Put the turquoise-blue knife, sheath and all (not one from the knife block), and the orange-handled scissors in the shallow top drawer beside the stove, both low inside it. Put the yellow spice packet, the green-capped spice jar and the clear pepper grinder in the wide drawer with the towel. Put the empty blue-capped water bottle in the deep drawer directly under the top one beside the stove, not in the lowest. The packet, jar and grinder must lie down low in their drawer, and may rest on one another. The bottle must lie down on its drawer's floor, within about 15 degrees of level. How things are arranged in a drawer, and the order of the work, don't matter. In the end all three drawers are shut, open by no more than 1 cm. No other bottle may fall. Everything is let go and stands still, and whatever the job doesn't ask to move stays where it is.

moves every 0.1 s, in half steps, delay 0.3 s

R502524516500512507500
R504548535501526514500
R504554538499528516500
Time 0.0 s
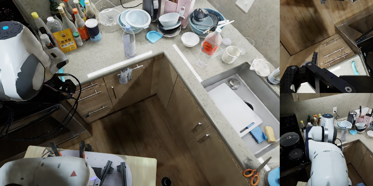C563 R420659328494600503400494500088e431573209

R508566547499534518500
R506570554499540521500
R505560549500536520500
R506564551499538521500
R507568555500540523500
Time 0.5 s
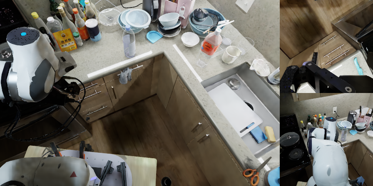C563 R421667334486599505402486515088e431570215

R507558548499534518500
R511566550497536520500
R507570555499540521500
R505560549499536518500
R506568551499534518500
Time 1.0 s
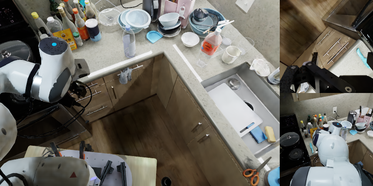C563 R422679341476597509410474534088e432564229

R504572555500536520500
R505562552502530519500
R510568555502530519500
R512572561505530519500
R512568561505528516500
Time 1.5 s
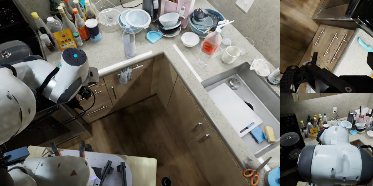C563 R422691349466593516424463554088e433561245

R516578563505526516494
R518584567508526517494
R521586567509526515495
R523592566512524516493
R520594565513522517493
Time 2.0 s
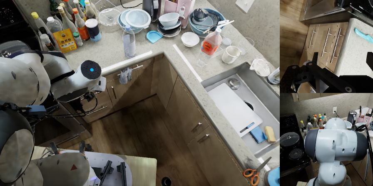C563 R422702357456586525442452566081e433561265

R518596567516520521493
R520574555514514515500
R524576555517510515490
R523578553522510516490
R523584556526510518493
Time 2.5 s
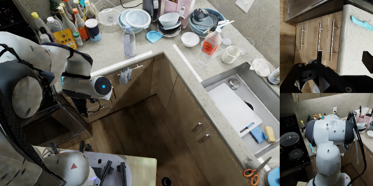C563 R424718364451579538459441570074e429567287

R524570545521508511500
R524578542524506512488
R523582543530504512488
R520584543534502514488
R520596543534502514486
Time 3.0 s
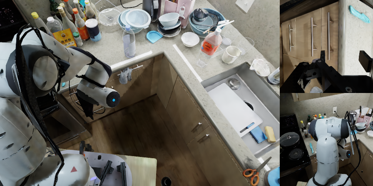C563 R426731370446568549469430564064e430579305

R517602545534502514488
R511604550534502514491
R498602557531502511494
R488598563527502509494
R482586562523502507500
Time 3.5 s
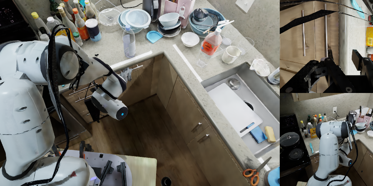C563 R428745375440552561478416549040e435596321

R470576569516500505500
R463566574512500503500
R465552570508502501500
R461550570506502501500
R458552570
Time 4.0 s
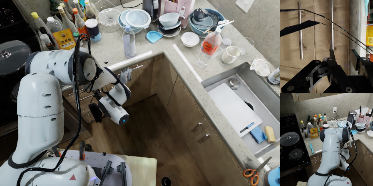C563 R423760384438541566482410539034e438615331

R465548560
R464546558
R465544557
R463542561
R462542562
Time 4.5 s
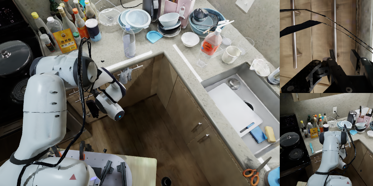C563 R414767394437538567483408536034e436624333

R474532548
R487524533
R500518520
R507512515
R508510514497506500500
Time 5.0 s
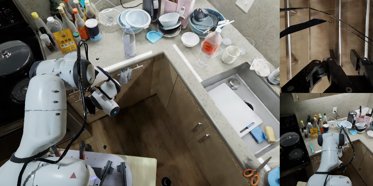C563 R407772401437538567482408535034e433630335

R506506511
R502504506500502500465
R500502503500500500465
R498502501500500500469
R500500500500500500479
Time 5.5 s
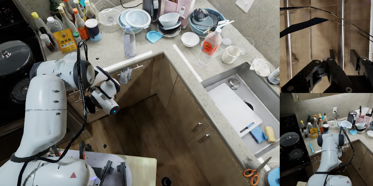C563 R408773403438539568482409537031e432631335

R498496501500500500487
R498496501500500500487
R498496501500500500487
R498496501
R498496501
R498496501
R498496501
R508496484
R516496465
R529496440
R543496412
R545496405
R552496390496498498490
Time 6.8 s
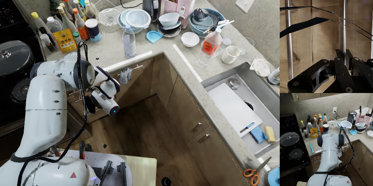C563 R409774403438540568482409537013e433631335

R557496381490494497490
R559496377486492495490
R561496370482492493490
R563498366480490493490
R563498366477490493490
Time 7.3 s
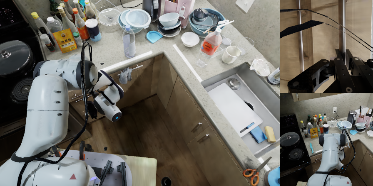C563 R414773391438540568483409539013e436629334

R565498364477490493490
R565498364475492494490
R563498366475492494490
R563498366474492495490
R563500366474492495490
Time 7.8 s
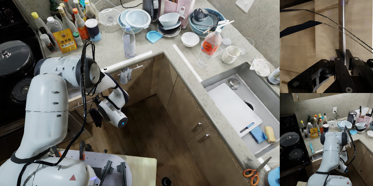C563 R422773374437548560478414546013e439625333

R562500367474492495490
R562500367472494494490
R562500367472494494490
R558500372472494494490
R548500395478494494490
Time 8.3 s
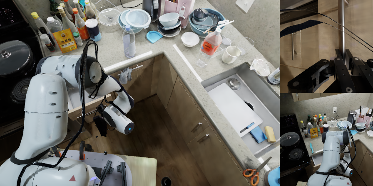C563 R431773355435557551474421555013e442621332

R544500406479494496490
R538502415481494495490
R536502422481496495490
R534502426484496495490
R532502430484496495490
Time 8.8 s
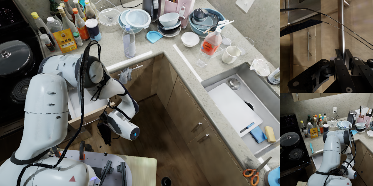C563 R437773343435561545472426560013e444620332

R530502434484496495490
R528502438485496497490
R527502439486496495490
R527502439486496495490
R527502439486496495490
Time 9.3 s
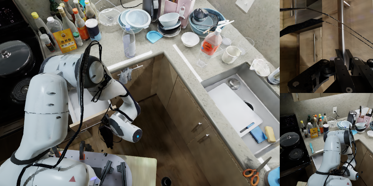C563 R440773338435563541470428563013e444620331

R524502446486496495490
R521502451489498496490
R519502455489498496490
R517502459490498497490
R517502459490498497490
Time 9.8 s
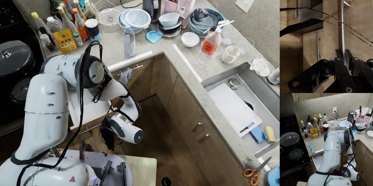C563 R441773335435565540469430564013e445620331

R517502459490498497490
R517502459490498497490
R517502459490498497490
R520490477492498496514
R524478495492500496511
R550444492477500490511
R568404490466500486500
R530372510469498486500
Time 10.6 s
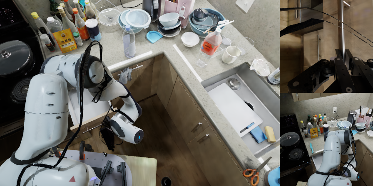C563 R442774334436566539469431566021e444617330

R486350531477500490500
R424348543488500497500
R419384519493498500500
R408392515495498504500
R407394516496496505500
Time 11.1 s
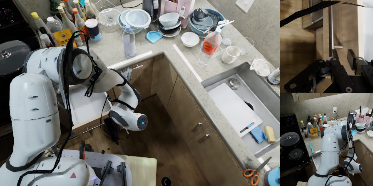C563 R450759341443577529464445575024e437603325

R399386527498496504500
R388384541500488500500
R379384545502480496500
R384400539501472492500
R395418530501468489500
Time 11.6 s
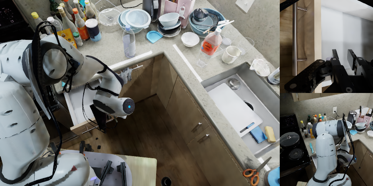C563 R435744352444578527462447576024e427586313

R417438516501468489500
R426454519502464486500
R431464522504458482500
R432472527503454478504
R432476527505452476500
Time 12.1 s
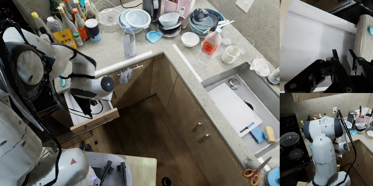C563 R416731363447582520446449566024e420576302

R435482524503450475505
R440488521503450475500
R447494520503450475500
R452500519503450475500
R456506518502450473500
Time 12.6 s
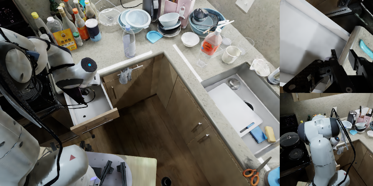C563 R404727371456589510422457545029e414575299

R459512519501450472500
R459516519501450472500
R462518519501450472500
R466518521500450470505
R469516522501450469505
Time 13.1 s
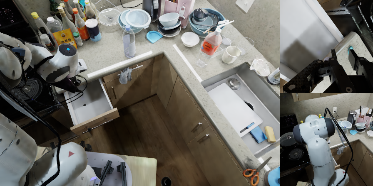C563 R393725378469595503407469518029e408577298

R471516528501450469505
R470518530501450469500
R469526542501454469500
R469532549500458470500
R479534541498466474500
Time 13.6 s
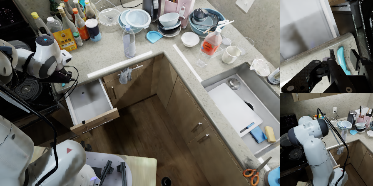C563 R383725385485599501402485487035e399582300

R489536539494476482500
R502536532492484486500
R509532528489490489500
R513528520488492491500
R515524516488494491500
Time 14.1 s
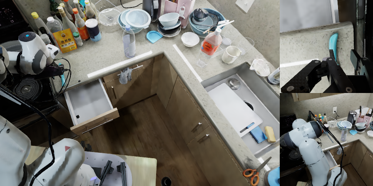C563 R373729395495600504405496469035e391589303

R517520509488496491500
R515518503490496493500
R516518501490496493500
R516518498488496494500
R516518498488496494500
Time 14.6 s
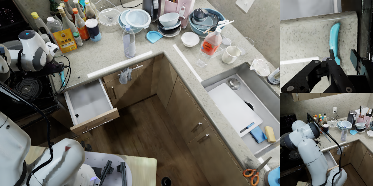C563 R371732401496600505405498468035e389595307

R518514494488496494500
R517512489488496494500
R519510485488496494500
R519508483488496494500
R523508480488496494500
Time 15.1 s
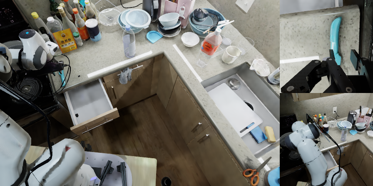C563 R371734404497600505406498467035e388598308

R523508480488496494500
R519506483489498496500
R511504489493498498500
R504502492
R499500496
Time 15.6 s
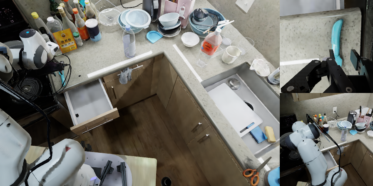C563 R373735402499600501406499466035e388598309

R496500498
hold
hold
hold
hold
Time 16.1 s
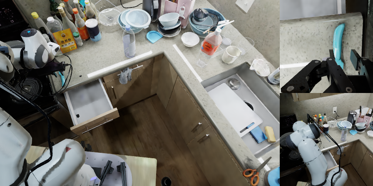C563 R373735402499600499406499466035e389599310

R504526495
R504552489
R506570488
R506576495503502498500
R504566502
R500554510506502501500
R495538514507502502500
R495526516508502504500
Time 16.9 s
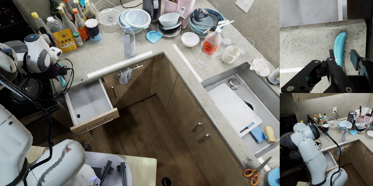C563 R374745398501600497406500465035e388602312

R495520516508502504500
R495518514506502505500
R494514512505502504500
R496510511505502504500
R496506511505502504500
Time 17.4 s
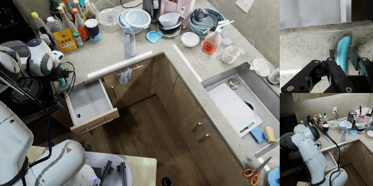C563 R374750398502600497406500465035e387606313

R496506511505502504500
R496504511505502504464
R496506508505502504464
R496506508505502504468
R498504504504500502476
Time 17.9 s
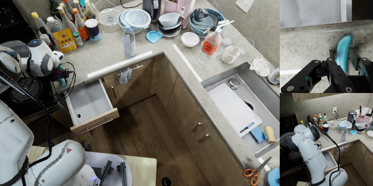C563 R374750399501600497406500465032e387607314

R500504503504498502476
R502504499503498500476
R502506499
R502506496
R504506495
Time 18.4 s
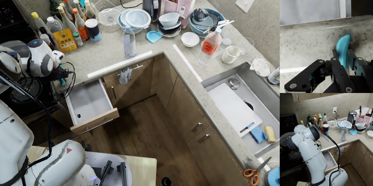C563 R374750400500600500406500467024e387607314

R504506495
R504504495
R504502495
R504494495
R504488495
R504472492
R505454491
R507436487
R509418483
R510426480
R510440477
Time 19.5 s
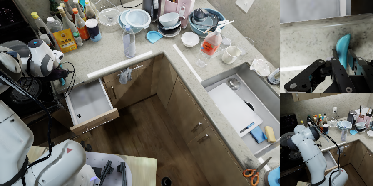C563 R373749401499600501406499467024e387606313

R513458475495498496490
R515470476494498495490
R515474476494496495490
R514474479494496495490
R509474483495498496490
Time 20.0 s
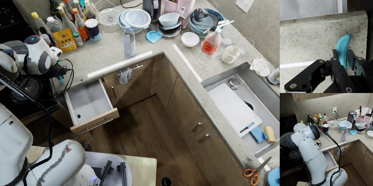C563 R373743401498600502406499467024e388602311

R506480488
R503488490
R501496494
hold
R500506503
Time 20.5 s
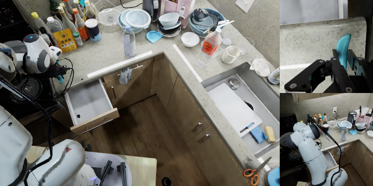C563 R374739399499600500406499465024e389599310

R498506504
R499504506
R499504506
R499504506
R499504506
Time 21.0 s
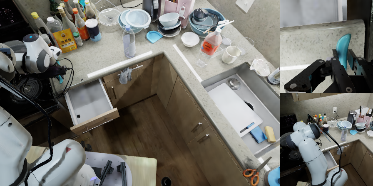C563 R375739398500600499406499466024e389598310

R499504506
R499504506
R499504506
R499504506
R499504506
R498504507
R498502507
R498502504
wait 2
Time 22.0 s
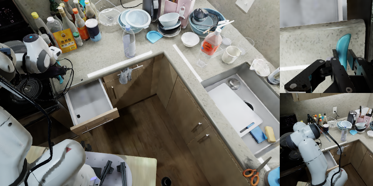C563 R374740398500600499406500466024e389599310

hold
R517470469
R534442439500498503490
R550442414
R556446396498496507490
R559458387497492510490
R545470407499492508490
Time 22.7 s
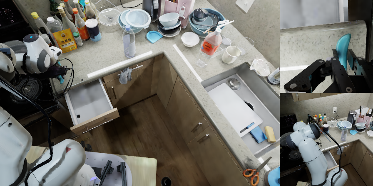C563 R377737396500600499406500467024e390596308

R545476410499492511490
R543480409498490514490
R547482401498490514490
R535482420500492513490
R535478418501494514490
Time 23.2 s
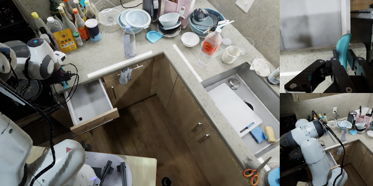C563 R387734382499600497406498465024e396586303

R534478413499494516490
R543480404499492516490
R533480422501494514490
R536480419503494513490
R537482416503492513490
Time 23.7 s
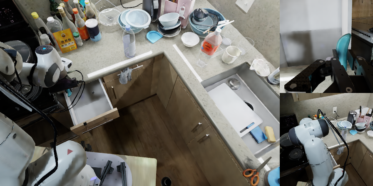C563 R396734370494600494408492462023e403580300

R544484406501492514490
R534484423501494512490
R533504432503494510490
R531526438503494510490
R531544438503494510490
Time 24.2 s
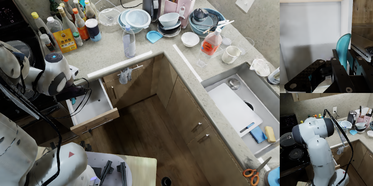C563 R404734357490599491409487460023e409576298

R527566454502494506490
R522584470502496503490
R515598483
R508578494
R506582501
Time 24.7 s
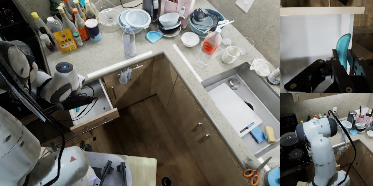C563 R408742349484598491411482459023e412578302

R504586505
R503588508
R505598504
R507604502
R507582502
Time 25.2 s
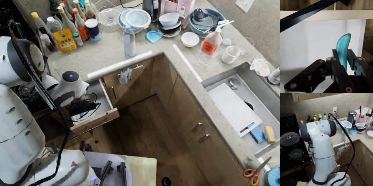C563 R409756348484598491411482458023e413589314

R506584501
R506586501
R504564502
R504556499
R506546498
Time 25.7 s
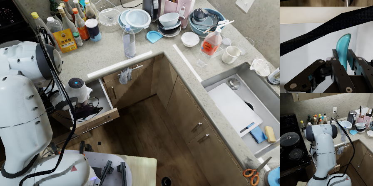C563 R409772349484598491411481458023e416603324

R504530499
R503516498
R505506496503498498515
R505498496503498498515
R506496495503498498515
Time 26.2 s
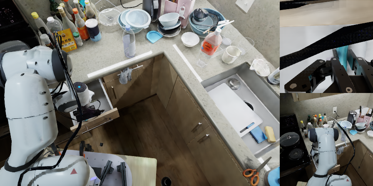C563 R409781349483598491411481459023e419612329

R505496494503498498508
R504496492
R504498492
R505498494
R505498494
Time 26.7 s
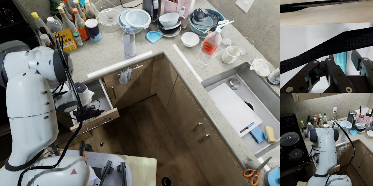C563 R409781349484598492411482458038e419613329

R502498493
R501498494
hold
hold
hold
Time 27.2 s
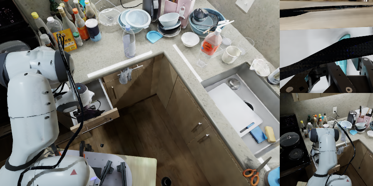C563 R410781349484598492411483458038e420612329

R501472502
R501448502
R501404502
R503366500
R508340497498500501516
R510326490497500502516
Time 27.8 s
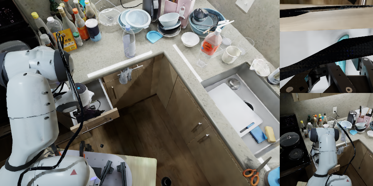C563 R410778349485599493411483457038e419608327

R518324481495502504530
R523326475494502505520
R526328472492502503533
R527330469492504503526
R514374469492504503516
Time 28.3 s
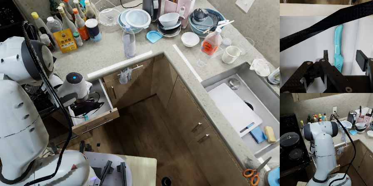C563 R414752352486599495412485455062e416587312

R500420467494504505507
R491460469492504503500
R492484473493502500500
R491494479492502499500
R493494485492502499500
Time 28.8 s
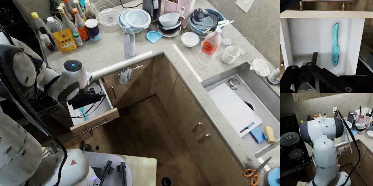C563 R419732351484599496412484456088e419572295

R494492489494502499500
R496492495
R499492498
R500496500
hold
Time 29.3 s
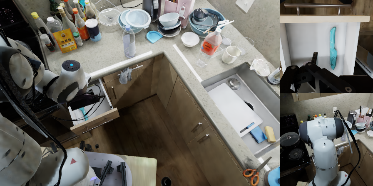C563 R418731349485599492411483457088e419571293

hold
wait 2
R512502509500506500500e503504508
R549508528501520502500e509510521
R608514556503542500500e520522543
R684524586506568501500e538538569
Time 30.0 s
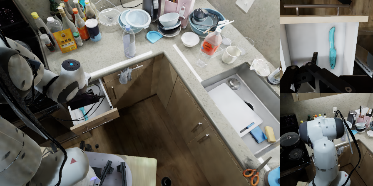C563 R418731348485599492411483458088e421570293

R764534600509590498500e556558596
R712536579507570500500e544554587
R765544566509578495500e560570598
R831544543515592491500e579586603
R764540532513572490500e564576587
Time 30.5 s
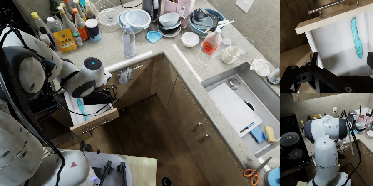C563 R454731359485599504401485500088e429574299

R838536493515582486500e593590588
R734532492511554489500e566574566
R815524450515572481500e596592565
R729524463512550483500e570576552
R815510404516566475500e605594548
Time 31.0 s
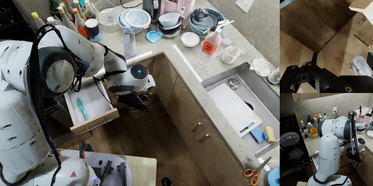C563 R503732359496599516412489545088e441582309

R729514427511546481500e579578538
R802498364514558472500e610598529
R718506400510540477500e584580524
R775488339510550467500e610598512
R696500385506534475500e583582509
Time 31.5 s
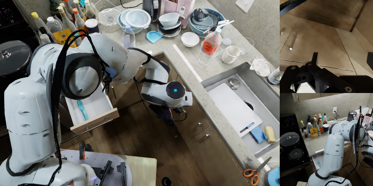C563 R552729342515596523436492576088e456592313

R738482327507542467500e603598496
R670496380503528475500e577580499
R698480331504534469500e595594485
R701470302503534465500e602600472
R657482347501524472500e580586479
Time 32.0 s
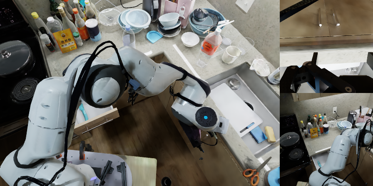C563 R593721312538590520462495592088e472602312

R644486346498520474500e581586471
R618492371496516475500e569580472
R594498405496510478500e553572480
R561514445495504486500e537558489
R539524478494498492500
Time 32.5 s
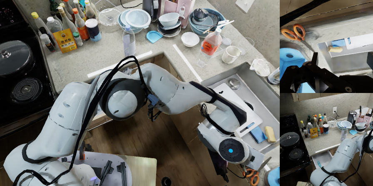C563 R620711280555582513482497598088e484611307

R523528497495496494500
R518528504496496495500
R514528499496496495500
R513526497496496495500
R512524496495498496500
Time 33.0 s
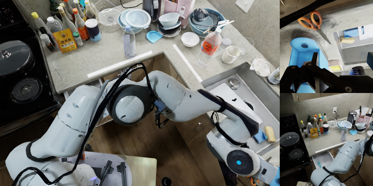C563 R626710273559580511484498599088e489616305

R511518494
R508508494
R506500495
R503494498
R502492499
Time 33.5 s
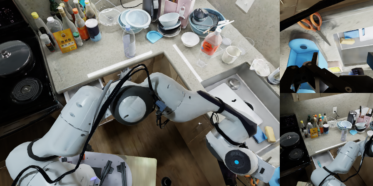C563 R627714274560580511483500599088e489619305

R498494501
R497498502
R494498502
R495498504
R495500504
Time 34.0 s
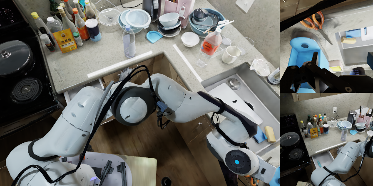C563 R628713273561579509483501599088e490620305

R495500504
R495498504
R496496501
R496496501
R494498499
R496500498
R495502496
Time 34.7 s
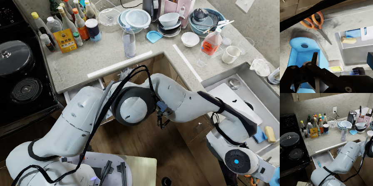C563 R628713273561579510483501599088e490619305

R496502498
hold
hold
hold
hold
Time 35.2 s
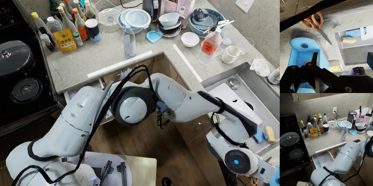C563 R628713273561579510484500599088e490619305

R515522486501496502500
R529544472500492503500
R539556462500492503500
R554568456500490503500
R563578454500488503500
R564580461500488503500
R565588463500488503500
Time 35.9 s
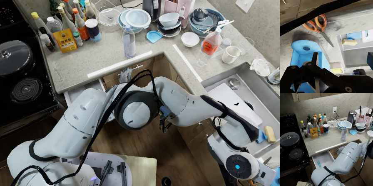C563 R630717268560580511481500598088e494622301

R566592467500488503500
R561590471500488503500
R555590476500488503500
R546586485501488504500
R538580494501490504500
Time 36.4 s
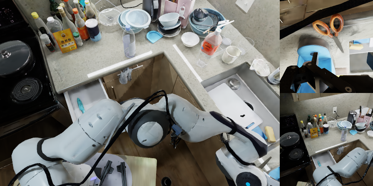C563 R638728259558580513477501597088e502632292

R532572498501490504500
R522560506502492503500
R513558510502494503500
R508556514504496505500e510540470
R504556515504496505500e508536471
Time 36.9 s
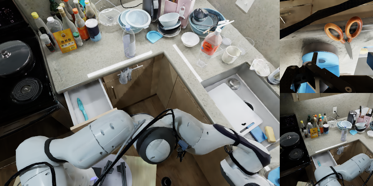C563 R644736254558580515473502596088e506641283

R503556510
R502552503
R501552502
R500552503495498504500
R500548503495498504500
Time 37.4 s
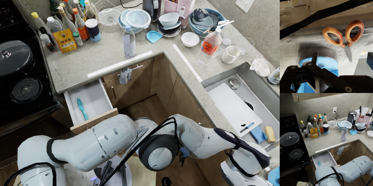C563 R645739256558580518472498596088e508644280

R498544504495498504500e504530482
R500542503495498504500e504528482
R498538501496498505500
R498532501
R500526500
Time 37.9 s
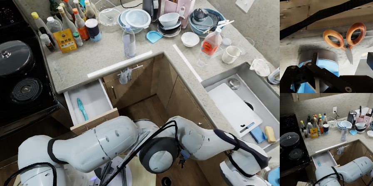C563 R646742256558580517472500596088e508646279

R500522497
R500516497
R502508499
hold
hold
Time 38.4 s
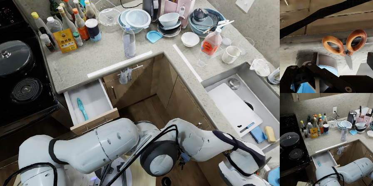C563 R645746256556581517471500596088e508647277

hold
hold
hold
hold
R498512497
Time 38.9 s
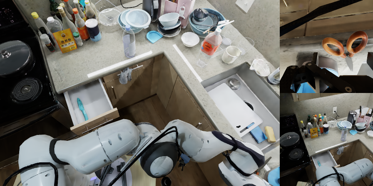C563 R646746256556581517471500596088e508649277

R497524500
R497530500
R498530501
R500528503
R502524506
R502520503e502512483
R504516502e504508482
R504514502
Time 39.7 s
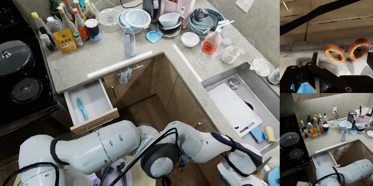C563 R645749256555582517471500596088e508651276

R500500500500500500500
R500500500
R498500501
hold
R500502500
R500504500
R502506499502500499500
R502508499
R502508499
R502508499e503502488
R502508499503500498460e503502488
R502508499503500498460
R502508499503498498460
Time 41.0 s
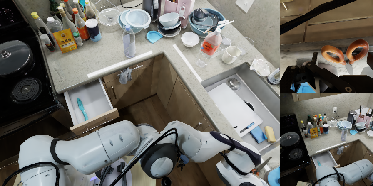C563 R645750256555582516471501596088e508651276

R499510498504498499460
R498510497503500500460
R499510498504500499460
R499508498
R499508498
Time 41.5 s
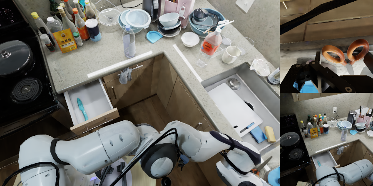C563 R645750257556581516471501596079e508651276

R499508498
R499508498
R500504497
R500500497
R497488500
R495476504
R487454513
R480432523e494412532
R480432523e494414532
R480442523
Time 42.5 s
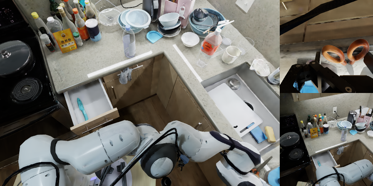C563 R645750257556581516472500596079e508651276

R500500500500500500490
R500500500
R501500502
R507502502
R509498505
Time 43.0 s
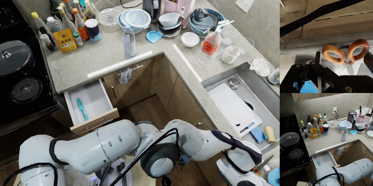C563 R645749258557580517473499596079e508649277

R508496507
R506496508
R505496509
R504496512
R504494512
R504494515
R504492515
R502492516
R503492513
R501490512
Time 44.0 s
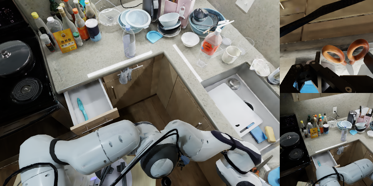C563 R645749258557580517473499596079e508649277

R501490512
R503490510
R503490510
R500492507
R496496505
R495498504
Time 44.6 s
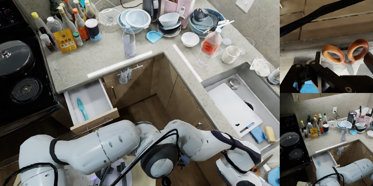C563 R645748259557580518473498596079e508649277

R494498502
R494500499
R494500495
R495500494
R496500495
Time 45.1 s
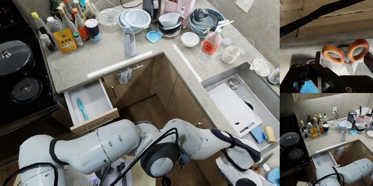C563 R646748261558580517472499596079e508649277

hold
hold
hold
hold
hold
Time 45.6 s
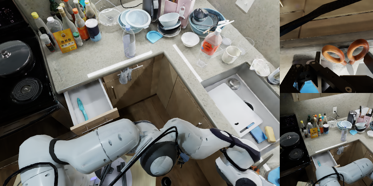C563 R645748260558580516473500596079e508649278

hold
R498494504
R496490505
R491482512
R485474519
R477458533
R467446543
R471454535
R476468521
R482482506
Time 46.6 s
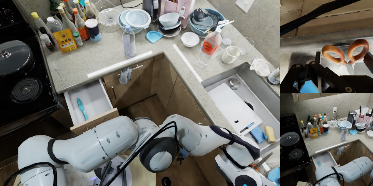C563 R644745264558580516474499597079e507646282

R488492494
R492496493
R496496498
R499496506
R502496509
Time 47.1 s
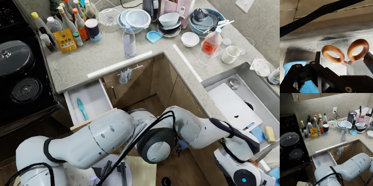C563 R641741266557581516474500597079e505640286

R502498509
R502498503
hold
R502500496
R502502496
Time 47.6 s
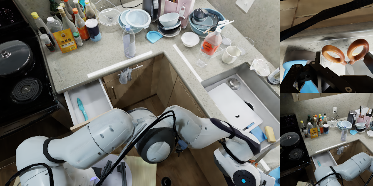C563 R640740267557580517473500596079e505639286

R502502496
hold
hold
hold
hold
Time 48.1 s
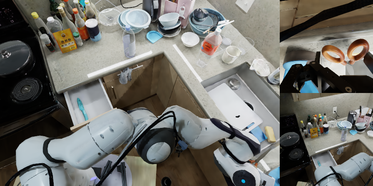C563 R640740266557580516473499596079e505638286

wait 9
R478486514
R458472527
R436456542
R434458538
R421458545502500503490
R412462550501498504490
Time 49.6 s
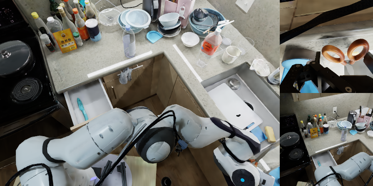C563 R639738269558580517472500596079e504635288

R406462552501496504490
R418468541
R417472546501494504490
R418478551499492506490
R415480557499490506490
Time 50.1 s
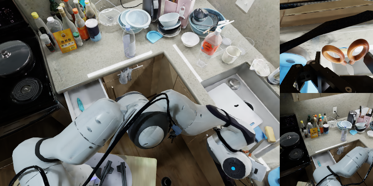C563 R629732279558580518470500595079e498624296

R428482548499492506490
R428482550501492504490
R429484555499490506490
R425486560498488504490
R435486547498490504490
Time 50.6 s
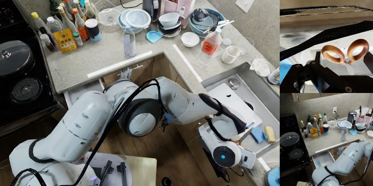C563 R619729291555581522463500593079e492616301

R435488550498490504490
R432488552498488504490
R429488559498488504490
R439488545498490504490
R435488547498490504490
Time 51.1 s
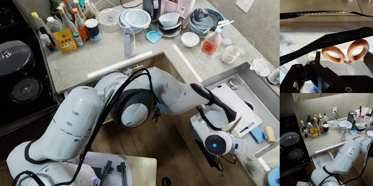C563 R608729305551582526454500589079e485610306

R434488548498488504490
R429488555496486505490
R439488542498488504490
R433488541496488505490
R426490539496486505490
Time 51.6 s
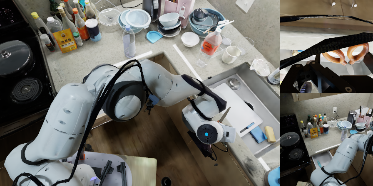C563 R600728317548583530447500585079e480607308

R419490545495484506490
R429490532495488506490
R423490531495486506490
R419490529494484505490
R410492531494482505490e449462506
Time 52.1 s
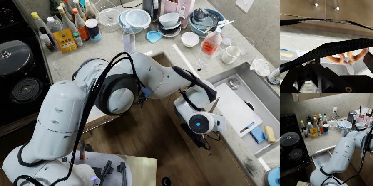C563 R590727329544584533439500580079e474603311

R423492521494486505490
R417492521494484505490
R413492519494484505490
R406490519492482506490
R422490510494486505490
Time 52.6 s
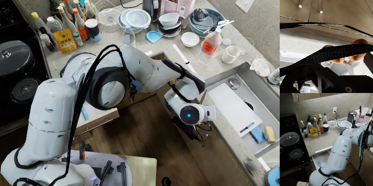C563 R578727339539585536431501572079e468599312

R417490511494484505490
R412492510494484505490
R402492510492482506490
R415492505494484505490
R411492503494484505490
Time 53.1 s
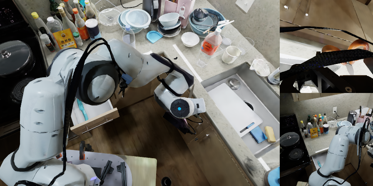C563 R565727346533586538423502564079e461595313

R407492501492482503490
R400492501492482503490
R415492497494486505490
R411492495494486505490
R410494494494484505490
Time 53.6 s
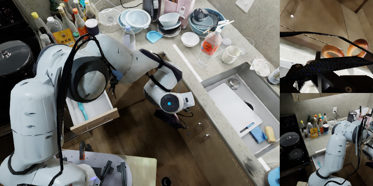C563 R550727351528588539416503554079e456590312

R401494493492480503490
R416494489492484503490
R413492489492484503490
R407494488492484503490
R400494488492482503490
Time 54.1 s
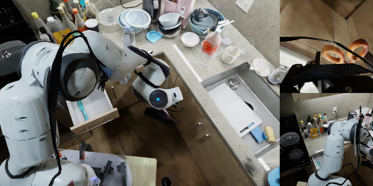C563 R535727355522589539410503544079e450586311

R415494485494486505490
R414494483494486505490
R411494483495484504490
R403494482492482503490
R418494482494486502490
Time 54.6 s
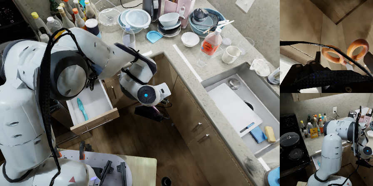C563 R519727358517591538406504533079e444582308

R415494482494486502490
R411496483494486502490
R405496482492484503490
R420496481495488504490
R418496482494488502490
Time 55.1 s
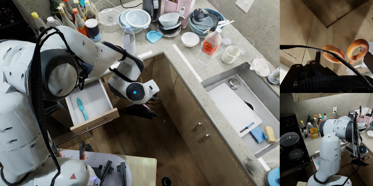C563 R504727359512592537402504521079e439579306

R417496481494486502490
R407498481494484502490
R423498478494488502490
R421498480494488502490
R417496481494488502490
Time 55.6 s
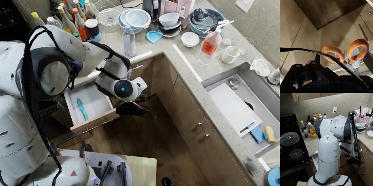C563 R486728361507593535400504507079e434576303

R410498481492486503490
R425498482494490502490
R424498480492488503490
R421498480492488503490
R413500481492486503490
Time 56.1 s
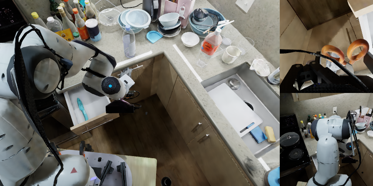C563 R471728362502594533400504495079e430575301

R429500479492492503490
R426502479492492503490
R421502480490490503490
R414504480490488503490
R431504480491492502490
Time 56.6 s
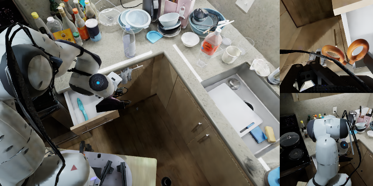C563 R457728363498595531401504485079e426574300

R431516480491492502490
R433530478491494502490
R429542479491492502490
R447542477491496502490
R458564482492500499490
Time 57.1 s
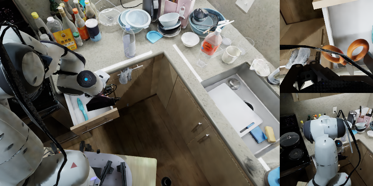C563 R441729364494596529404502473079e421574299

R470582488493502498490
R474598489493502498490
R484590492494502499490
R488598494
R493602498
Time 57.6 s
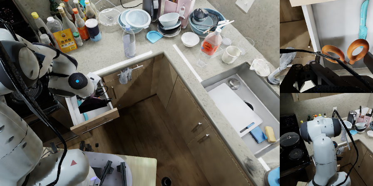C563 R430736362492596526405501469079e416578303

R496608501
R504590502
R510594503
R514598505
R516588505e444584535
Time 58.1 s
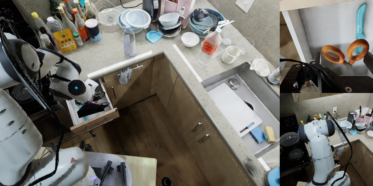C563 R424752361491597524405499468079e408589313

R521590504e446588534
R524590505501504494490
R525586506502504496490
R525582506
R528578506
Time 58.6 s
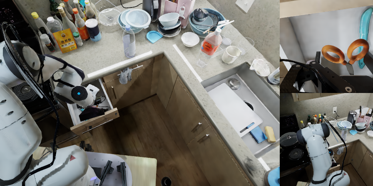C563 R422766361490597523405498468079e402602319

R529574508502504496460
R530556507502504496460
R529538505502504496460
R526522505502502496540
R526512505502502496540
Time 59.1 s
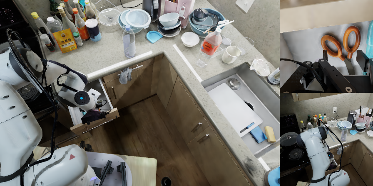C563 R422778361490597523405498468046e398612323

R525506503503504498540
R521506501503504498540
R513478497502502499536
R506450495499500498527
R500402493498500501517
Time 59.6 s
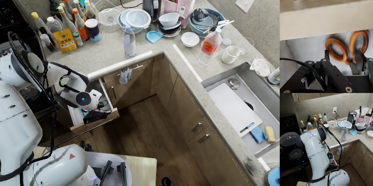C563 R425780362492597524405500469061e397615323

R497358490498502501508
R497372487
R496400485
R498438481
R503468478
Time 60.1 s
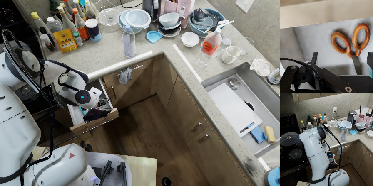C563 R426770364494597525405502469088e397609321

R505482481493500500500
R505484484
R501484489
R496484495
R496488498
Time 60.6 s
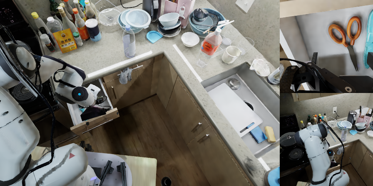C563 R426764362493597524405501469088e400601318

R494494499
hold
R499504498
R502506499
R503506500
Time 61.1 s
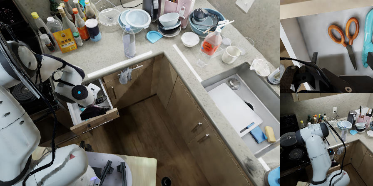C563 R425761361492597524405500469088e402599317

R503506500
R503506500
R503506500
R503506500
R503506500
R501506502
R501504502
R501502504
R499502506
R499500506
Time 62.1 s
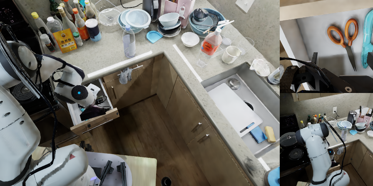C563 R426762361493597523405500469088e401599317

R499500506
R501500504
hold
hold
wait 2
R524460492501502502476
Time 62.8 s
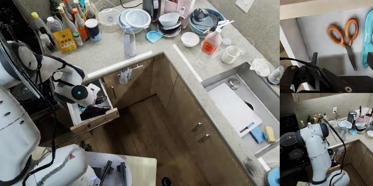C563 R425762361493597523405500469088e402598317

R548418483501504502476
R562406472496518511465
R565400463492530519476
R554418459491540527479
R541438456488544530489
R526458455487544533487
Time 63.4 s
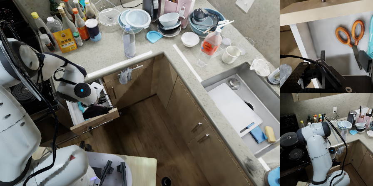C563 R434755360493598521403499476054e408594316

R514474456486544534494
R508482458486544534489
R507486460486544534495
R509486463486546534491
R513486465487546535495
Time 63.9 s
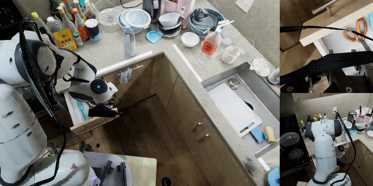C563 R446749355484597516402483505035e422586313

R516484465487546535490
R517484467488546534495
R517486467487546533490
R517488467486546534495
R516490468486546534491
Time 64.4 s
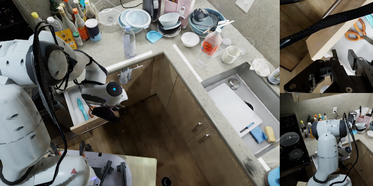C563 R451750350472595514412469536021e430585313

R517494467486546534495
R518502468486546534491
R518508471487544535495
R519526478491544537491
R521544484495544539495
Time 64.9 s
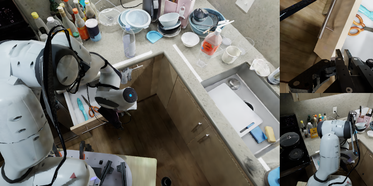C563 R458749345461591516433460563009e439586313

R512568493506532534500
R505588504514522527500
R495600514520512523500
R488582517519506515500
R486584521524502515499
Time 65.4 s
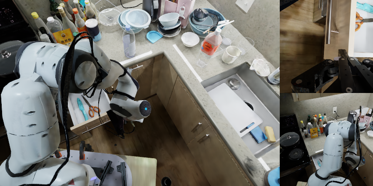C563 R463756340449583523459453578001e449594318

R485584527528502514499
R488590530531502514499
R491574525526502511499
R492578526529502511499
R492580532529502511499
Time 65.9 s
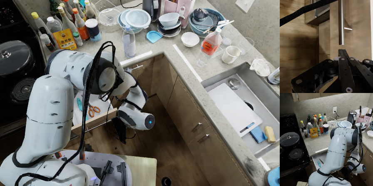C563 R461772341442575531464442574001e458611324

R492564532527502509499
R489550539523504507499
R486532544519504505499
R483512553515504503499
R481500557514502502499
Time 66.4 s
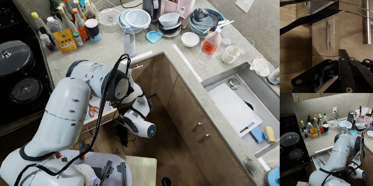C563 R460786342438569538468434568001e465626326

R474494568511504501499
R470492576510504500499
R460494586511504501499
R451494603515506503499
R445492615519508505499
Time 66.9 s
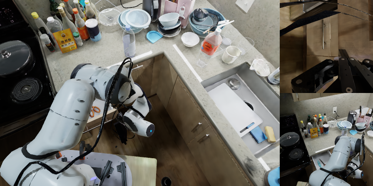C563 R458788349437566541468430564001e465631327

R443492622520508507499
R441492623520508507499
R443492619520508507499
R445492618522508506499e490522507
R445492618523508507499e492524506
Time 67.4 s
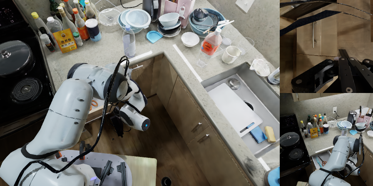C563 R451788363437562546470425560001e462632328

R448492616522508506499
R448492616522508506499
R448492616522508506499
R448492616524508505499
R447492619521506504499
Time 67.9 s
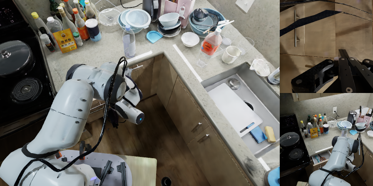C563 R442788380436555553475419553001e460636330

R446492620517506502499
R452492608513504500499
R449492607508504501499
R449492605507506502499
R458492590506506501499
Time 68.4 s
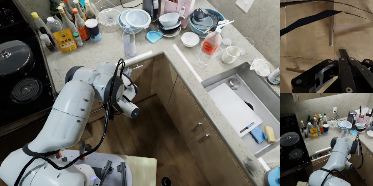C563 R434788396436549559477414547001e457641331

R459492584505506504499
R463492576504506502499
R468494570504506502499
R473494556504506502499
R475494552504506502499
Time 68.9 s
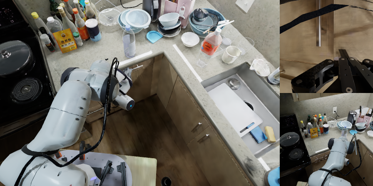C563 R428787408436549559477414546001e453644332

R475494547504506502499
R477494545504506502499
R479494541504504502499
R478494540504504502499
R478494540504504502499
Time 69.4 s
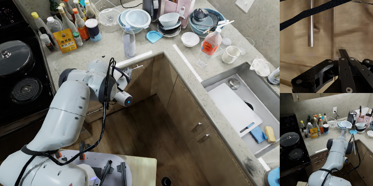C563 R425787413436549559477414546001e450646333

R478492540502506503499
R476492538502506503499
R478492540504504502499
R478490540504504502499
R478490540505504504499
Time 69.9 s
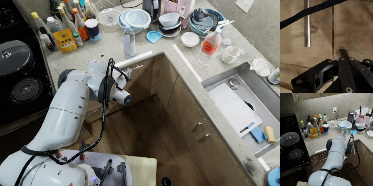C563 R425788415436549559477414546001e449647333

R476488538505504504499
R476488538505504504499
R478488540505504504499
R478488540505504504499
R478488540505504504499
R493490513504502502514
R507494487503502500507
R522494463
R522490463504500502495
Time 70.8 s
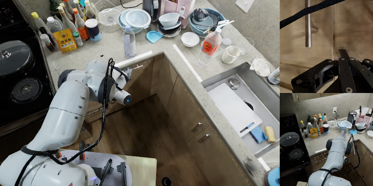C563 R425789415436550559477415547004e449648333

R526484442501498502524
R524476426498496501524
R522470410496494501521
R511464429498494501512
R489458430487488500500
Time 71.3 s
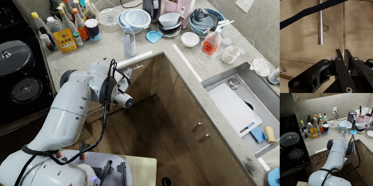C563 R430792407437552558477416550021e451647333

R469456430474482499500
R445476454474484499500
R428500482478488497500
R429512499483492498500
R427530513489494499500
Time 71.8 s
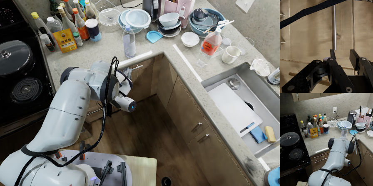C563 R430791395434557549474422557032e451643333

R432542530494496499500
R450542531
R454546533
R456548534
R454548538
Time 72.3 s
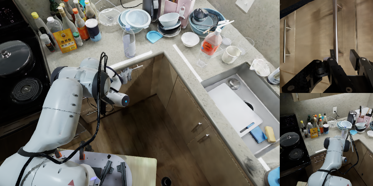C563 R417795397433562541470427561032e444644334

R449548542
R461536535
R474524528
R487512520
R495504516
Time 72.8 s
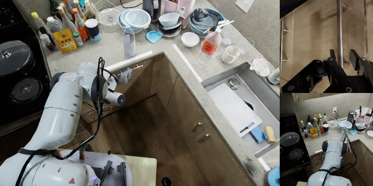C563 R410803401432562540470427561032e440652334

R497500515
R495500514
R496500511501504502467
R495500506500504500467
R497500502500502500471
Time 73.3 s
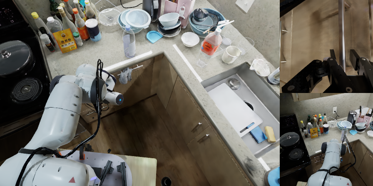C563 R409804403433562541470427561031e439656334

R497500502500502500481
R496494505501502502487
R496494505501502502486
R496494505501502502486
R496494505
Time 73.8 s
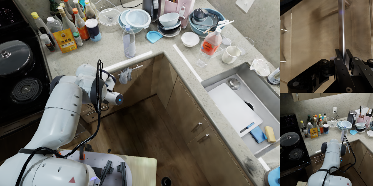C563 R409805403433562541470427562013e439656334

R496494505
R496494505
R496494505
R505494486
R513494467
R528494441
R540494414
R544494403
R554494386
R558496375496496498490
R560496368496496498490
R550496388495496496490
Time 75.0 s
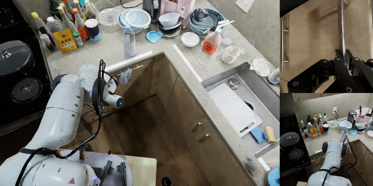C563 R412805397433561543472426561013e442654334

R552496387495496496490
R554496383492494496490
R558498375492494496490
R549498389492494496490
R554498383492494496490
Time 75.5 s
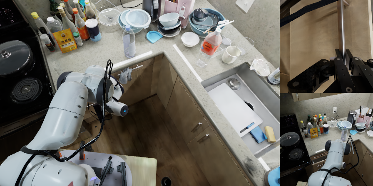C563 R418805383433561542472427562013e448650333

R556498376492494496490
R560498368490494497490
R552498384492494496490
R553498379490492497490
R555500375489492496490
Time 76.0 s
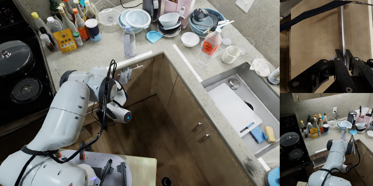C563 R424805371433562541472428563013e451648333

R560500368489492496490
R551500385492492496490
R553500379490492497490
R555500375490492497490
R557500373489492496490
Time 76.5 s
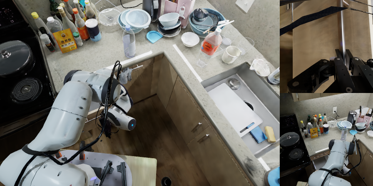C563 R431805357433563539471430565013e455646331

R549502387492494496490
R547502391492494496490
R543502402492494496490
R539502410492494496490
R535502418493494498490
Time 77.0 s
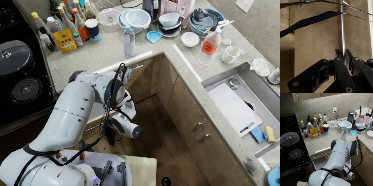C563 R437805344433565537470432567013e459646330

R532502423493494498490
R529502430495494496490
R527502434496494498490
R526502435496494498490
R525502438496494498490
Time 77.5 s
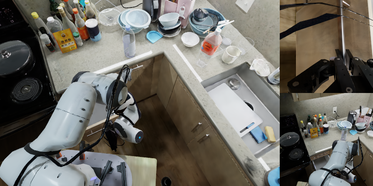C563 R440805337433566535470433568013e462646329

R525502438496494498490
R523502442496494498490
R521502446496494498490
R519502450497494500490
R517502454497494500490
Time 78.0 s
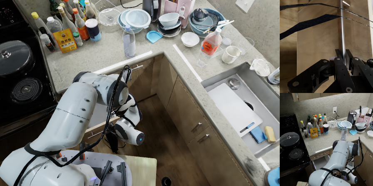C563 R442805334434567534469434569013e463645329

R516502455497494500490
R516502455497494500490
R516502455497494500490
R516502455497494500490
R516502455497494500490
R513498477500498500514
R510492500503502500511
R540460487503502500511
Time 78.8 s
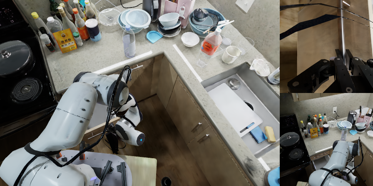C563 R442805333434567534469434569013e463645329

R568428473
R574384481502508503500
R568346493502514509500
R546364497502514509509
R515350519503520513509
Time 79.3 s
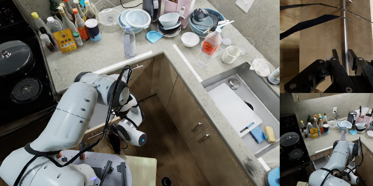C563 R449802332435568534468435569024e464642328

R490344533502524516506
R477330545502526519504
R478360534502520516500
R479354539504522515500
R479350541502526516506
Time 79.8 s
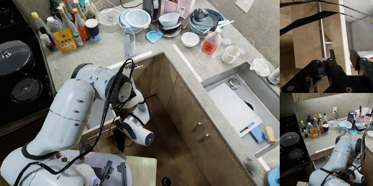C563 R457783337438566542479434572034e466625325

R478336550503530518506
R483326561503532520508
R483360543503524518500
R485362547503526518500
R493364553503528523500
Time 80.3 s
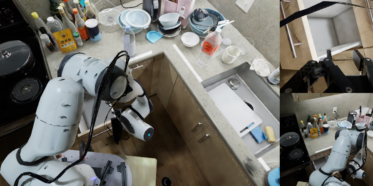C563 R458762348441562552495433574044e464607320

R502358564500532530500
R512354579502532539507
R523354586503532543507
R535366584502530549506
R545380584502528552500
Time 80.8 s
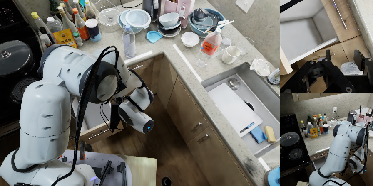C563 R460742362444556561516435574049e460593313

R552394584503524553500
R552404581501520554500
R551412582501518554500
R550418585501518554500
R551424587501518554500
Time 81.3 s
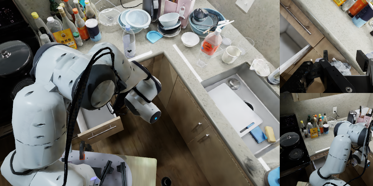C563 R470722381444539573548443567055e461589308

R554424590503520556500
R557424590503520556505
R558424592503520556505
R559424591503520556505
R559422591503520556500
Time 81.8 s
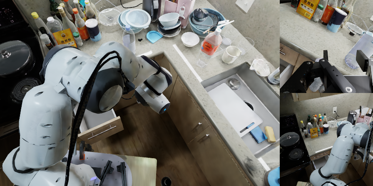C563 R481708399445523580571463559057e466591308

R553428585503518550500
R547436577505516546500
R540444568505512539500
R527460545505508529500
R512472539503504520500
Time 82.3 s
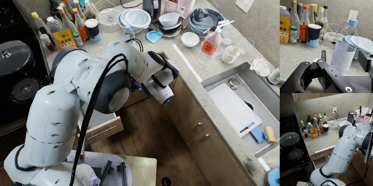C563 R492696417453508588587487548061e469595309

R502482536504502515500
R495486536503502510500
R494490535502502509500
R495492529
R497492522
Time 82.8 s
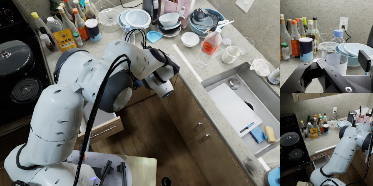C563 R494691426456501590590497544061e470598311

R497492520
R499494518
R496494518
R496494518
R497494512
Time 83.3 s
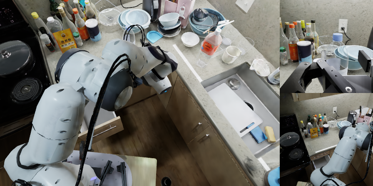C563 R493690431457500590590498543061e469600312

R500496507
R501496502
R503496500
R502496499
R502496499
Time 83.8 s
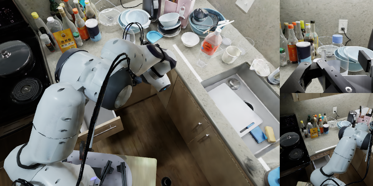C563 R492690434456500590590498544061e469600313

R502496499
R502496499
R500496497
hold
hold
hold
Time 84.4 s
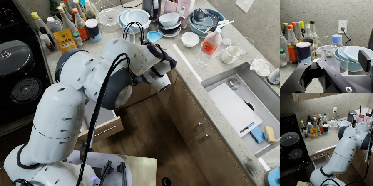C563 R492690434457500590590499543061e469600313

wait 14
R487498525
R476496554
R475496562
R469500582
R470506596
R481514580
R481518580
R485522579
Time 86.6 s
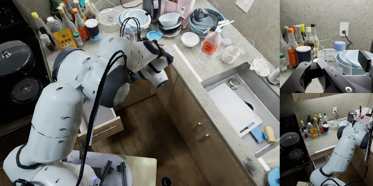C563 R487686441456499590590499544062e467601315

R483522583
R482522585
R487522568
R496522551
R504522535
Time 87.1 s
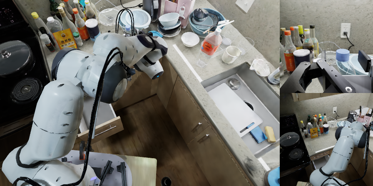C563 R482686452456499590590499544062e464605318

R511520527
R508518524
R507518522498504501460
R505514519498504501460
R502510516500502500460
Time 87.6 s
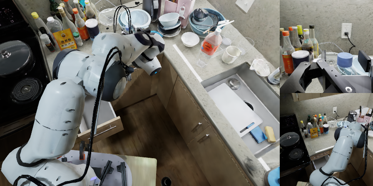C563 R481687456456499590590499544062e464608320

R502504509500500500460
R501498504500500500462
R502498499500500500470
R500498497500500500470
R499498496500500500470
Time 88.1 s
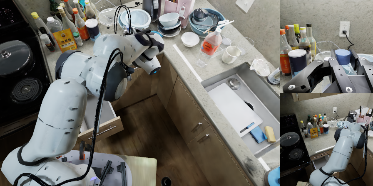C563 R482689459457499590590500543029e464610321

R499498496
R499498496
R499498496
R499498496
R497480490
R495462484
R495446476
R492434470
R491448472
R491466475
R490484477
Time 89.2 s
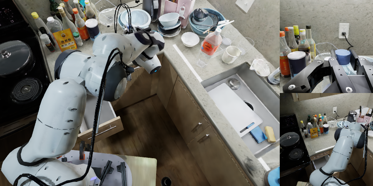C563 R482684458457499590590499543029e464608321

R491496482
R493498485
R495496491
R498496497
hold
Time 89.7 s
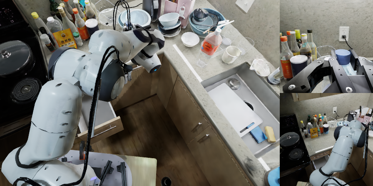C563 R481680456458499591591501542029e463603318

hold
hold
hold
hold
hold
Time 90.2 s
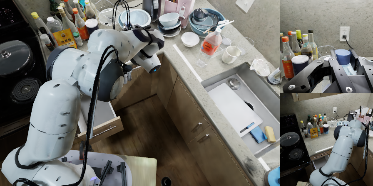C563 R481679455457499590590501543029e462602318

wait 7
R485502477500484497490
R468504449498468494490
R471500449499470496490
R468496436499466498490
R460494422497460500490
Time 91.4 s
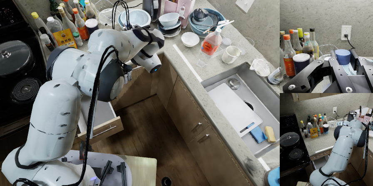C563 R479680453452502588588498548029e463602317

R463492432498466501490
R460492425496462501490
R453490415494458499490
R459490430496466501490
R460486425496464501490
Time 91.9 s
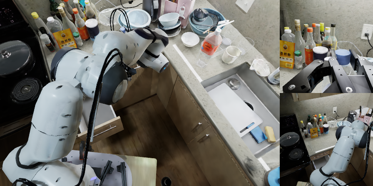C563 R473682443435505575575494566029e465602316

R454486417494458499490
R462486431494466499490
R462486428494462499490
R456484420494458499490
R464486434493464500490
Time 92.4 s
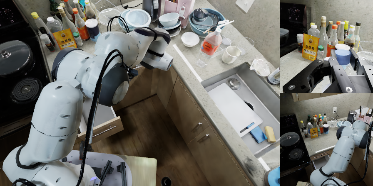C563 R466683430419510558557492582029e466601315

R464486430493462500490
R459488420493458498490
R464488434494464499490
R461490429493462498490
R456492420494456495490
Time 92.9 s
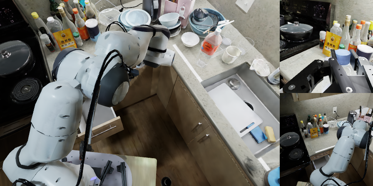C563 R459682418408514538537492593029e467601315

R463492435495464496490
R461492429495460496490
R456492420496454495490
R466492433498462497490
R466496430500460497490
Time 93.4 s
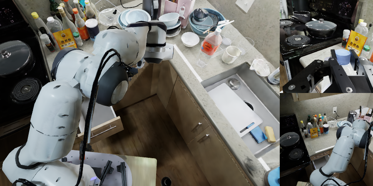C563 R453683407403519516516495599029e466601315

R463500422499456496490
R462506411501448494490
R461510409501444494490
R462514411502442493490
R466518413505442494490
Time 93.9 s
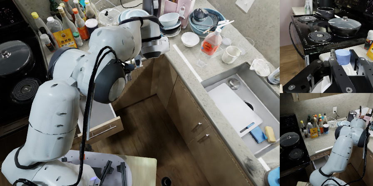C563 R446684394403525491490495599029e463601317

R471524416505442494490
R473526419506442495490
R478528421506442495490
R479530423506444495490
R483532425508444497490
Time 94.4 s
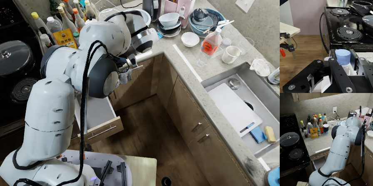C563 R440690380415534460456493590029e457601320

R484534427508444497490
R485540428509446495490
R484544429511448494490
R482546428514448495490
R483544425514448495490
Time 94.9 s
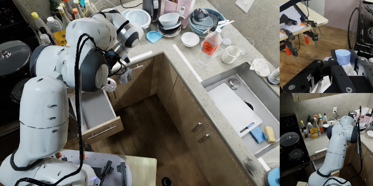C563 R437697368436542436427492568029e449601322

R483538422514448495490
R485534421514448495490
R483532419514448495490
R485532418514448495490
R485536415514450495490
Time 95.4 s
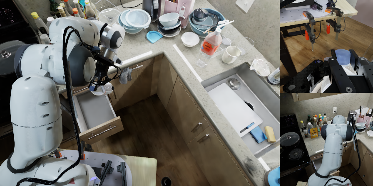C563 R435710360463552423408492539029e439599323

R487538414514450495490
R488546416515450496490
R489552417518450497490
R489560423519454498490e445458461
R490566427519456498490e449464466
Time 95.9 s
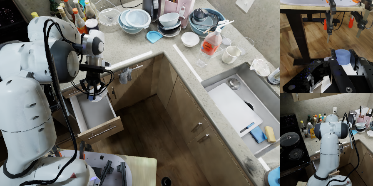C563 R433721351493563422400495506029e430594320

R494548436514466499490
R500552447513472500490
R504558456514478502490
R506568462518478504490
R508548464511484501490
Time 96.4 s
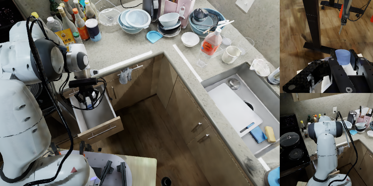C563 R428736344513573433402498479029e422591317

R506556468510486503490
R503566475511488504490
R503582480514488505490
R505568476508492504490
R505574476508492504490
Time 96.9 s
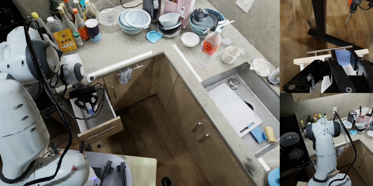C563 R427748344518582445405499468029e419592318

R504578482511490504490
R503588485514490505490e475552527
R505570481508492504490e476544521
R507574482507494502490
R507578490510494503490
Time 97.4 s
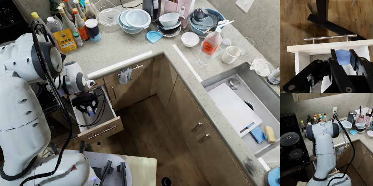C563 R425763345517588457407499462029e418599322

R506588495512496503490
R511572494508496501490
R510578497508498501490
R506582505510498503490
R505592509511498504490
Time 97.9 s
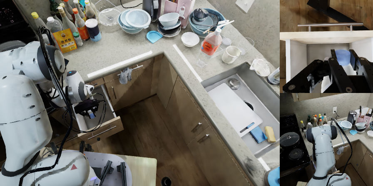C563 R422777346515593467409499458029e415609327

R506576505508500504490
R505582506508502504490
R506586511509502505490
R505594516511502504490
R509580508508504504490e498578514
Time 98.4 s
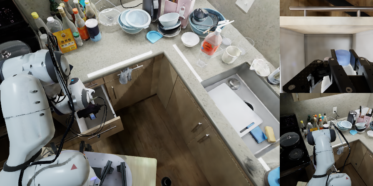C563 R420790350512596476410500456029e414620331

R510586510505504504490
R507590512504502502490
R506598518505502504490
R510582513
R511588511503502500490
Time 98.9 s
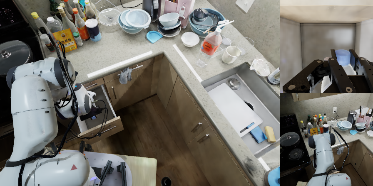C563 R417804355508598484410500456029e415634333

R511592514503502500490
R507600520
R510582513
R510590510500502500490
R512592509
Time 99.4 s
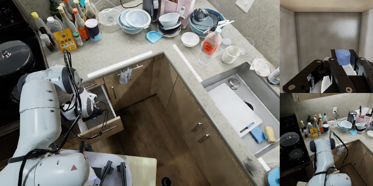C563 R414817360506599488410500456029e415647334

R514582505
R517582499496502498490
R518576494
R517572492496502498490
R517556489493502498490
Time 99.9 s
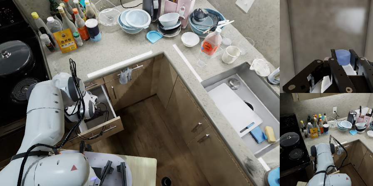C563 R413830364504600492410500456029e416661332

R519550488493502498490
R520544487493502498490
R519540485492502496490
R519538483490502497490
R519536483490502497490
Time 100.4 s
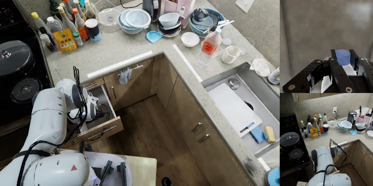C563 R412838366504600494410501456029e416670329

R519536483490502497490
R518536481492502496490
R519528478492500496490
R519522478490500497490
R520516477490500497490
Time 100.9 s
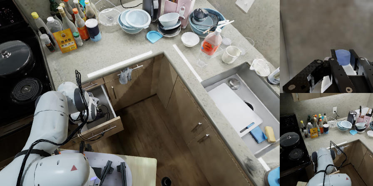C563 R412842367504600494410501457029e417675327

R520514477490500497490
R522512476490500497490
R522512476490500497490
R518512481492500496490
R513508487
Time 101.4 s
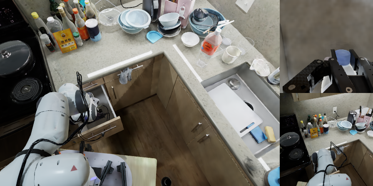C563 R412843366503600494410500457029e418677326

R508504494
R506502495
R506502495
R504502495
R504502495
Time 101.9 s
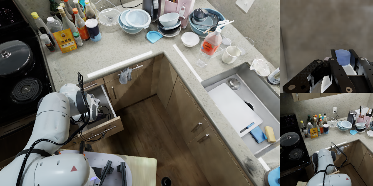C563 R414845364504599490410499457029e418677326

R502502496
R502502496
R499502496
R499502496
R499502496
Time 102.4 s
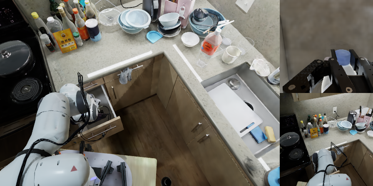C563 R415845364505599490410500457029e418677326

hold
hold
hold
R500500497500500500519
R499500498500500500519
R499500498500500500519
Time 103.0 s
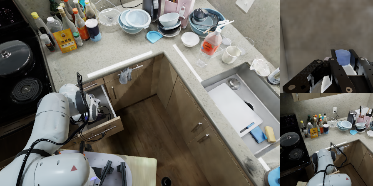C563 R415845364505599490410500457029e418677326

R500498503501500502512
R499496506
R499496508
R499494508
R497494510
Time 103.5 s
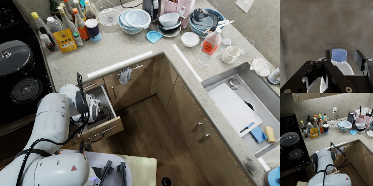C563 R415845363505599489410500457048e418678326

R497494510
R497494510
R499494508
R498494507
R498496504
R496498501
R496498498
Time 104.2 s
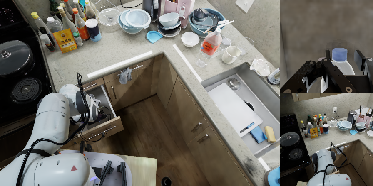C563 R415845364505599490410500457048e418678326

R498498497
R498472497
R499444496
R502412493
R504388489
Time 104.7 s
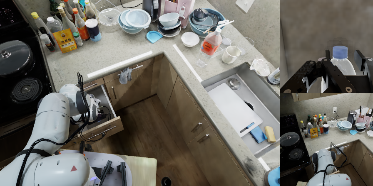C563 R414845364504599491410500457048e418675327

R507362482
R512346476
R514334469
R518328464493498498500e489318516
R522326460495498496500e492318503
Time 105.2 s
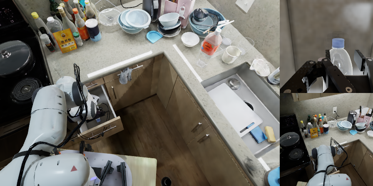C563 R414829366504600493410500457048e417660331

R527326459
R538330458496500498485
R550334457496500498485
R564340456498502497472
R573344454498500497482
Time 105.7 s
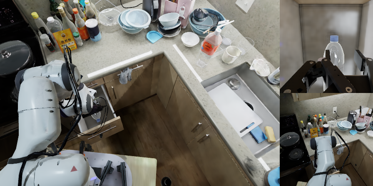C563 R416801364504600491410500457045e418633333

R576348454498500497467
R573348454499500498475
R553388464497500500485
R534426472e505428461
R517462479e490462477
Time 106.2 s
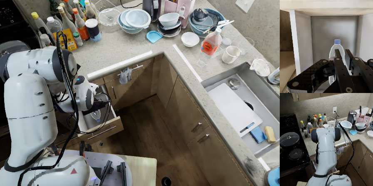C563 R427776359504600492410500457004e423609328

R505484484
R500494490
R500494493
R502494499
R504494502
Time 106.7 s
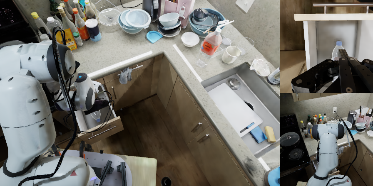C563 R431767355504600492410500457000e426599323

R505494504
R505496504
R504500502
hold
hold
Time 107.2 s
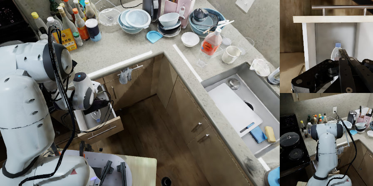C563 R431766355504599490410500457000e424598323

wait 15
R498500504
R501502502e498502501
R514506495497506500500e502504503
R531512484493514498500e506510505
R550520469486522498500e513514510
R570526456482530499500e521520514
R583530444477538500500e531526517
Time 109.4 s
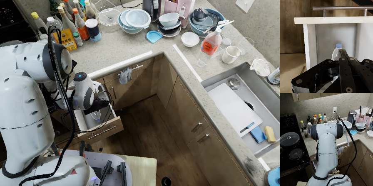C563 R432767354504599489409500459000e425599323

R586534431475546504500e537532519
R582536422473552508500e541536521
R572538417473558511500e546540520
R559538419475562514500e549544521
R546538425479566519500e550546519
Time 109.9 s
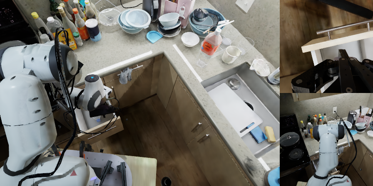C563 R446772342499597474401495484000e429603326

R532538433483570523500e553548517
R521538449488572527500e555550516
R514538466494572528500e558552513
R512536486501572527500e559552511
R512536503508570527500e559550508
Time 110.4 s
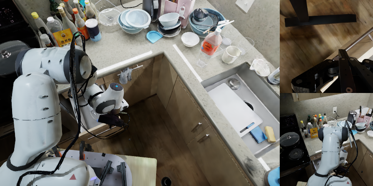C563 R453778327474591467406483528000e438610329

R516534521514568525500e556550505
R523532533519564521500e555548503
R531528544521560517500e551546501
R538526549523554513500e547542499
R543522550523550510500e543538497
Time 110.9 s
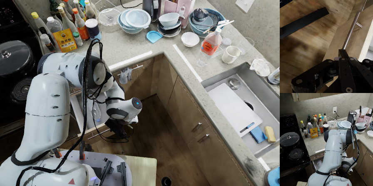C563 R454784327448585490432466565000e447618330

R547518545523542507500e538534496
R545516536519536505500e533530497
R539512525515528503500e528524496
R531510514508518501500e520518497
R520506503504510502500e512512499
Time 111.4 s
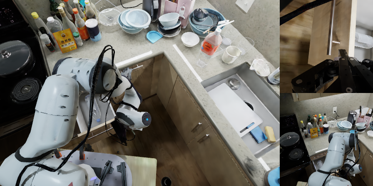C563 R460787338443580520457450575000e454624330

R513504497500506500500
R510504493
R507502490
R507502487
R507502487
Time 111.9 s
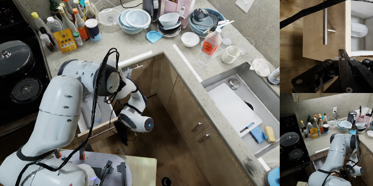C563 R463788341445578528462446576000e457626330

R506502488
R503502490
R501500494
hold
hold
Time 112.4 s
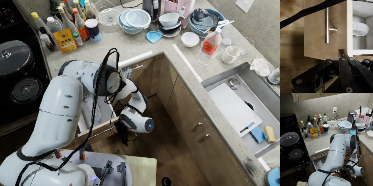C563 R464788340445579528463447576000e457627330

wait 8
R496526508
R492556516
R490574520
R487578525
R486572528
R487554533
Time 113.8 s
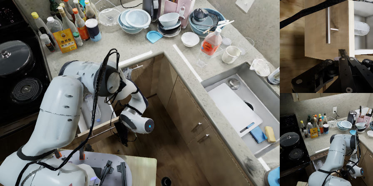C563 R463791340445579528463447576000e457629330

R488538537
R485526547
R483520553
R474520568502500499500
R462518592508500501500
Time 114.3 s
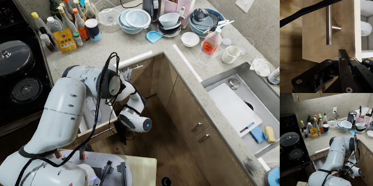C563 R460798345444578528464446576000e455636331

R462518592508502501500
R457518601514502502500
R455518605515502503500
R455516605516502505500
R453516609518502504500
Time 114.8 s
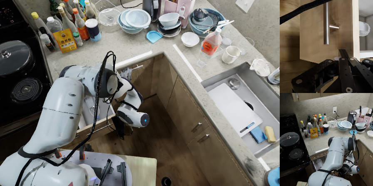C563 R455798355443576530464444575000e453637332

R451514611519502505500
R451514611519502505500
R450514612520502507500
R448512613522502506500
R448512610522502506500
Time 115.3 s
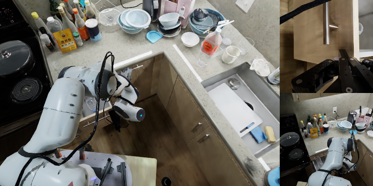C563 R448798370441571538467436569000e451640333

R450512612522502506500
R448510613522500506500
R450510609519500505500
R447510609516500505500
R447510611512500503500
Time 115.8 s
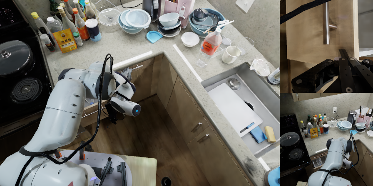C563 R440799386439565545471428563000e450644333

R454510598507502502500
R454512598
R456512594
R468514577
R469514572
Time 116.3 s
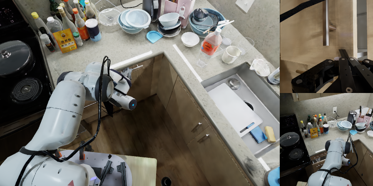C563 R432798401437560549472424558000e446649334

R476516564
R479516559
R485516547
R487516543
R489516539
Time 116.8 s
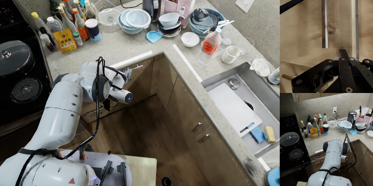C563 R426798411437560549473423558000e442653334

R489516539
R489514539
R488514537
R487512543
R484508545
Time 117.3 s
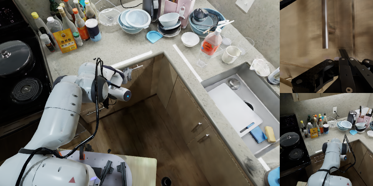C563 R424799414437560549473423558000e441655334

R484506545
R484504545
R484502545
R484502545
R484500545
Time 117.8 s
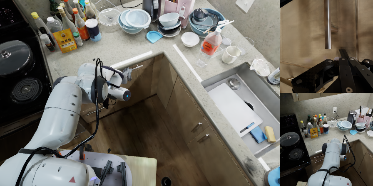C563 R424800414437561549473424559000e440656334

R484500545
R484500545
R484500545
R496500518503500498514
R507500490502500499500
R518498464
R516492468503500500492
R532488450503500500516
R545484437504500502518
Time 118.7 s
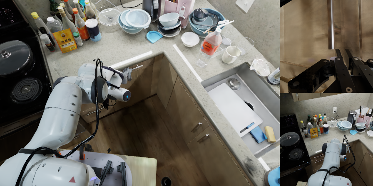C563 R425801412438562548473425560014e441656333

R556478429504500502522
R574468448504498499516
R585456473504498499506
R590448492
R562458495
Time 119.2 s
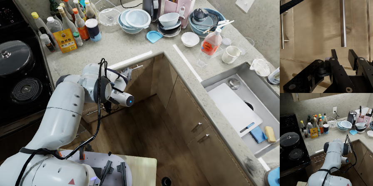C563 R433801403438561549474425561030e445653333

R560460499
R562462502
R573460507
R558468506
R564464511503500500500
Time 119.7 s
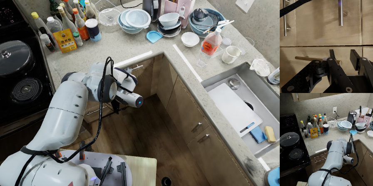C563 R447795403438561550473424559034e451648332

R568464513504504499500
R578458516504504499500
R561466514
R577452519509508498500
R593442522515514496500
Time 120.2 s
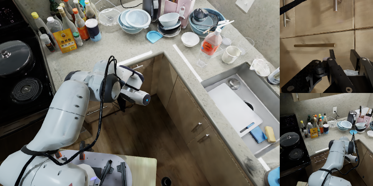C563 R459788406440560553474423558034e456645331

R611426526522524493500
R623412529530530490500
R619408524533534487500
R609406520535536486500
R590418529535534486500
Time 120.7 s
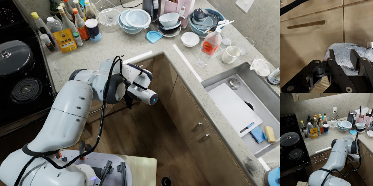C563 R477778411449557564478419554034e461640329

R573432540533532487500
R551450537524524489500
R522480551517516492500
R502506564510510493500
R494518565507506492500
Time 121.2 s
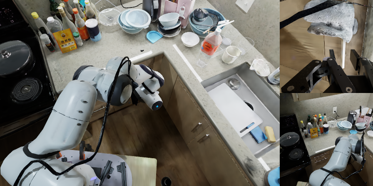C563 R495765418469545584483411542034e467634327

R492538574502504493500
R491552580500502493500
R499550564500502493500
R500550563
R505548562
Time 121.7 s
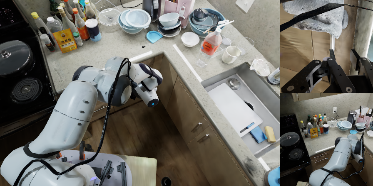C563 R492764430471541587483409537034e465638327

R506548566
R502548569
R506542554
R510534535
R516526521499506498500
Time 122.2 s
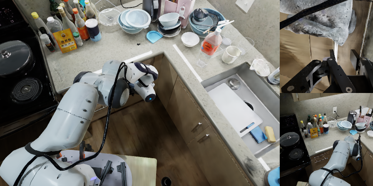C563 R489769439471541587482409537034e463647329

R521520511499506498500
R522516509499506498500
R523514507498506497500
R518510507499504498466
R512504506500504500466
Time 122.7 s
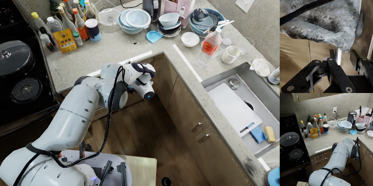C563 R488772442471541586482409537034e461654328

R505502504500502500469
R501500502500500500479
R498498501500500500487
R496492495500500500487e506486501
R496492495500500500487
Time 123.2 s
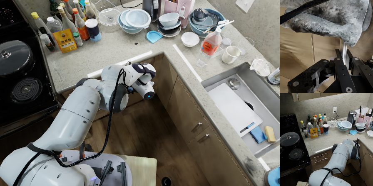C563 R490774443474542587482409538013e462656328

R496492495
R496492495
R496492495
R496492495
R506492478
R514492459
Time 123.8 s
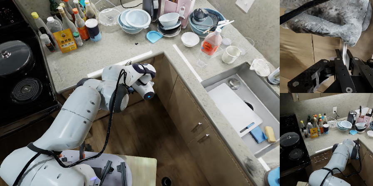C563 R490774443474542587483409538013e462655328

R527492434
R539492407
R541492406
R547492391
R551492383
R553492379
R555492372496498495490
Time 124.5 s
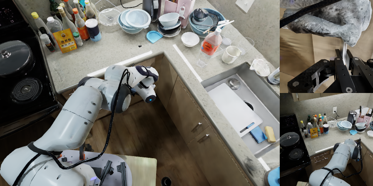C563 R494773436474540588484409537013e466652327

R559492367496498495490
R560492365495498496490
R561492362495498496490
R561494362494498495490
R559494364494500495490
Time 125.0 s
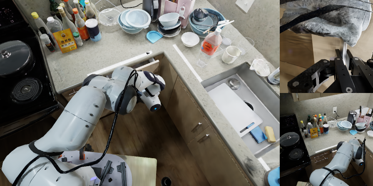C563 R500773422473539588484408536013e472646324

R559494364494500495490
R561494362494500495490
R560494365494500495490
R559494364495500494490
R559494364495500494490
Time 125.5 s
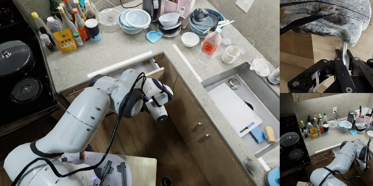C563 R508773405472539588484408536013e478642320

R559494367495500494490
R559494367495500494490
R559494369495500494490
R555496375495500494490
R545496397495500494490
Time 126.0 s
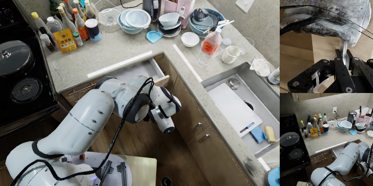C563 R517773388472539588484408536013e484640315

R541496408494502495490
R533496419494502495490
R531496426495502494490
R529496430495500494490
R529496432495500494490
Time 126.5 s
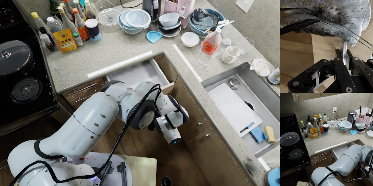C563 R523773375472539588484408536013e488640311

R526496435495500494490
R525496438495500494490
R523496442496500495490
R523496442496500495490
R522496443496500495490
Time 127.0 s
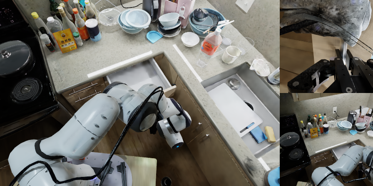C563 R525773370472540588484408536013e490639310

R521496449496500495490
R517496454496500495490
R516496458
R514496462
R514496462
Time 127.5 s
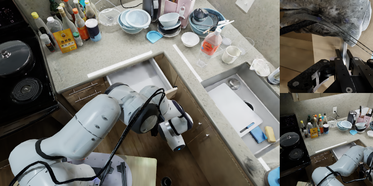C563 R527773367472540587484408537013e491639309

R514496462
R514496462
R514496462
R511486456499500498517
R512476450500500500517
R512446423494496502516
R503418405491492505508
R459392450480486510500
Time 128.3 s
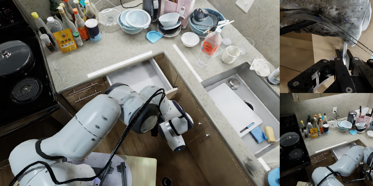C563 R528773366473541587483409537022e491638308

R422374504472482516500
R400378544469480516500
R390394557467480513500
R392412550466482511500
R416434519475488509500
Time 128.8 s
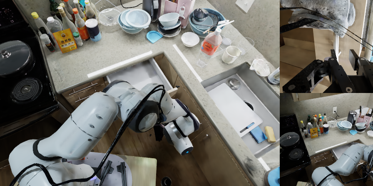C563 R528762361465548581484412545030e488629309

R425438507476492508500
R425438507479492509500
R419434517476490508500
R432442510479492506500
R427440513478492504500
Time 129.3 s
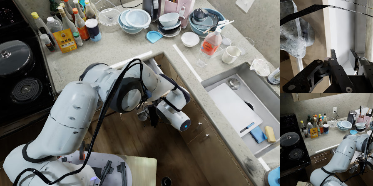C563 R515753374457559569482420557030e475616317

R424438513475492504500
R417436516474490505500
R431444505480492503500
R428444505478494501500
R425444504478494501500
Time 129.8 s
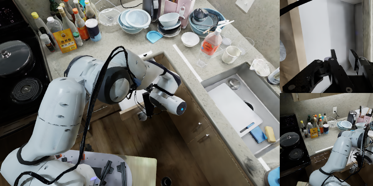C563 R505746383453566559479427565030e466610320

R419442509476494501500
R430448501480494500500
R426448502480494497500
R424448500480496497500
R418446505478496497500
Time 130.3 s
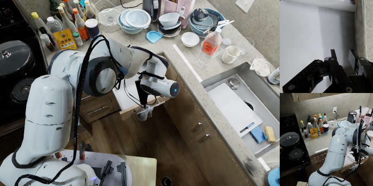C563 R495740393452572549475435572030e457604321

R431454495482496499500
R428454495483496498500
R426454496482496496500
R422450500481498495500
R434456493485498497500
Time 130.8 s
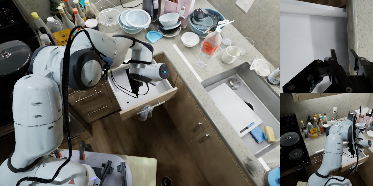C563 R484733401453578541471442576030e447599322

R431456495486498495500
R430456494486498495500
R424456496485498494500
R436462489486498495500
R433460491488498494500
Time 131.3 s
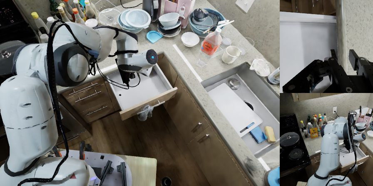C563 R473728409457583536467449579030e439596321

R432460494488500494500
R426458499490500493500
R440464491489500496500
R435466492491498495500
R434466493491500495500
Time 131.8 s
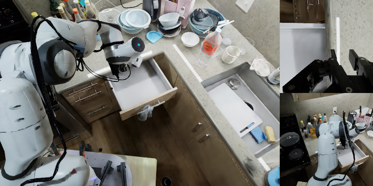C563 R461722416462586532464454581030e431593319

R428464498492500493500
R441468489492500496500
R439470489494500495500
R436470489494500495500
R428468492494500492500
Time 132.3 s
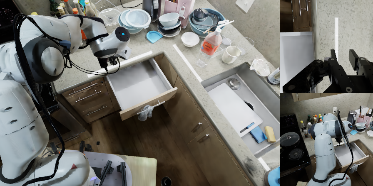C563 R447717422466589532462456582030e424591318

R441474485494500495500
R436474486495500496500
R435474484495500496500
R430472488496500495500
R445476481
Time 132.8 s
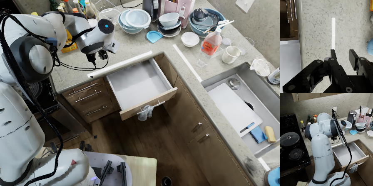C563 R435712428470590533461457582030e417590316

R440478481496500495505
R435478482498502497505
R428476485499502496500
R444482480
R441482479498500497500
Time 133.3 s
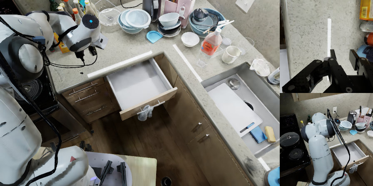C563 R421708432473590535460456581035e411589314

R438482482498500497500
R431480485499500496500
R447484483
R445488487498500497500
R445490494499502496500
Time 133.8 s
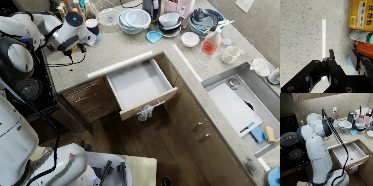C563 R407704435475589539460454579035e406589311

R438490505
R456498501
R459504516498500494505
R466508531497500492505
R467508543497502492500
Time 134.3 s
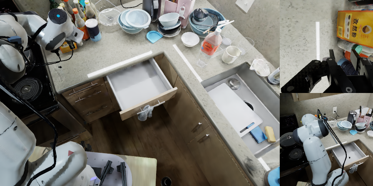C563 R392700439475587542461451578035e401590310

R476510534495502494500
R482514532494500495500
R491516527492498496500
R497516525490498497500
R500516520488498497500
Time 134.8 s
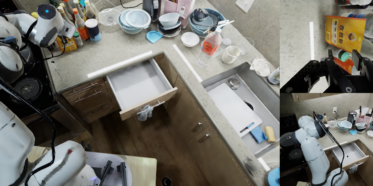C563 R383698448478586546461449577040e396596313

R504514515488498497500
R507514510488498497500
R508514504490498497500
R510512503489498499500
R510512500489498499500
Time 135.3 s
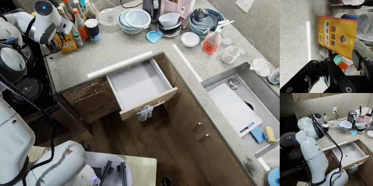C563 R380699455478586546461449577040e394602316

R510512500488498497500
R514512495488498497500
R515512491488498497500
R517512487488498497500
R519510483489500496500
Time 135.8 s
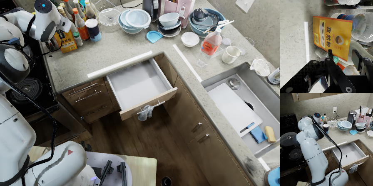C563 R378699458477586546461449576040e394606318

R520510480489500496500
R520510480489500496500
R517508479490498497500
R511506484492498499500
R505504486
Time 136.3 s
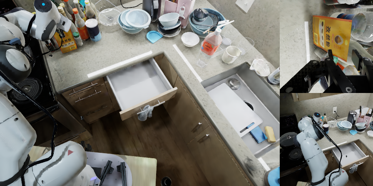C563 R379700458478587544460451577040e394607319

R501502492
R500500493
R499498496
R499498496
R499498496
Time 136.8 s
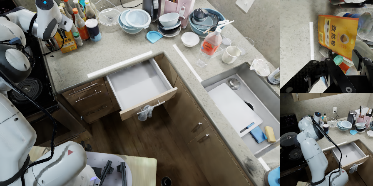C563 R380701457479589541459454579040e395607319

R499498496
R499498496
R498496497
R498496497
R498496497
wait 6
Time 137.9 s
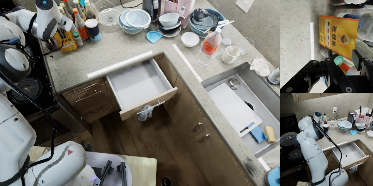C563 R380700456478589541459454579040e395607319

R487510520
R476520538503498500500
R467530556
R459540572
R465550572503498500500
R472554569
R481556560
R483554553
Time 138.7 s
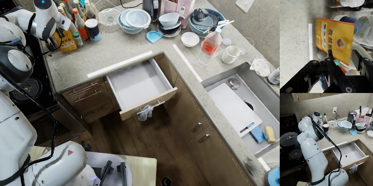C563 R375702460478589541459453578040e394612321

R483552546
R480550543
R484540535
R486528528
R490520523
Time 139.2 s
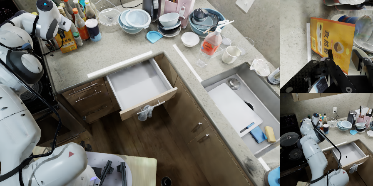C563 R373710466478588541458453578040e396623325

R492518516
R504520495497500500500
R515522473496500498500
R523524455
R532528437
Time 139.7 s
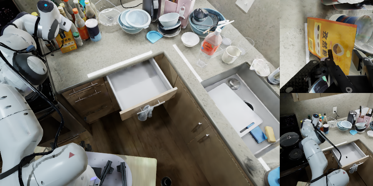C563 R373712468478588542458453578040e396626327

R536534425
R535540418
R537548414497496500500
R537556411493496498500
R530556424493496498500
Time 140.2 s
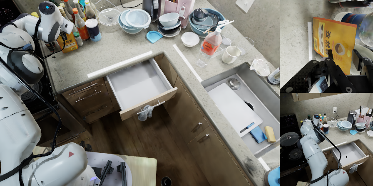C563 R377712463479588542459453578040e395621324

R522556437493498498500
R515554453
R510552464
R505550471
R503550475500498497460
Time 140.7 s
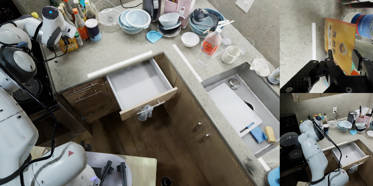C563 R381713455478589540459455579040e395613321

R503550478500498497460
R503550478499498498463
R505554476498498497473
R505558476498496497483
R505560476498496497494
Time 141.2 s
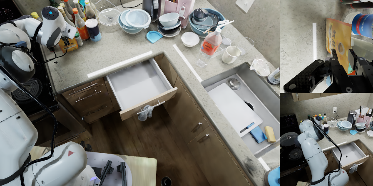C563 R381712455478589540459454579016e394612321

R501540489
R498506507
R497482515508500501500
R494474515507500502500
R496478511
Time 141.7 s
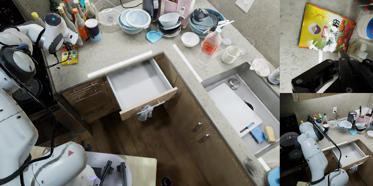C563 R382723450480591537457458580000e394613321

R496484505
R500490503
R498478494
R495466486
R490454477
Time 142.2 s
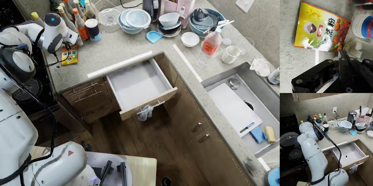C563 R381720452479589540457455578000e393613321

R487446470
R493462468
R498480468493502498500
R506498472492502499500
R509508475492502499500
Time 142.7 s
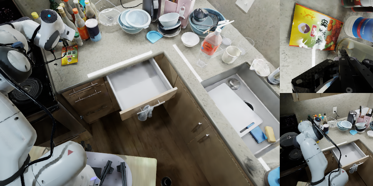C563 R379711452478588542457453577000e393610319

R509510478492502499500
R507508480492502499500
R505504484493502498500
R503500488
R500500493
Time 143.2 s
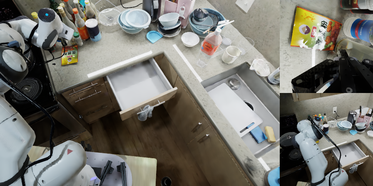C563 R379711450478589541457454577000e392607317

hold
hold
hold
hold
hold
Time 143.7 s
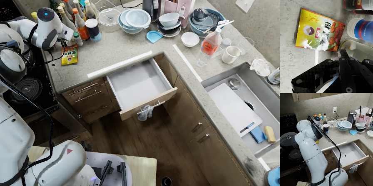C563 R379711448479590539457456579000e392606316

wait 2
R511488479
R526474455
R536462432
R528460438
R536458432
R545460430504498502500
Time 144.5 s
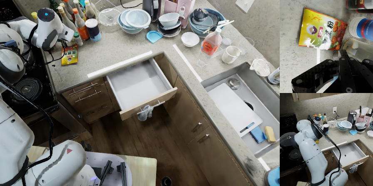C563 R382710445480590538458457580000e392603315

R556462425
R545468440
R553472447505500504500
R562478452504502505500
R579482455504504505500
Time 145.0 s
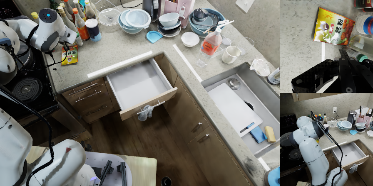C563 R390704433480591536458459581000e396591308

R563484467505504504500
R568488473506504505500
R573490480505504506500
R584494481505506506500
R569494488505504506500
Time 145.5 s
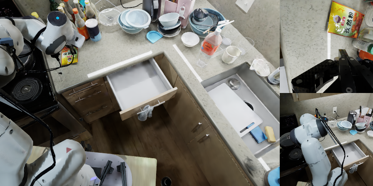C563 R402702425479591535462460583000e401584304

R569496488506504508500
R569500485506504508500
R578504480505504509500
R562500485505502509500
R565502486507504510500
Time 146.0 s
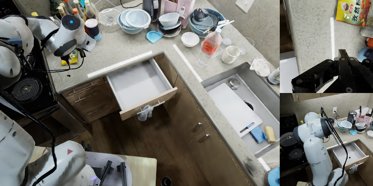C563 R417703421479591536467459585000e406582304

R566504484509504508500
R575510480509506508500
R559508485508504507500
R562510485509504508500
R565510486510506507500
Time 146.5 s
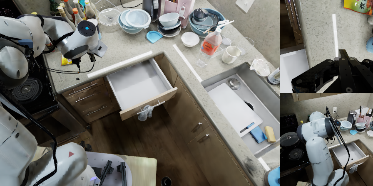C563 R431706417478590536472458587000e411581305

R575516483513506507500
R560512487512504506500
R563514487514506505500
R567516486514506505500
R575520483515508503500
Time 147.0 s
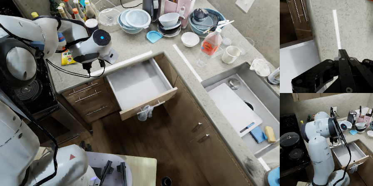C563 R444710411476589539478456587000e416581306

R561516488512506503500
R567520486513506500500
R570524486514508499500
R581530483516510498500
R567528489513508497500
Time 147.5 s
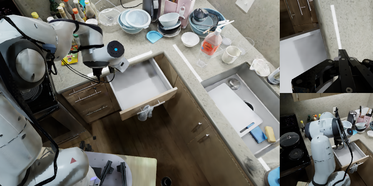C563 R456713406476586544484451586000e421581308

R572532485515508496500
R575536486516508495500
R584542481515510493500
R570536486512508493500
R573538484514508492500
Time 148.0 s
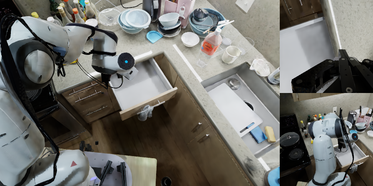C563 R468717402478583551490446583000e426582310

R576542484515510491500
R584548478514512489500
R572542482513510490500
R575546483511510489500
R578550483515510486500
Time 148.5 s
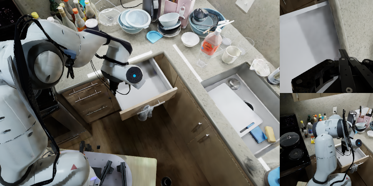C563 R480723396483579558494440580000e430585313

R587558481516512485500
R573550487513508487500
R565564506516508488500
R558574529521508489500
R553586545523510487500
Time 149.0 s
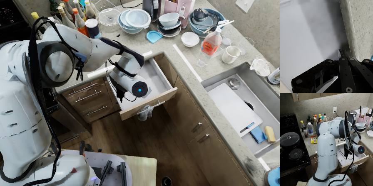C563 R491730391489575565497435576000e434591317

R536596560521508489500
R522596571521504489500
R512594581521502491500
R513574566515502491500
R514572567514504492500
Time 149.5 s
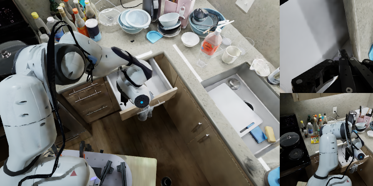C563 R495740397493566575499425566000e438601324

R515570572515504491500
R513568573517504492500
R513570573514504492500
R517568568510504493500
R520562563508506494500
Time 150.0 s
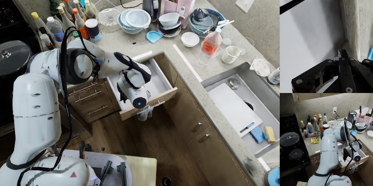C563 R492750410493558581499419558000e439614330

R523552546507506492500
R525548539505506494500
R524544532502508493500e534546504
R525540529502508493500e537540502
R525538526502508493500
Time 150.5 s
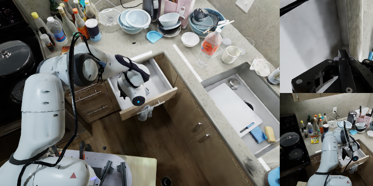C563 R491756419492554584498416554000e440623333

R527538522500508493500
R526538521498508491500
R523540520498508491500
R520540520498508491500
R521538514497508492500e527530499
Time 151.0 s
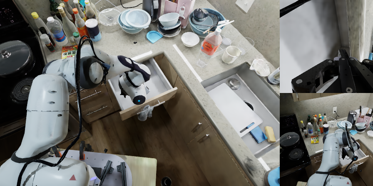C563 R492758424491552585499414552000e443627333

R523534507498508494500e527524499
R524530502498508494500
R524528499497508492500
R522528499497508492500
R519528498497506492500
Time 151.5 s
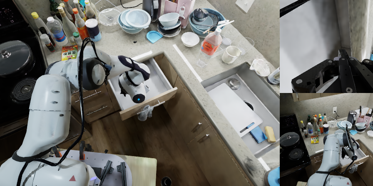C563 R491760426492551586499414551000e444629333

R517524499498506494500
R514518499499504496500
R510510500
R506502501
hold
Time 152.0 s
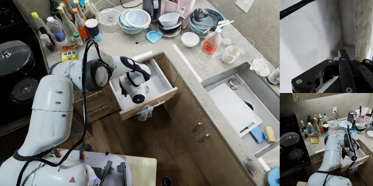C563 R494763426495552585498415552000e446630333

R498496501
R497496500
R496496498
R498498497
R498498497
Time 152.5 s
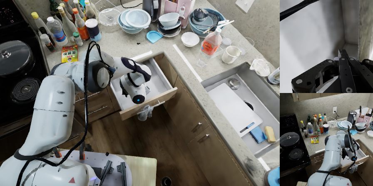C563 R494764426496553585498415552000e446632333

R498498497
R498498497
R498498497
R498498497
R498498497
R498498497
R498498497
R498496497
R499496498
R499496498
R500494500
R500496500
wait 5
R501466472
R502432440
R483394432
R461368436
R426358459
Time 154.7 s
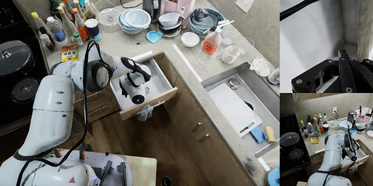C563 R495762424496553585498415553000e445627332

R400360478
R383374492
R379388497497496500500e453386443
R387414501496496498500e462412451
R397436504496496498500
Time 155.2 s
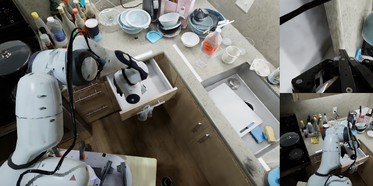C563 R484739419496552586498414552000e440607327

R409450507496496498500
R442470504
R443478508496496498500
R439484512496496498500
R424484516496494498500
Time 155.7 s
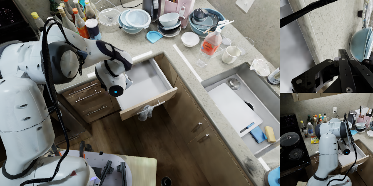C563 R464727420493554584496416553000e432593320

R441486515
R435488517498496497500
R433490518498496497500
R421492522496494495500
R442492519498494497500
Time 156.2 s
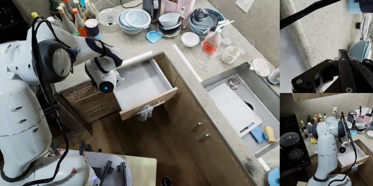C563 R451725421490555583494417555000e427591318

R438494525496494498500
R436494529495496496500
R426496534495494496500
R443496531498496497500
R438498530498496497500e465516507
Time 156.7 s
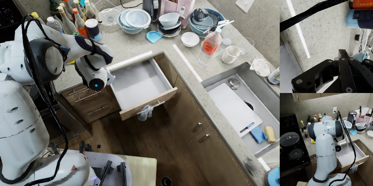C563 R437724422486557581492418557000e422590317

R436502532496496495500e462518506
R424504533496494495500
R444504533496496495500
R444508535496496495500
R441512538495496496500
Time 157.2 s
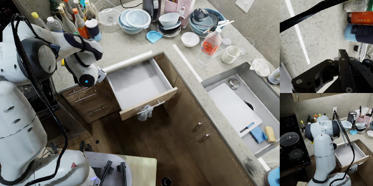C563 R422723424483559579489419558000e417590316

R428514540495494496500e451538515
R442516537496496498500e455536514
R435518537496498498500
R432518537494498499500
R424516543493498498500
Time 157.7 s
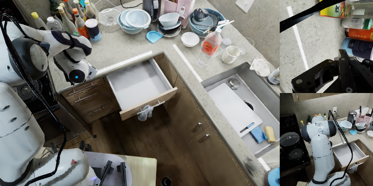C563 R408722426480560577484420558000e411591315

R446516539e454542513
R442524542494500499500e449552516
R437534546497498500500
R432540550496498498500
R447538546
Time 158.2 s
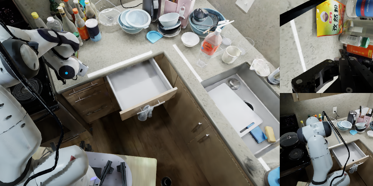C563 R395723429477562575482422560000e404595316

R460542546e449572519
R473544546e451572518
R477544545
R477544543
R482538539
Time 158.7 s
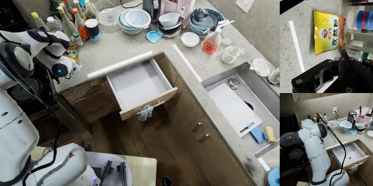C563 R384727432476563574481422560000e397602317

R488532537e465560510
R491528535e464556505
R490526533
R483526531
R485526529
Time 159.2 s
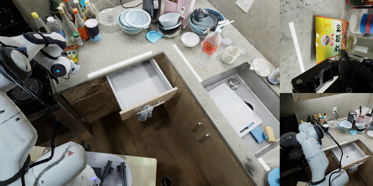C563 R381732435476563574481423560000e392608318

R492522529e475544504
R498516527e480538503
R500514523
R497512520
R497512520
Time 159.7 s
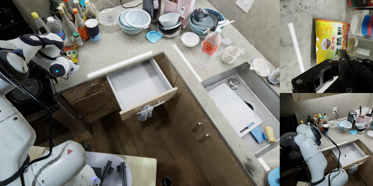C563 R379734437477563574481423560000e389612318

R499512518
R498510517
R497508512
R498504507
hold
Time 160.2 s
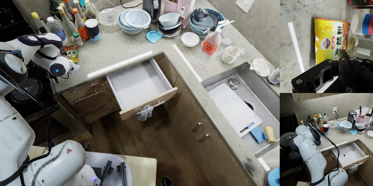C563 R379735439477564574481423561000e387614318

hold
hold
hold
hold
hold
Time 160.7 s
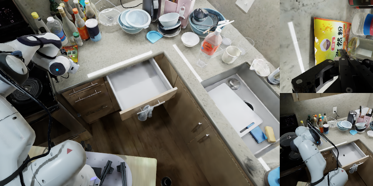C563 R379736440477564573480423561000e387616318

R500498497
R500498497
R500498497
R499498496
R500498497
R500498497
R499498496
R499498496
R500498497
hold
R497500502500496500500
R495504506500494500500
R495504509500492503500
R494508515500492503500
R490510520501490504500e509516511
R490508523501492504500e506518511
R488510527502490506500
R486514528502490503500
R488516530502490503500
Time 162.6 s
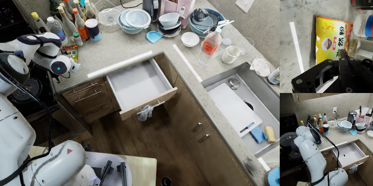C563 R379736440475565572477424561000e388617319

R487522533502490503500
R486524534502488503500
R487524533504490505500
R487526533502490506500
R487526533501490504500
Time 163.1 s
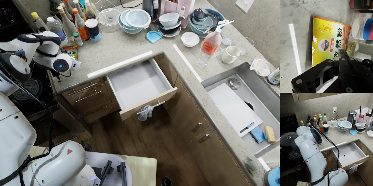C563 R378736442472565570473424560000e389617320

R486524531501490504500
R486524531502490503500
R484526532504490505500
R485526529502490506500
R488528530501490504500
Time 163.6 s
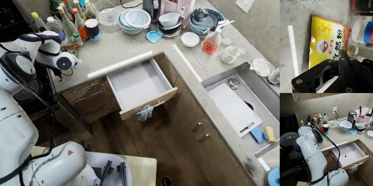C563 R377738445468565569471424558000e390620322

R488528530501490504500
R488526530501492504500
R486528528502494506500
R485530527502494506500
R487530523501496504500
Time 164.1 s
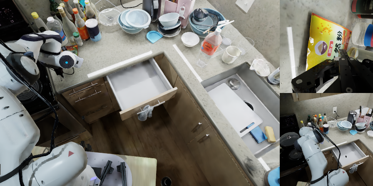C563 R376739447465565567468424557000e391623323

R489532521
R489532521
R490530520
R492532519
R493534518
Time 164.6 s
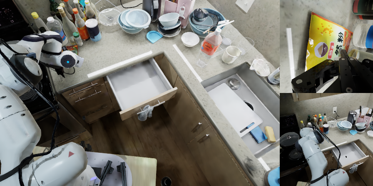C563 R375741449464565567468424557000e392626324

R493532518
R492532516
R492534516
R494530515
R494532515
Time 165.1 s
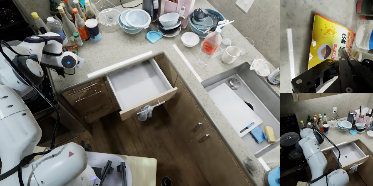C563 R375744449464565567467424557000e392628325

R494534515
R494530515
R494526515
R494520515504500505500
R494518515504500505500
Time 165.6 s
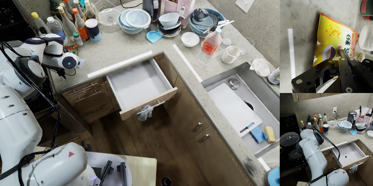C563 R375747449464566566467425557000e392631325

R496518511
R495518506
R498518501
R500500500
R500500500500500500500
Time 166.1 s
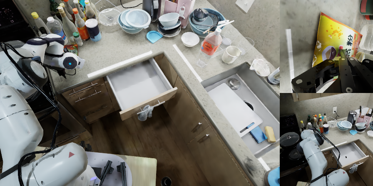C563 R374747452463564567469423556000e393633326

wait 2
R500508497
R500516497
R505516481
R509516463
R516516442
R523516425
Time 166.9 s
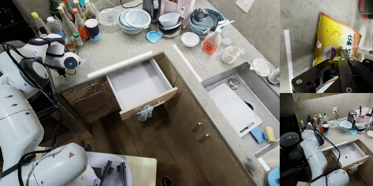C563 R374747453462563568470422556000e393633326

R537514406496496495500
R548516392495498494500
R561516382494498492500
R572516377493498490500
R579516373491498492500
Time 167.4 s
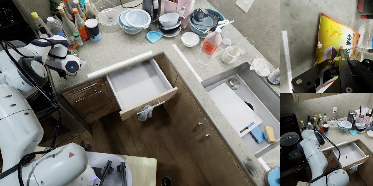C563 R376747449461560570472420553000e393629325

R584516370491500492500
R586516369491500492500
R584516367492500493500
R583516368494500492500
R583516368494500492500
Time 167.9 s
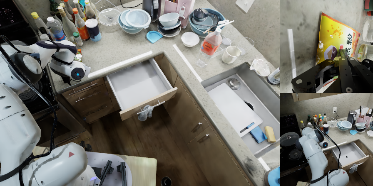C563 R386747437461560570472420553000e394620324

R583516368493500490500e521438484
R583516368491500492500e523440485
R578514375492500493500
R573514381492500493500
R565514387492498493500
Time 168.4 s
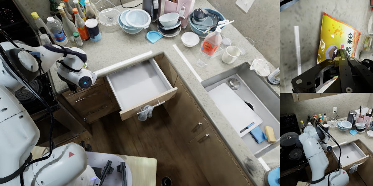C563 R398747424461560570471420553000e397612322

R560514391492498493500
R545514407492498493500
R533514424492498493500
R524494433492498493500
R520474437492498493500
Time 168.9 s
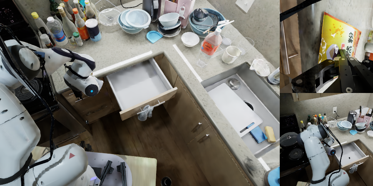C563 R407747413462560570472420553000e400606321

R529464417500498497514
R538456398510496503505
R542450387516496508500e543432474
R543452382524500512520e552444485
R540454391528502514527
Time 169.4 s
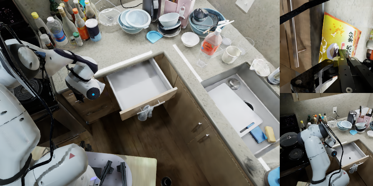C563 R410747407462560570472420553011e402604321

R533456404530504512523
R522460417526504511513
R512466437519504505500
R506478452516504505510e539492505
R502488460518504507510e541504514
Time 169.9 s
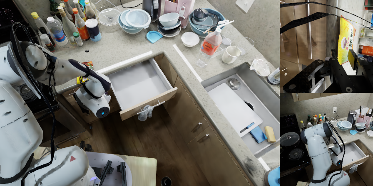C563 R418744391456546577479411541031e409602322

R503494465518504507510
R509498465516504505500
R510500467515504503500
R507500470514502502500e538518516
R504498472514502502500e542516516
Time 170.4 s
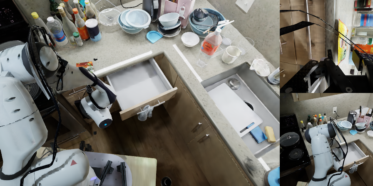C563 R419744385455536582484407533042e415605325

R503494475514502502500
R505490481511502501500
R501488484507500500500
R497486487
R494484489
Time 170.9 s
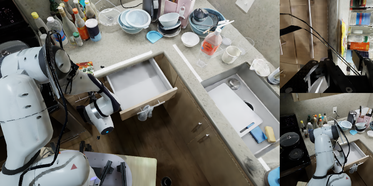C563 R420746382456529585488404526042e420610328

R495484491
R497484490
R497486490
R496486488
R497488490
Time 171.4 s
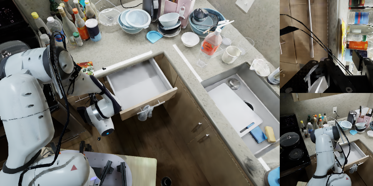C563 R420747382456528585487404525042e421611329

R497488492
R498488497
R499492498
R500496500
hold
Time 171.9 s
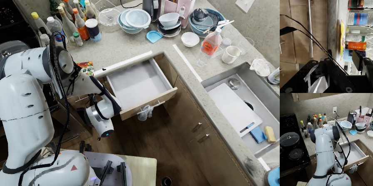C563 R420745381456528585487404524042e422610329

hold
R503504500
R503504500
R503504500
R503504500
R501504502
R500504500
R500504500
R500504500
R500504500
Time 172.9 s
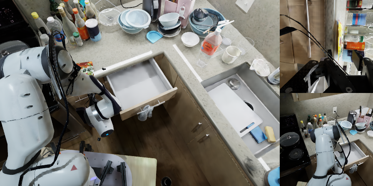C563 R420744381455527585487404524042e422610329

R500504500
R498508524506500505500
R495514549515502509500
R494518570521502514496
R494524580526504518500e556584533
R493526573522506516500e560576529
R494524565518506514500
R491516555515504509500
R484508548510502507500
R479506544508500504500e535520506
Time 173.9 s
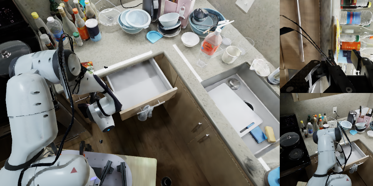C563 R418747392455517588492401515037e426616331

R477506543505502504500e536516505
R487508533
R497508522
R499508511
R498510507
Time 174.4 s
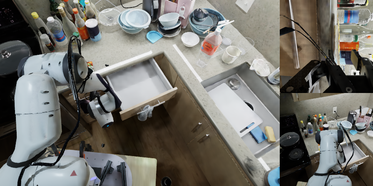C563 R415747400454513588495401511037e430619333

R496510505501500502462
R496510505501500502462
R498508504501502502465
R500506503501502502476
R498504501500500500486
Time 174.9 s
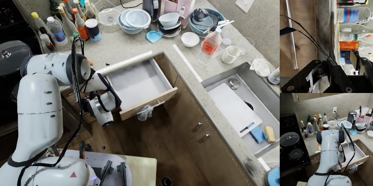C563 R415747401454512588495401511024e432620333

R500502500500500500495
hold
R500502497
R500504497
R500504497
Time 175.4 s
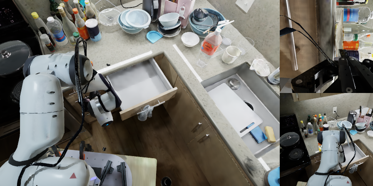C563 R415748402455511589495401510000e433621333

R500502497
R500502497
R500504497
R504502489
R508502481
R511500471
R516500462e528496496
R520498457e533494497
R523498455
R516496465
R508496474
R501494482
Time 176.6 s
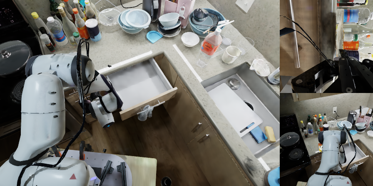C563 R417748398454511588495401510000e435621333

R499494486
R499494486500502500531
R499494488500502500531
R500492493500502500529
R502486506504502499518
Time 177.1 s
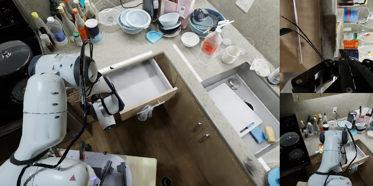C563 R418748396454512588495401511003e437621333

R503484513504502499509
R504484515
R503486513
R502490509
R501496504
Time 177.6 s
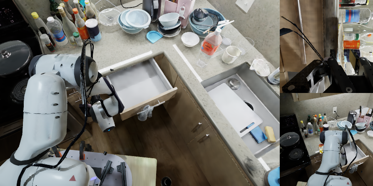C563 R418749394455513588495401512031e437620332

hold
hold
hold
hold
hold
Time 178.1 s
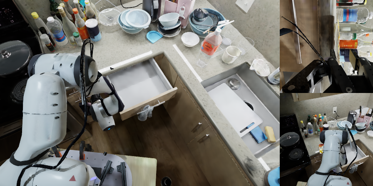C563 R418747395455512589495401511031e437619332

R495504509
R486506518
R481508527
R477510535e504510502
R482514529e507510502
R490516520
R500516513
R503516508
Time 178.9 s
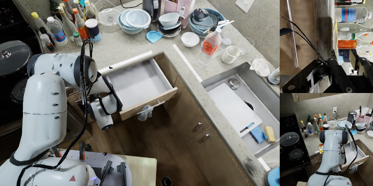C563 R414746398455510589496401509031e437620332

R502516506498498497469
R500516507498498497469
R499514506499498498472
R498512504500498500482
R498508501500498500493
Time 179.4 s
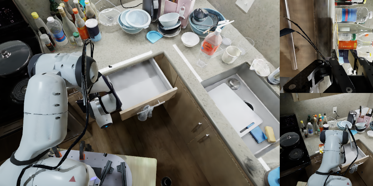C563 R415747399456511589495401510017e438620332

R499506498
R499506496
R498504494
R498504494
R498504494
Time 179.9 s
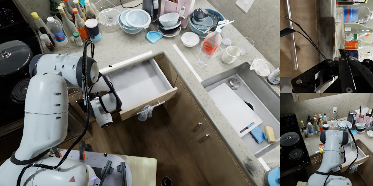C563 R415748400456511589495401510001e438621332

R498504494
R499502496
R498502497
R499488496
R501476492
R503456488
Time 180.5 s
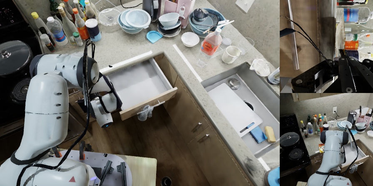C563 R415748400455511589495401510001e438620332

R506434485
R508414484
R512400486e511400461
R511412489e509414465
R510430493
R506448495
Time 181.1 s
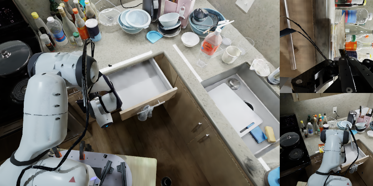C563 R415743398454512588495401511001e439616331

R500460497
R499466498
R498466501
R501468502
R501474502
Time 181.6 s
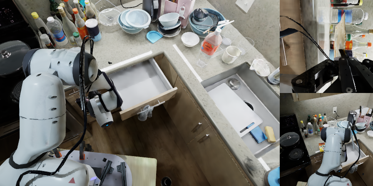C563 R416738397454512588494401511000e440610329

R503484500
R503494500
hold
R501506502
R500506503
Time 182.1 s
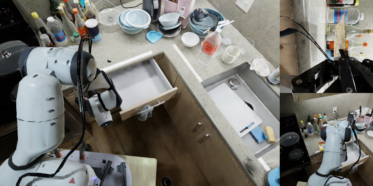C563 R416734397455511588495401510000e440607327

R500506503
R500506503
R502506503
R502506503
R502506503
R502506503
R502506503
R502504503
R501502504
R501500504
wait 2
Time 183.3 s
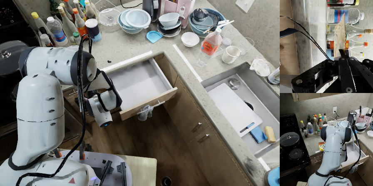C563 R416734397455512589495401510000e440607327

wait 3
R528492496
R557484492
R583476489
R570474489
R573472487497496500499
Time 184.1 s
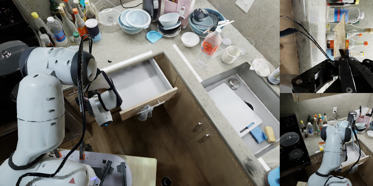C563 R418735397456512589495401511000e441607327

R572470485494496499499
R579468485492498499499
R559472485492496499499
R562480482486498495499
R568486480480500493499
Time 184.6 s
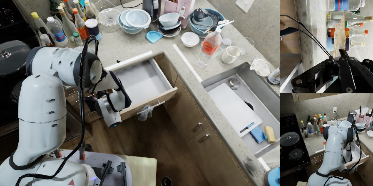C563 R434733397459513590495401512000e445605326

R580488479475502491499
R561484481480500493499
R564484481478502494499
R569490478474504492499
R580494476471506492499
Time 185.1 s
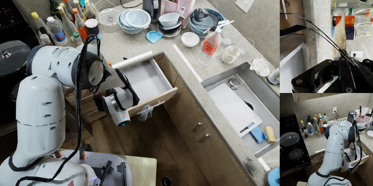C563 R449732396463522590493403521000e447601323

R563492480477502493499
R565492483477502493499
R569496482473504491499
R582500482470506490499
R562494485475502491499
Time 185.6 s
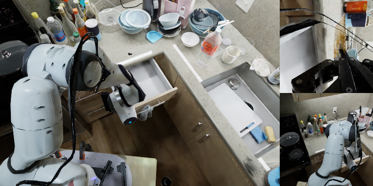C563 R462733394469536588491407535000e448596319

R565494486474502492499
R571498484471504492499
R583502484467506490499
R563498487475504491499
R565500490475504491499
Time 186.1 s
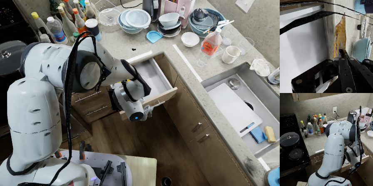C563 R476734392476550583490413549000e448593317

R571506491473504491499
R585512493470506490499
R566508497475504491499
R552528515484502492499
R538550534491502495499
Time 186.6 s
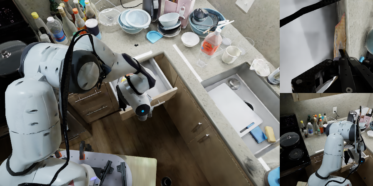C563 R490736391484562577490422562000e449594317

R537568545492502496499
R524578557499502496499
R511580570505502496499
R497580575512500499499
R498560557510498497499
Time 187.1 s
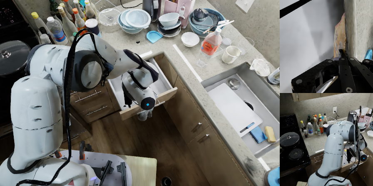C563 R498741397487565575491424565000e449600321

R499556558512496496499
R502552564515496496499
R502544564516496495499
R501546567514496495499
R503544560511496494499
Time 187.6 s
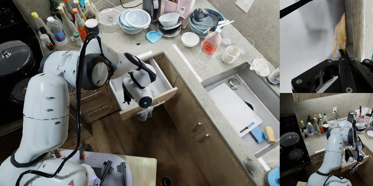C563 R495752408487561578494421561000e450613328

R505538556509496495499
R507526542508496494499
R510522535505498494499
R512518531505498494499
R510516530504498495499
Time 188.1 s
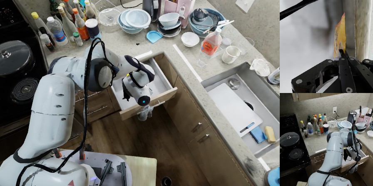C563 R493760418486556582494417556000e451623331

R509514525504498495499
R510514523
R511514521
R511514521
R512514519
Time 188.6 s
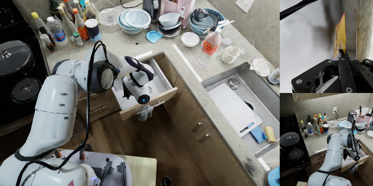C563 R492762423486554583494416554000e451628332

R513512513
R513508507
R514506505
R514504502
R511504501
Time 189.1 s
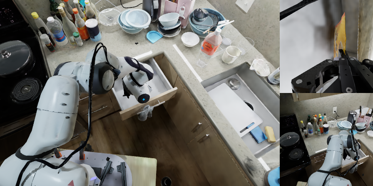C563 R492764426485553583493415553000e451631332

R507504500
R502504499
R500504497
R499504498
R499502498
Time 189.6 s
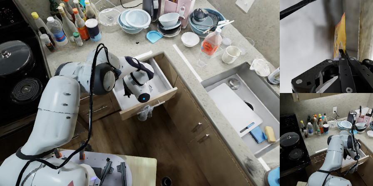C563 R494764426487554583493416553000e452631332

hold
R498502497
R498502497
R498502497
hold
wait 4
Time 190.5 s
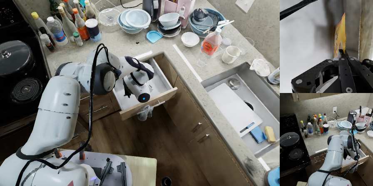C563 R494764426487554583492416553001e452631332

R499500498500500500540
R499500498500500500540
R499500498500500500540
R500494503501500502531
R502502496503500500521
R503512488503500500511
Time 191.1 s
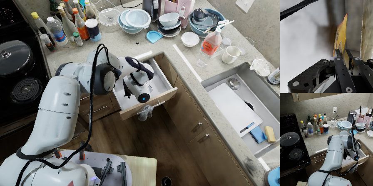C563 R494765425487555583492416554022e452632332

R508500461
R511486439
R511438426
R512390420505500504500
R487348440505500504500
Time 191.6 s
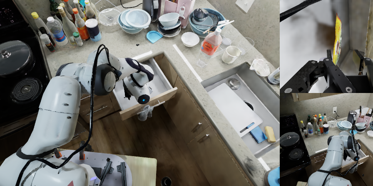C563 R494768422487556582491417555043e452630332

R478366459505500504500
R450358471505498504500
R423364481504498505500
R401362490500498507500
R395378498498502514500
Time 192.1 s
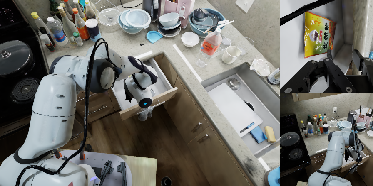C563 R496752414488555583491416554043e451616328

R396396499497506522500
R402416500495510529500
R406438502494512538505
R408450505491514545505
R428464502494512538500
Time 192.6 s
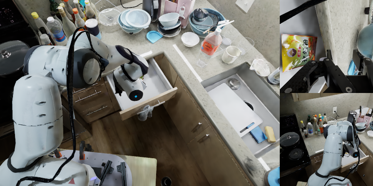C563 R479733417484554583497416554043e445600323

R428474505492514542500
R425480507491516547500
R417484511491516555500
R414484513491516557500
R417484516491518557507
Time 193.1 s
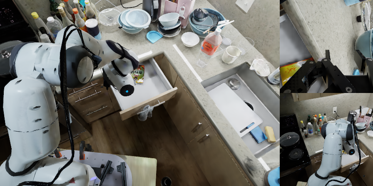C563 R464729420478552583519419556049e442595320

R419484519492518559507
R420484524492518559507
R421484528493518560500
R423486531493520560500
R424490533495520562500
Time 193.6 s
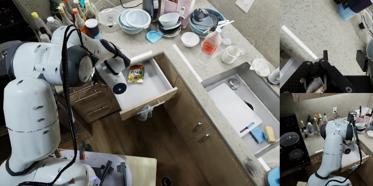C563 R447729423469549581548434558056e441595320

R426496534495522562505
R427498536495522562505
R425500537495522562506
R423500541493522560500
R424500548495522559500
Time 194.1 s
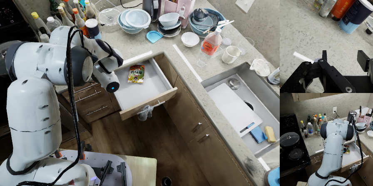C563 R430727427461542582571457556063e440597321

R423498554494522558500
R444498548497518548500
R451498558498516540500
R457496568498514534500
R454496575499514531500
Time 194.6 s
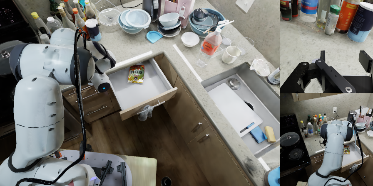C563 R414727433457534584585484550064e440602324

R463500564498512527500
R471506560496510518500
R477508555495508514500
R481506555495506509500
R483506551496506508500
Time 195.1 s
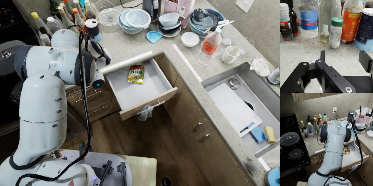C563 R405725443456527586589496546064e439607327

R486506544496506508500e493532513
R487508535496506508500e496528511
R490510530496506508500
R494510528496506508500
R496508528498506507500
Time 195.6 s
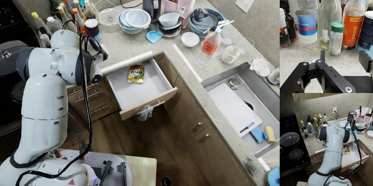C563 R402724450456527586589497546064e437611329

R495506526498506507500
R496506521498504507500
R497508515495504506500
R496508511495504506500
R496508508495504506500
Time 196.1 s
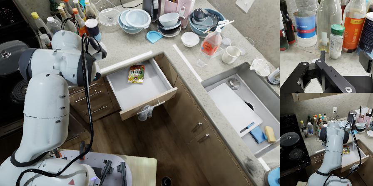C563 R401724454457526586589497545064e437613330

R495508506496504508500
R495508506496504508500
R496508505496504505500
R499506506
R501502504
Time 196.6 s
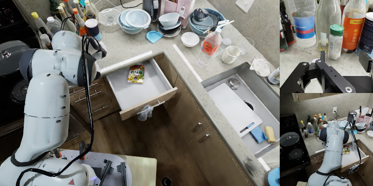C563 R401725455457527586589499545064e437614331

R504500502
R506500501
R504500499
hold
hold
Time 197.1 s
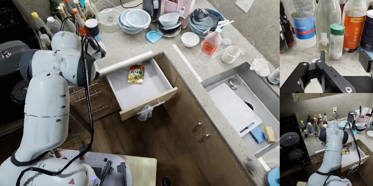C563 R400726455458527587590501543064e436615331

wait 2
R487498525
R473500551503498500500
R464506571
R458514580
R462524579
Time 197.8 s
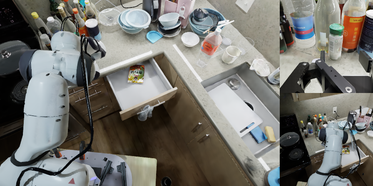C563 R400725457458527587590500543064e435617332

R467528576
R473532574
R476532571
R478532570
R480530569
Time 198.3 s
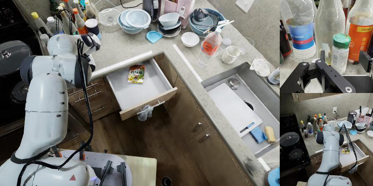C563 R392726470458526587590501543064e429628334

R487524553
R496520538
R505514524
R512510516
R514508512
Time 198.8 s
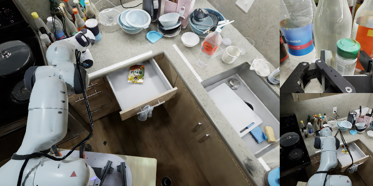C563 R386729479457526587590501544064e423642335

R513508507500498497460
R509506505502500499460
R507506502502500499460
R503504500500500500460
R502502499500500500460
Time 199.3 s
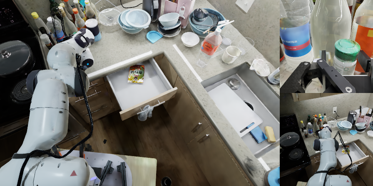C563 R388730481458526587590500544051e422647335

R500502497500500500462
R500502497500500500462
R500502497500500500462
hold
hold
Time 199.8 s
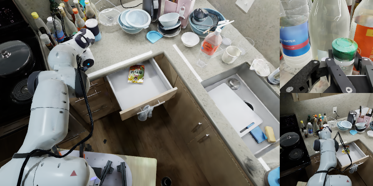C563 R388730481458526587590500544038e423647335

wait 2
R503486490
R507470482
R510454477
R511438471
R506440478
R501450482
R496464485
R496474488
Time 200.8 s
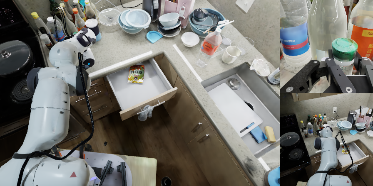C563 R390727479458527587590500544038e425642335

R495476491
R498482491
R501492492
R501500492
R501506494
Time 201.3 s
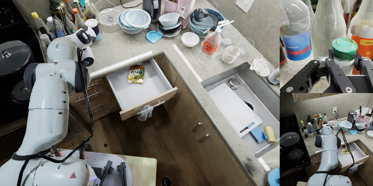C563 R390722478458526587590500544038e426636335

R499506498
R498504501
R500502503
R501502504
R501502504
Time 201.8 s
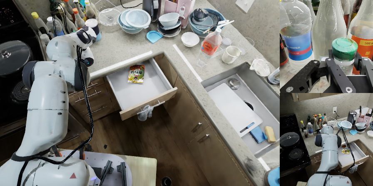C563 R390722477458526587590500544038e426634335

R501502504
R501502504
R501502504
R501502504
R498500504
R498500504
R498500504
R498502504
R497504502
R498504501
R498504501
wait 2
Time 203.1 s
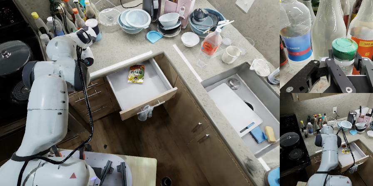C563 R390722477458526587590500544038e426634335

hold
hold
hold
hold
R512490473
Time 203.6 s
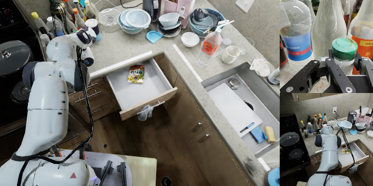C563 R390722477458525587590500544038e427633335

R525480448
R536470422
R536464422
R538458408498496497490
R535454398496494495490
R532454384496492495490
R524458396496492495490
R520468389490484493490
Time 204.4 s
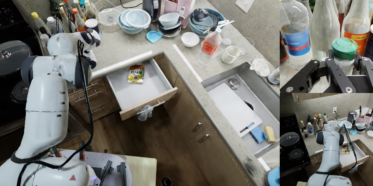C563 R397720469458526587590501543038e431623333

R518478383485478491490
R517482378481474489490
R522492375473470488490
R524502373466466486490
R515500395471472489490
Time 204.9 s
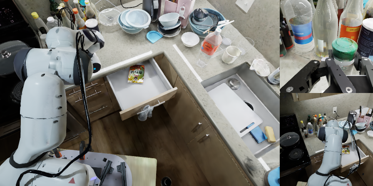C563 R403718456455534583588499548038e436610329

R520502399470476488490
R525508395468476484490
R524510403471478485490
R534508403469480483490
R544510400465480481490
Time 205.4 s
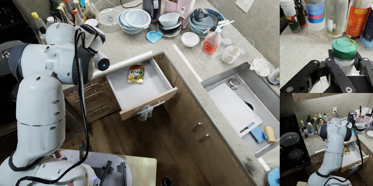C563 R409721442446550568579502561038e439601325

R541508406468482482490
R548508405467484480490
R551508403466486478490
R548508405466486478490
R553508404467488477490
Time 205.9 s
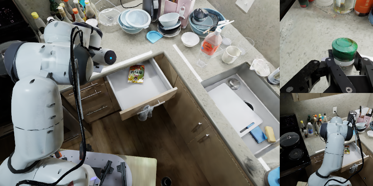C563 R418725430446566552573506568038e439597322

R555510405466490476490
R554510406467490477490
R559510407466492476490
R562510407468492474490
R561508408469492476490
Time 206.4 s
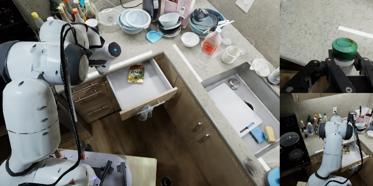C563 R432730419456583533570509571038e437593319

R562508410469494476490
R563510408467494477490
R562510410469496479490
R564510413467496477490
R567512413469498476490
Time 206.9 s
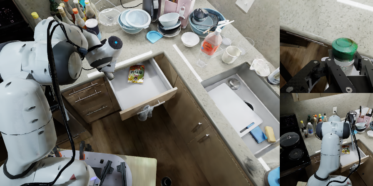C563 R446733410470593520571508570038e433592319

R567516416471498475490
R569522419471500475490
R573528421471500472490
R573530424471500472490
R570542426472500474490
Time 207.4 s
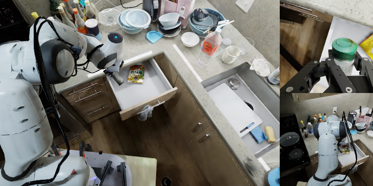C563 R461734401487599506573505568038e429592319

R568554430473502475490
R568564435473502475490
R551554448478500481490
R535568460482498486490
R524582469485498491490
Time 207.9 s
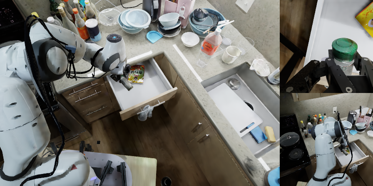C563 R475740393505600494576500565038e425597322

R521596471488498491490
R518582474491498495490
R510590477493498498490
R501596482
R496604485
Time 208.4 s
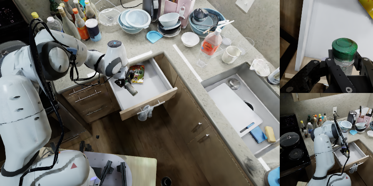C563 R481752389513598488576498565038e422608328

R497608487
R499610486496500505490
R500594487498500507490
R499578488499500506490
R497552490499500506490
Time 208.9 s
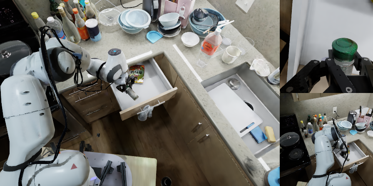C563 R481768389515598486575497566038e422619332

R496532488498500507490
R495518486499502508520
R493512485499502508520
R494512482499502508520
R493512480498502507513
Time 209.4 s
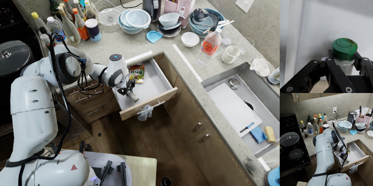C563 R482776389516598487575497566038e423627334

R493512480498500507500
R495506484498500507500
R496502488
R497498492
R496496495
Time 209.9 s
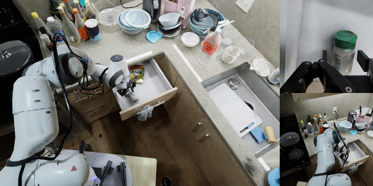C563 R481778388513598486576499565058e425628334

R495494496
R495494496
R495494496
R496494495
R496494495
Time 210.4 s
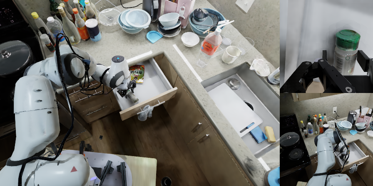C563 R481778388512598486575500566058e426628334

R498474497
R498452497
R498414497
R502382496
R501402494
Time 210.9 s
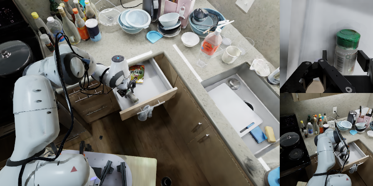C563 R481776388512598486576500565058e425624333

R500434490
R500470487
R506494485
R510502490496498495500
R509502495498498494500
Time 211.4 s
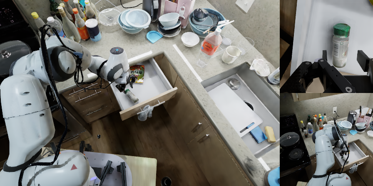C563 R480761388510599487576501565058e423615331

R510500500498498494500
R510500503
R508502504
R507504502
R507506502
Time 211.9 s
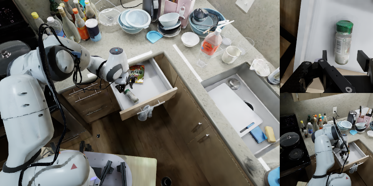C563 R480761387511598486575501566058e422614330

R505506504
R504504505
R502502506
R500500507
R501500504
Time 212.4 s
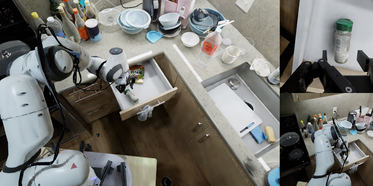C563 R481761386512598485575500566058e422614330

hold
hold
hold
hold
R500454500
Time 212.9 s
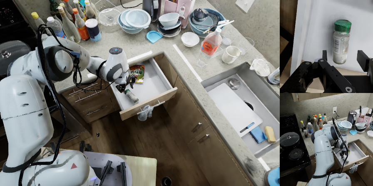C563 R481761387513598486575500566058e421615330

R500408503
R497364502
R486336498
R443346491505500516500
R405366485509500528500
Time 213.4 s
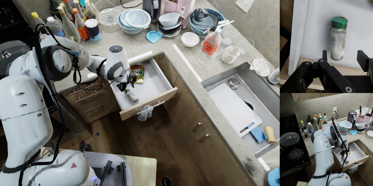C563 R484754389515598485575499566058e420611328

R381410483510498535500
R375444482511496537500
R373470486513494540500
R402486487512496531500
R404490490513496533500
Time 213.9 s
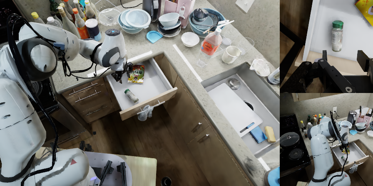C563 R473732392505599488575504565058e418596321

R401490496516496533500
R390488501516496538500
R412484500514496532500
R410482501517496532500
R404480503518496534500
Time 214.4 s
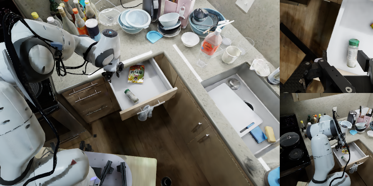C563 R456732392489599493573513567058e419591317

R392480504521496537500
R414482500518498529500
R416480502519498528500
R411480505520498530500
R399480510524500532500
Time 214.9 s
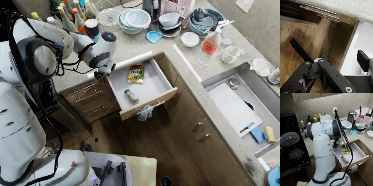C563 R441731395473596500570520569058e421589316

R422482504519500525500
R422482504521500524500
R420480508524502525500
R409480512526502528500
R405480515529504528500
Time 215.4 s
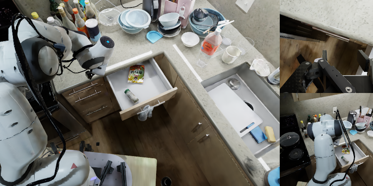C563 R426730398458591508566524571058e422588315

R404482516531504527500
R414484516531506524500
R418486518533508523500
R419488519534510522500
R431492518531510517500
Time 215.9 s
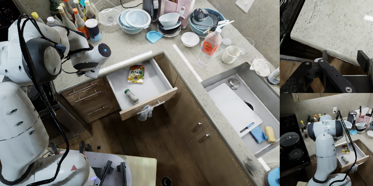C563 R408728403443579522563525573058e423588315

R430498521532512516500
R428500525533514517500
R442502519528514514500
R442504527533516513500
R440502536537520515500
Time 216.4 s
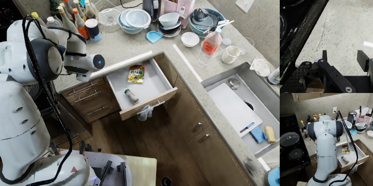C563 R392725409434564540564520574058e422589316

R439500542541526514505
R443504544541530511505
R447506549540532507507
R449508555541534504500
R448510560530528500500
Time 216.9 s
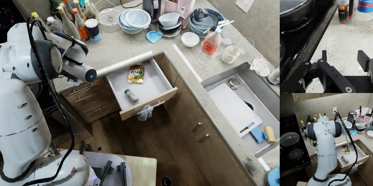C563 R378723416433544560571512570063e420593319

R446514564520522497500
R447514566515518496500
R460514553509514495500
R467518546504510495500
R475522537500508493500
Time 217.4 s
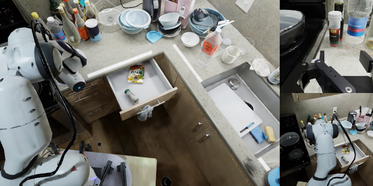C563 R368720429442526577580503560066e417600323

R477524533497506492500e502530516
R479526526494506492500e507526515
R483526521493506490500
R489528516493506490500
R491528512493506490500
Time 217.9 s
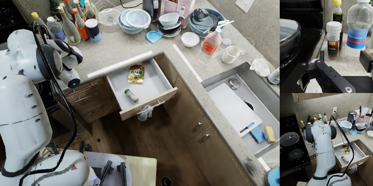C563 R362718437443521579581501558066e414605325

R492528509493506490500
R490528507493506490500e513518510
R489528506493506490500e514518512
R493528500492506493500
R499528496492506493500
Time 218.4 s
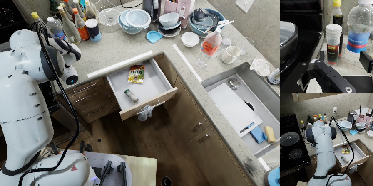C563 R359718442443521579581501558066e415608327

R501530492491504492500
R501530489491504492500
R499528488493504490500
R497526487493502490500
R499522488494504492500
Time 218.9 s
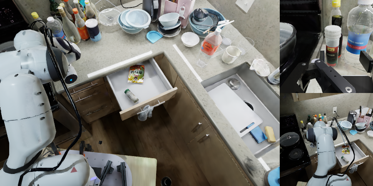C563 R359718444444521580582501557066e416609328

R502514493495504496500
R503508498
R504502499
hold
hold
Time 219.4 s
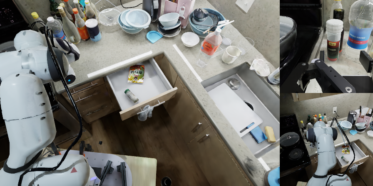C563 R358721442446526580583500556066e416610328

hold
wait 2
R480504523500492500500
R464508548500484500500
R464510545500482500500
R455516557498480501500
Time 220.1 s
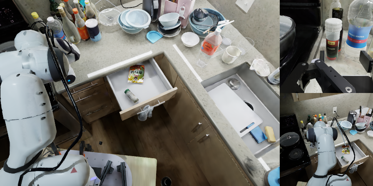C563 R359721442446526580583500556066e416611328

R448524563498478501500
R440526566497480502500
R436530567497484502500
R436532562496490501500
R437534559497492500500
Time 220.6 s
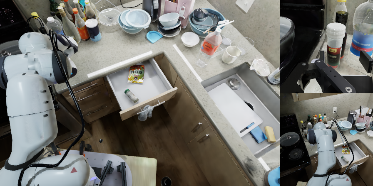C563 R353722452439525575577499564066e415620331

R437532559497494500500
R440530556
R453524544
R465518530
R475512517
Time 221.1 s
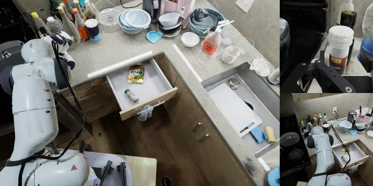C563 R344726462437526573576500565066e410634332

R482506509
R485504504
R486504501499494498460
R483504498497494500460
R485504497497494500460
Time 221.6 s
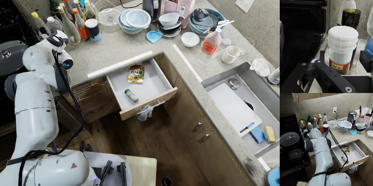C563 R342727466437525574576500565066e406643332

R488504497498496501460
R495502496498498501460
R499502498498500501460
R500502497498500501460
R500502497498500501460
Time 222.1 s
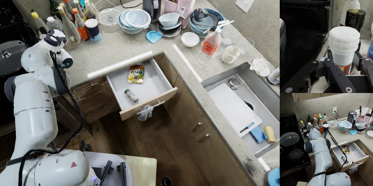C563 R339728466435526572574499567041e405645331

hold
hold
hold
hold
R504486492
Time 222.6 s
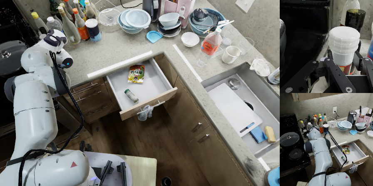C563 R340728466435526572574500567041e405644331

R510470487
R515456481
R520440477
R518440481
R513444485
R507456487
R504464489505500504490
R503468490507500502490
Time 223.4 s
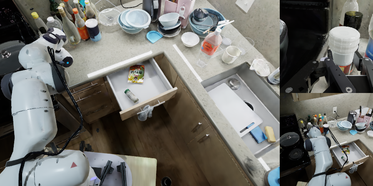C563 R342725464436529571574501567041e406638332

R504468495508500504490
R505472496507502502490
R506486495
R504498492
R500506493
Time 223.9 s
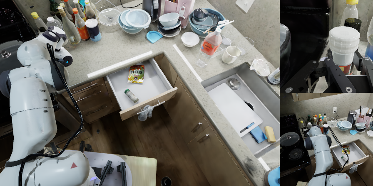C563 R342720464435526572574500567041e407634332

R498508494
R497506500
R500504503
R499500506
R499500506
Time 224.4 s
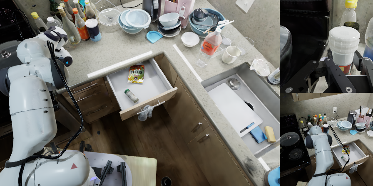C563 R342720462435526572574500567041e408631332

R499500506
R499500506
R499500506
R499500506
R499500506
R500502503
R500504503
R498506501
R498506501
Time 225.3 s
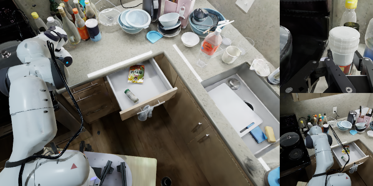C563 R342719463435526572574500567041e408632332

R498506501
R500506500
R500504500
hold
hold
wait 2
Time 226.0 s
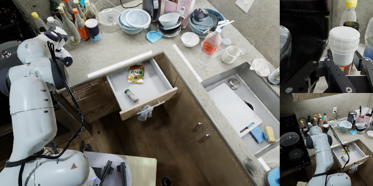C563 R342720463436526572574500567041e409631332

R520490480
R538478458
R555468437
R551464438
R560456427499496498490
R564454416
R569454406498494497490
R554460416498494497490
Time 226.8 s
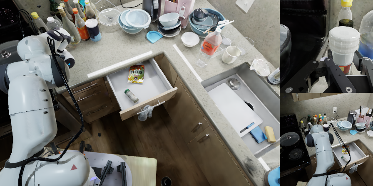C563 R349719459436526573575500566041e412624331

R561468418495490494490
R566474419494486492490
R578482418491484489490
R564482428492486493490
R566488434487484493490
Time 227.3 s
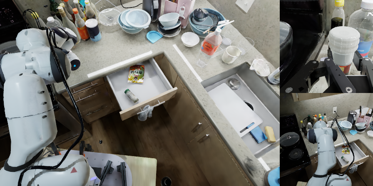C563 R360715451437530571575500566041e418612329

R568496438483482491490
R577502439480480487490
R563500447483484491490
R567502446481486489490
R567506443479488489490
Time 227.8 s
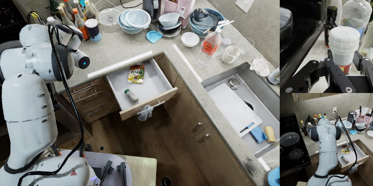C563 R375717445435540564570498572041e423605327

R578510440476486485490
R561504445480490487490
R566504444479490486490
R571506441478490484490
R581510438474490482490
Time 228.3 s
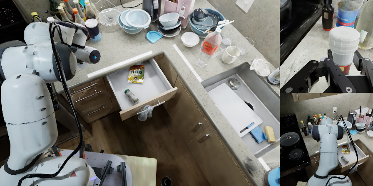C563 R389720442435551556565500576041e426603326

R566504444479492486490
R566504442477494487490
R569506439476494485490
R578510435475494484490
R562504440479494486490
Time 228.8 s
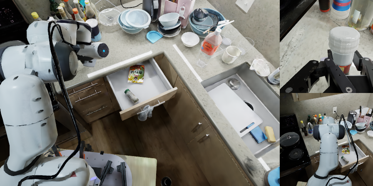C563 R402722438439563548563502578041e428601325

R562504437477494487490
R563506434476494485490
R573508431473494485490
R554504436479496489490
R556504435477496490490
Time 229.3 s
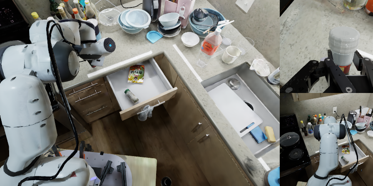C563 R417726433446574540562503578041e429599324

R560506431476496488490
R572508427473496485490
R554504433477496490490
R557504433476498488490
R560506431475498487490
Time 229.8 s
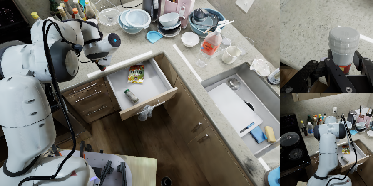C563 R432728429455583532563504577041e429599324

R572510427473500485490
R554508433477498490490
R559512432476500488490
R565516430475500487490
R576520429472502484490
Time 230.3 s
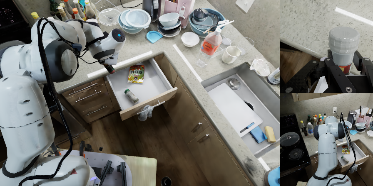C563 R445730424465590524565505576041e429599323

R557520436476500488490
R561522435475502487490
R567522436475502484490
R578522435474502482490
R562520442477502487490
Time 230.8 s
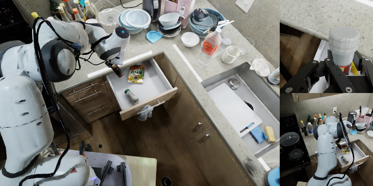C563 R458731418475595516567505574041e428599324

R565520443476504485490
R572522442475504484490
R584522438473504481490
R567520446476504485490
R569524445478504484490
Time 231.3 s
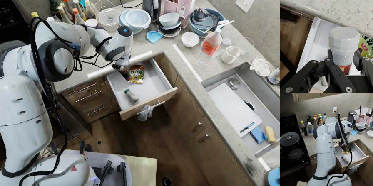C563 R472733412487599508570503572041e427602325

R575526443477506483490
R585528437474506479490
R569524445478506484490
R564538446477504487490
R564552446477506487490
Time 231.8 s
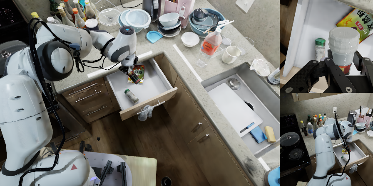C563 R486736407500600500572500569041e426606327

R572564442475506484490
R558554448479504489490
R544568456483504491490
R532580463486502495490
R527594466488502497490
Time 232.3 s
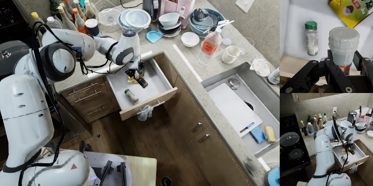C563 R497743402510599492574498567041e426614331

R525578471490502497490
R522588476493504500490
R515594481497504502490
R512596483498504504490
R511600481498504504490
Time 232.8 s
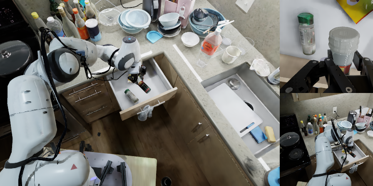C563 R500756400515598487574498567041e426625334

R511600481498504504490
R512586483499504506490
R513572485499504506490
R513546485499504506490
R512528486499504506490
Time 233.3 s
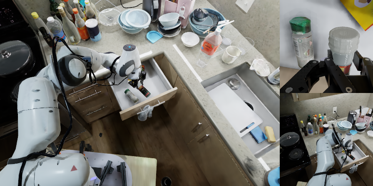C563 R499771399515598487574498567041e428636335

R511516484499504506517
R508510481498506507517
R507510480498506507517
R507512477498506507511
R505512476498504507500
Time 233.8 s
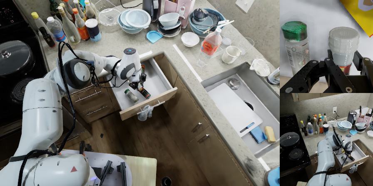C563 R500775400516598487574497567047e430641336

R500510480496502505500
R496504488
R492500493
R492496496
R495496496
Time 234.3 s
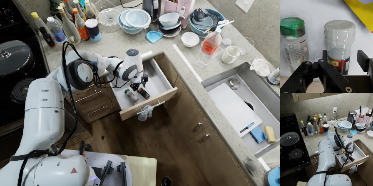C563 R502777398513598486576499565058e432641335

R498494497
R499494498
R500494497
R502494499
R503472498
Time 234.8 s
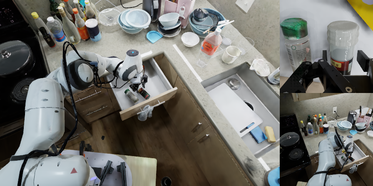C563 R501778398512598486576500566058e432641335

R505450496
R504412495
R500380490
R497402487
R494436482
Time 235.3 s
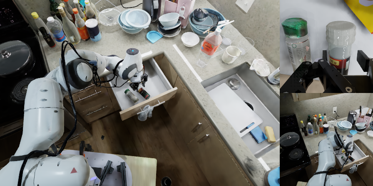C563 R501773399513598486575500566058e431638335

R494474479
R499496478
R501504482
R502502486
R502500493
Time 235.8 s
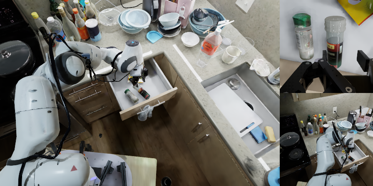C563 R501760399512598486575500566058e428629335

R503498498
R504496502
R505496504
R504496505
R502498503
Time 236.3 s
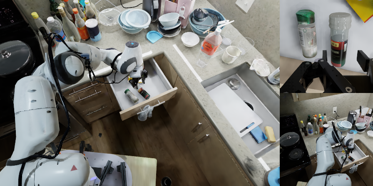C563 R501761397512598484575501566058e428629335

hold
hold
hold
hold
R498468474502504506500
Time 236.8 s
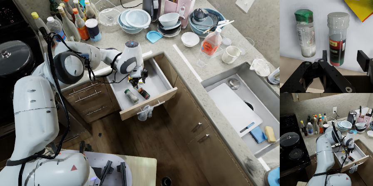C563 R501761397513598485575500566058e427627334

R495432448504506512500
R490430422509508521500
R481440409513510530500
R470458402517512535500
R474476429515510529500
R469486433519510528500
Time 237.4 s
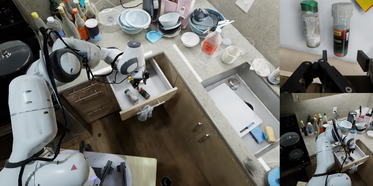C563 R502753389507599486577504564058e428620332

R464490437522512529500
R462492428525514529500
R460490422528516529500
R460486422531518527500
R460484422532520526500
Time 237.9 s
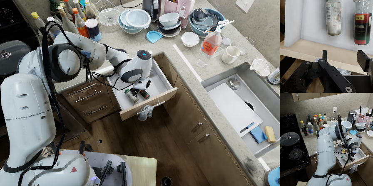C563 R498751372490599493579512560058e433606327

R469482450526514518500
R471484452527516515480
R468488452529518511480
R464492440531520511483
R473492452525516509494
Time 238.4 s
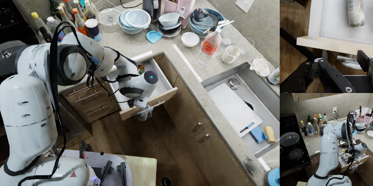C563 R492751356477597507583516554054e440597321

R477508457526516505466
R479522463530518502466
R477538460531518501466
R484560472526514498471
R494578492523512497481
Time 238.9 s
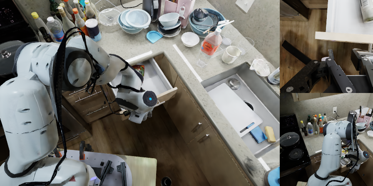C563 R485753345472593523586513549029e445593318

R500596510520508497491
R506584518516506498500
R514592525515504496500
R516600531516506495500
R517610532519506495500
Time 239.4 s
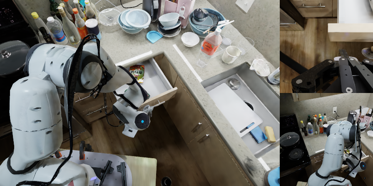C563 R479763338474590535589507546000e450598320

R519592528515506496500
R519584531512504496500
R518574539512506496500
R512556549512506496500
R509542551510506497500
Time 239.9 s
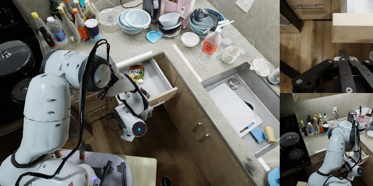C563 R477776339475588540589504546000e452610326

R505530556509506498500
R503522563508506497500
R494518578510506500500
R485518592511506501500
R487518588511506501500
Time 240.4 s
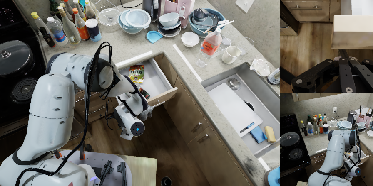C563 R475781346476587543589502546000e452615328

R478518603515508503500
R472516612519508505500
R469516617522510509500
R467516624526508511500
R463514629528508514500
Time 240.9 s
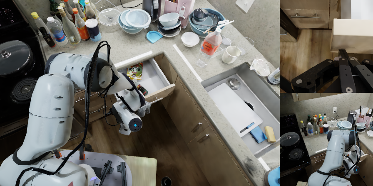C563 R471781355474585547588501547000e451616329

R462514628528508514500
R462512628528508514500
R462512628528508514500
R462510625528508514500
R462510628529508515500e513554510
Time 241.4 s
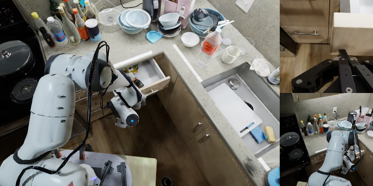C563 R463782371470577556588500547000e450619330

R462510628529508515500e515558509
R463510626529508515500
R463510626528508514500
R465512625527508512500
R469512620524508512500
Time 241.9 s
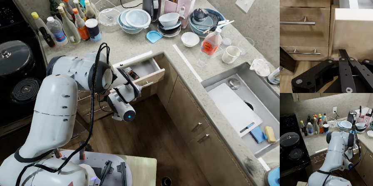C563 R454781387465568565588500547000e450624331

R466510620520508510500
R464510621516510508500
R470510609512510506500
R470512606506510505500
R471514600504510505500
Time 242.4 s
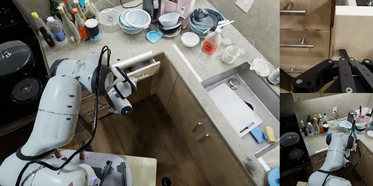C563 R446781403462559571588500548000e449630333

R481516583502510503500
R482516579504510505500
R486516571504510505500
R490518566501510504500
R491518560501510504500
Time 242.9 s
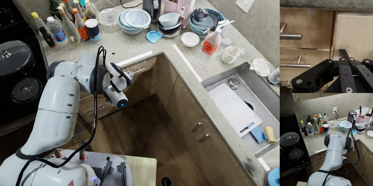C563 R440780415461557572588499548000e445634334

R493518556501510504500
R493518550501510504500
R495518546501510504500
R495516546502510506500
R492514552504510505500
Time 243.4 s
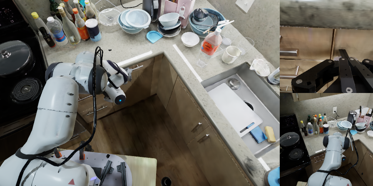C563 R437781421462557572588498548000e443636334

R489512554505510506500
R489510554505510506500
R489508554505510506500
R489508554505510506500
R489506554506508508500
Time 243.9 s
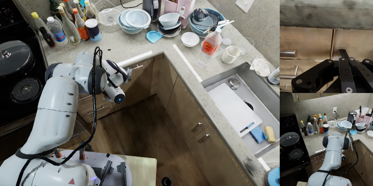C563 R438782421462559572588498548000e442637334

R489506554506508508500
R489506554506508508500
R489506554508508507500
R489504554508508507500
R497502525505506504500
R508500497502502503500
R516498468500498500500
R516498468
R529486450
R539472440
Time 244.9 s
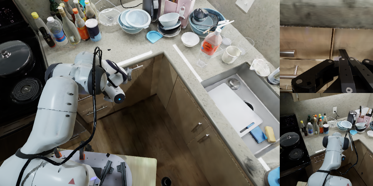C563 R438782420463560571588499547000e442636334

R548462425
R542464443505502504500
R543440434505502504518
R544420426505502504518
R543388424505502504540
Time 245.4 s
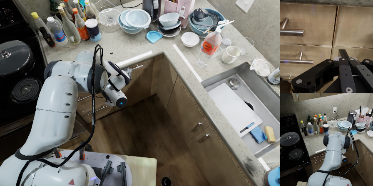C563 R442781409462561569587498549000e445629333

R542360430505502504539
R537342439505504504540
R531334446505504504540
R521374461505504504540
R513418475504504505538
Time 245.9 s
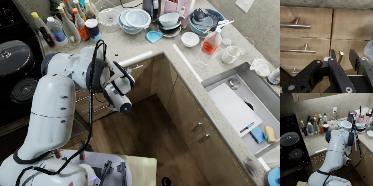C563 R449765397462561570587498549041e448614328

R507460487502504506528
R506486495502504506518
R510498503501504504508
R510498507502504506500
R512498509504504505500
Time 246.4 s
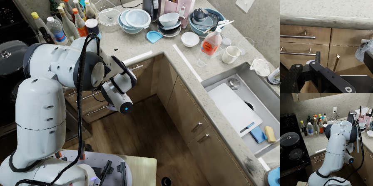C563 R450750392462561570587497549088e448599321

R512498509
R509502505
R505504504
R500506503
R498506504
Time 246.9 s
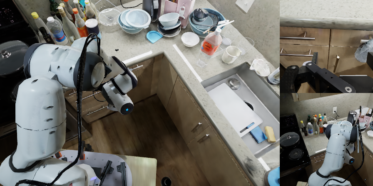C563 R452749392462559572588498548087e449599321

R498506504
R500506503
R500504503
R500502503
hold
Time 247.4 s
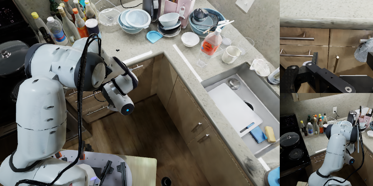C563 R452749392462559572588499547087e449599321

hold
hold
hold
hold
hold
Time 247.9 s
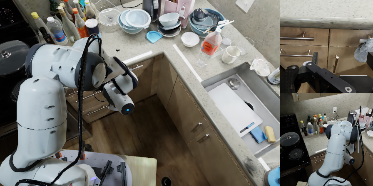C563 R452749393462558572588498547087e449599321

hold
hold
hold
hold
hold
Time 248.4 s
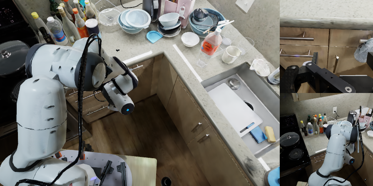C563 R452749393462558572588498548087e449599321

hold
hold
hold
hold
hold
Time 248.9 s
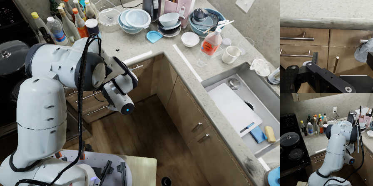C563 R452749393462558572588498548087e449599321

done
